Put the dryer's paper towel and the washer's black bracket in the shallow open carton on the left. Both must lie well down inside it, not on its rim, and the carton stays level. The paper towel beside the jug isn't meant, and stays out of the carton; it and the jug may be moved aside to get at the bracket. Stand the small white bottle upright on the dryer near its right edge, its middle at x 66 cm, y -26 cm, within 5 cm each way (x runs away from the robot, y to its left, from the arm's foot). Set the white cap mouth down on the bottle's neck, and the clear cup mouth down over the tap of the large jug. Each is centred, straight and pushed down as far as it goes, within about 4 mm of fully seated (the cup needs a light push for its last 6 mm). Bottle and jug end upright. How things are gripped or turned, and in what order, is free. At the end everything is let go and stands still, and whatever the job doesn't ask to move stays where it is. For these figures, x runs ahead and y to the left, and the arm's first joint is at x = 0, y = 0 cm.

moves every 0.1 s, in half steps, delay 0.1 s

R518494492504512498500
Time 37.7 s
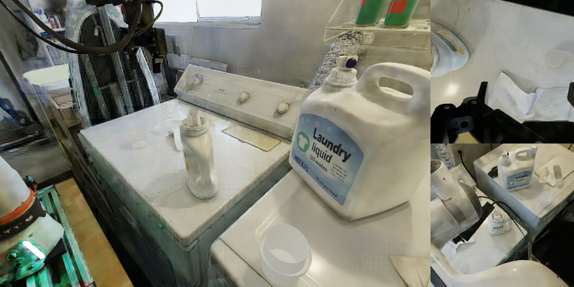C532 R454532392493599491416499554088e366464321

R536488483510522496500
R577474466514544488500
R607460453517562480500
R628448443517574474500
R638444442517580472500
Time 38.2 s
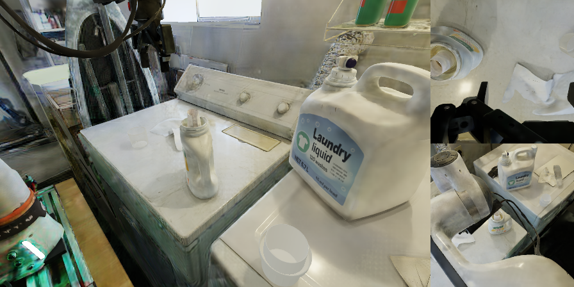C532 R464530387498600498429500571088e366464321

R642444440513582472500
R646448440509582472500
R650450440507582474500
R652452440507582474500
R656452440505582474500
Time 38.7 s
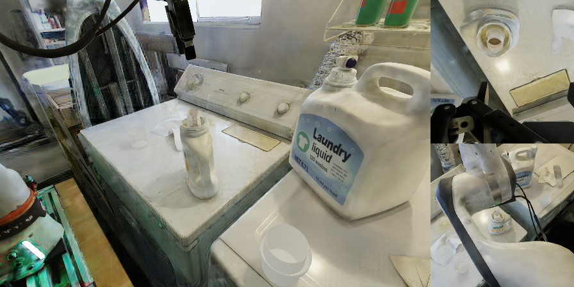C532 R489520375516599503473501596088e369463324

R658452438503580476500
R658452438503580478500
R660452438503580478500
R664454436503580478500
R666454437503580478500
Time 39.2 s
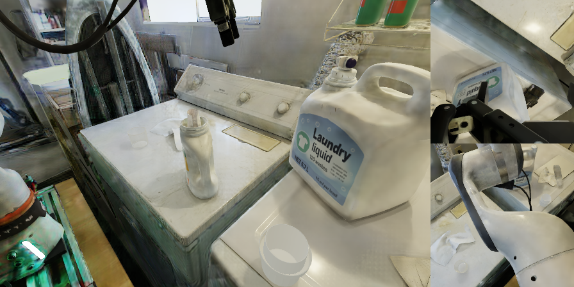C532 R515513363530595495523498597088e380463331

R666456437503580478500
R666456437503580478500
R662462436503578480500
R658466434500578482500
R650478436500574482500
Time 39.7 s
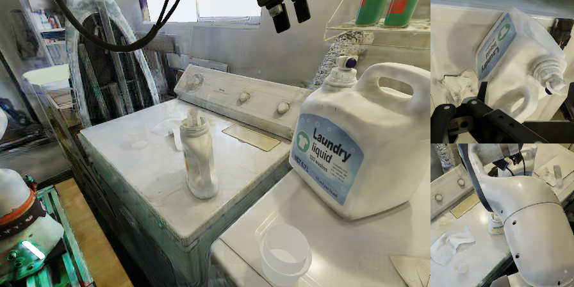C532 R541506350537591481565489575088e401468338

R646486438498572482500
R628510445498560484500
R611526451496550488500
R579532464496532492500
R553530475498520494500
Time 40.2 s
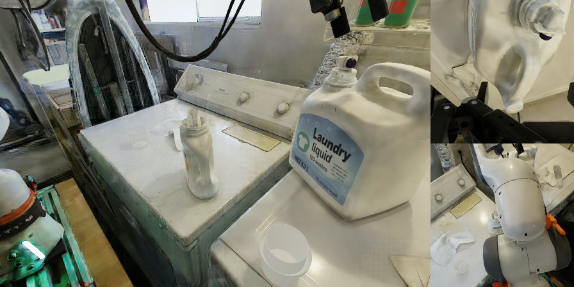C532 R564508340536588468587481546088e423480343

R526514487498512496500
R512496492500508498500
R504486496
R502486496
R500492496
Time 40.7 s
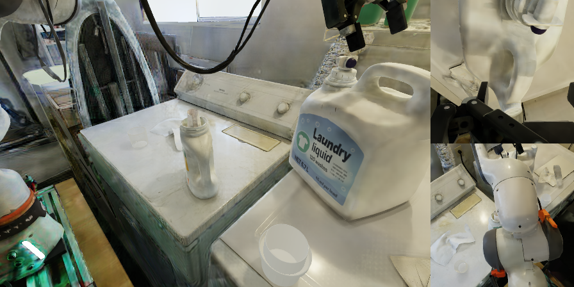C532 R569512338536587466589479541088e429485344

R498496496
R500498496
hold
hold
hold
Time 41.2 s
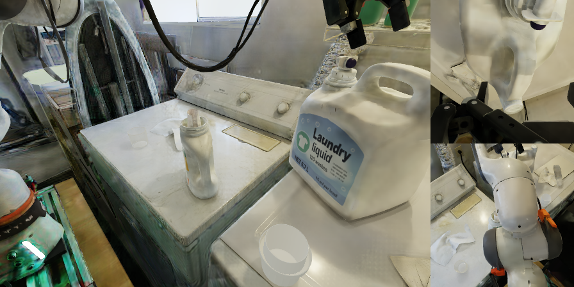C532 R569511337535587465589480540088e430486345

hold
hold
hold
R500508498500498500472
R504516496500498500472
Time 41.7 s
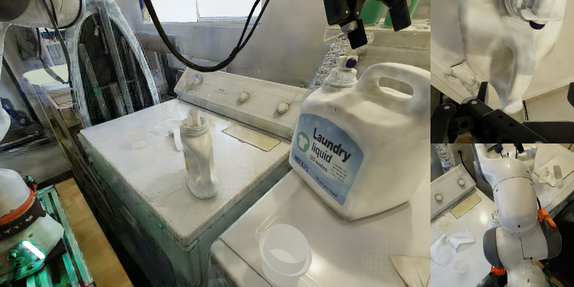C532 R569511337535587465590480540087e431486345

R512536488500498500476
R519556481500498500486
R525566479500498498495
R525568479
R520556483
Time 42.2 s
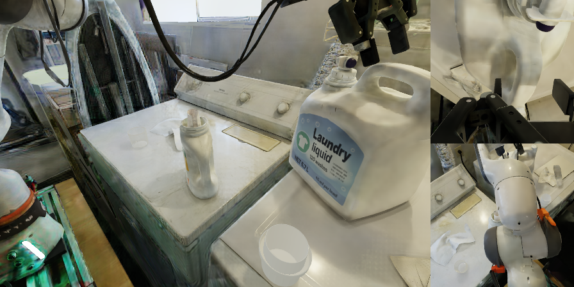C532 R571518335534587464590481539061e432487344

R514546488
R510530492
R506522496
R504514500
R502508502
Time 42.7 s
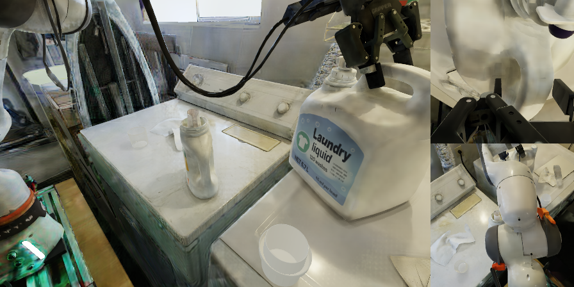C532 R574524332534587464590481539061e433488344

R502506504
R500506504
R500506502
R500506502
R498504502
R494502502
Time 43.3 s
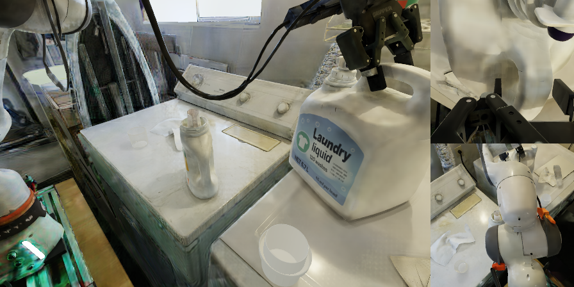C532 R575525332535586464589480540061e433488343

R492498502
R490494502
R492494504
R496496504
hold
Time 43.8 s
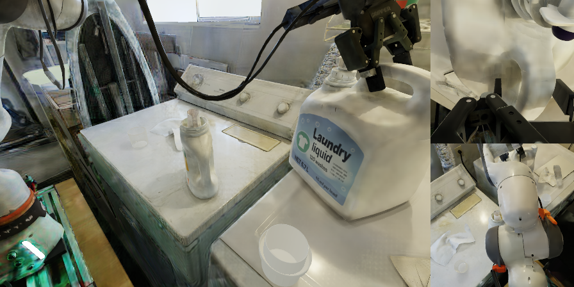C532 R574525332536586465589479540061e432487343

hold
R502504500
hold
hold
hold
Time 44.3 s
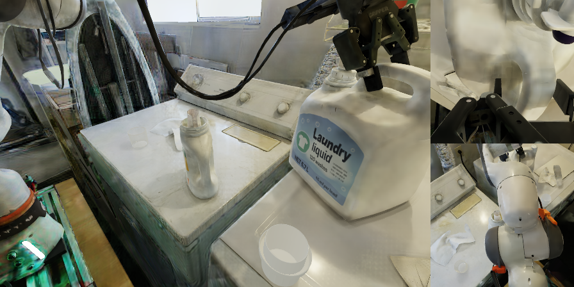C532 R573525332536587465589479540061e431486343

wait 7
R504500500500500500460
R504500498500500500460
R504500500500500500460
R504500500500500500460
R502500498500500500461
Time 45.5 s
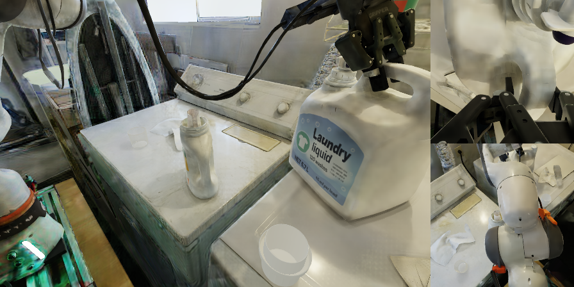C532 R574525333536587465589479540035e431487343

R498502496500500502469
R498502496500500502472
R498502496500500502474
R498502496500500502474
R498502496500500502475
R498502496
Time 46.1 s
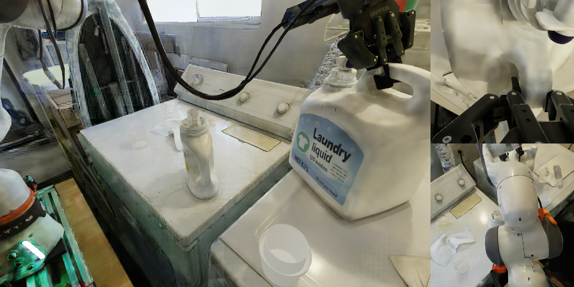C532 R574525333536586465589479540025e432487343

R498502496
R498502496
R498502496
R498502496
R498502496
R498502496
R498502496
R498502496
R498502496
R498502496
R498502496
R498502496
R498502496
R498502496
R498502496
R496502482
R493498468
R489496454
R486492440
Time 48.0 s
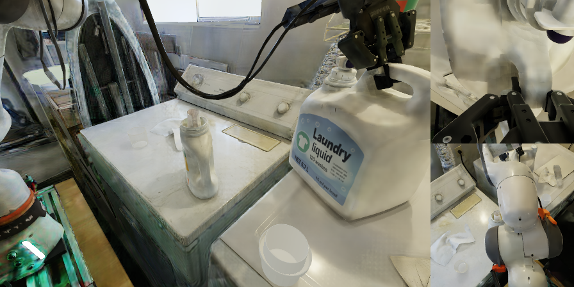C532 R574525333536587466589479540025e432487343

R484490426
R480484413
R479482405
R477478399e471468471
R475476389
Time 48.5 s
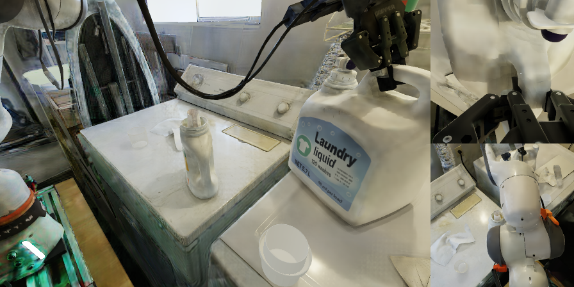C532 R574525330535588468589479540024e432487342

R475472389494502498490
R473466387492502498490e467466469
R473460389492500498490
R475458399492502496490
R478454425494500496490
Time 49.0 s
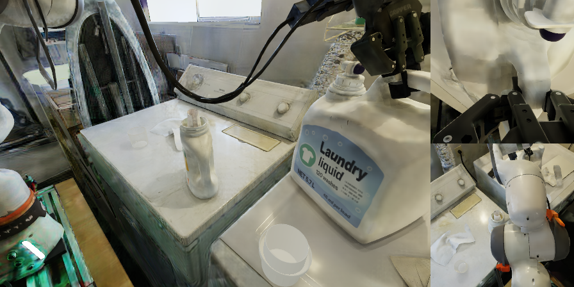C532 R572525320534588467590480539024e431486339

R479450447494498494490
R481444459494498494490
R481442461494498494490
R481442461494498494490
R481436463494498494490
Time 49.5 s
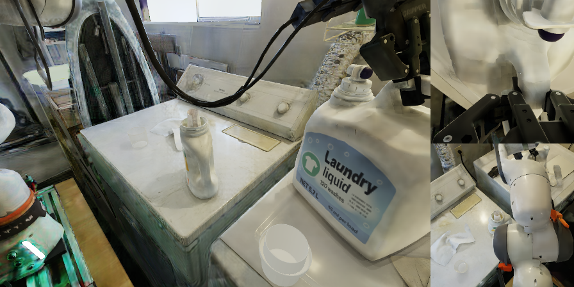C532 R572525315533588467590481539024e431485337

R483432464494498492490
R483428466494498492490
R500500500500500500490
R500500500
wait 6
R500498500500500500540
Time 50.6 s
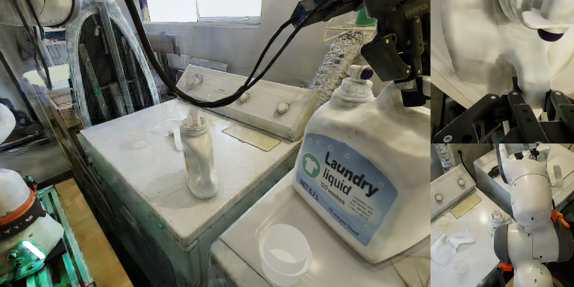C532 R571525314532589467590482539024e431485337

R500498500500500500540
R500498500500500500540
R502498502500500500540
R502496508500498498540
R502496510500498498538
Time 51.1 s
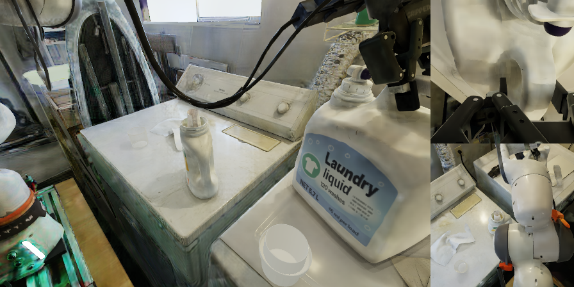C532 R571526313531589466591482538055e431485337

R502496510500498498529
R502496510500498498520
R502496506500498498512
R502496502
R500496500
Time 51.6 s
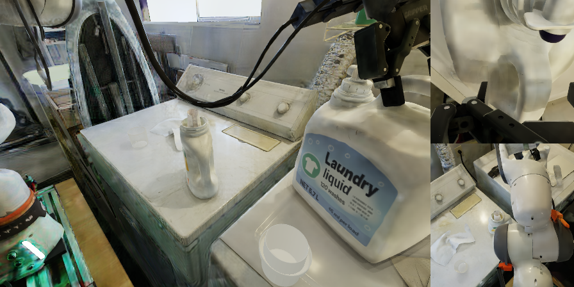C532 R571526314532589467590482539088e431485337

hold
hold
hold
hold
R496500498
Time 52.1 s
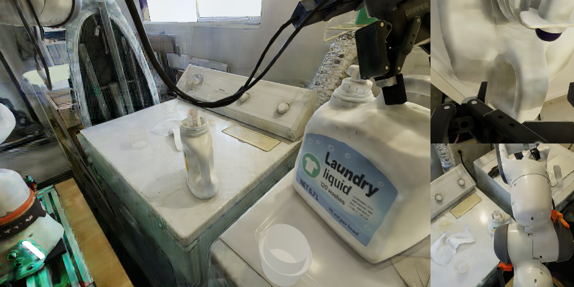C532 R572525314533588467590481539088e431485337

R496502498
R496504498
R496504498
hold
hold
hold
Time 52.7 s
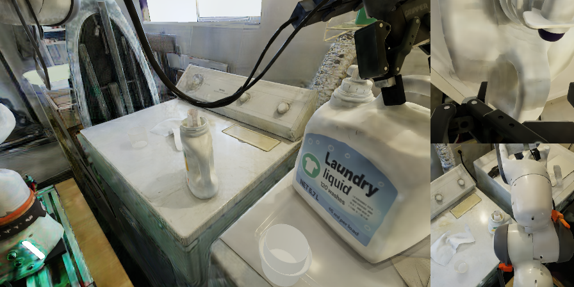C532 R571525314533589467590482539088e430485337

hold
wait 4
R498484504
R494468508
R485436522
R477410533
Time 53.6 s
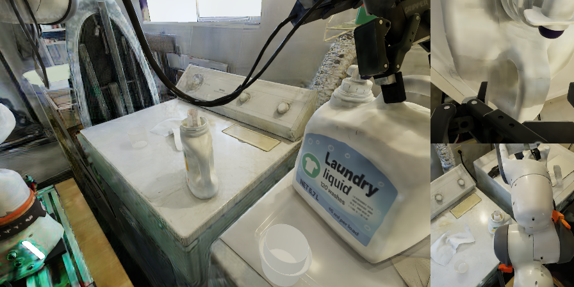C532 R571524314533588467590481540088e430484337

R476400573496494502500
R479402605492488500500
R492432638488482500500
R502462656486478500500
R512496656486474502500
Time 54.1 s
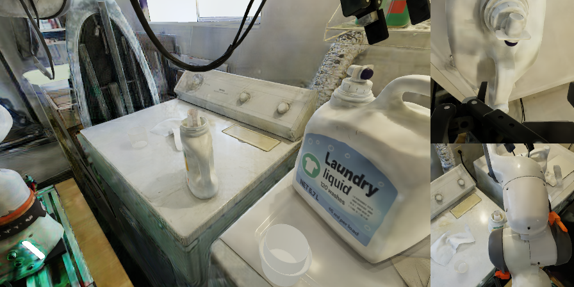C532 R568507331538587468586480547088e427483341

R520520649486474502500
R530548631486472504500
R543568619488472504500
R559598602490472504500
R568620590492472504500
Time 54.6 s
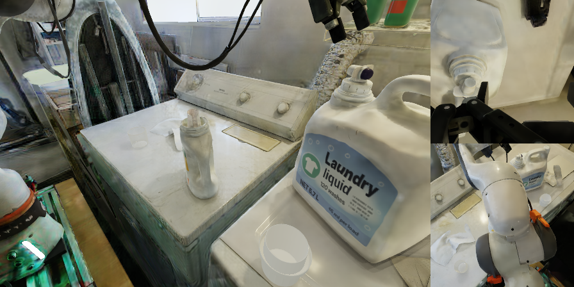C532 R569513359542585470576485564088e428485349

R576640568494474504500
R577650554496478506500
R573652536498482504500
R569648526500486504500
R560628514500490502500
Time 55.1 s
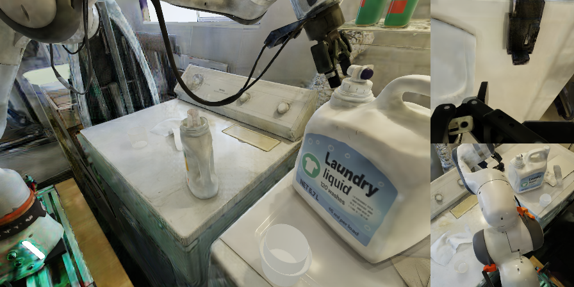C532 R579539371543586473565491575088e435494354

R550612507502494502500
R540582505
R532558503
R526532505
R520514505
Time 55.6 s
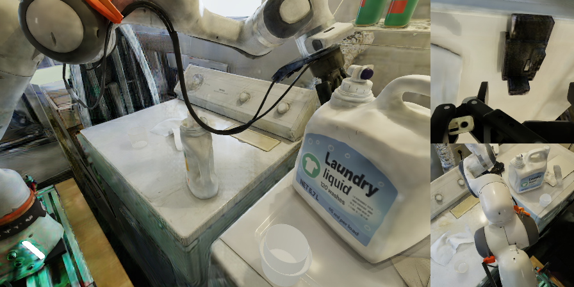C532 R584558371543586474562493578088e441502354

R518504506
R516502506
R516504506
R514506504
R514506504
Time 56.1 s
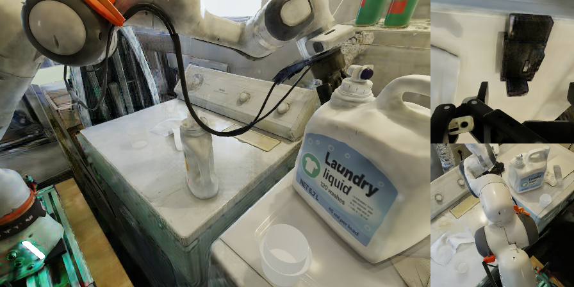C532 R585559372543586474562492578088e441503354

R510500502
R506494504
R502490502
R498492502
R496494500
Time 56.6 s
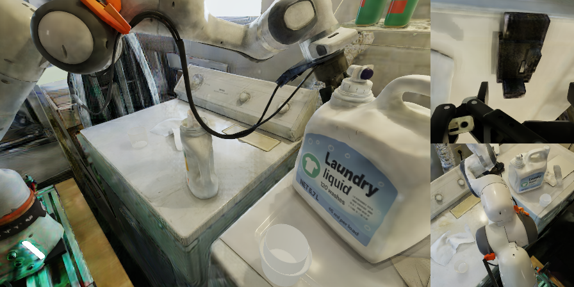C532 R587560372544587475562491578088e443506354

R496500500
R496502498
R496502500
hold
hold
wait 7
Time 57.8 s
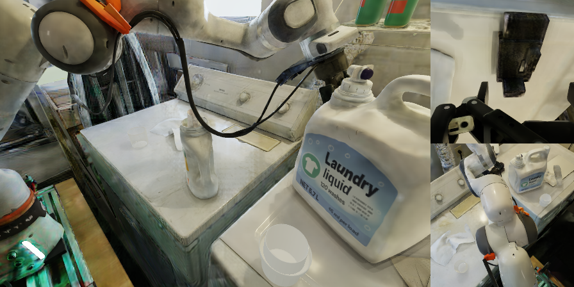C532 R587559372543587475563491577088e443506354

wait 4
R500504498
R502512496
R506534494500504498500
R512556494500506498500
R520570493500508496500
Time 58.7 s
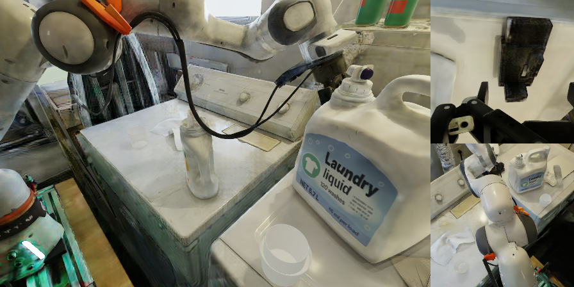C532 R586562372542587475563492577088e443507354

R528580491500508496500
R530574491500508494500
R532564493500506492500
R532548493502506492500
R532536495502504492500
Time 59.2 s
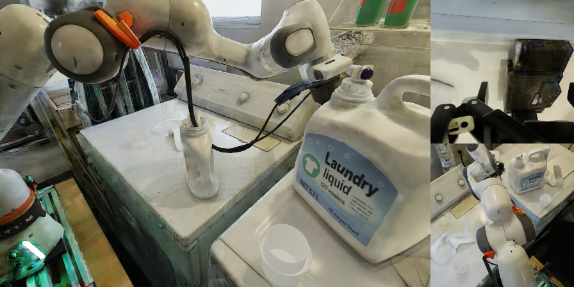C532 R587575371540588473565494576088e445511355

R530524495502504492500
R530516497502504492500
R528508499502504492500
R526504501502504492500
R526502501502504492500
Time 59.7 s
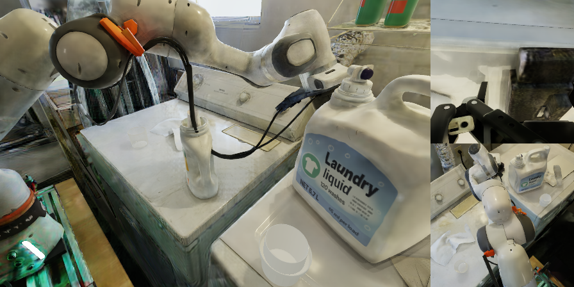C532 R588579370539588473565494576088e446513355

R524502501502504492500
R524502501502504492500
R522502501502502492500
R518498500500502494500
R512496500
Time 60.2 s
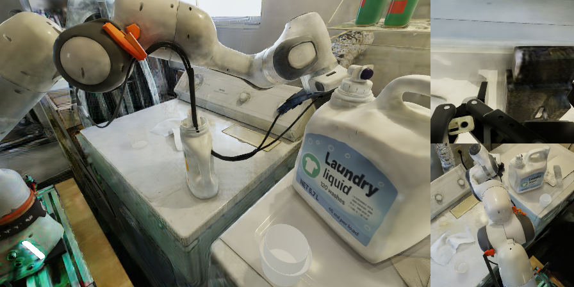C532 R590580370541587474566492575088e447515355

R506494502
R502494502
R498496500
R496498498
R494500496
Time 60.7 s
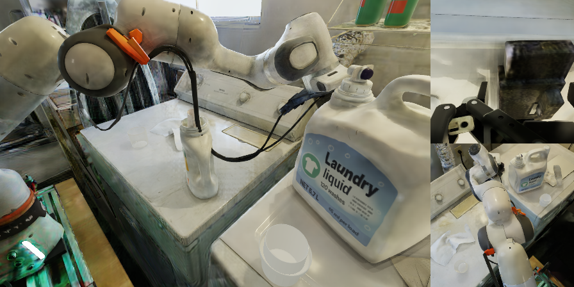C532 R592579370543586474566490575088e448517355

R494500496
R494502498
R494500498
R494500498
R496500500
hold
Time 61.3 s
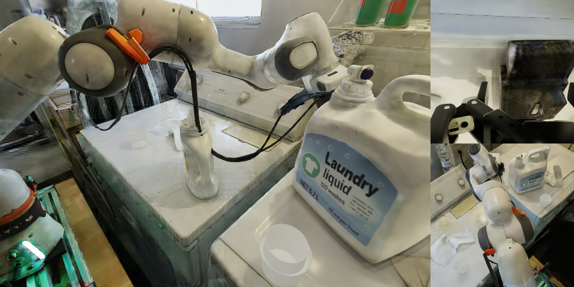C532 R591580370542587473566491575088e448517355

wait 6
R498498500500500500460
R498498500500500500460
R498498500500500500460
R498498500500500500460
R498500500500500500460
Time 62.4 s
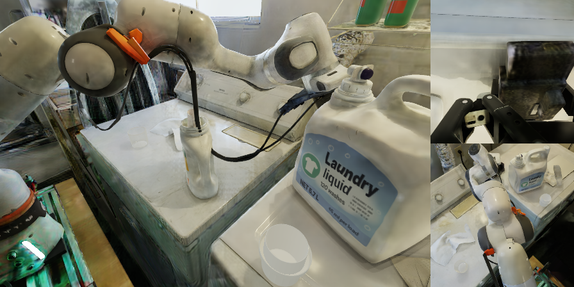C532 R591580370542586473566491575065e448517355

R498500500500500500460
R498500500500500500460
R498500500500500500460
hold
hold
hold
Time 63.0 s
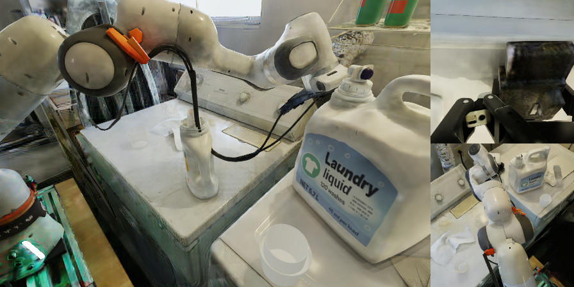C532 R591580370542586473566491575065e448517355

hold
hold
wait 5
R498482502
R494462502
R478442507502500496490
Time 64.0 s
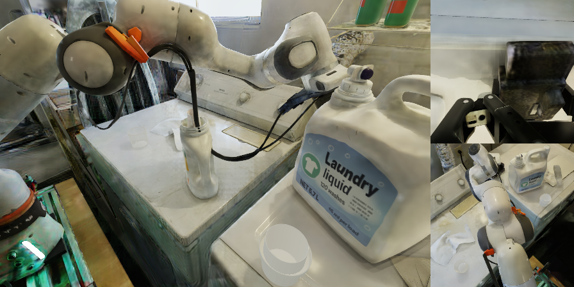C532 R591579370542587473566492575065e447515355

R462428513
R437426518500502494490
R419428522500502494490
R397434527500500492490
R381440529502500492490
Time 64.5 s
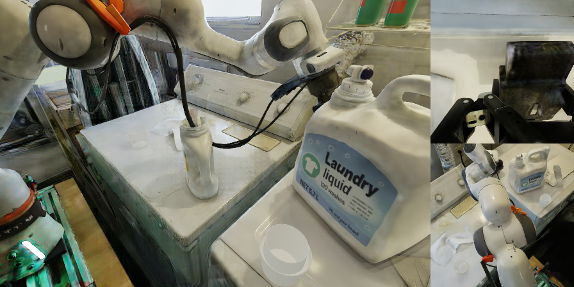C532 R585568373545585472566489574065e440503356

R361444530504498492490
R345446532504498490490
R331448533506494490490
R321448537508494490490
R313450537508490492490
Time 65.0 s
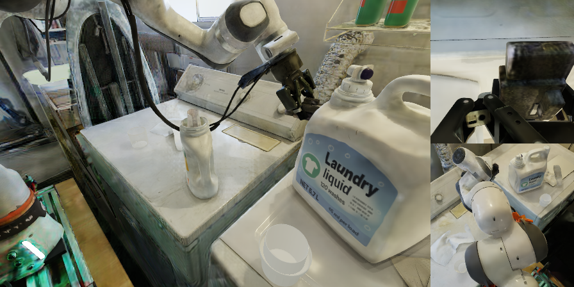C532 R563558380551582473565484574065e421481354

R311448537510488494490
R311448535510484496490
R313446535512482498490
R315446533512478500490
R319444533512476500490
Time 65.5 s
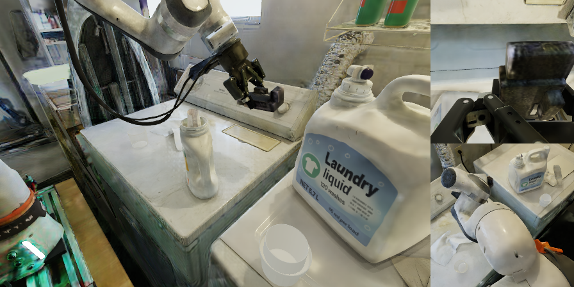C532 R529552387553582481559480578065e396467342

R321442531512472504490
R323442529510468506490
R321442527508462510490
R321442523506460514490
R319442521504456518490
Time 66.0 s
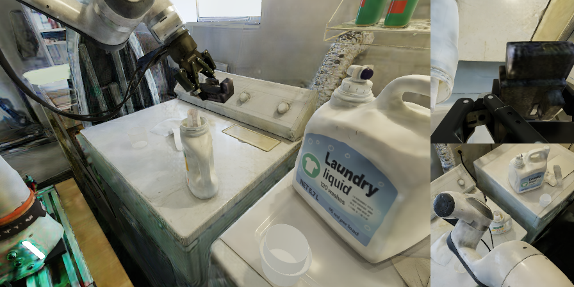C532 R495547394551586495546477586065e373463324

R321440521502454518490
R321440521500450518490
R323442523500446518490
R323444523498442518490
R323444525498440516490
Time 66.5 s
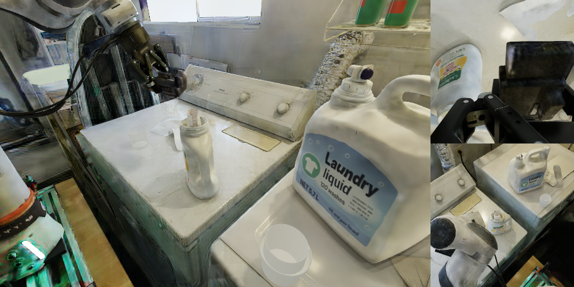C532 R461542398539592507524482595065e359470302

R323444527496438514490
R325446531496438514490
R325448533496436510490
R327450535496434510490
R327452539496432506490
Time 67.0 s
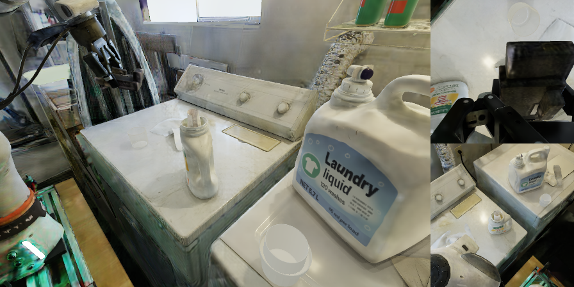C532 R427539402525596515490487599065e357480285

R327452541496432506490
R327454547498430504490
R327454551498430502490
R328458557498430502490
R328458561498428500490
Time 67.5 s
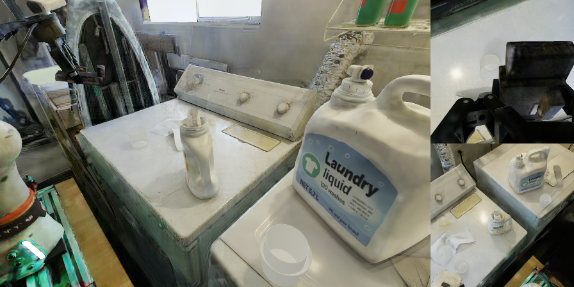C532 R394538409515597521453489587065e365484277

R328460569498428500490
R328458583500428500490
R327458601502428500490
R329460611502430500490
R335464621502432500490e502414632
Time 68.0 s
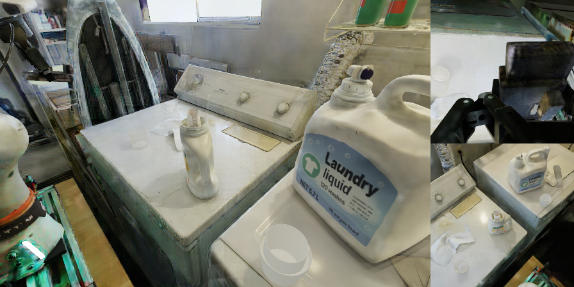C532 R365538417507596525421490561065e375480281

R338468628502436500490
R344472638502438502490
R344474644504440502490
R344476656504440504490
R343480666506440504490
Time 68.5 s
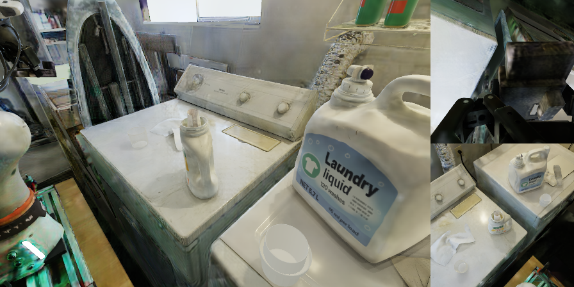C532 R340538433500596529405491529065e376470299

R347484676506442504490
R351490684508444506490
R361494694508448506490
R368498700510450506490
R378504707510452506490
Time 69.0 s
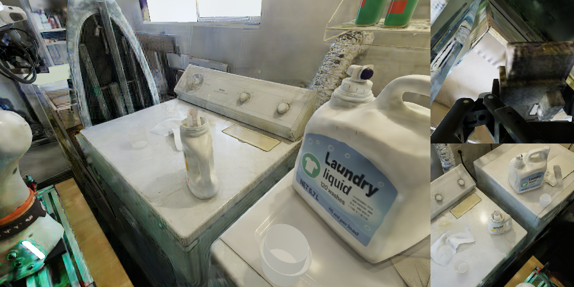C532 R318541457489594532401489498065e372463327

R386508711512454504490
R398512715514458504490
R406516717514462504490
R416522718514466506490
R422526720516468506490
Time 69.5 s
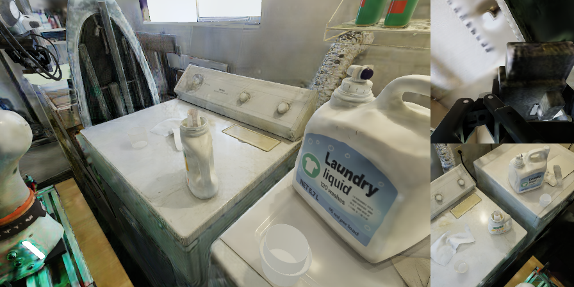C532 R303546486481592533404489475065e366468357

R434532720516472506490
R442538720518474506490
R452546713518478506490
R458554707518480506490
R467570677516484504490
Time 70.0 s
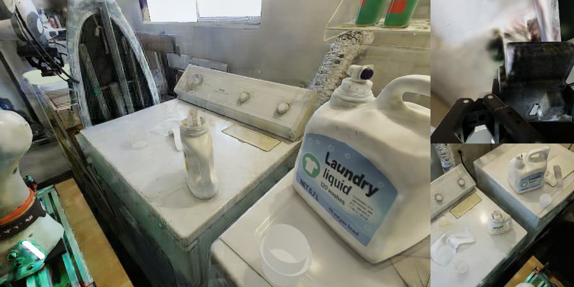C532 R295556515475590536409490461065e360483383

R472586651514486504490
R479592609510490504490
R484592580510492504490
R490582560510494504490
R493570548510496504490
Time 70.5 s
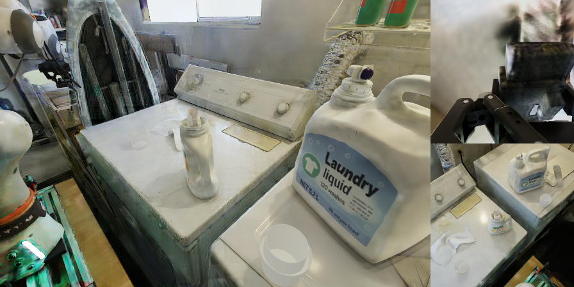C532 R292575531472589537411491456065e357502399

R497558542508496504490
R499550538508496504490
R501544536508498502490
R501540534508498502490
R503536532508498502490
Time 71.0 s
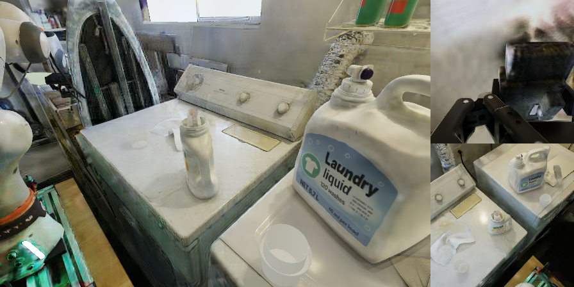C532 R290588532471588537411490455065e356508402

R505534532506498502490
R511530534506498502490
R513528534506498502490
R515518536508500502490
R515510536508500502490
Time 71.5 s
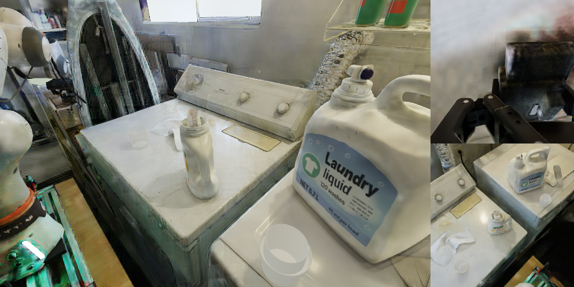C532 R289594532471588537412490454065e355510403

R515502536508498502490
R515498534508498502490
R515498534506498502490
R513498532506500502490
R511498528
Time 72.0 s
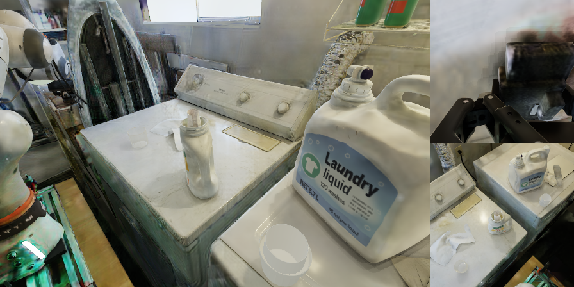C532 R290595533471588538412491454065e355512404

R507498522
R504500516
R502502510
R500502504
hold
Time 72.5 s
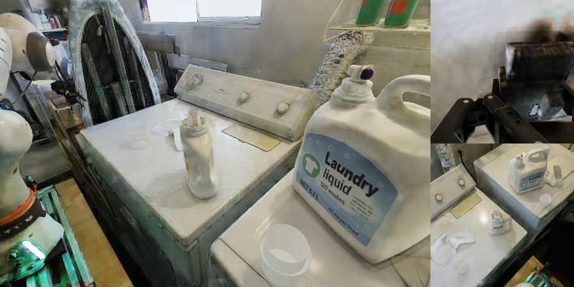C532 R291595537471587540412492454065e355514405

R498500496
R496498496
R496496494
R496496494
R498498496
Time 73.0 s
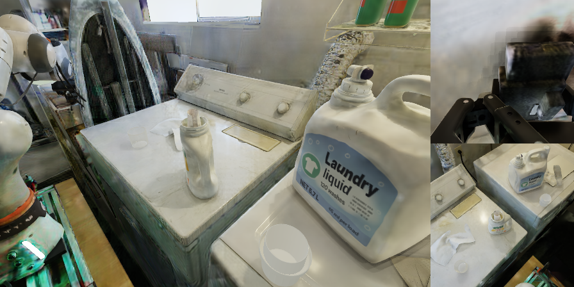C532 R291595537470587540412491454065e355515405

R498498496
R500498496
R500498496
R500498496500500500524
R500498496500500500524
R500498496500500500524
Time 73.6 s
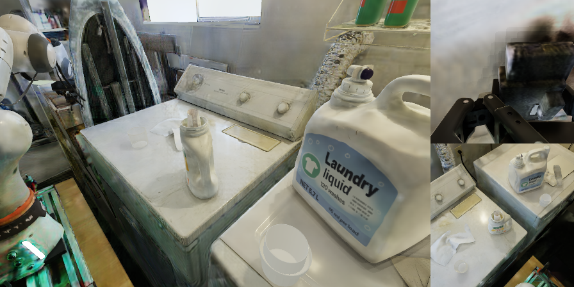C532 R291595537470586540412491454068e355515405

R502498496498500498517
R502500496498500498508
R502500496
R502500496
R502500496
R502500496
R502500496
R502500496
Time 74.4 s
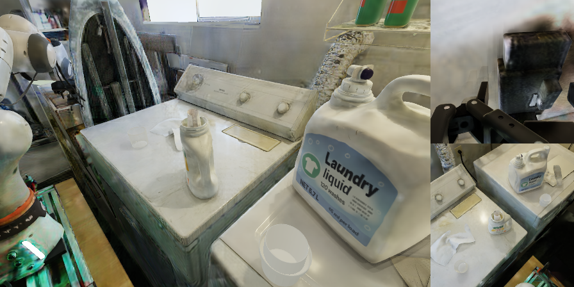C532 R291595537470586540412491454088e355515405

R502498496
hold
R502496498
R502496500
R502496500
R502496500
hold
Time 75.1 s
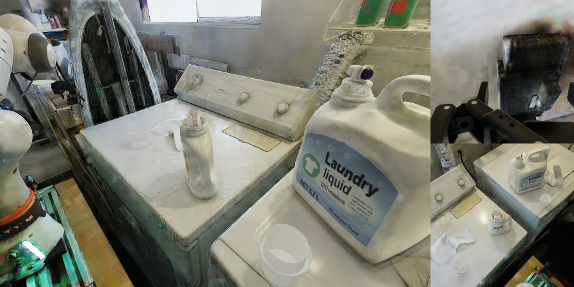C532 R291595537470587540412491454088e355514405

hold
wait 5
R502486494
R504470490
R511442480
R517420472
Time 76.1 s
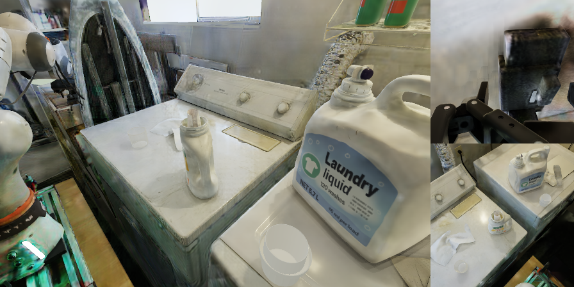C532 R291593537470587540412491454088e355512404

R523394457500502498500
R526380445
R524372419498504492500
R519370394498506490500
R520380368498508482500
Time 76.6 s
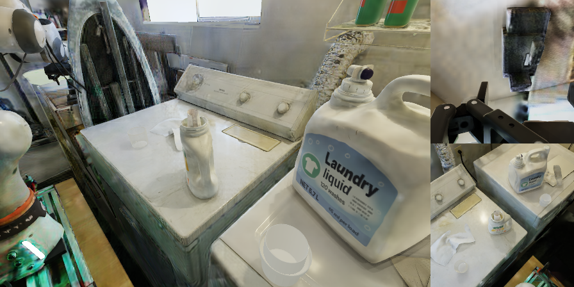C532 R295572532473587542411494454088e358498396

R524392351499510478500
R531410333499510472500
R537422323499512472500
R545436319499510470500
R549446319499510470500
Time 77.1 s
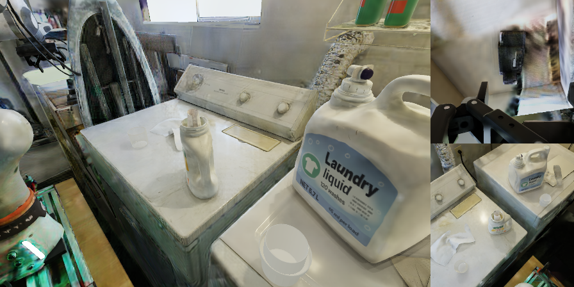C532 R300551509488590542410507458088e361478376

R555458325497508472500
R557464331497506474500
R564474338497504474500
R570478342497502474500
R580486344497500472500
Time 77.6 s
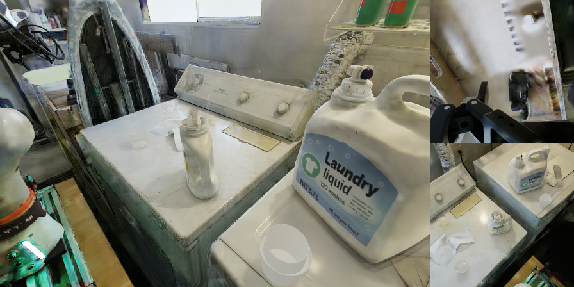C532 R313542480506592538410522462088e366466351

R586490344497498472500
R594496349495496470500
R598500353495494468500
R606508361491490466500
R610514369489486464500
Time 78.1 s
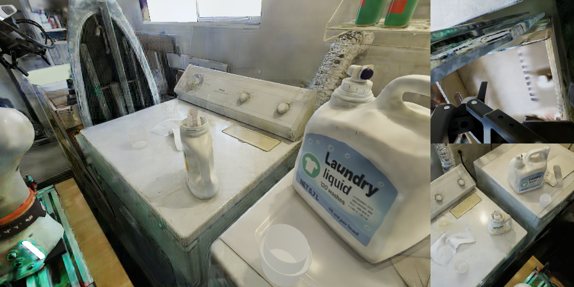C532 R333541452525592530415536461088e374463328

R615522381483482462500
R621528393479480457500
R624538411473476453500e506516432
R628546425469472451500e497512452
R624554441461466449500
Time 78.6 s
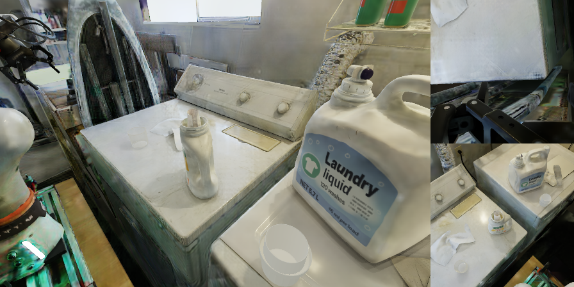C532 R358546429547587518429549449088e379465312

R619558453455464447500
R609560467448460445500
R601562477444458444500
R588566490439458446500
R580568500437458448500
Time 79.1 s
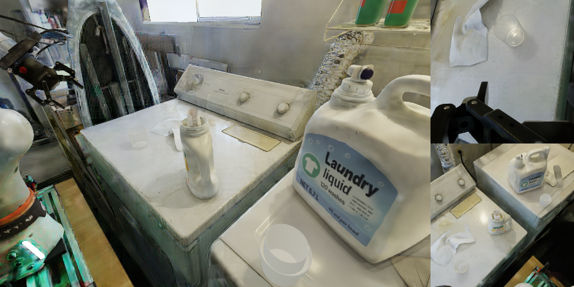C532 R384558417571570504457547423088e378465312

R574572508435460452500
R572574512433464454500
R568578516437468458500
R568582518439472462500
R559582522451478471500
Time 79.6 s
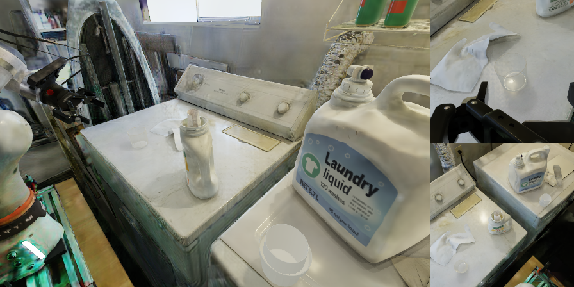C532 R402570412589545495484521403088e374463328

R555582524459482479500
R539568527472486487500
R527556529482488494500
R507538532492490498500
R493526534498492502500
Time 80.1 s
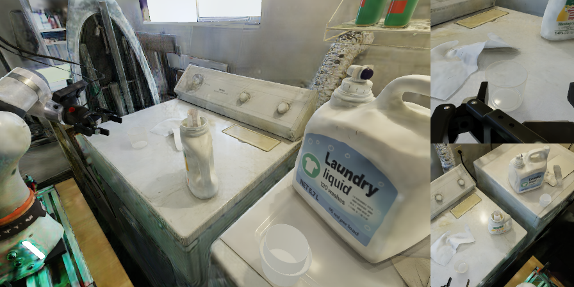C532 R415581410595531492491500400088e371464346

R483520536500492504500
R481516537502492504500
R481516537502492504500
R481516537502492504500
R481516531502494506500
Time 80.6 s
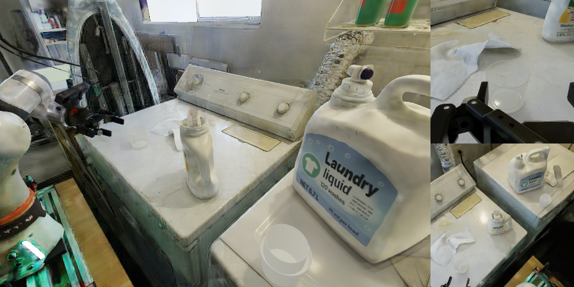C532 R415582411595531493493499400088e371464348

R485514522502496504500
R490510512
R496504504
hold
hold
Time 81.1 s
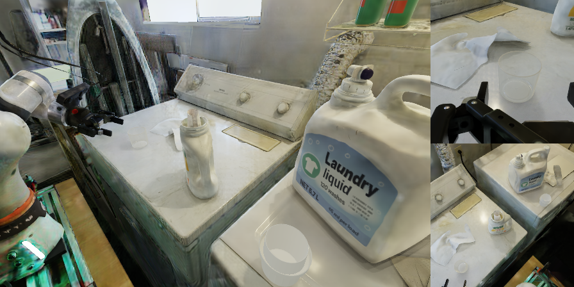C532 R413584415594533495495499400088e371465351

R502498496
R502498496
R512502498
R520508499
R546522497
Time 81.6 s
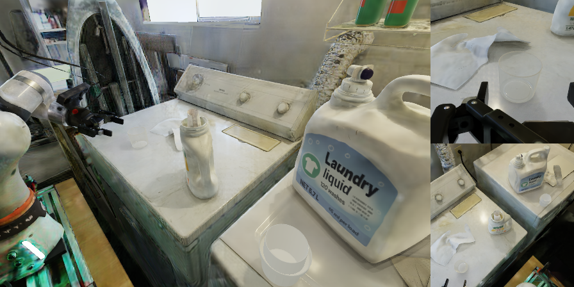C532 R413584415594532495495500400088e371465352

R568538494
R578546490
R578548488
R562542490
R548534491
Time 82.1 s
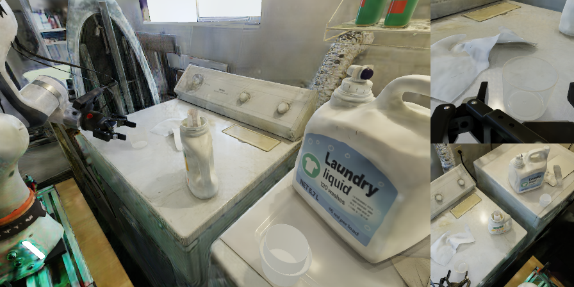C532 R425589416594533496495501400088e373466355

R532524493
R522518495
R512510494
R508506496
R504504496
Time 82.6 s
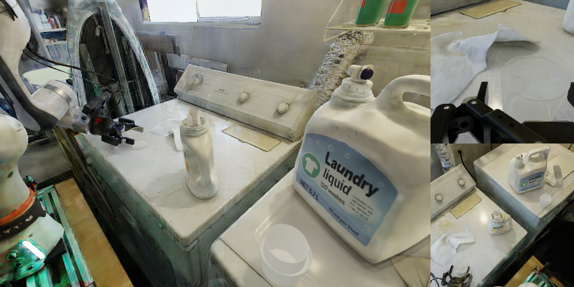C532 R430593415594532495495500400088e375467359

R504504496
R504504496
R504504496
R504502496
hold
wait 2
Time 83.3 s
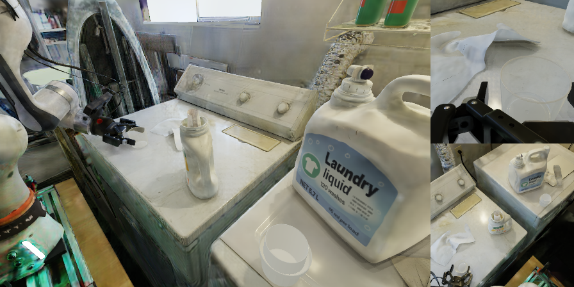C532 R431594415594533495494500400088e375467359

hold
hold
hold
hold
R500498498500500500460
R500498498500500500460
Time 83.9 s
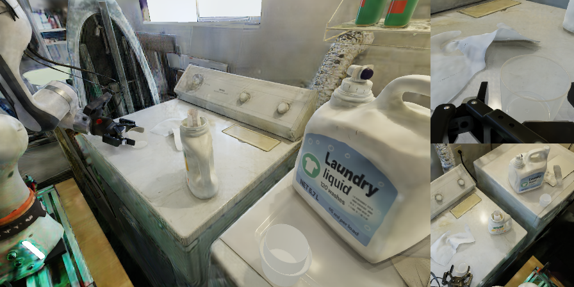C532 R431594415594533495495500400087e375467359

R500498500500500500460
R500498500500500500460
R500498500500500500460
R500498500500500500460
R500498500500500500460
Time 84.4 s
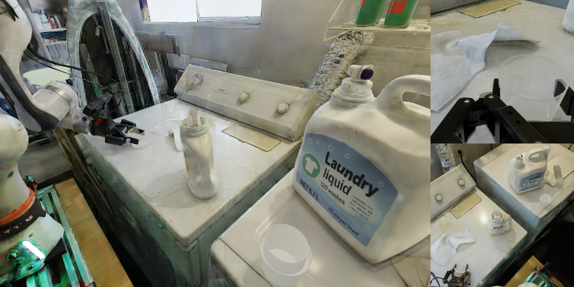C532 R431594415594533495495500400063e375467359

R500498500500500500460
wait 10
R502484498
R506468496502502498490
R518448490508506494490
R530430483514512490490
R549416473520518485490
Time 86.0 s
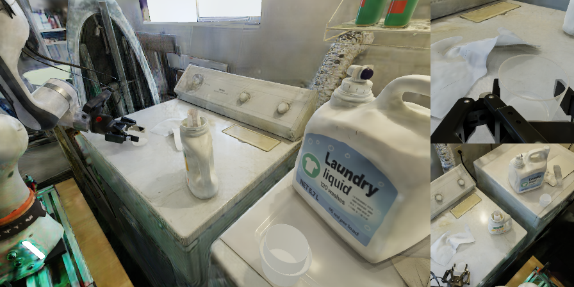C532 R432590415595532495494503400063e375466356

R559408464529524481490
R575402454537530475490
R587400450543532469490
R598398447547532465490
R602398447549534461490
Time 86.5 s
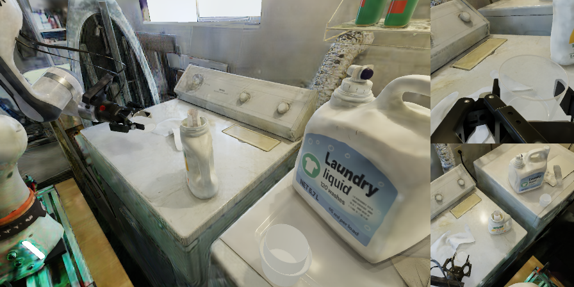C532 R444573409597520485480525405063e377464347

R604402447551532459490
R601404451551532459490
R603406453549530457490
R605406455549530455490
R609404451549530451490
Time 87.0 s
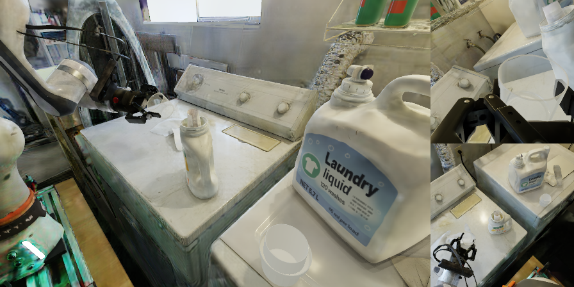C532 R463556399595504470474559423063e380463343

R613404449551530447490
R617404447550528443490
R621408447550528441490
R623412449548528439490
R623416449546528439490
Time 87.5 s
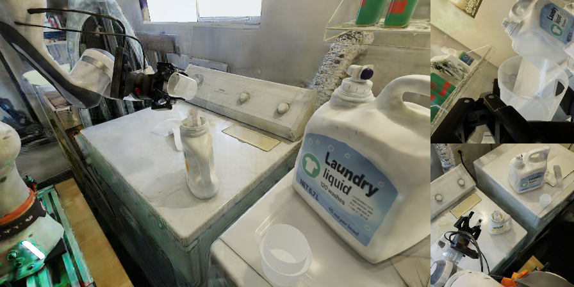C532 R483538387587488452486587453063e383464343

R625418449544526437490
R625420449542524435490
R627424447540522431490
R627426447538522431490
R623430447534520429490
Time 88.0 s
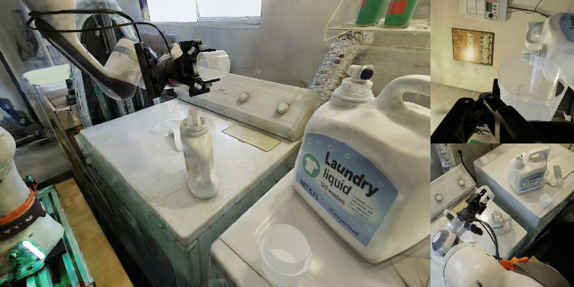C532 R505522374572476435516597483063e390466350

R621434447532518429490
R619440447530516429490
R620444445530514427490
R622450443530512425490
R624456441532510423490
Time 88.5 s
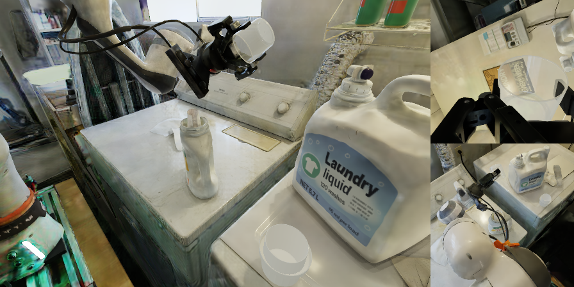C532 R525508359553467422555583503063e400472359

R624466437532506423490e608582559
R624476435534504423490e613590551
R616488439532502429490
R608498445530502433490
R595508457524502441490
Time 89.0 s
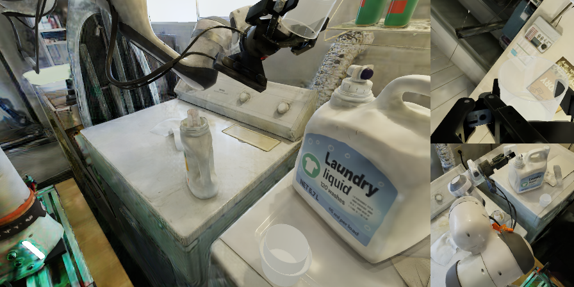C532 R544497344534464413587546516063e414481365

R587514462521502447490
R581522466519500451490
R577526466517500452490
R567544472513500460490
R559562478511502468490
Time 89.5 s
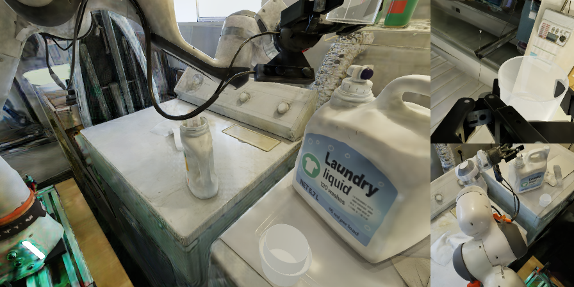C532 R556495334523466409597512520063e427492366

R544570489507502480490
R534570501504502490490
R524558505
R516544506
R512534502
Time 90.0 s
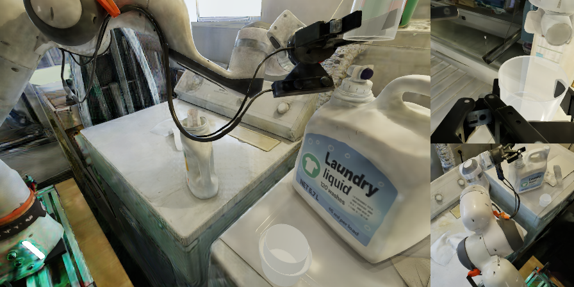C532 R561501332520466408598500521063e433500367

R510530500
R508532498
R508530500
R506522500
R504512502
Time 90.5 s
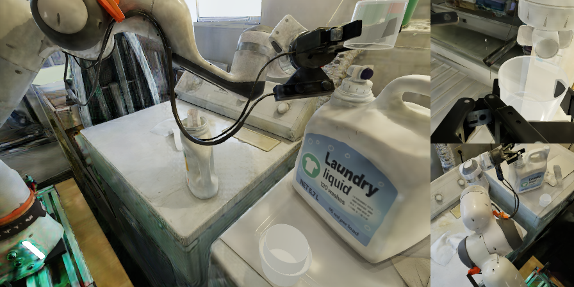C532 R562504332519467408598500521063e435502368

hold
R496496502
R494494500
R496496500
R496498500
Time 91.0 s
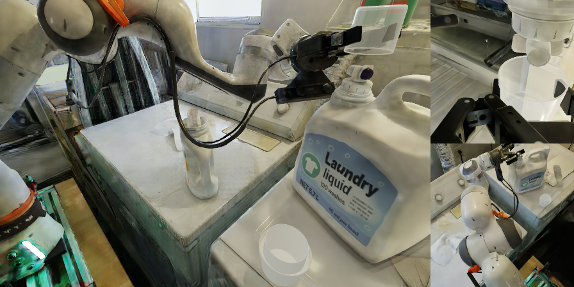C532 R563505332519467407598499520063e436504368

hold
hold
R498512498
R496524498498500500490
R498524498
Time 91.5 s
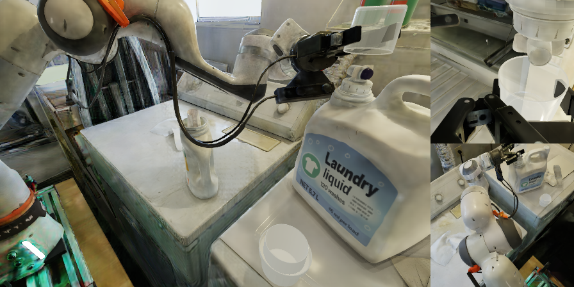C532 R562505332518467407598500520063e436504368

R498530496
R498532496
R498534496
R498530498
R498528498
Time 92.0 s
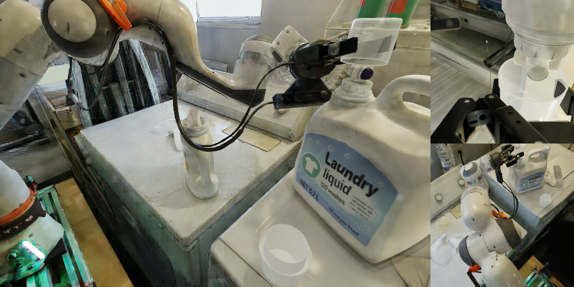C532 R562509332518467407598502519063e436505368

R498526496
R498526496
R498526496
R498520496
R498516496
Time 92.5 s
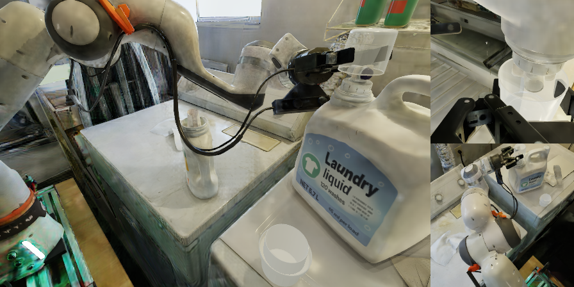C532 R562513332518467407598502519063e437507368

R498512496
R498510496
R498508496
R498504498
hold
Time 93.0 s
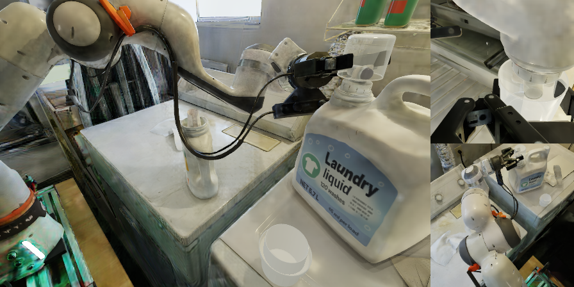C532 R562514332518467408598500519063e437507369

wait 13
R500502500
R500506500
R500510500
R500514500
R500518500
R500520500
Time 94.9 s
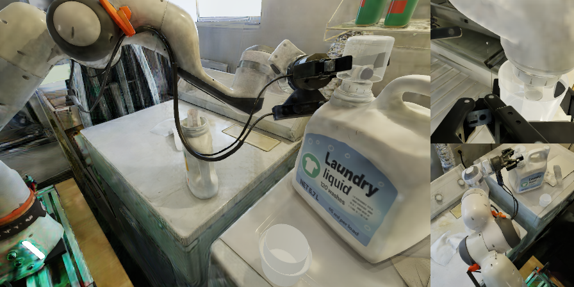C532 R562515332518466408598500520063e437507369

R500522500
R500524500
R502524500
R502526500
R502526500
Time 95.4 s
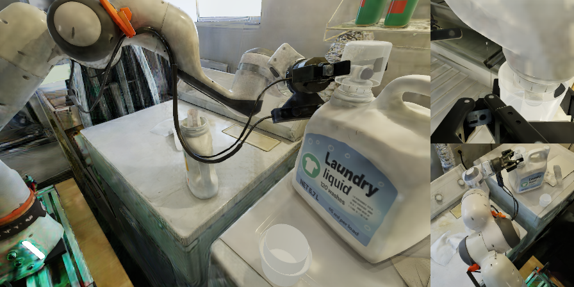C532 R562517331519466408598501520063e437507369

R502526500
R500526500
R500528500
R500528500
R500528500
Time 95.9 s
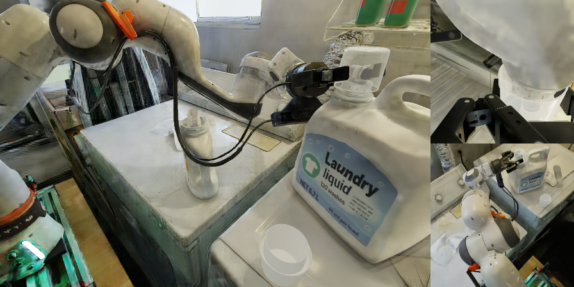C532 R562519332519465408598501520063e437508369

R500528500
R500530498
R500532498
R498534498
R498536498
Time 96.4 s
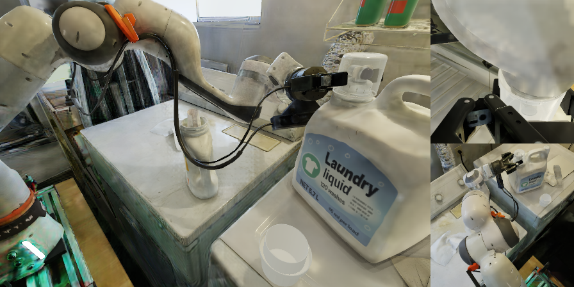C532 R562521332519465409598501520063e438509369

R498538498
R498540496
R500542496
R500548496
R500554496
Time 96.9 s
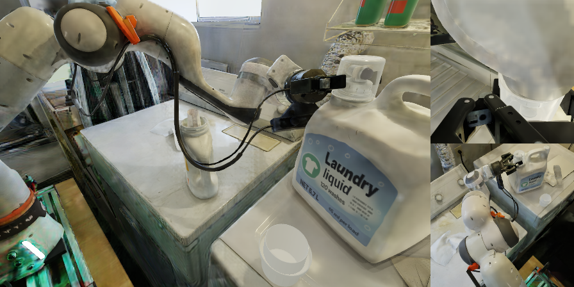C532 R562522332519464409598500520063e438510370

R500558496
R502564496
R502570496
R500500500500500500490
hold
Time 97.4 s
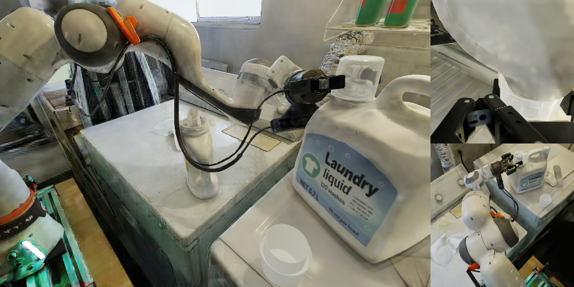C532 R562522332519463409598500520063e438510370

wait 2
R500500500500500500525
R500500500500500500525
R500500500500500500525
R500502500500500500518
R500502498500500500509
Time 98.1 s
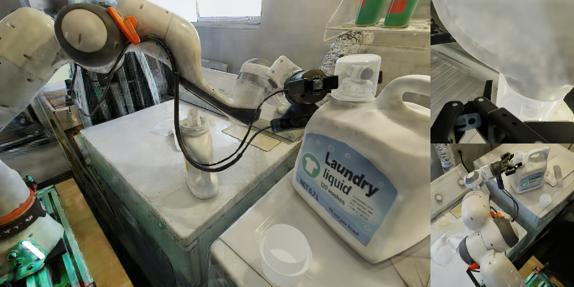C532 R562522332519463409598500520083e438510370

hold
hold
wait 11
R504500502500500500460
R506500502500500502460
R506500502500500502460
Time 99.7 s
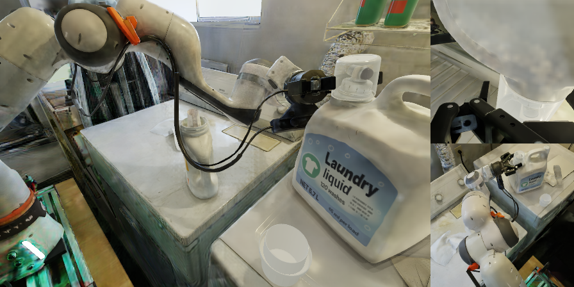C532 R562522332519463409598500520080e438510370

R506500502500500502460
R506500502500500502460
R506500502500500502460
R506500502500500502460
R506500502
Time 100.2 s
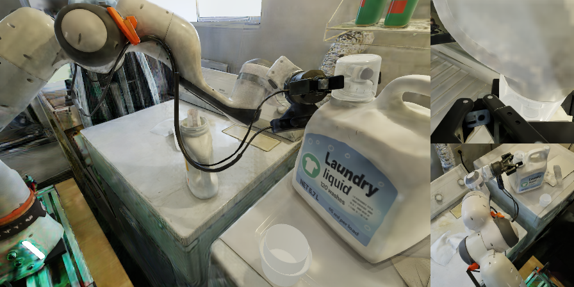C532 R562522332519463409598500520065e438510370

R506500502
R506500502
R506500502
R504500500
hold
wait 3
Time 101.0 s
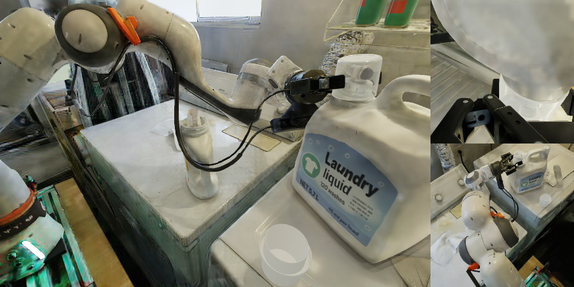C532 R562522332519463409598501520065e438510370

hold
hold
hold
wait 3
R500500500502500506490
R500502500502500512490
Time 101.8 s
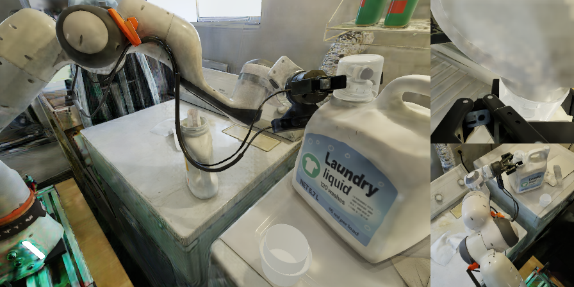C532 R563522332519463409598501520065e438511370

R500502500504500516490
R498500500506500518490
R498506500506498514490
R496512500508498510490
R494512500506496506490
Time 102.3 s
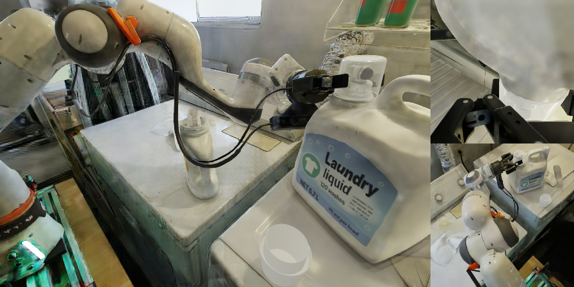C532 R563522332520464409598508519065e438510370

R494518500506496506490
R494524500508496506490
R496528500508496506490
R496534500508496504490
R496540500508496504490
R496544500508496504490
R496548500508496504490
R498554500508496504490
R498558500510496504490
R498564500510496506490
R498570500510496506490
R500500500500500500490
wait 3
R500500500500500500523
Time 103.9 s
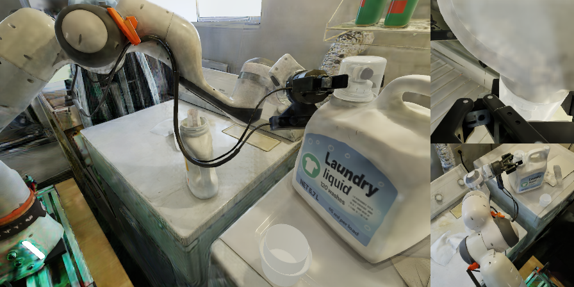C532 R563522332520465409598508518065e438510370

R500500500500500500523
R500500500500500500523
R500502500500500500516
R500502502500500500508
hold
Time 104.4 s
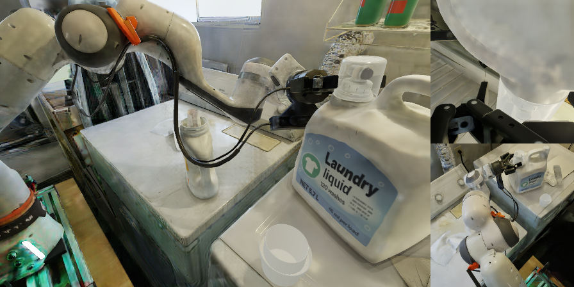C532 R563523332520465408598508518088e438510369

hold
hold
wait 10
R496490512
R493482526
R491466546
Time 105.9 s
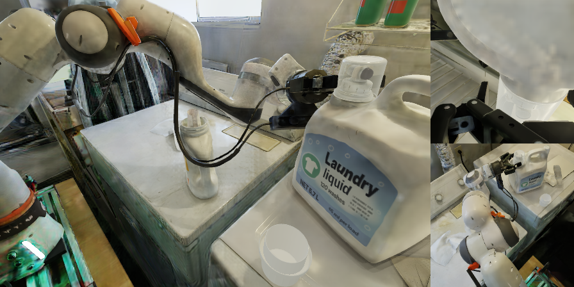C532 R563522332520465408598508518088e438510370

R486456562
R482442578508498506500
R478434587516496510500
R474450575541492525500
R470470559567486540500
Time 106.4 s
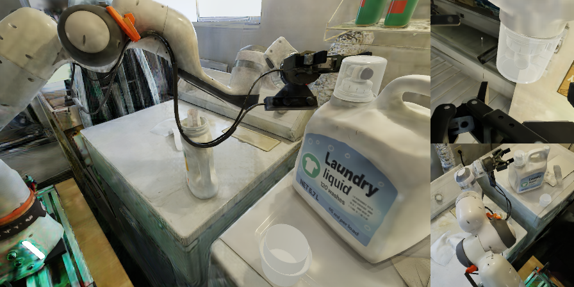C532 R561514345521467408598510519088e436508372

R465492541583478552500
R467504533588470558500
R457516525588460560500
R447528523584452558500
R433538522580446556500
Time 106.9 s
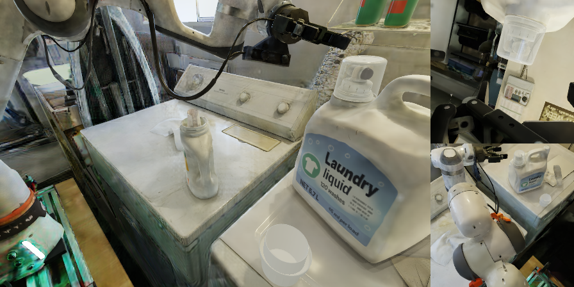C532 R558511354534521408588526539088e426491365

R417542524576442556500
R399546523573438554500
R387546523567436550500
R375546521561438548500
R367548520555440546500
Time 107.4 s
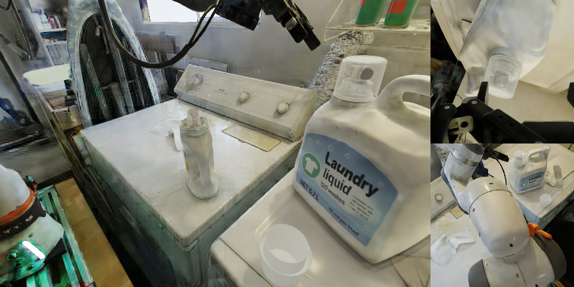C532 R548515358544569443558526577088e409472348

R361548520549440543500
R359546520545442541500
R351546518541442541500
R348544516537442541500
R340546514533442543500
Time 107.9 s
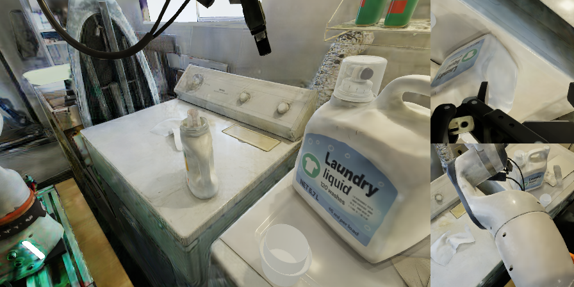C532 R527520362534592479518515597088e392465337

R330548511527442547500
R324560513519442547500
R324570515515444544500
R350584516511454534500
R376594513509466528500
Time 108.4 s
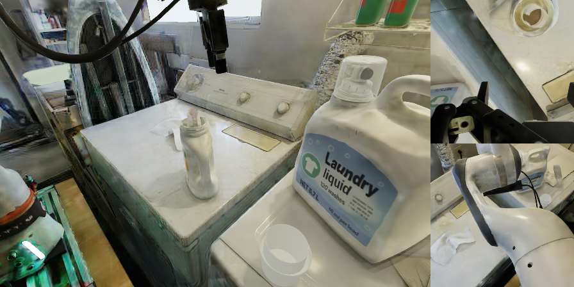C532 R501528364510599496478506597088e380463330

R414586508508480518500
R440576504508490510500
R462550505510498504500
R476530505510502500500
R482516506512504498500
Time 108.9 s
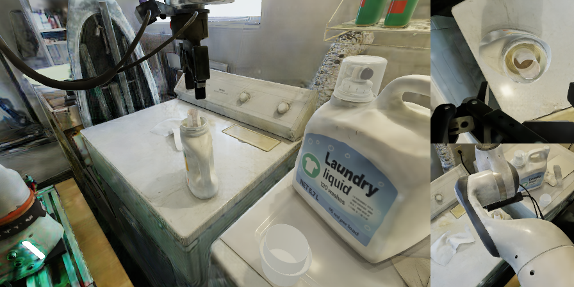C532 R489540364499600495464504593088e377463327

R486510506512504498500
R486508506512504498500
R486510508510504498500
R488508506508504498500
R490506506506502500500
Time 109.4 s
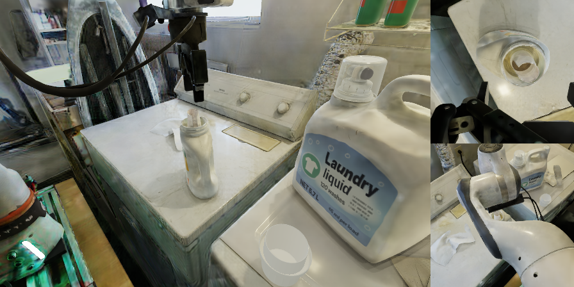C532 R488541365500600498465502594088e376463326

R494502504
hold
hold
hold
hold
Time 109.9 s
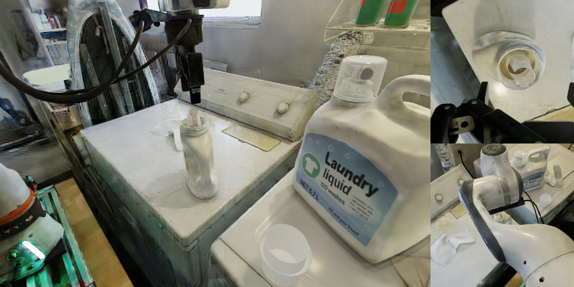C532 R487542365500600501465499594088e374463325

hold
hold
hold
hold
hold
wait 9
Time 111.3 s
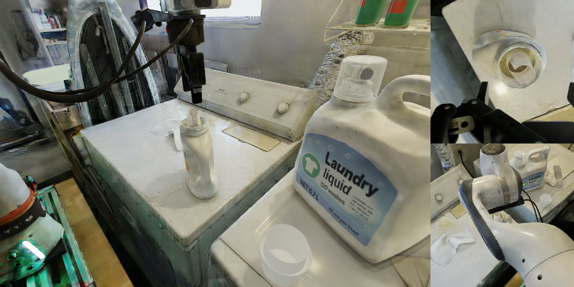C532 R488542365500600500466500594088e375463325

hold
R496510498
R496518498
R494546496
R492572496
R492586496
R492588494
R492574492
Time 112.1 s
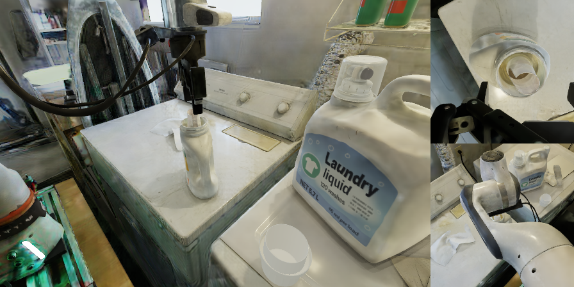C532 R487550365499600500465500594088e376463326

R494560492
R494542494
R496530494
R496520496
R496512496
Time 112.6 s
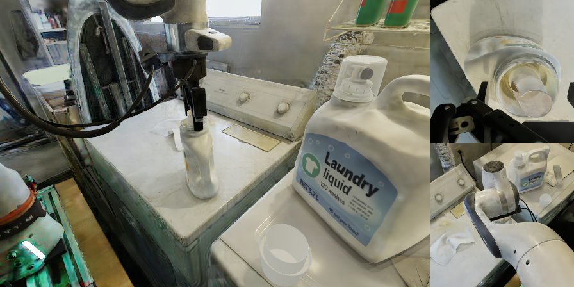C532 R487558365498600499466500594088e378463327

R496510496
R496508496
R496508496
R496508496
R496508496
R494504496
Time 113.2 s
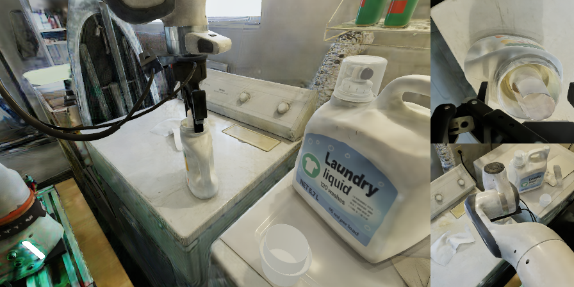C532 R487560365499600500466500594088e378463327

R494500498
R494496498
R496494498
R498494498
hold
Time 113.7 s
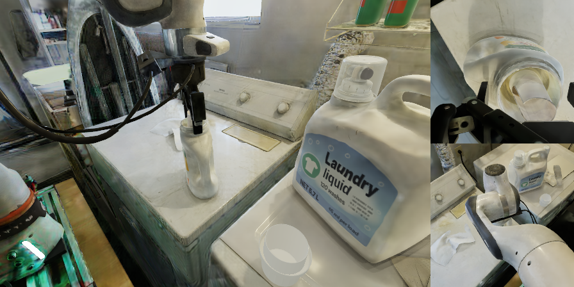C532 R487560365500600500466500594088e377463326

hold
hold
hold
hold
R502502500500498500460
R502502500500498500460
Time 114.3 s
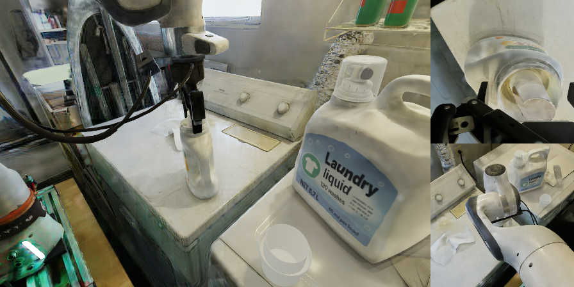C532 R486560365500600500465500594086e377463326

R502502500500498500460
R502502500500498500460
R500504500500500500460
R500504500500500500460
R500504500500500500460
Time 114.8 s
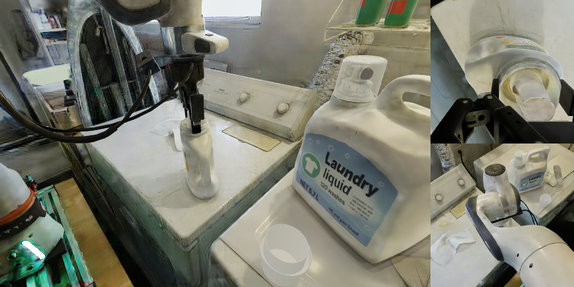C532 R486559365500600500465500594066e377463325

R500504500500500500460
R500504500
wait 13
R502486500
R502468500
R518440510500504502490
R531412521500510502490
R569408550500522502490
R602420577500532502490
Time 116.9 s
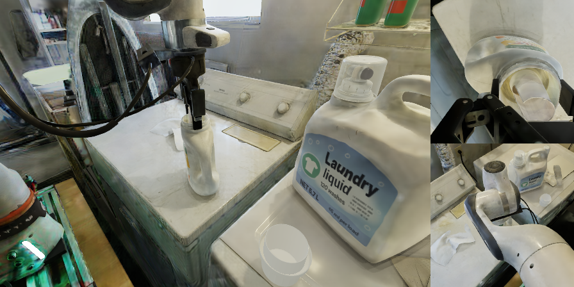C532 R488555365501600500467500594066e378463327

R627448600500538504490
R643474612498540508490
R647486612498538508490
R645486608498534508490
R633478600498528506490
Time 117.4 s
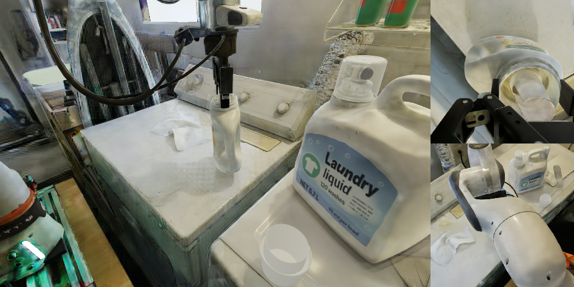C532 R508550380502600501486500599066e395466338

R622468591500524504490
R608464583500520504490
R596462575502518504490
R582474564502514504490
R573488554502512504490
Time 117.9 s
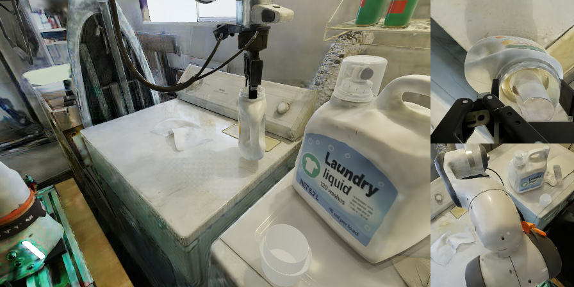C532 R527549394502600499498501600066e413475352

R551508539502510504490
R531522527502508504490
R513526518504506504490
R506524514504504504490
R504516514506504502490
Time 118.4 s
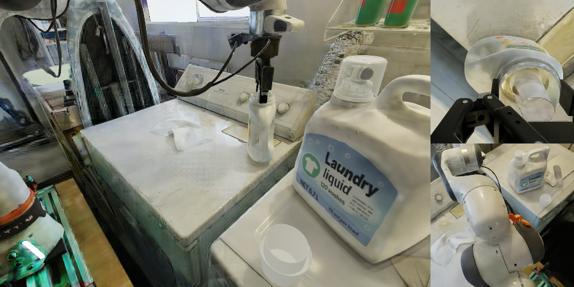C532 R535556398500600497501503600066e422483357

R502514514506504500490
R500510514508504500490
R498508514508504500490
R496508514508504502490
R494508514506504502490
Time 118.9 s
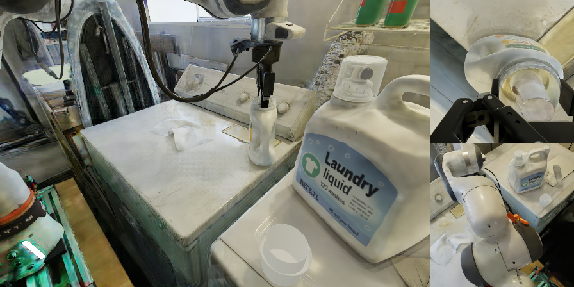C532 R536559398501600497501503600066e423484358

R492508514506504502490
R492508514506504502490
R492508514506504502490
R492508514506504502490
R492508514506504502490
R490508514506504502490
R490508514510504504523
R490506514512504506523
R490506514512504506523
R490504514510502504516
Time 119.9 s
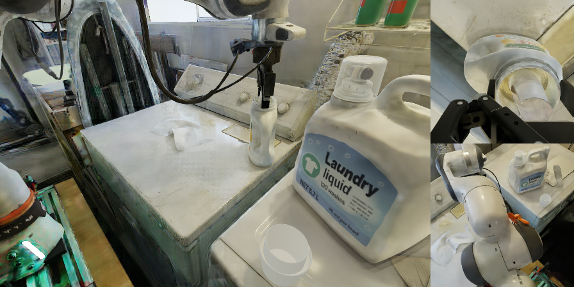C532 R536559398500600499502501600077e423484358

R494498516508500502507
R494494516508500502500
R494492512506500502500
R496492504
R498492500
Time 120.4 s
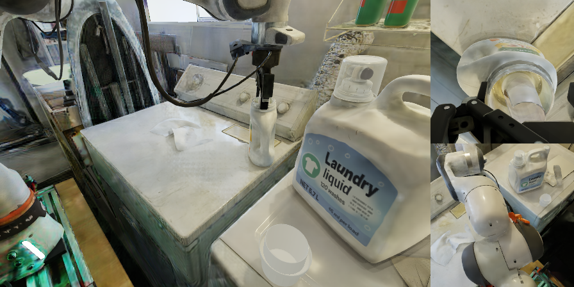C532 R535561400499600502503498600088e423484357

R498492500
R498494500
R496496500
hold
hold
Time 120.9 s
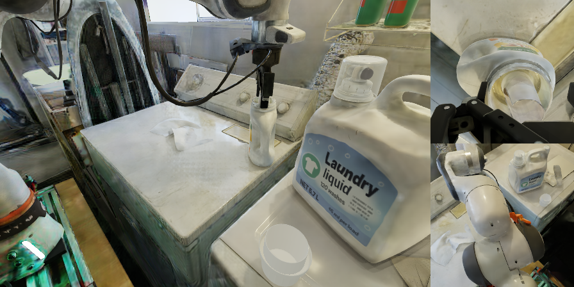C532 R535559400499600503503497600088e423484357

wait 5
R498486498
R498470498
R500440496
R502416496500498498500
R499406472500484492500
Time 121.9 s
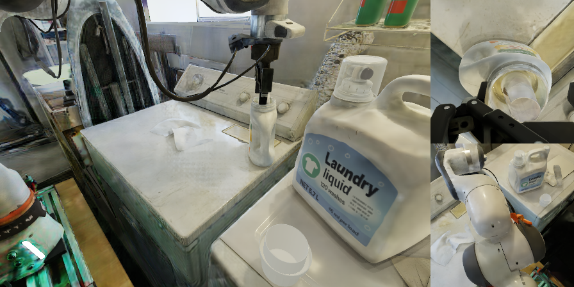C532 R534555400498600503502497600088e422482356

R495410448500470484500
R490440424497456478500
R481472407493450476500
R475502401487444472500
R469520399483442470500
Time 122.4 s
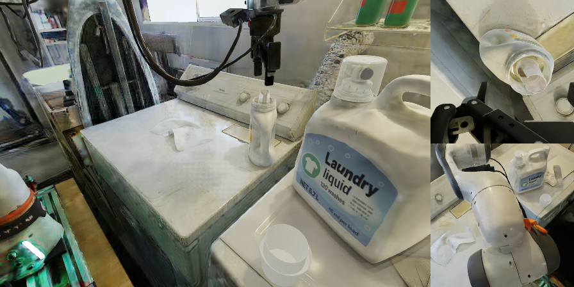C532 R534541390508600503481498598088e415476350

R463530395473438469500
R457530389465434467500
R455528387455434471500
R455526389451434473500
R457524395445436480500
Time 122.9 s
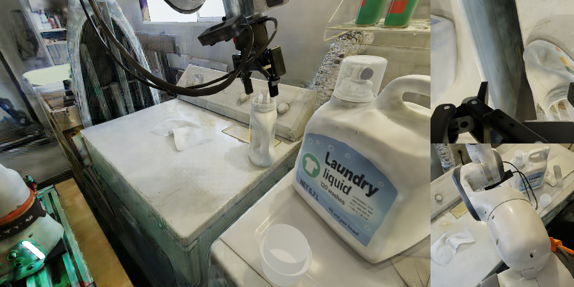C532 R530545370525596488447524581088e400467341

R463522399440438484500
R467520403436442490500
R473518407434446494500
R476518409432450502500
R480518413430452506500
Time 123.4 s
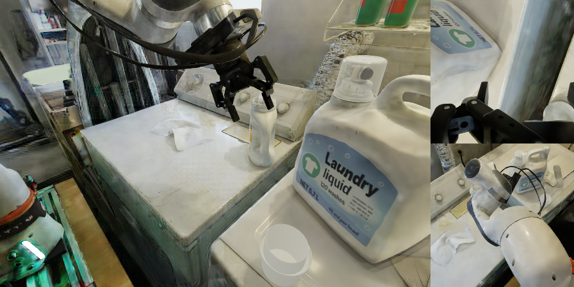C532 R523549351539584462426553541088e390464334

R482518413428456512500
R482516413423462518500
R482514413421466524500
R486514416419470528500
R492520412419474532500
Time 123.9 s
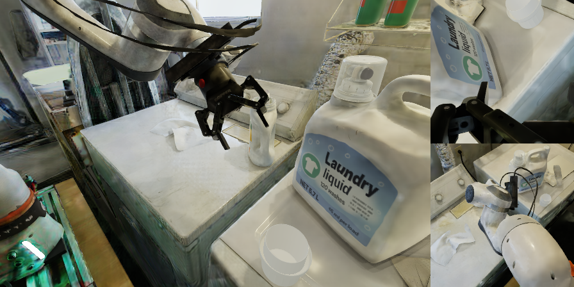C532 R518554334544564436415552494088e388464334

R496528410417478536500
R505538406419482540500
R511544404419488544500
R520550411433492538500
R528552417447494531500
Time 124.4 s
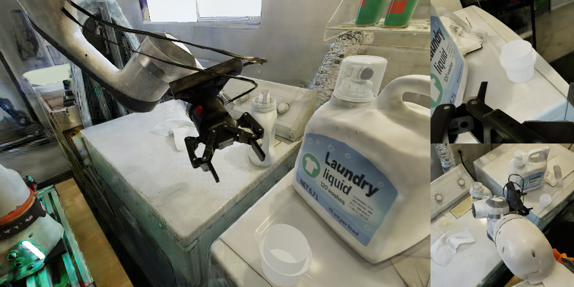C532 R514559315540536416408519464088e395465338

R534544437465496519500
R535532453478498511500
R533514477488498504500
R532502491494498500500
R530496499
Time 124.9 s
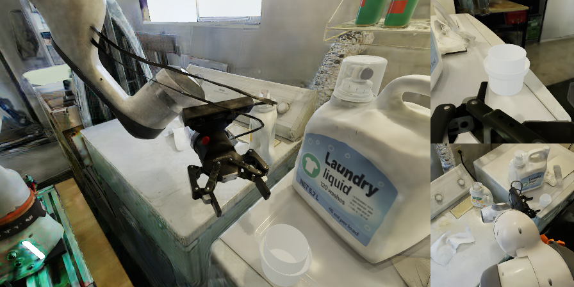C532 R515567304537525411408501462088e405469342

R528494501
R526494501
R524496501
R522498501
R516502500
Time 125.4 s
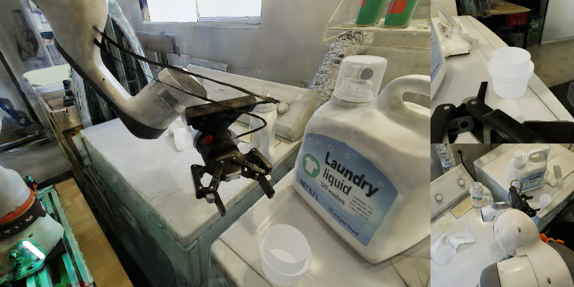C532 R517566304538524411408501461088e406469342

R510502500
R504502502
hold
hold
hold
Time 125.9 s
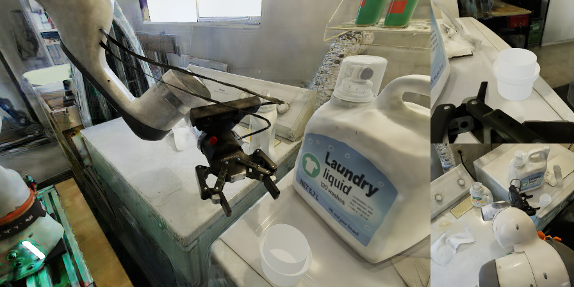C532 R518566304538523410408501461088e408470343

hold
R502502494
R506506486
R521516461
R534526441
R540534431
R540538429
R534536443
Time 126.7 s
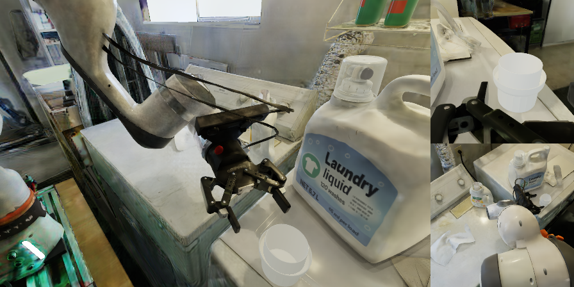C532 R522568296538523411408500460088e410471342

R529532455
R523526471
R519522481
R512516488
R508512494
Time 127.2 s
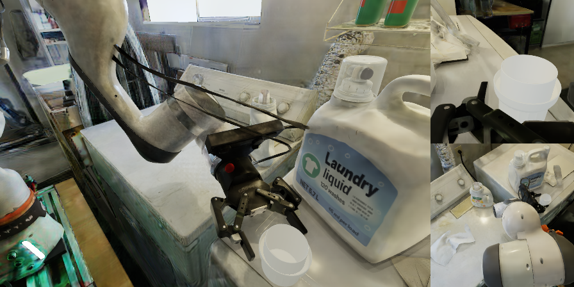C532 R526572289538522410408498461088e415474342

R506510496
R504510496
R502510496
R502508496
R502506498
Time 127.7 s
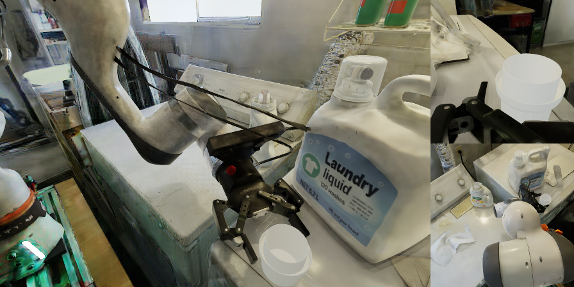C532 R526573289538523411408500461088e416475342

hold
hold
hold
hold
hold
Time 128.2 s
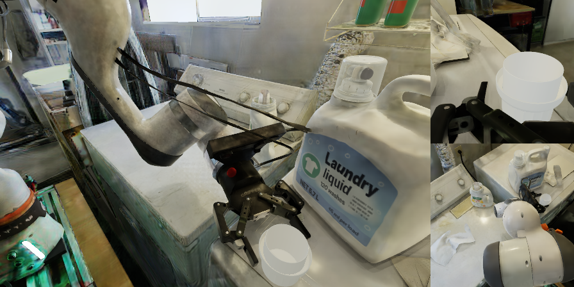C532 R527574288538523411408501461088e416475342

hold
hold
R498498500498500500460
R498498500498500500460
R498498500498500500460
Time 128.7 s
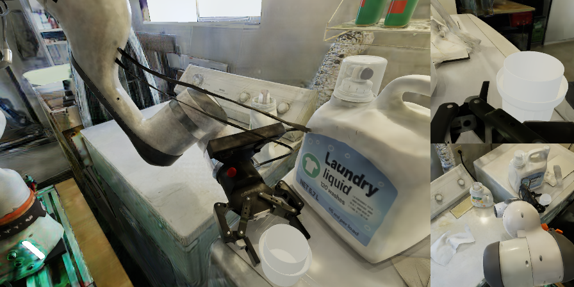C532 R527574289539523411408501461080e416475342

R498500500498500500460
R498500500500500500460
R498500498500500500460
R496500498500500500460
R496500500
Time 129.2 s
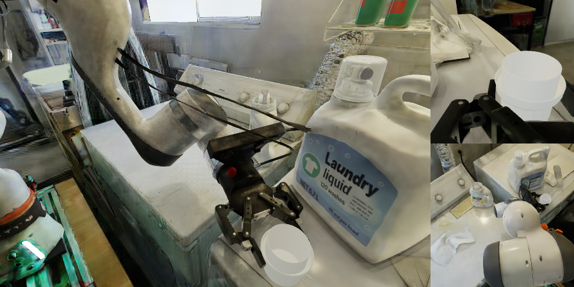C532 R527574289539523411408501460072e416475342

R496500500
hold
hold
hold
R496500500
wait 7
R496484504500502498490
R496468508502502496490
R495452522506502484490
R495436536511502476490
R493430554515504464490
R488432564517504456490
R484436576523506449490
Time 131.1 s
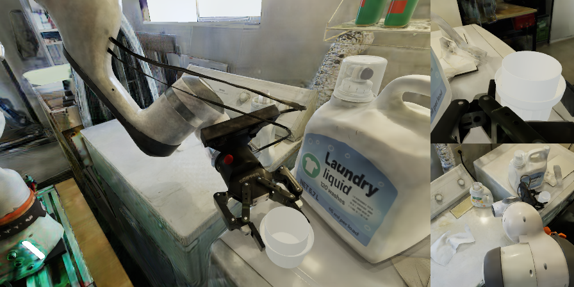C532 R527566293541522412409515461071e412472341

R482442582528506443490
R482444590532506437490
R481444594534506431490
R481446596536506429490
R481450596538506429490
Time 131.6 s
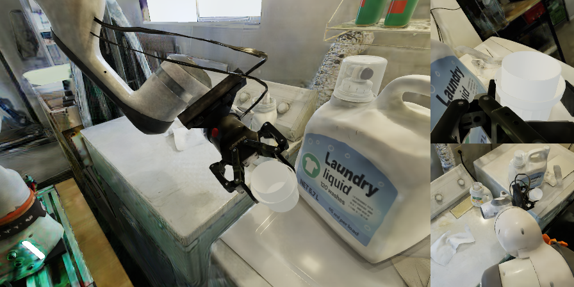C532 R526556309548519414422554468072e404469341

R483454592540506433490
R486456588540506437490
R490458582538504441490
R492458578536504443490
R494460578538504445490
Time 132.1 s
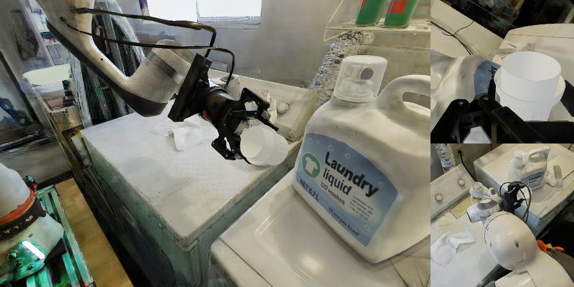C532 R524549326555516418453587486072e399467342

R494460580538504445490
R498456586542504441490
R503452594544504439490
R509450600548502435490
R513450606550502431490
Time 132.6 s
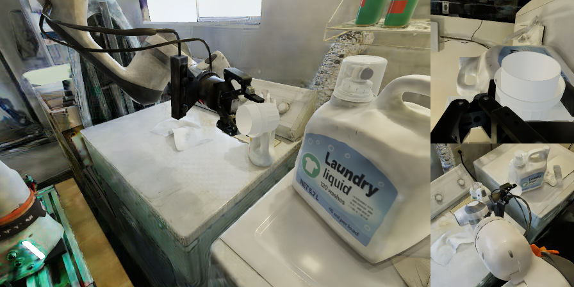C532 R523542341562514422489599509072e396466343

R517452609552502431490
R519454609554500431490
R527460609554500431490
R533464609554500431490
R541472605550500433490
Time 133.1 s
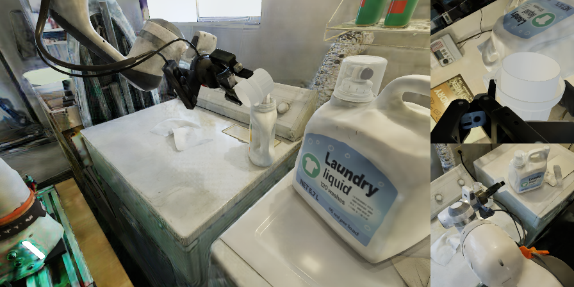C532 R524533360569510428531585542072e395467346

R547476603548500433490
R551482601546498435490
R555484600544498437490
R557490600544496437490
R559492598544496437490
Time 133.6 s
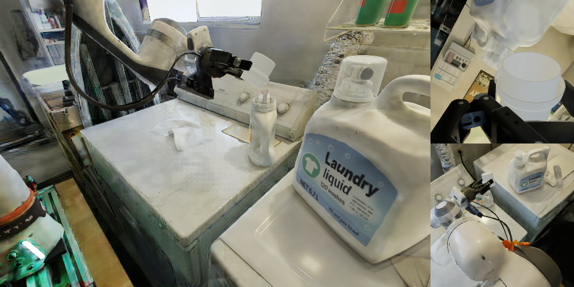C532 R529528377574502432559548566072e399470353

R559500594542496441490
R560506590540494445490
R552524575531496455490
R544540563523498465490
R533544543513500478490
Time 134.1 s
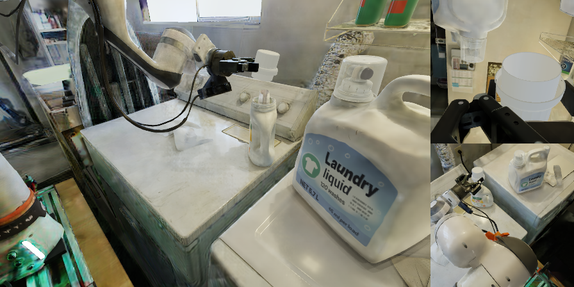C532 R536529391576494436565507576072e406476362

R525540531504502488490
R519524521500502494490
R516510516
R514500514
R512498514
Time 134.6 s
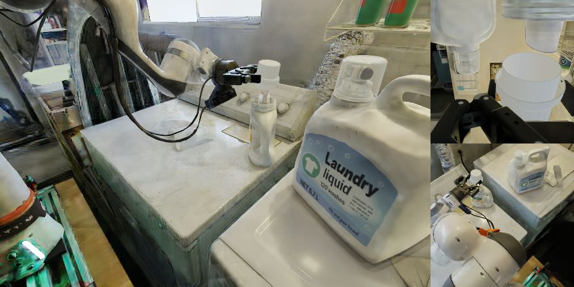C532 R539535394576492436564498577071e411480367

R510498512
R510500512
R508502508
R506502504
hold
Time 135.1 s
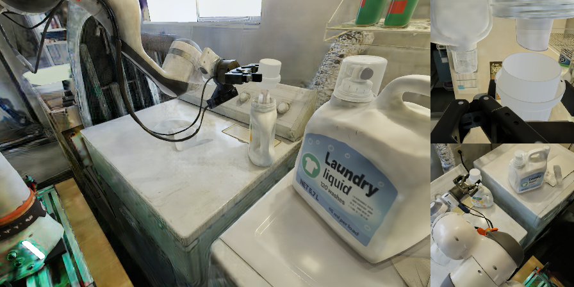C532 R540535395576491435565497576072e411481368

hold
R498496498
R498498498
R496498498
R496500498
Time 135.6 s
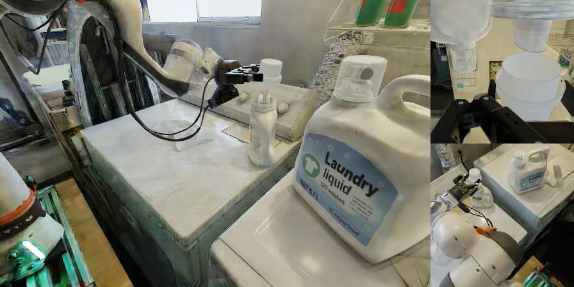C532 R540535395576490435565499576071e412482369

R496500498
R496500498
R496500498
R496500498
R496500498
R496500496
R496500496
R496500496
R496500496
R496500496
R498502498
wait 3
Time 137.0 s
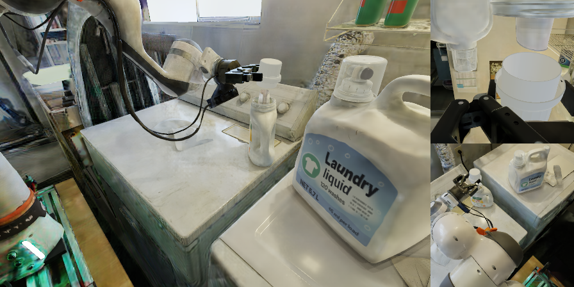C532 R540535395575491435565499576071e412482369

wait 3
R498516502502498502490
R494530504
R496530504
R496534506502496502490
R498534506504494500490
R500534506504494500490
R502532506506494500490
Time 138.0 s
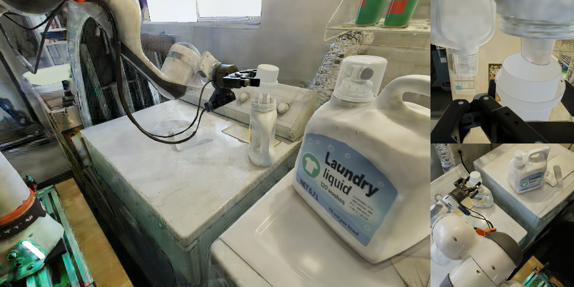C532 R538539395576492436565502576071e411482369

R504526506504496498490
R506522506504496498490
R506522506504498498490
R508524506504498496490
R510526506504498496490
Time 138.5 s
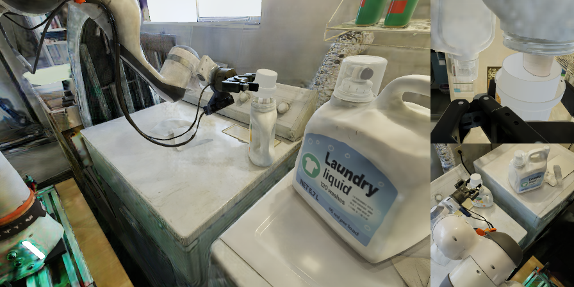C532 R538542395577493436564502577071e411482369

R510524506504498496490
R510520508504498496490
R510516508504498496490
R510514508
R510514508
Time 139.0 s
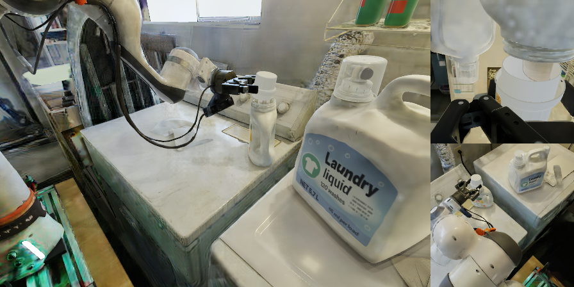C532 R537543395577493436564502577071e412482370

R510514508
R510512508
R510508506
R510502506
R510498506
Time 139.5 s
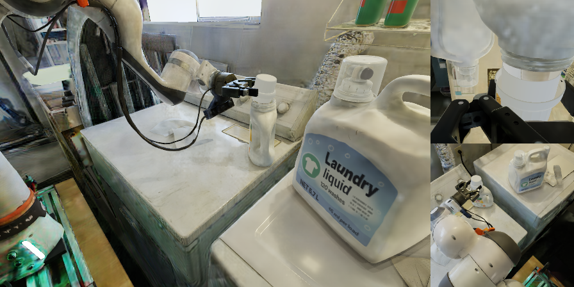C532 R538545395577493437563500577071e412483370

R508496504
R506496502
R504498500
hold
hold
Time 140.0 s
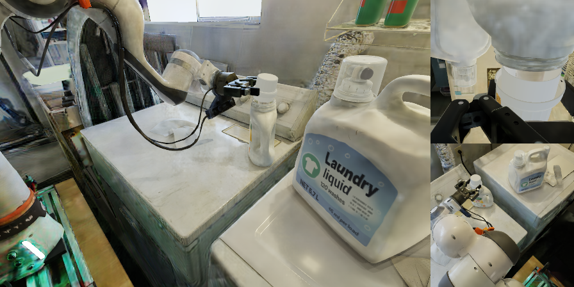C532 R539545396577493437563499577071e413484371

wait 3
R498502500
R498504498
R498504498
R500506498
R500506496
R500506496
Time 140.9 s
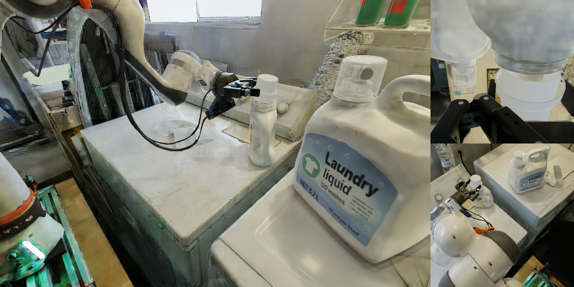C532 R539546396577493437563499578071e413484371

R502506496
R502506496
R502510498
R500512498
R500514500
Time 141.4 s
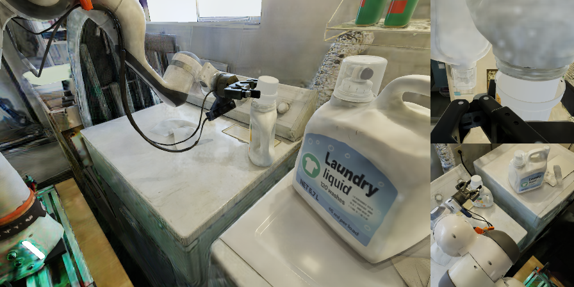C532 R539547395577493437563500577071e414484371

R500514500
R500514500
R500514500
R500514500
R500514500
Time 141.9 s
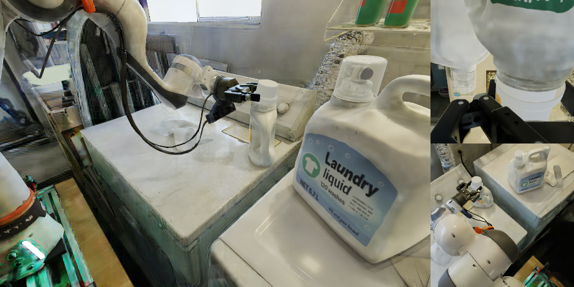C532 R539549395577493437563501577071e414485372

R500514500
R500514500
R498510502
R496510504
R494512506
R492512506
R490514508
R490514510
R490514508500500496490
R490516508498500494490
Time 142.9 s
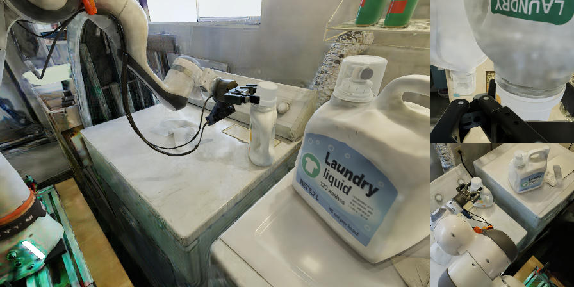C532 R539551396578493437563501578071e415486372

R490516506496500492490
R490516506494500490490
R490514504494500488490
R490516504492502488490
R492516504492502488490
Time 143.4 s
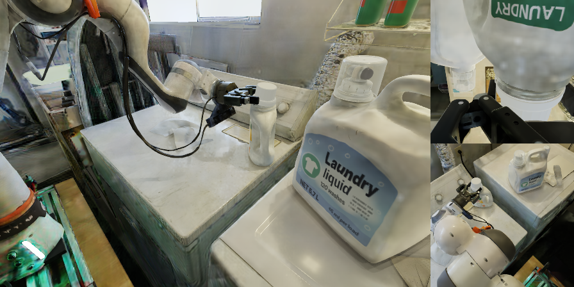C532 R539551396578489438563501578071e415487373

R492518504492502488490
R494518504492500488490
R494518502494500488490
R496522502496500492490
R496524500498500494490
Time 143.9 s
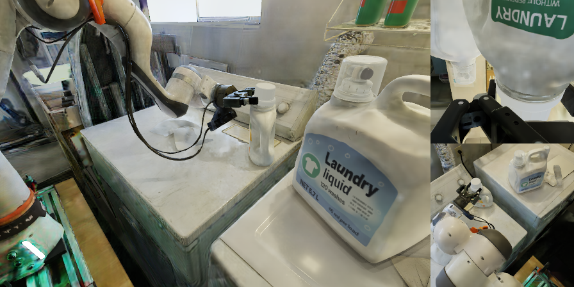C532 R538551396577481438563501578071e416489375

R496526500
R496526500
R496520500
R494514500
R494508500
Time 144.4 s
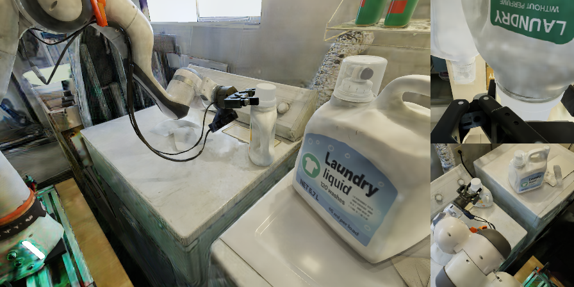C532 R539552396576480439563501578071e417490376

R494508500
R494508500
R494508500
R494508500
R494508500
R494508500
R494508500
R494508498
R494508498
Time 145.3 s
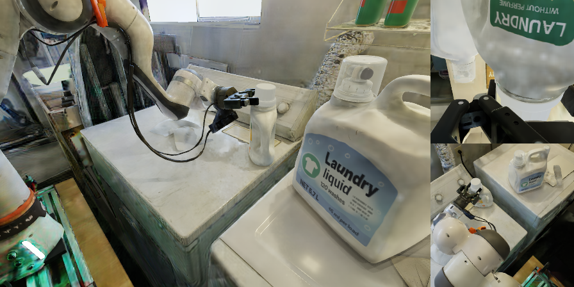C532 R539552396576479439562500578071e416491377

R496508498
R496508498
R496508498500502502517
R496508498500502502517
R496508498500502502517
R498502500500502500511
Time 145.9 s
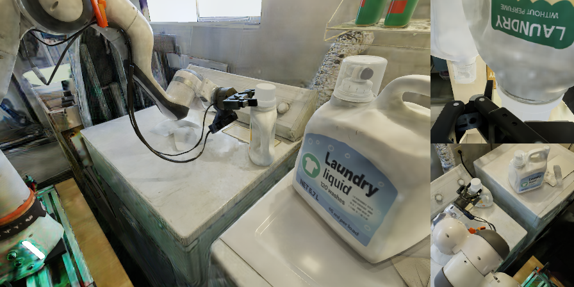C532 R538553396576479439563500578082e416491377

R500492498
R502484496
R502484496
R500484496
R500488494
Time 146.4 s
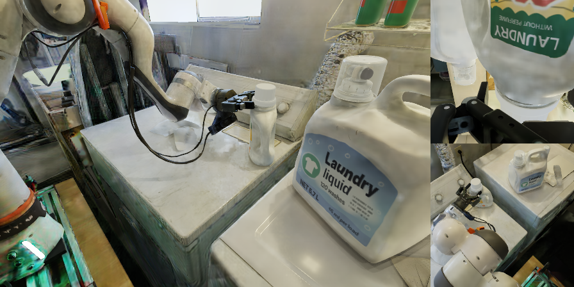C532 R538554397576479439563500578088e417492378

R498492494
R498494496
R498496498
hold
hold
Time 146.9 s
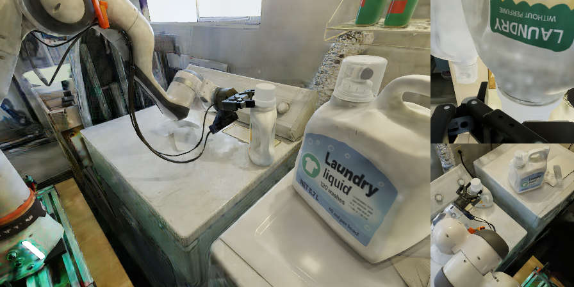C532 R538553396575479438563499577088e417492377

hold
hold
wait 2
R496486502
R494470502
R488448506
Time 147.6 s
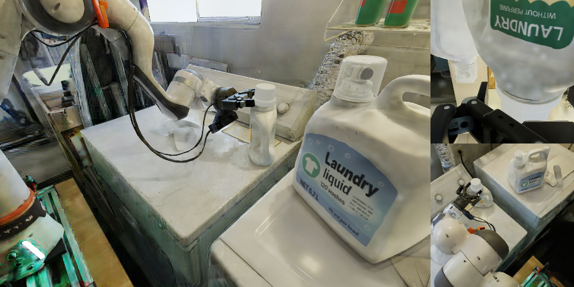C532 R538552397576479438563500577088e416491377

R484430508
R474416515500498502500
R465408521
R439436542487486520500
R414466558475476537500
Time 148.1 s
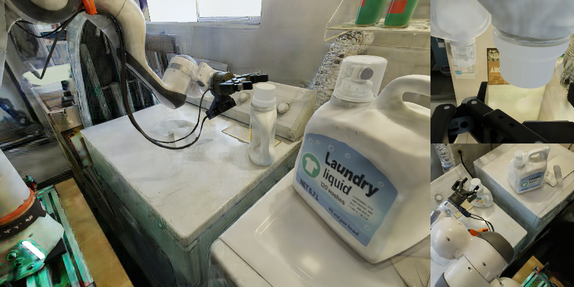C532 R536539399576480438563501577088e412485373

R400512567461462553500
R394542565454452561500
R394558557446446561500
R397564549442444558500
R393566541440442554500
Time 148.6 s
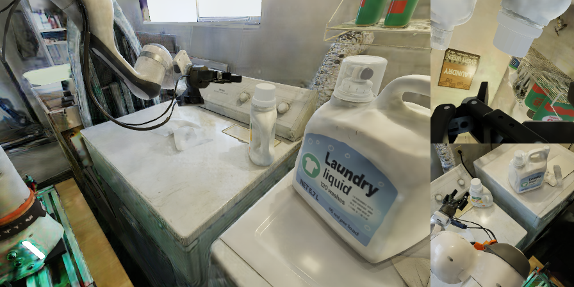C532 R519542413591495460539538584088e399473363

R389564539441440550500
R383560533439438546500
R377558529439438542500
R369552520439440538500
R364548514439440534500
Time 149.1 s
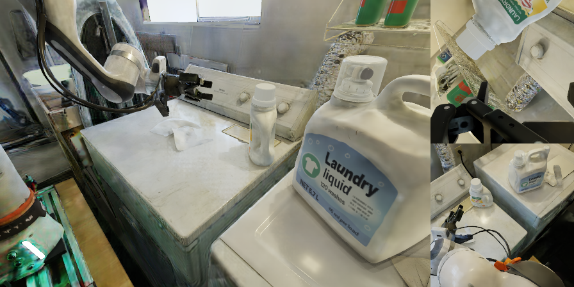C532 R498555421598517492493573567088e388466349

R356542506441440528500
R352538500441440524500
R350534490443442520500
R348532486445444519500
R352534482450446517500
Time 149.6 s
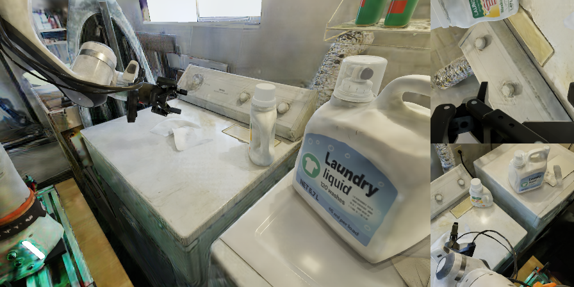C532 R472566422591538516459588526088e376463333

R356538480452448515500
R382548485458454511500
R408558491464460509500
R450554499476474507500
R482548510488482506500
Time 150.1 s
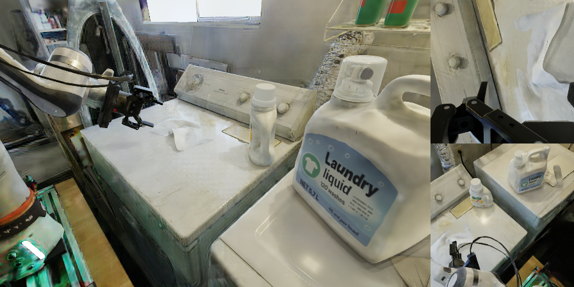C532 R450575419581551529451586486088e368463321

R500530516496490504500
R504520518500494504500
R506514518
R506508518504500504500
R508506518506500504500
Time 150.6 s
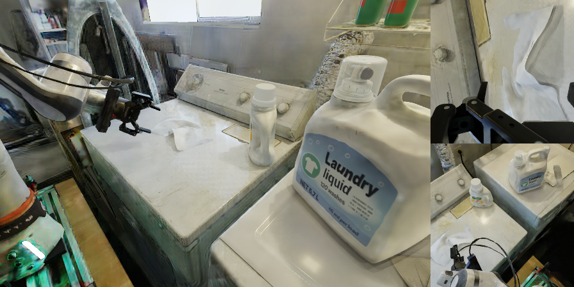C532 R448580418579553530452585478088e369463323

R508504518506500504500
R506504518506500504500
R504504516
R502504512
R500502506
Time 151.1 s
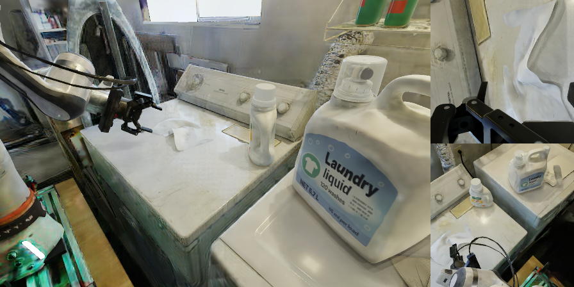C532 R449580420579553531451585479088e371463324

hold
hold
hold
hold
hold
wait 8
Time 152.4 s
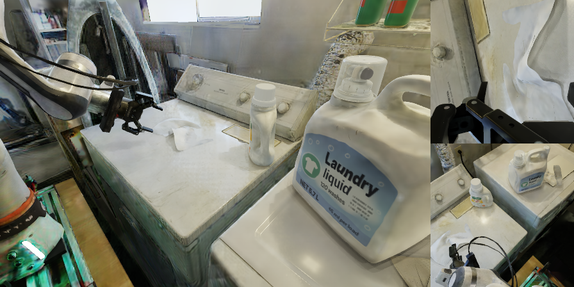C532 R449580421578554531450584480088e372463325

R498500496
R498502496
hold
hold
hold
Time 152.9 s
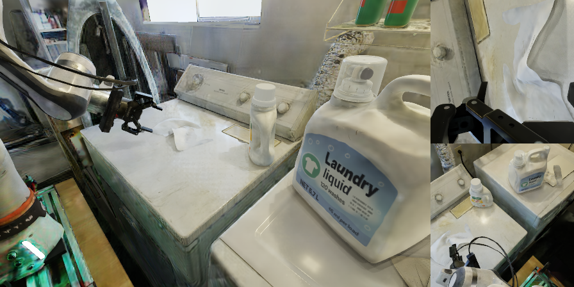C532 R448580420578554532450584480088e371463325

hold
hold
R508506504498500500460
R516510506498498500460
R536528517498498500460
R555546526500498502469
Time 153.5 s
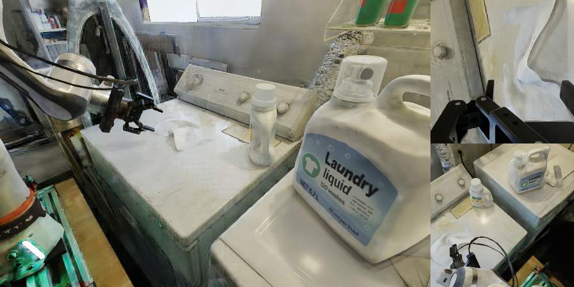C532 R449580420578553532451585479071e372463326

R565560532500500504478
R569568536500502504487
R563566536
R555558536
R543546529
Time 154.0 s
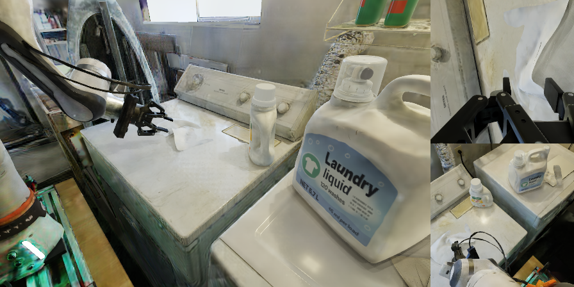C532 R457587423578553534452585478044e379463335

R535536525
R525526519
R522518515
R518514510
R516512508
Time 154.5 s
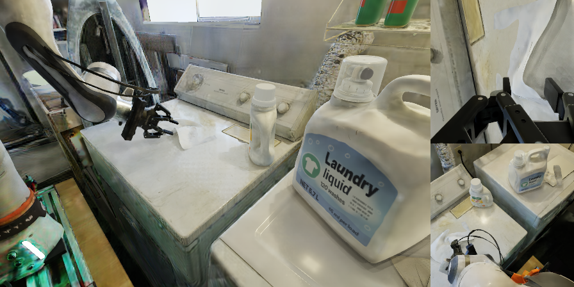C532 R460591425577554533451584478044e383464341

R516510508
R516510508
R514510508
R510510506
R504508504
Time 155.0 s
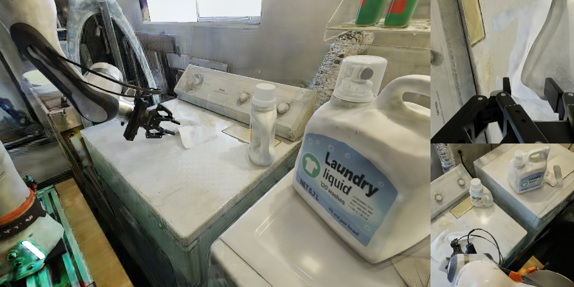C532 R462591426578554533451584479044e384464343

hold
hold
R496494500
R496494500
R498494498
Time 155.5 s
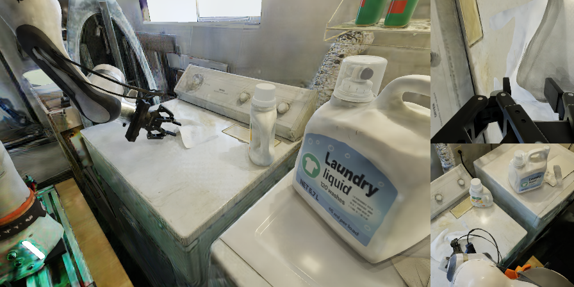C532 R463593427578554532450584479044e385464345

R498494498
R498494498
R498494498
R498494498
R498494496
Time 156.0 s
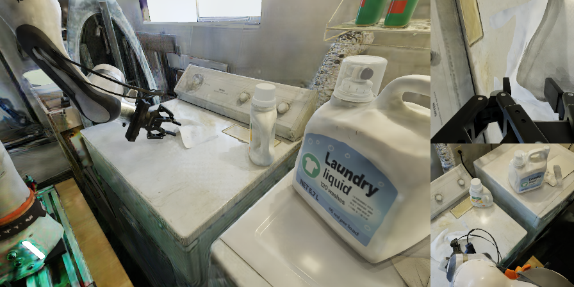C532 R463593427578554533451584479044e385464345

R498496496
R498498496
R498500496
R498502496
R498502496
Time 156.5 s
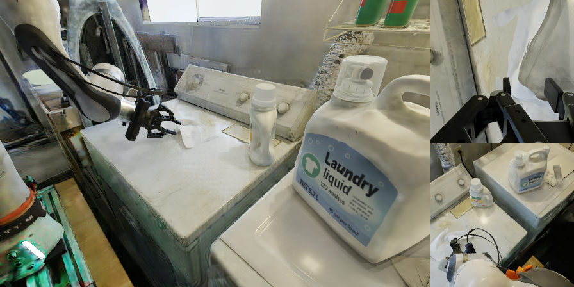C532 R463592427578553533451585479044e385464344

R498502496
hold
hold
hold
hold
R500490500498500500460
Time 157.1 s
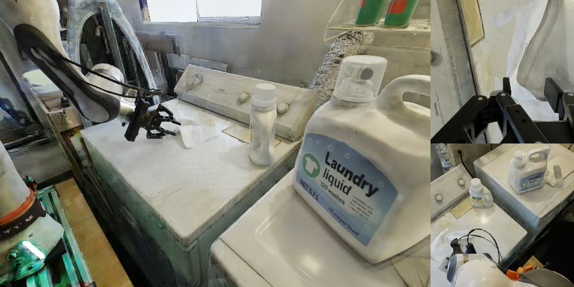C532 R462592426578554533451584479044e385464344

R500480500498500500460
R500472500498500500460
R498466498498498502469
R496466498498498502479
R496466496498498502488
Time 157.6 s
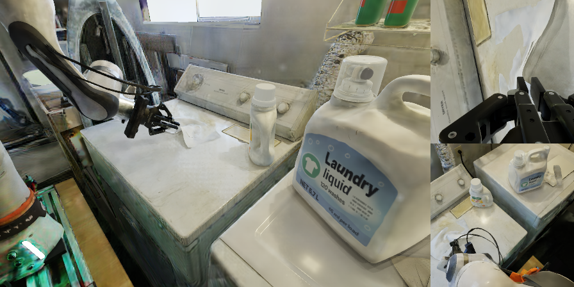C532 R463588427578553533452585480010e383464342

R496476496496500502491
R496488496496500504492
R496496496496500504492
R496502498
R496504498
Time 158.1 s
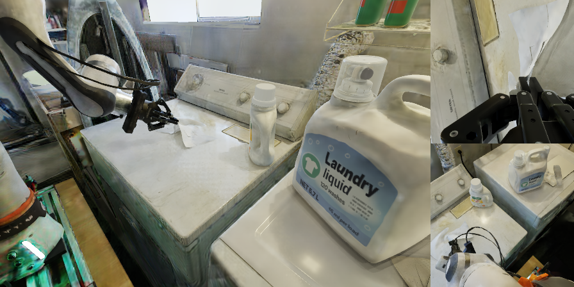C532 R463584427579552533452585480008e381463338

R496504500
R498504500
hold
hold
hold
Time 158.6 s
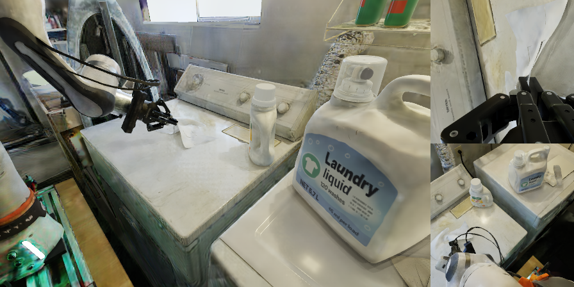C532 R462585426578554532451584479008e381463338

hold
R502498502
R502498502
R502498504
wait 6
R500482500
R500460500
R498420496
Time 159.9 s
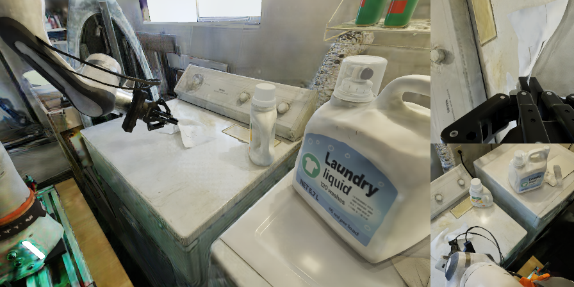C532 R462584426578554532450584478008e380463336

R494386490498500502492
R487380476496502504492
R481386463492504506492
R471410447488504508492
R462436435484506512492
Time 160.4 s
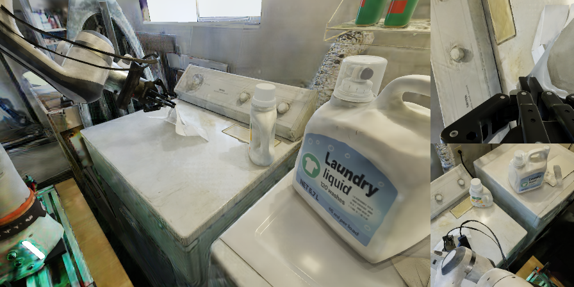C532 R462566427576558529446581477008e372463325

R462460435484506512492
R466478441486504508492
R473490449488504506492
R477500455490506504492
R479502459490506504492
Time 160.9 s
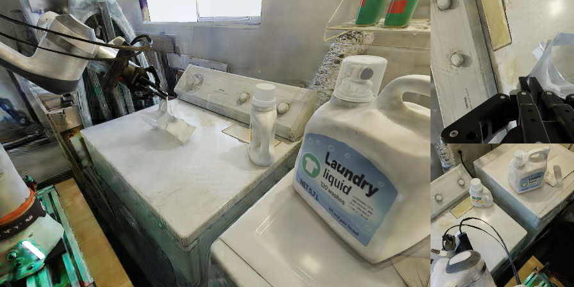C532 R457557420572565524440575473008e364466312

R481502463490506504492
R483502464490506504492
R485502468490506502492
R489504472492504502492
R491508476494504500492
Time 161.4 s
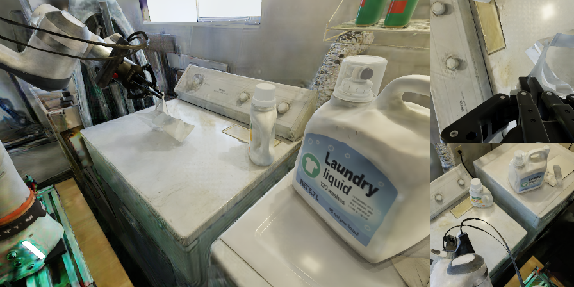C532 R455555417570568521438573472008e362467307

R495510478494504500492
R495512478494504500492
R495510480494504500492
R494508484
R496504490
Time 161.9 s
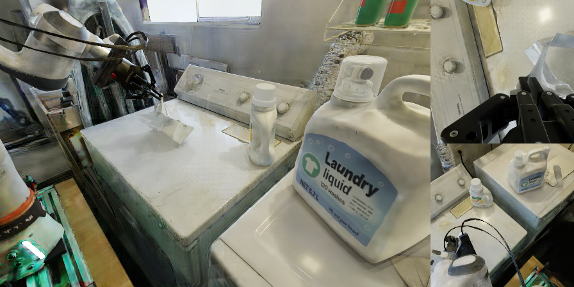C532 R454556415570569519437572471008e362468306

R498502494
hold
hold
hold
hold
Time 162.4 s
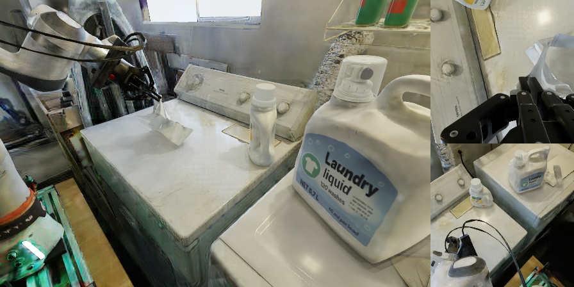C532 R454557414570569518437572471008e362468304

hold
R494480500
R488462498
R452434497500496508492
R420410498500492514492
R382404503497486522492
R358406504495482526492
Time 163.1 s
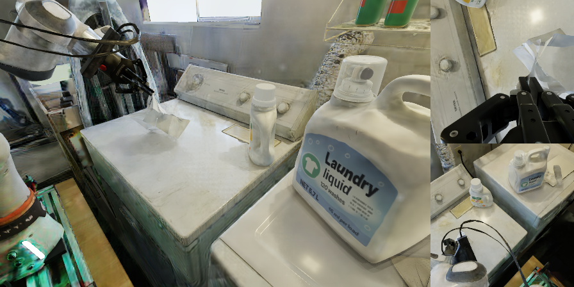C532 R446550414566573518433567469008e362472296

R340420508493480528492
R334430511491480530492
R331438519491480528492
R331442525489478528492e536494503
R333442535487478526492e529478529
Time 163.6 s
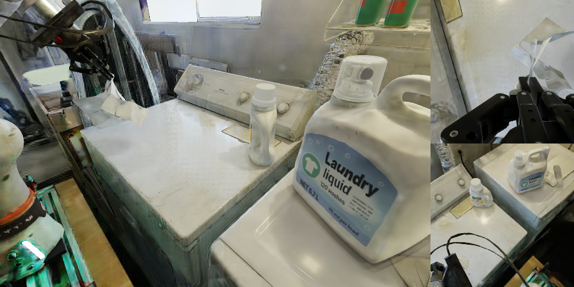C532 R415538414546586522425551457008e370480281

R335442541485478524492
R337442552485480520492
R336444564484480518492
R336446578484480514492
R338448588484480512492
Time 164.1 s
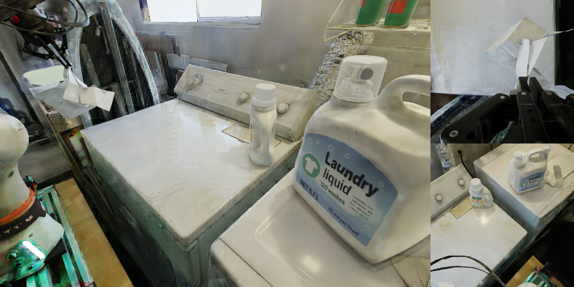C532 R382528418528594522427535442008e376477285

R343450602486482510492
R347452614486484508492
R354454630490488504492
R358456642492492502492
R368462656494498500492
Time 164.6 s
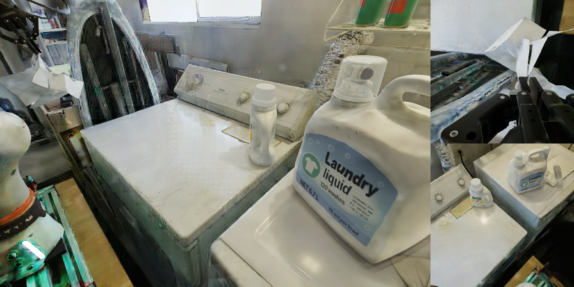C532 R353519432519596520435528429008e375468305

R373466665496502500492
R389470675498508498492
R405472683500512496492
R423476688500520496492
R435480690500526498492
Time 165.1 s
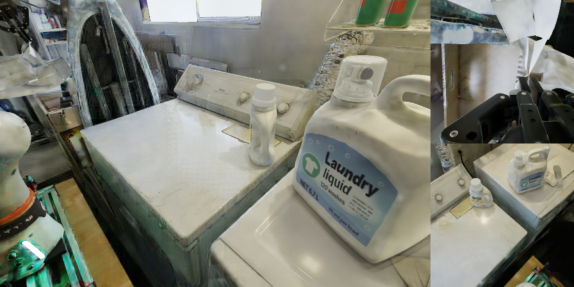C532 R332513455518596520438527427008e370463334

R451488689500532500492
R463496685500536502492
R479520681500538502492
R493542680500540502492
R506580658502534502492
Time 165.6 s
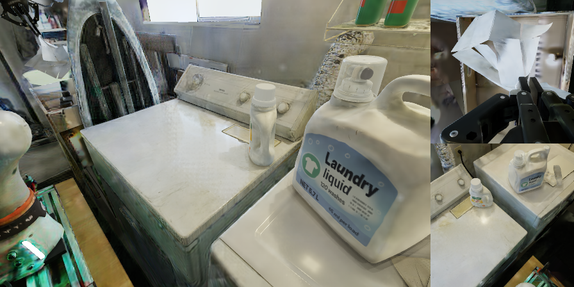C532 R325510481522596517429527435008e363471366

R516612638502530504492
R521624603502524502492
R522618579506518500492
R518600557508514500492
R519588539508512500492
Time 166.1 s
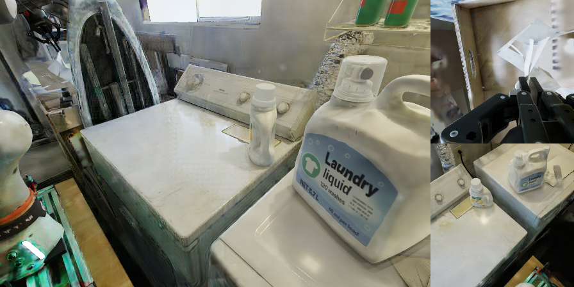C532 R325528498522597512422524442008e359483383

R519572527508512498492
R519562521508510498492
R517544518508510498492
R520530517508510498492
R520518515508510498492
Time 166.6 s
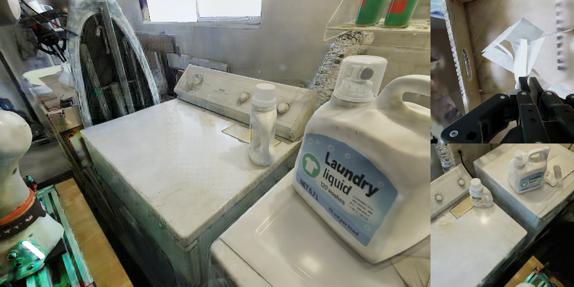C532 R325539501521597512422524443008e360484384

R522512515508510498492
R522510515508508498492
R522512515508508498492
R520512513506508498492
R512510508504506498492
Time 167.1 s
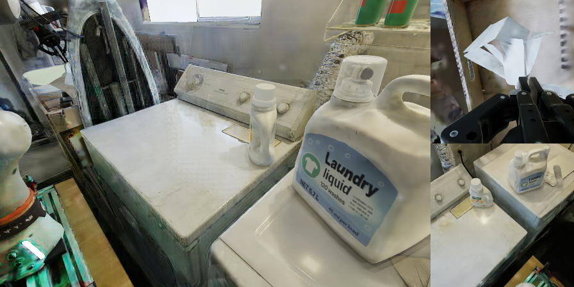C532 R327540502522597513420525445008e361483384

R504504504
hold
R496496500
R496496500
R496498500
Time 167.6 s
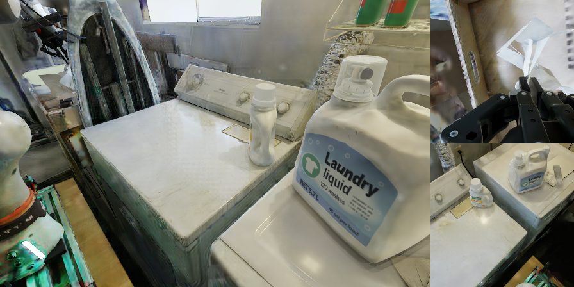C532 R328541503523596514419527447008e361483384

hold
hold
hold
hold
hold
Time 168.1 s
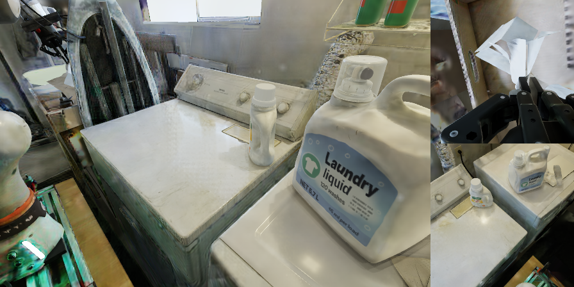C532 R328540503523596514419527447008e361483384

hold
hold
hold
hold
hold
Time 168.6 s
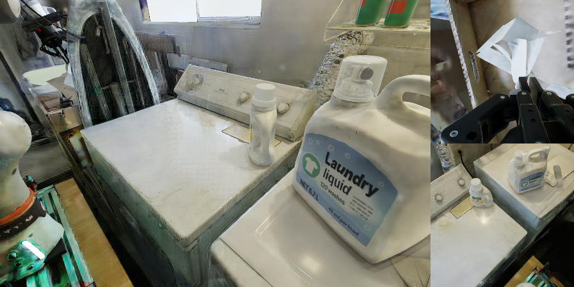C532 R328540503523596514419527447008e361483384

hold
hold
hold
hold
hold
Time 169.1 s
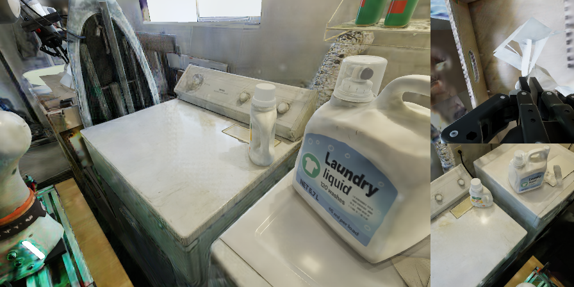C532 R328540503523596514419527447008e361483384

hold
hold
hold
hold
hold
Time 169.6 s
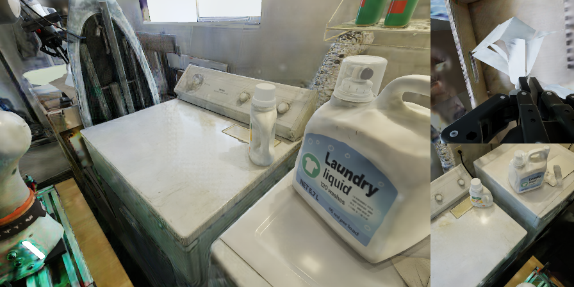C532 R328541502523596514419527447008e361483384

hold
hold
hold
hold
hold
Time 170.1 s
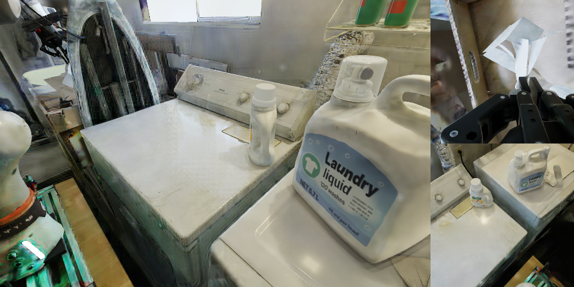C532 R328540503523596514419527447008e361483384

hold
hold
hold
hold
hold
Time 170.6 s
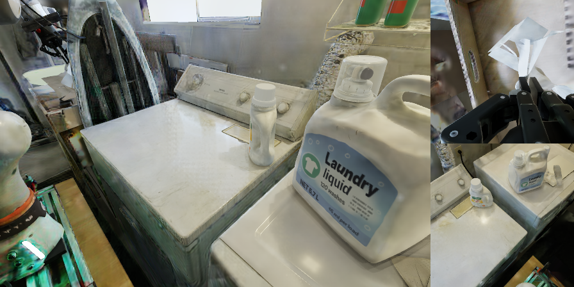C532 R328541503523596514419527447008e361483384

hold
hold
hold
hold
hold
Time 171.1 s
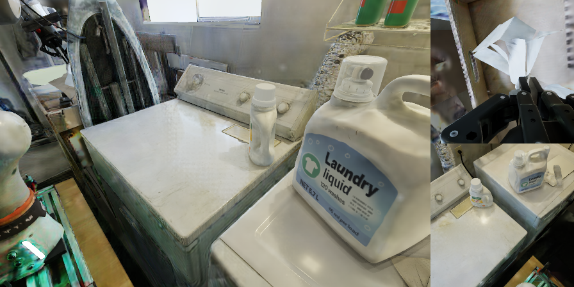C532 R328541503523596514419527447008e361483384

hold
hold
hold
hold
hold
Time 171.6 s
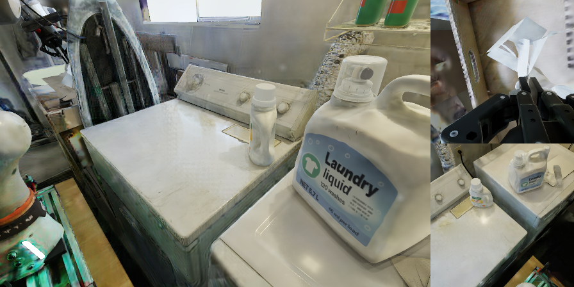C532 R328541503523596514419527447008e361483384

hold
hold
hold
hold
hold
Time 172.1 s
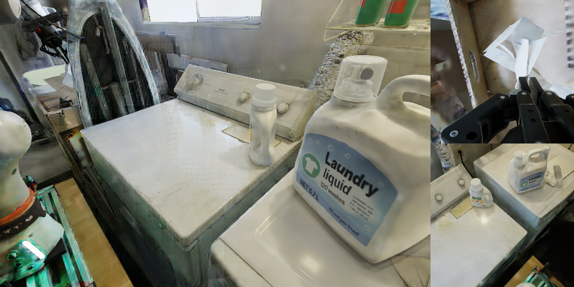C532 R328541503523596514419527447008e361483384

hold
hold
hold
hold
hold
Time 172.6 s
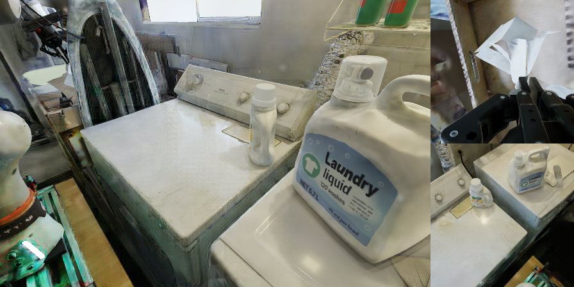C532 R328541503523596514419527447008e361483384

hold
hold
hold
hold
hold
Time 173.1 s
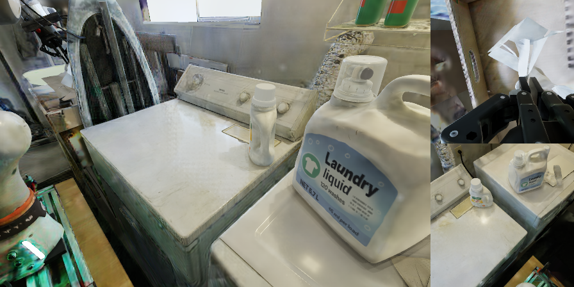C532 R328541503523596514419527447008e361483384

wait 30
R512508508504496496492
R523516519506494492492
R537536533514490486492
R545556545522488483492
R547566545524486483492
R529580521522486485492
R510586496520490489492
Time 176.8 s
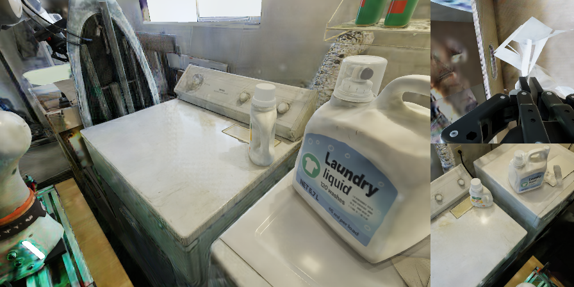C532 R334548511531592524426539445008e362483384

R495590478518492492492
R475582457514496496492
R464574443512498498492
R458560439510502500492
R456560439508502502492
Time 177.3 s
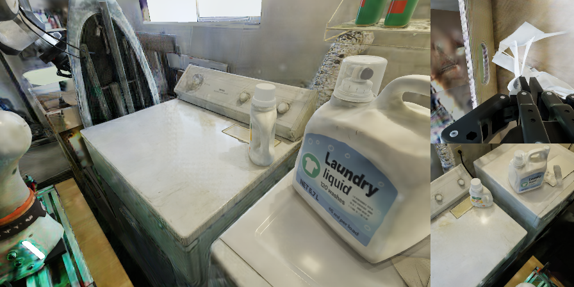C532 R332564509534588532433547443008e362482382

R460562443508502502492
R473552457508502504492
R481552465506504504492
R485548474506504504492
R487542478506504504492
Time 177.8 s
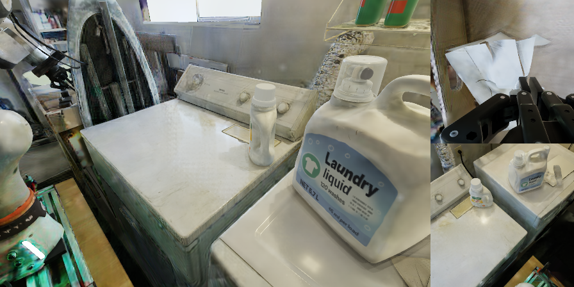C532 R326575501535587534433548443008e360480380

R486540484506504504492
R486538488506502506492
R486534492506502506492
R486532494506502506492
R486528496506504506492
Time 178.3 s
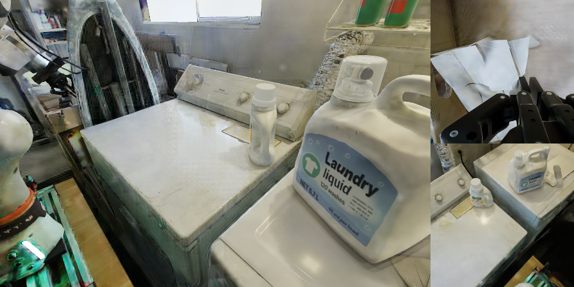C532 R325580498535587534433549444008e360480380

R486528498506504504492
R486528498504504504492
R486530498504502506492
R486526500504502506492
R488520500506502506492
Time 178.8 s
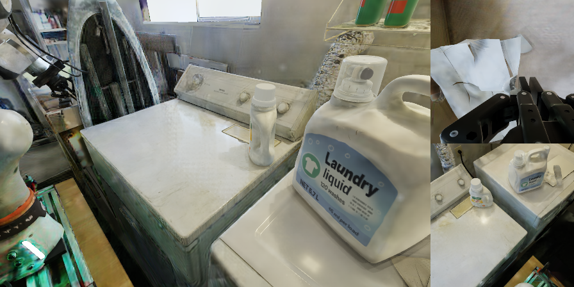C532 R325584498536587534433549444008e359481381

R488514500506504506492
R488512500506504506492
R486510500504502506492
R486510500504502506492
R490508500
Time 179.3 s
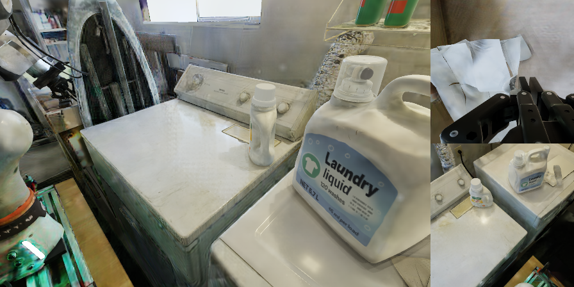C532 R324585498535587535433549445008e359481381

R494506500
R496504500
hold
hold
hold
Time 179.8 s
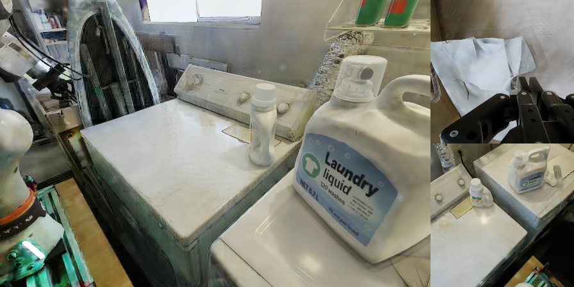C532 R323586498533587535431548446008e359481381

hold
hold
hold
hold
R500498500500500500540
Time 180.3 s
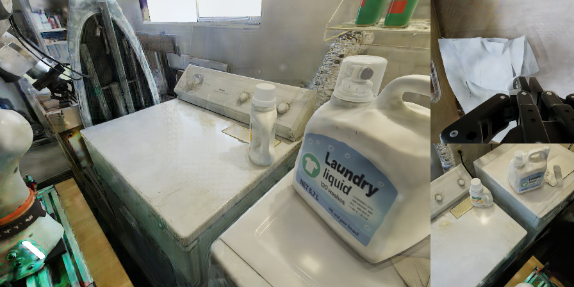C532 R323586498533587535431548446008e359481381

R500498500500500500540
R500498500500500500540
R500498500500500500540
R500498500500500500540
R500498500500500500540
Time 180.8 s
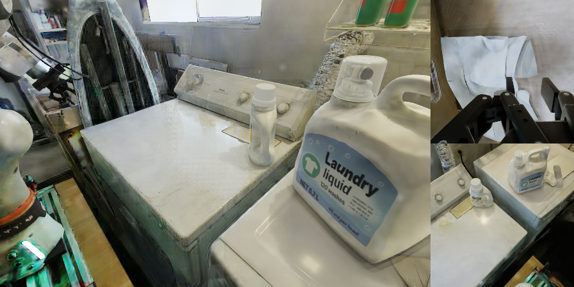C532 R323586498533587535431548446041e359481381

R500498500500500500540
R500498500500500500534
R500498500500500500525
R500498500500500500516
R500498500500500500508
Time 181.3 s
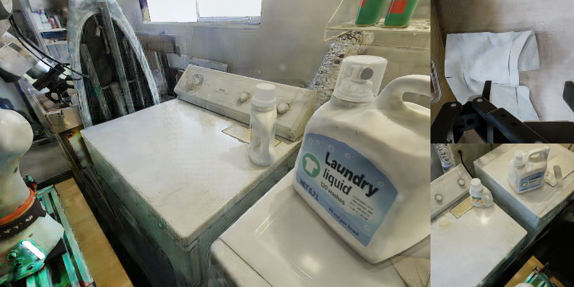C532 R323586498533587535431548446085e359481381

hold
hold
hold
hold
hold
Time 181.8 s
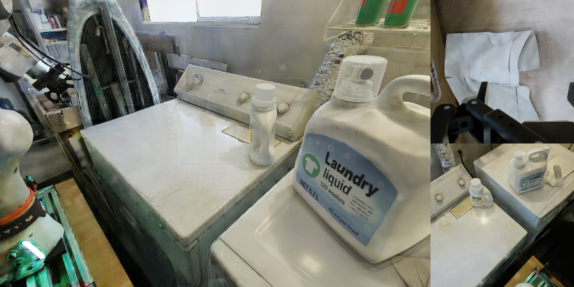C532 R323586498533587535431548446088e359481381

hold
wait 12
R498488494
R492476490
R485458480
R477444469
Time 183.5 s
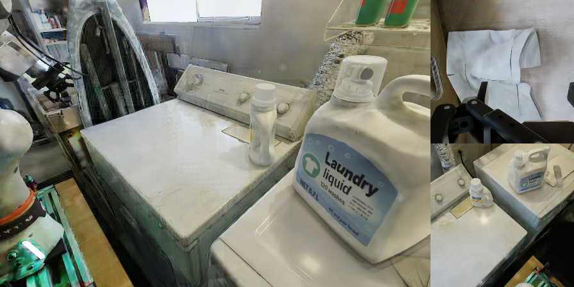C532 R322584498533587536431549446088e359481380

R469428457496498500500
R463418449
R460398441494496500500
R458382437492496500500
R467364447494496500500
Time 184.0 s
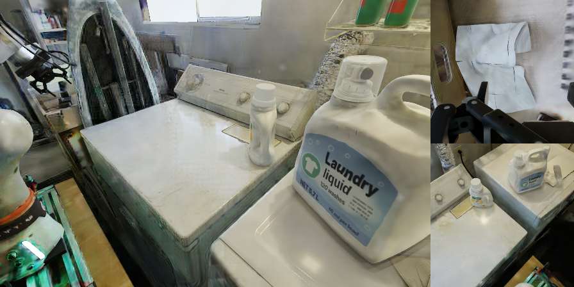C532 R316569492533587537431549446088e359476374

R479350461494498500500
R504366490
R522386513496502498500
R527428523
R523460527
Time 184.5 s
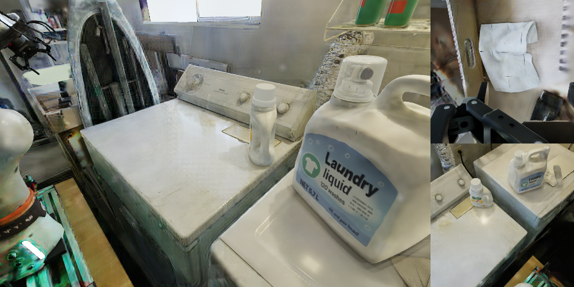C532 R315542488534586538432550447088e360471365

R513488520492500502500
R504502512492498502500
R496510508492498502500
R492514506492498502500
R492514506492498502500
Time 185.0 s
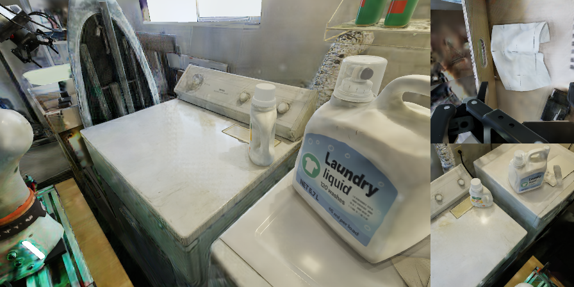C532 R318538490535586538431551448088e361471365

R492514506494498502500
R492510506
R494506504
R496502502
hold
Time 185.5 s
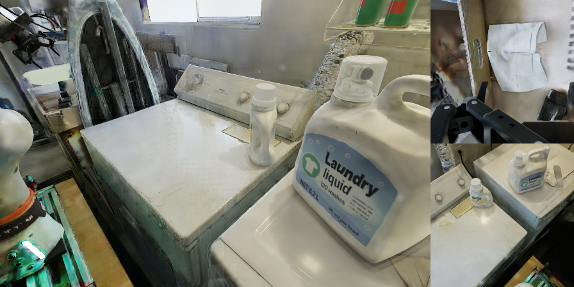C532 R317539491534587536431549446088e360472367

hold
hold
hold
hold
hold
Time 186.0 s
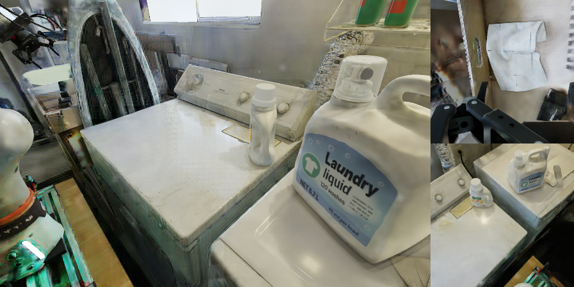C532 R317539491534587536431549446088e360472367

hold
hold
hold
hold
hold
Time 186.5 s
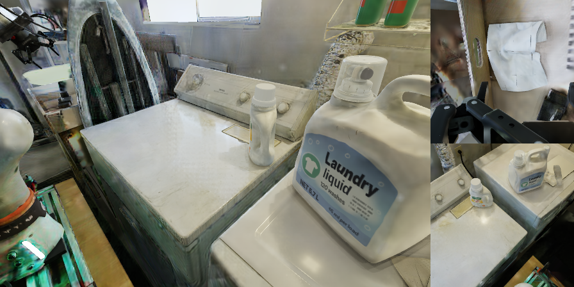C532 R317539491534587536431549446088e360472367

hold
hold
hold
hold
hold
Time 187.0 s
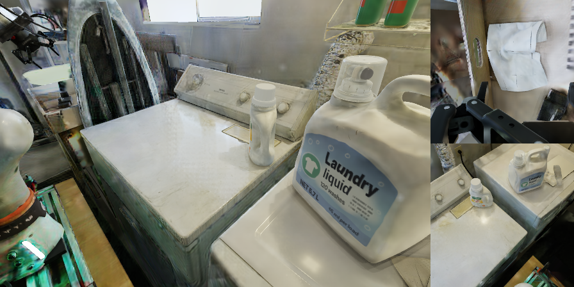C532 R317539491534587536431549446088e360472367

done
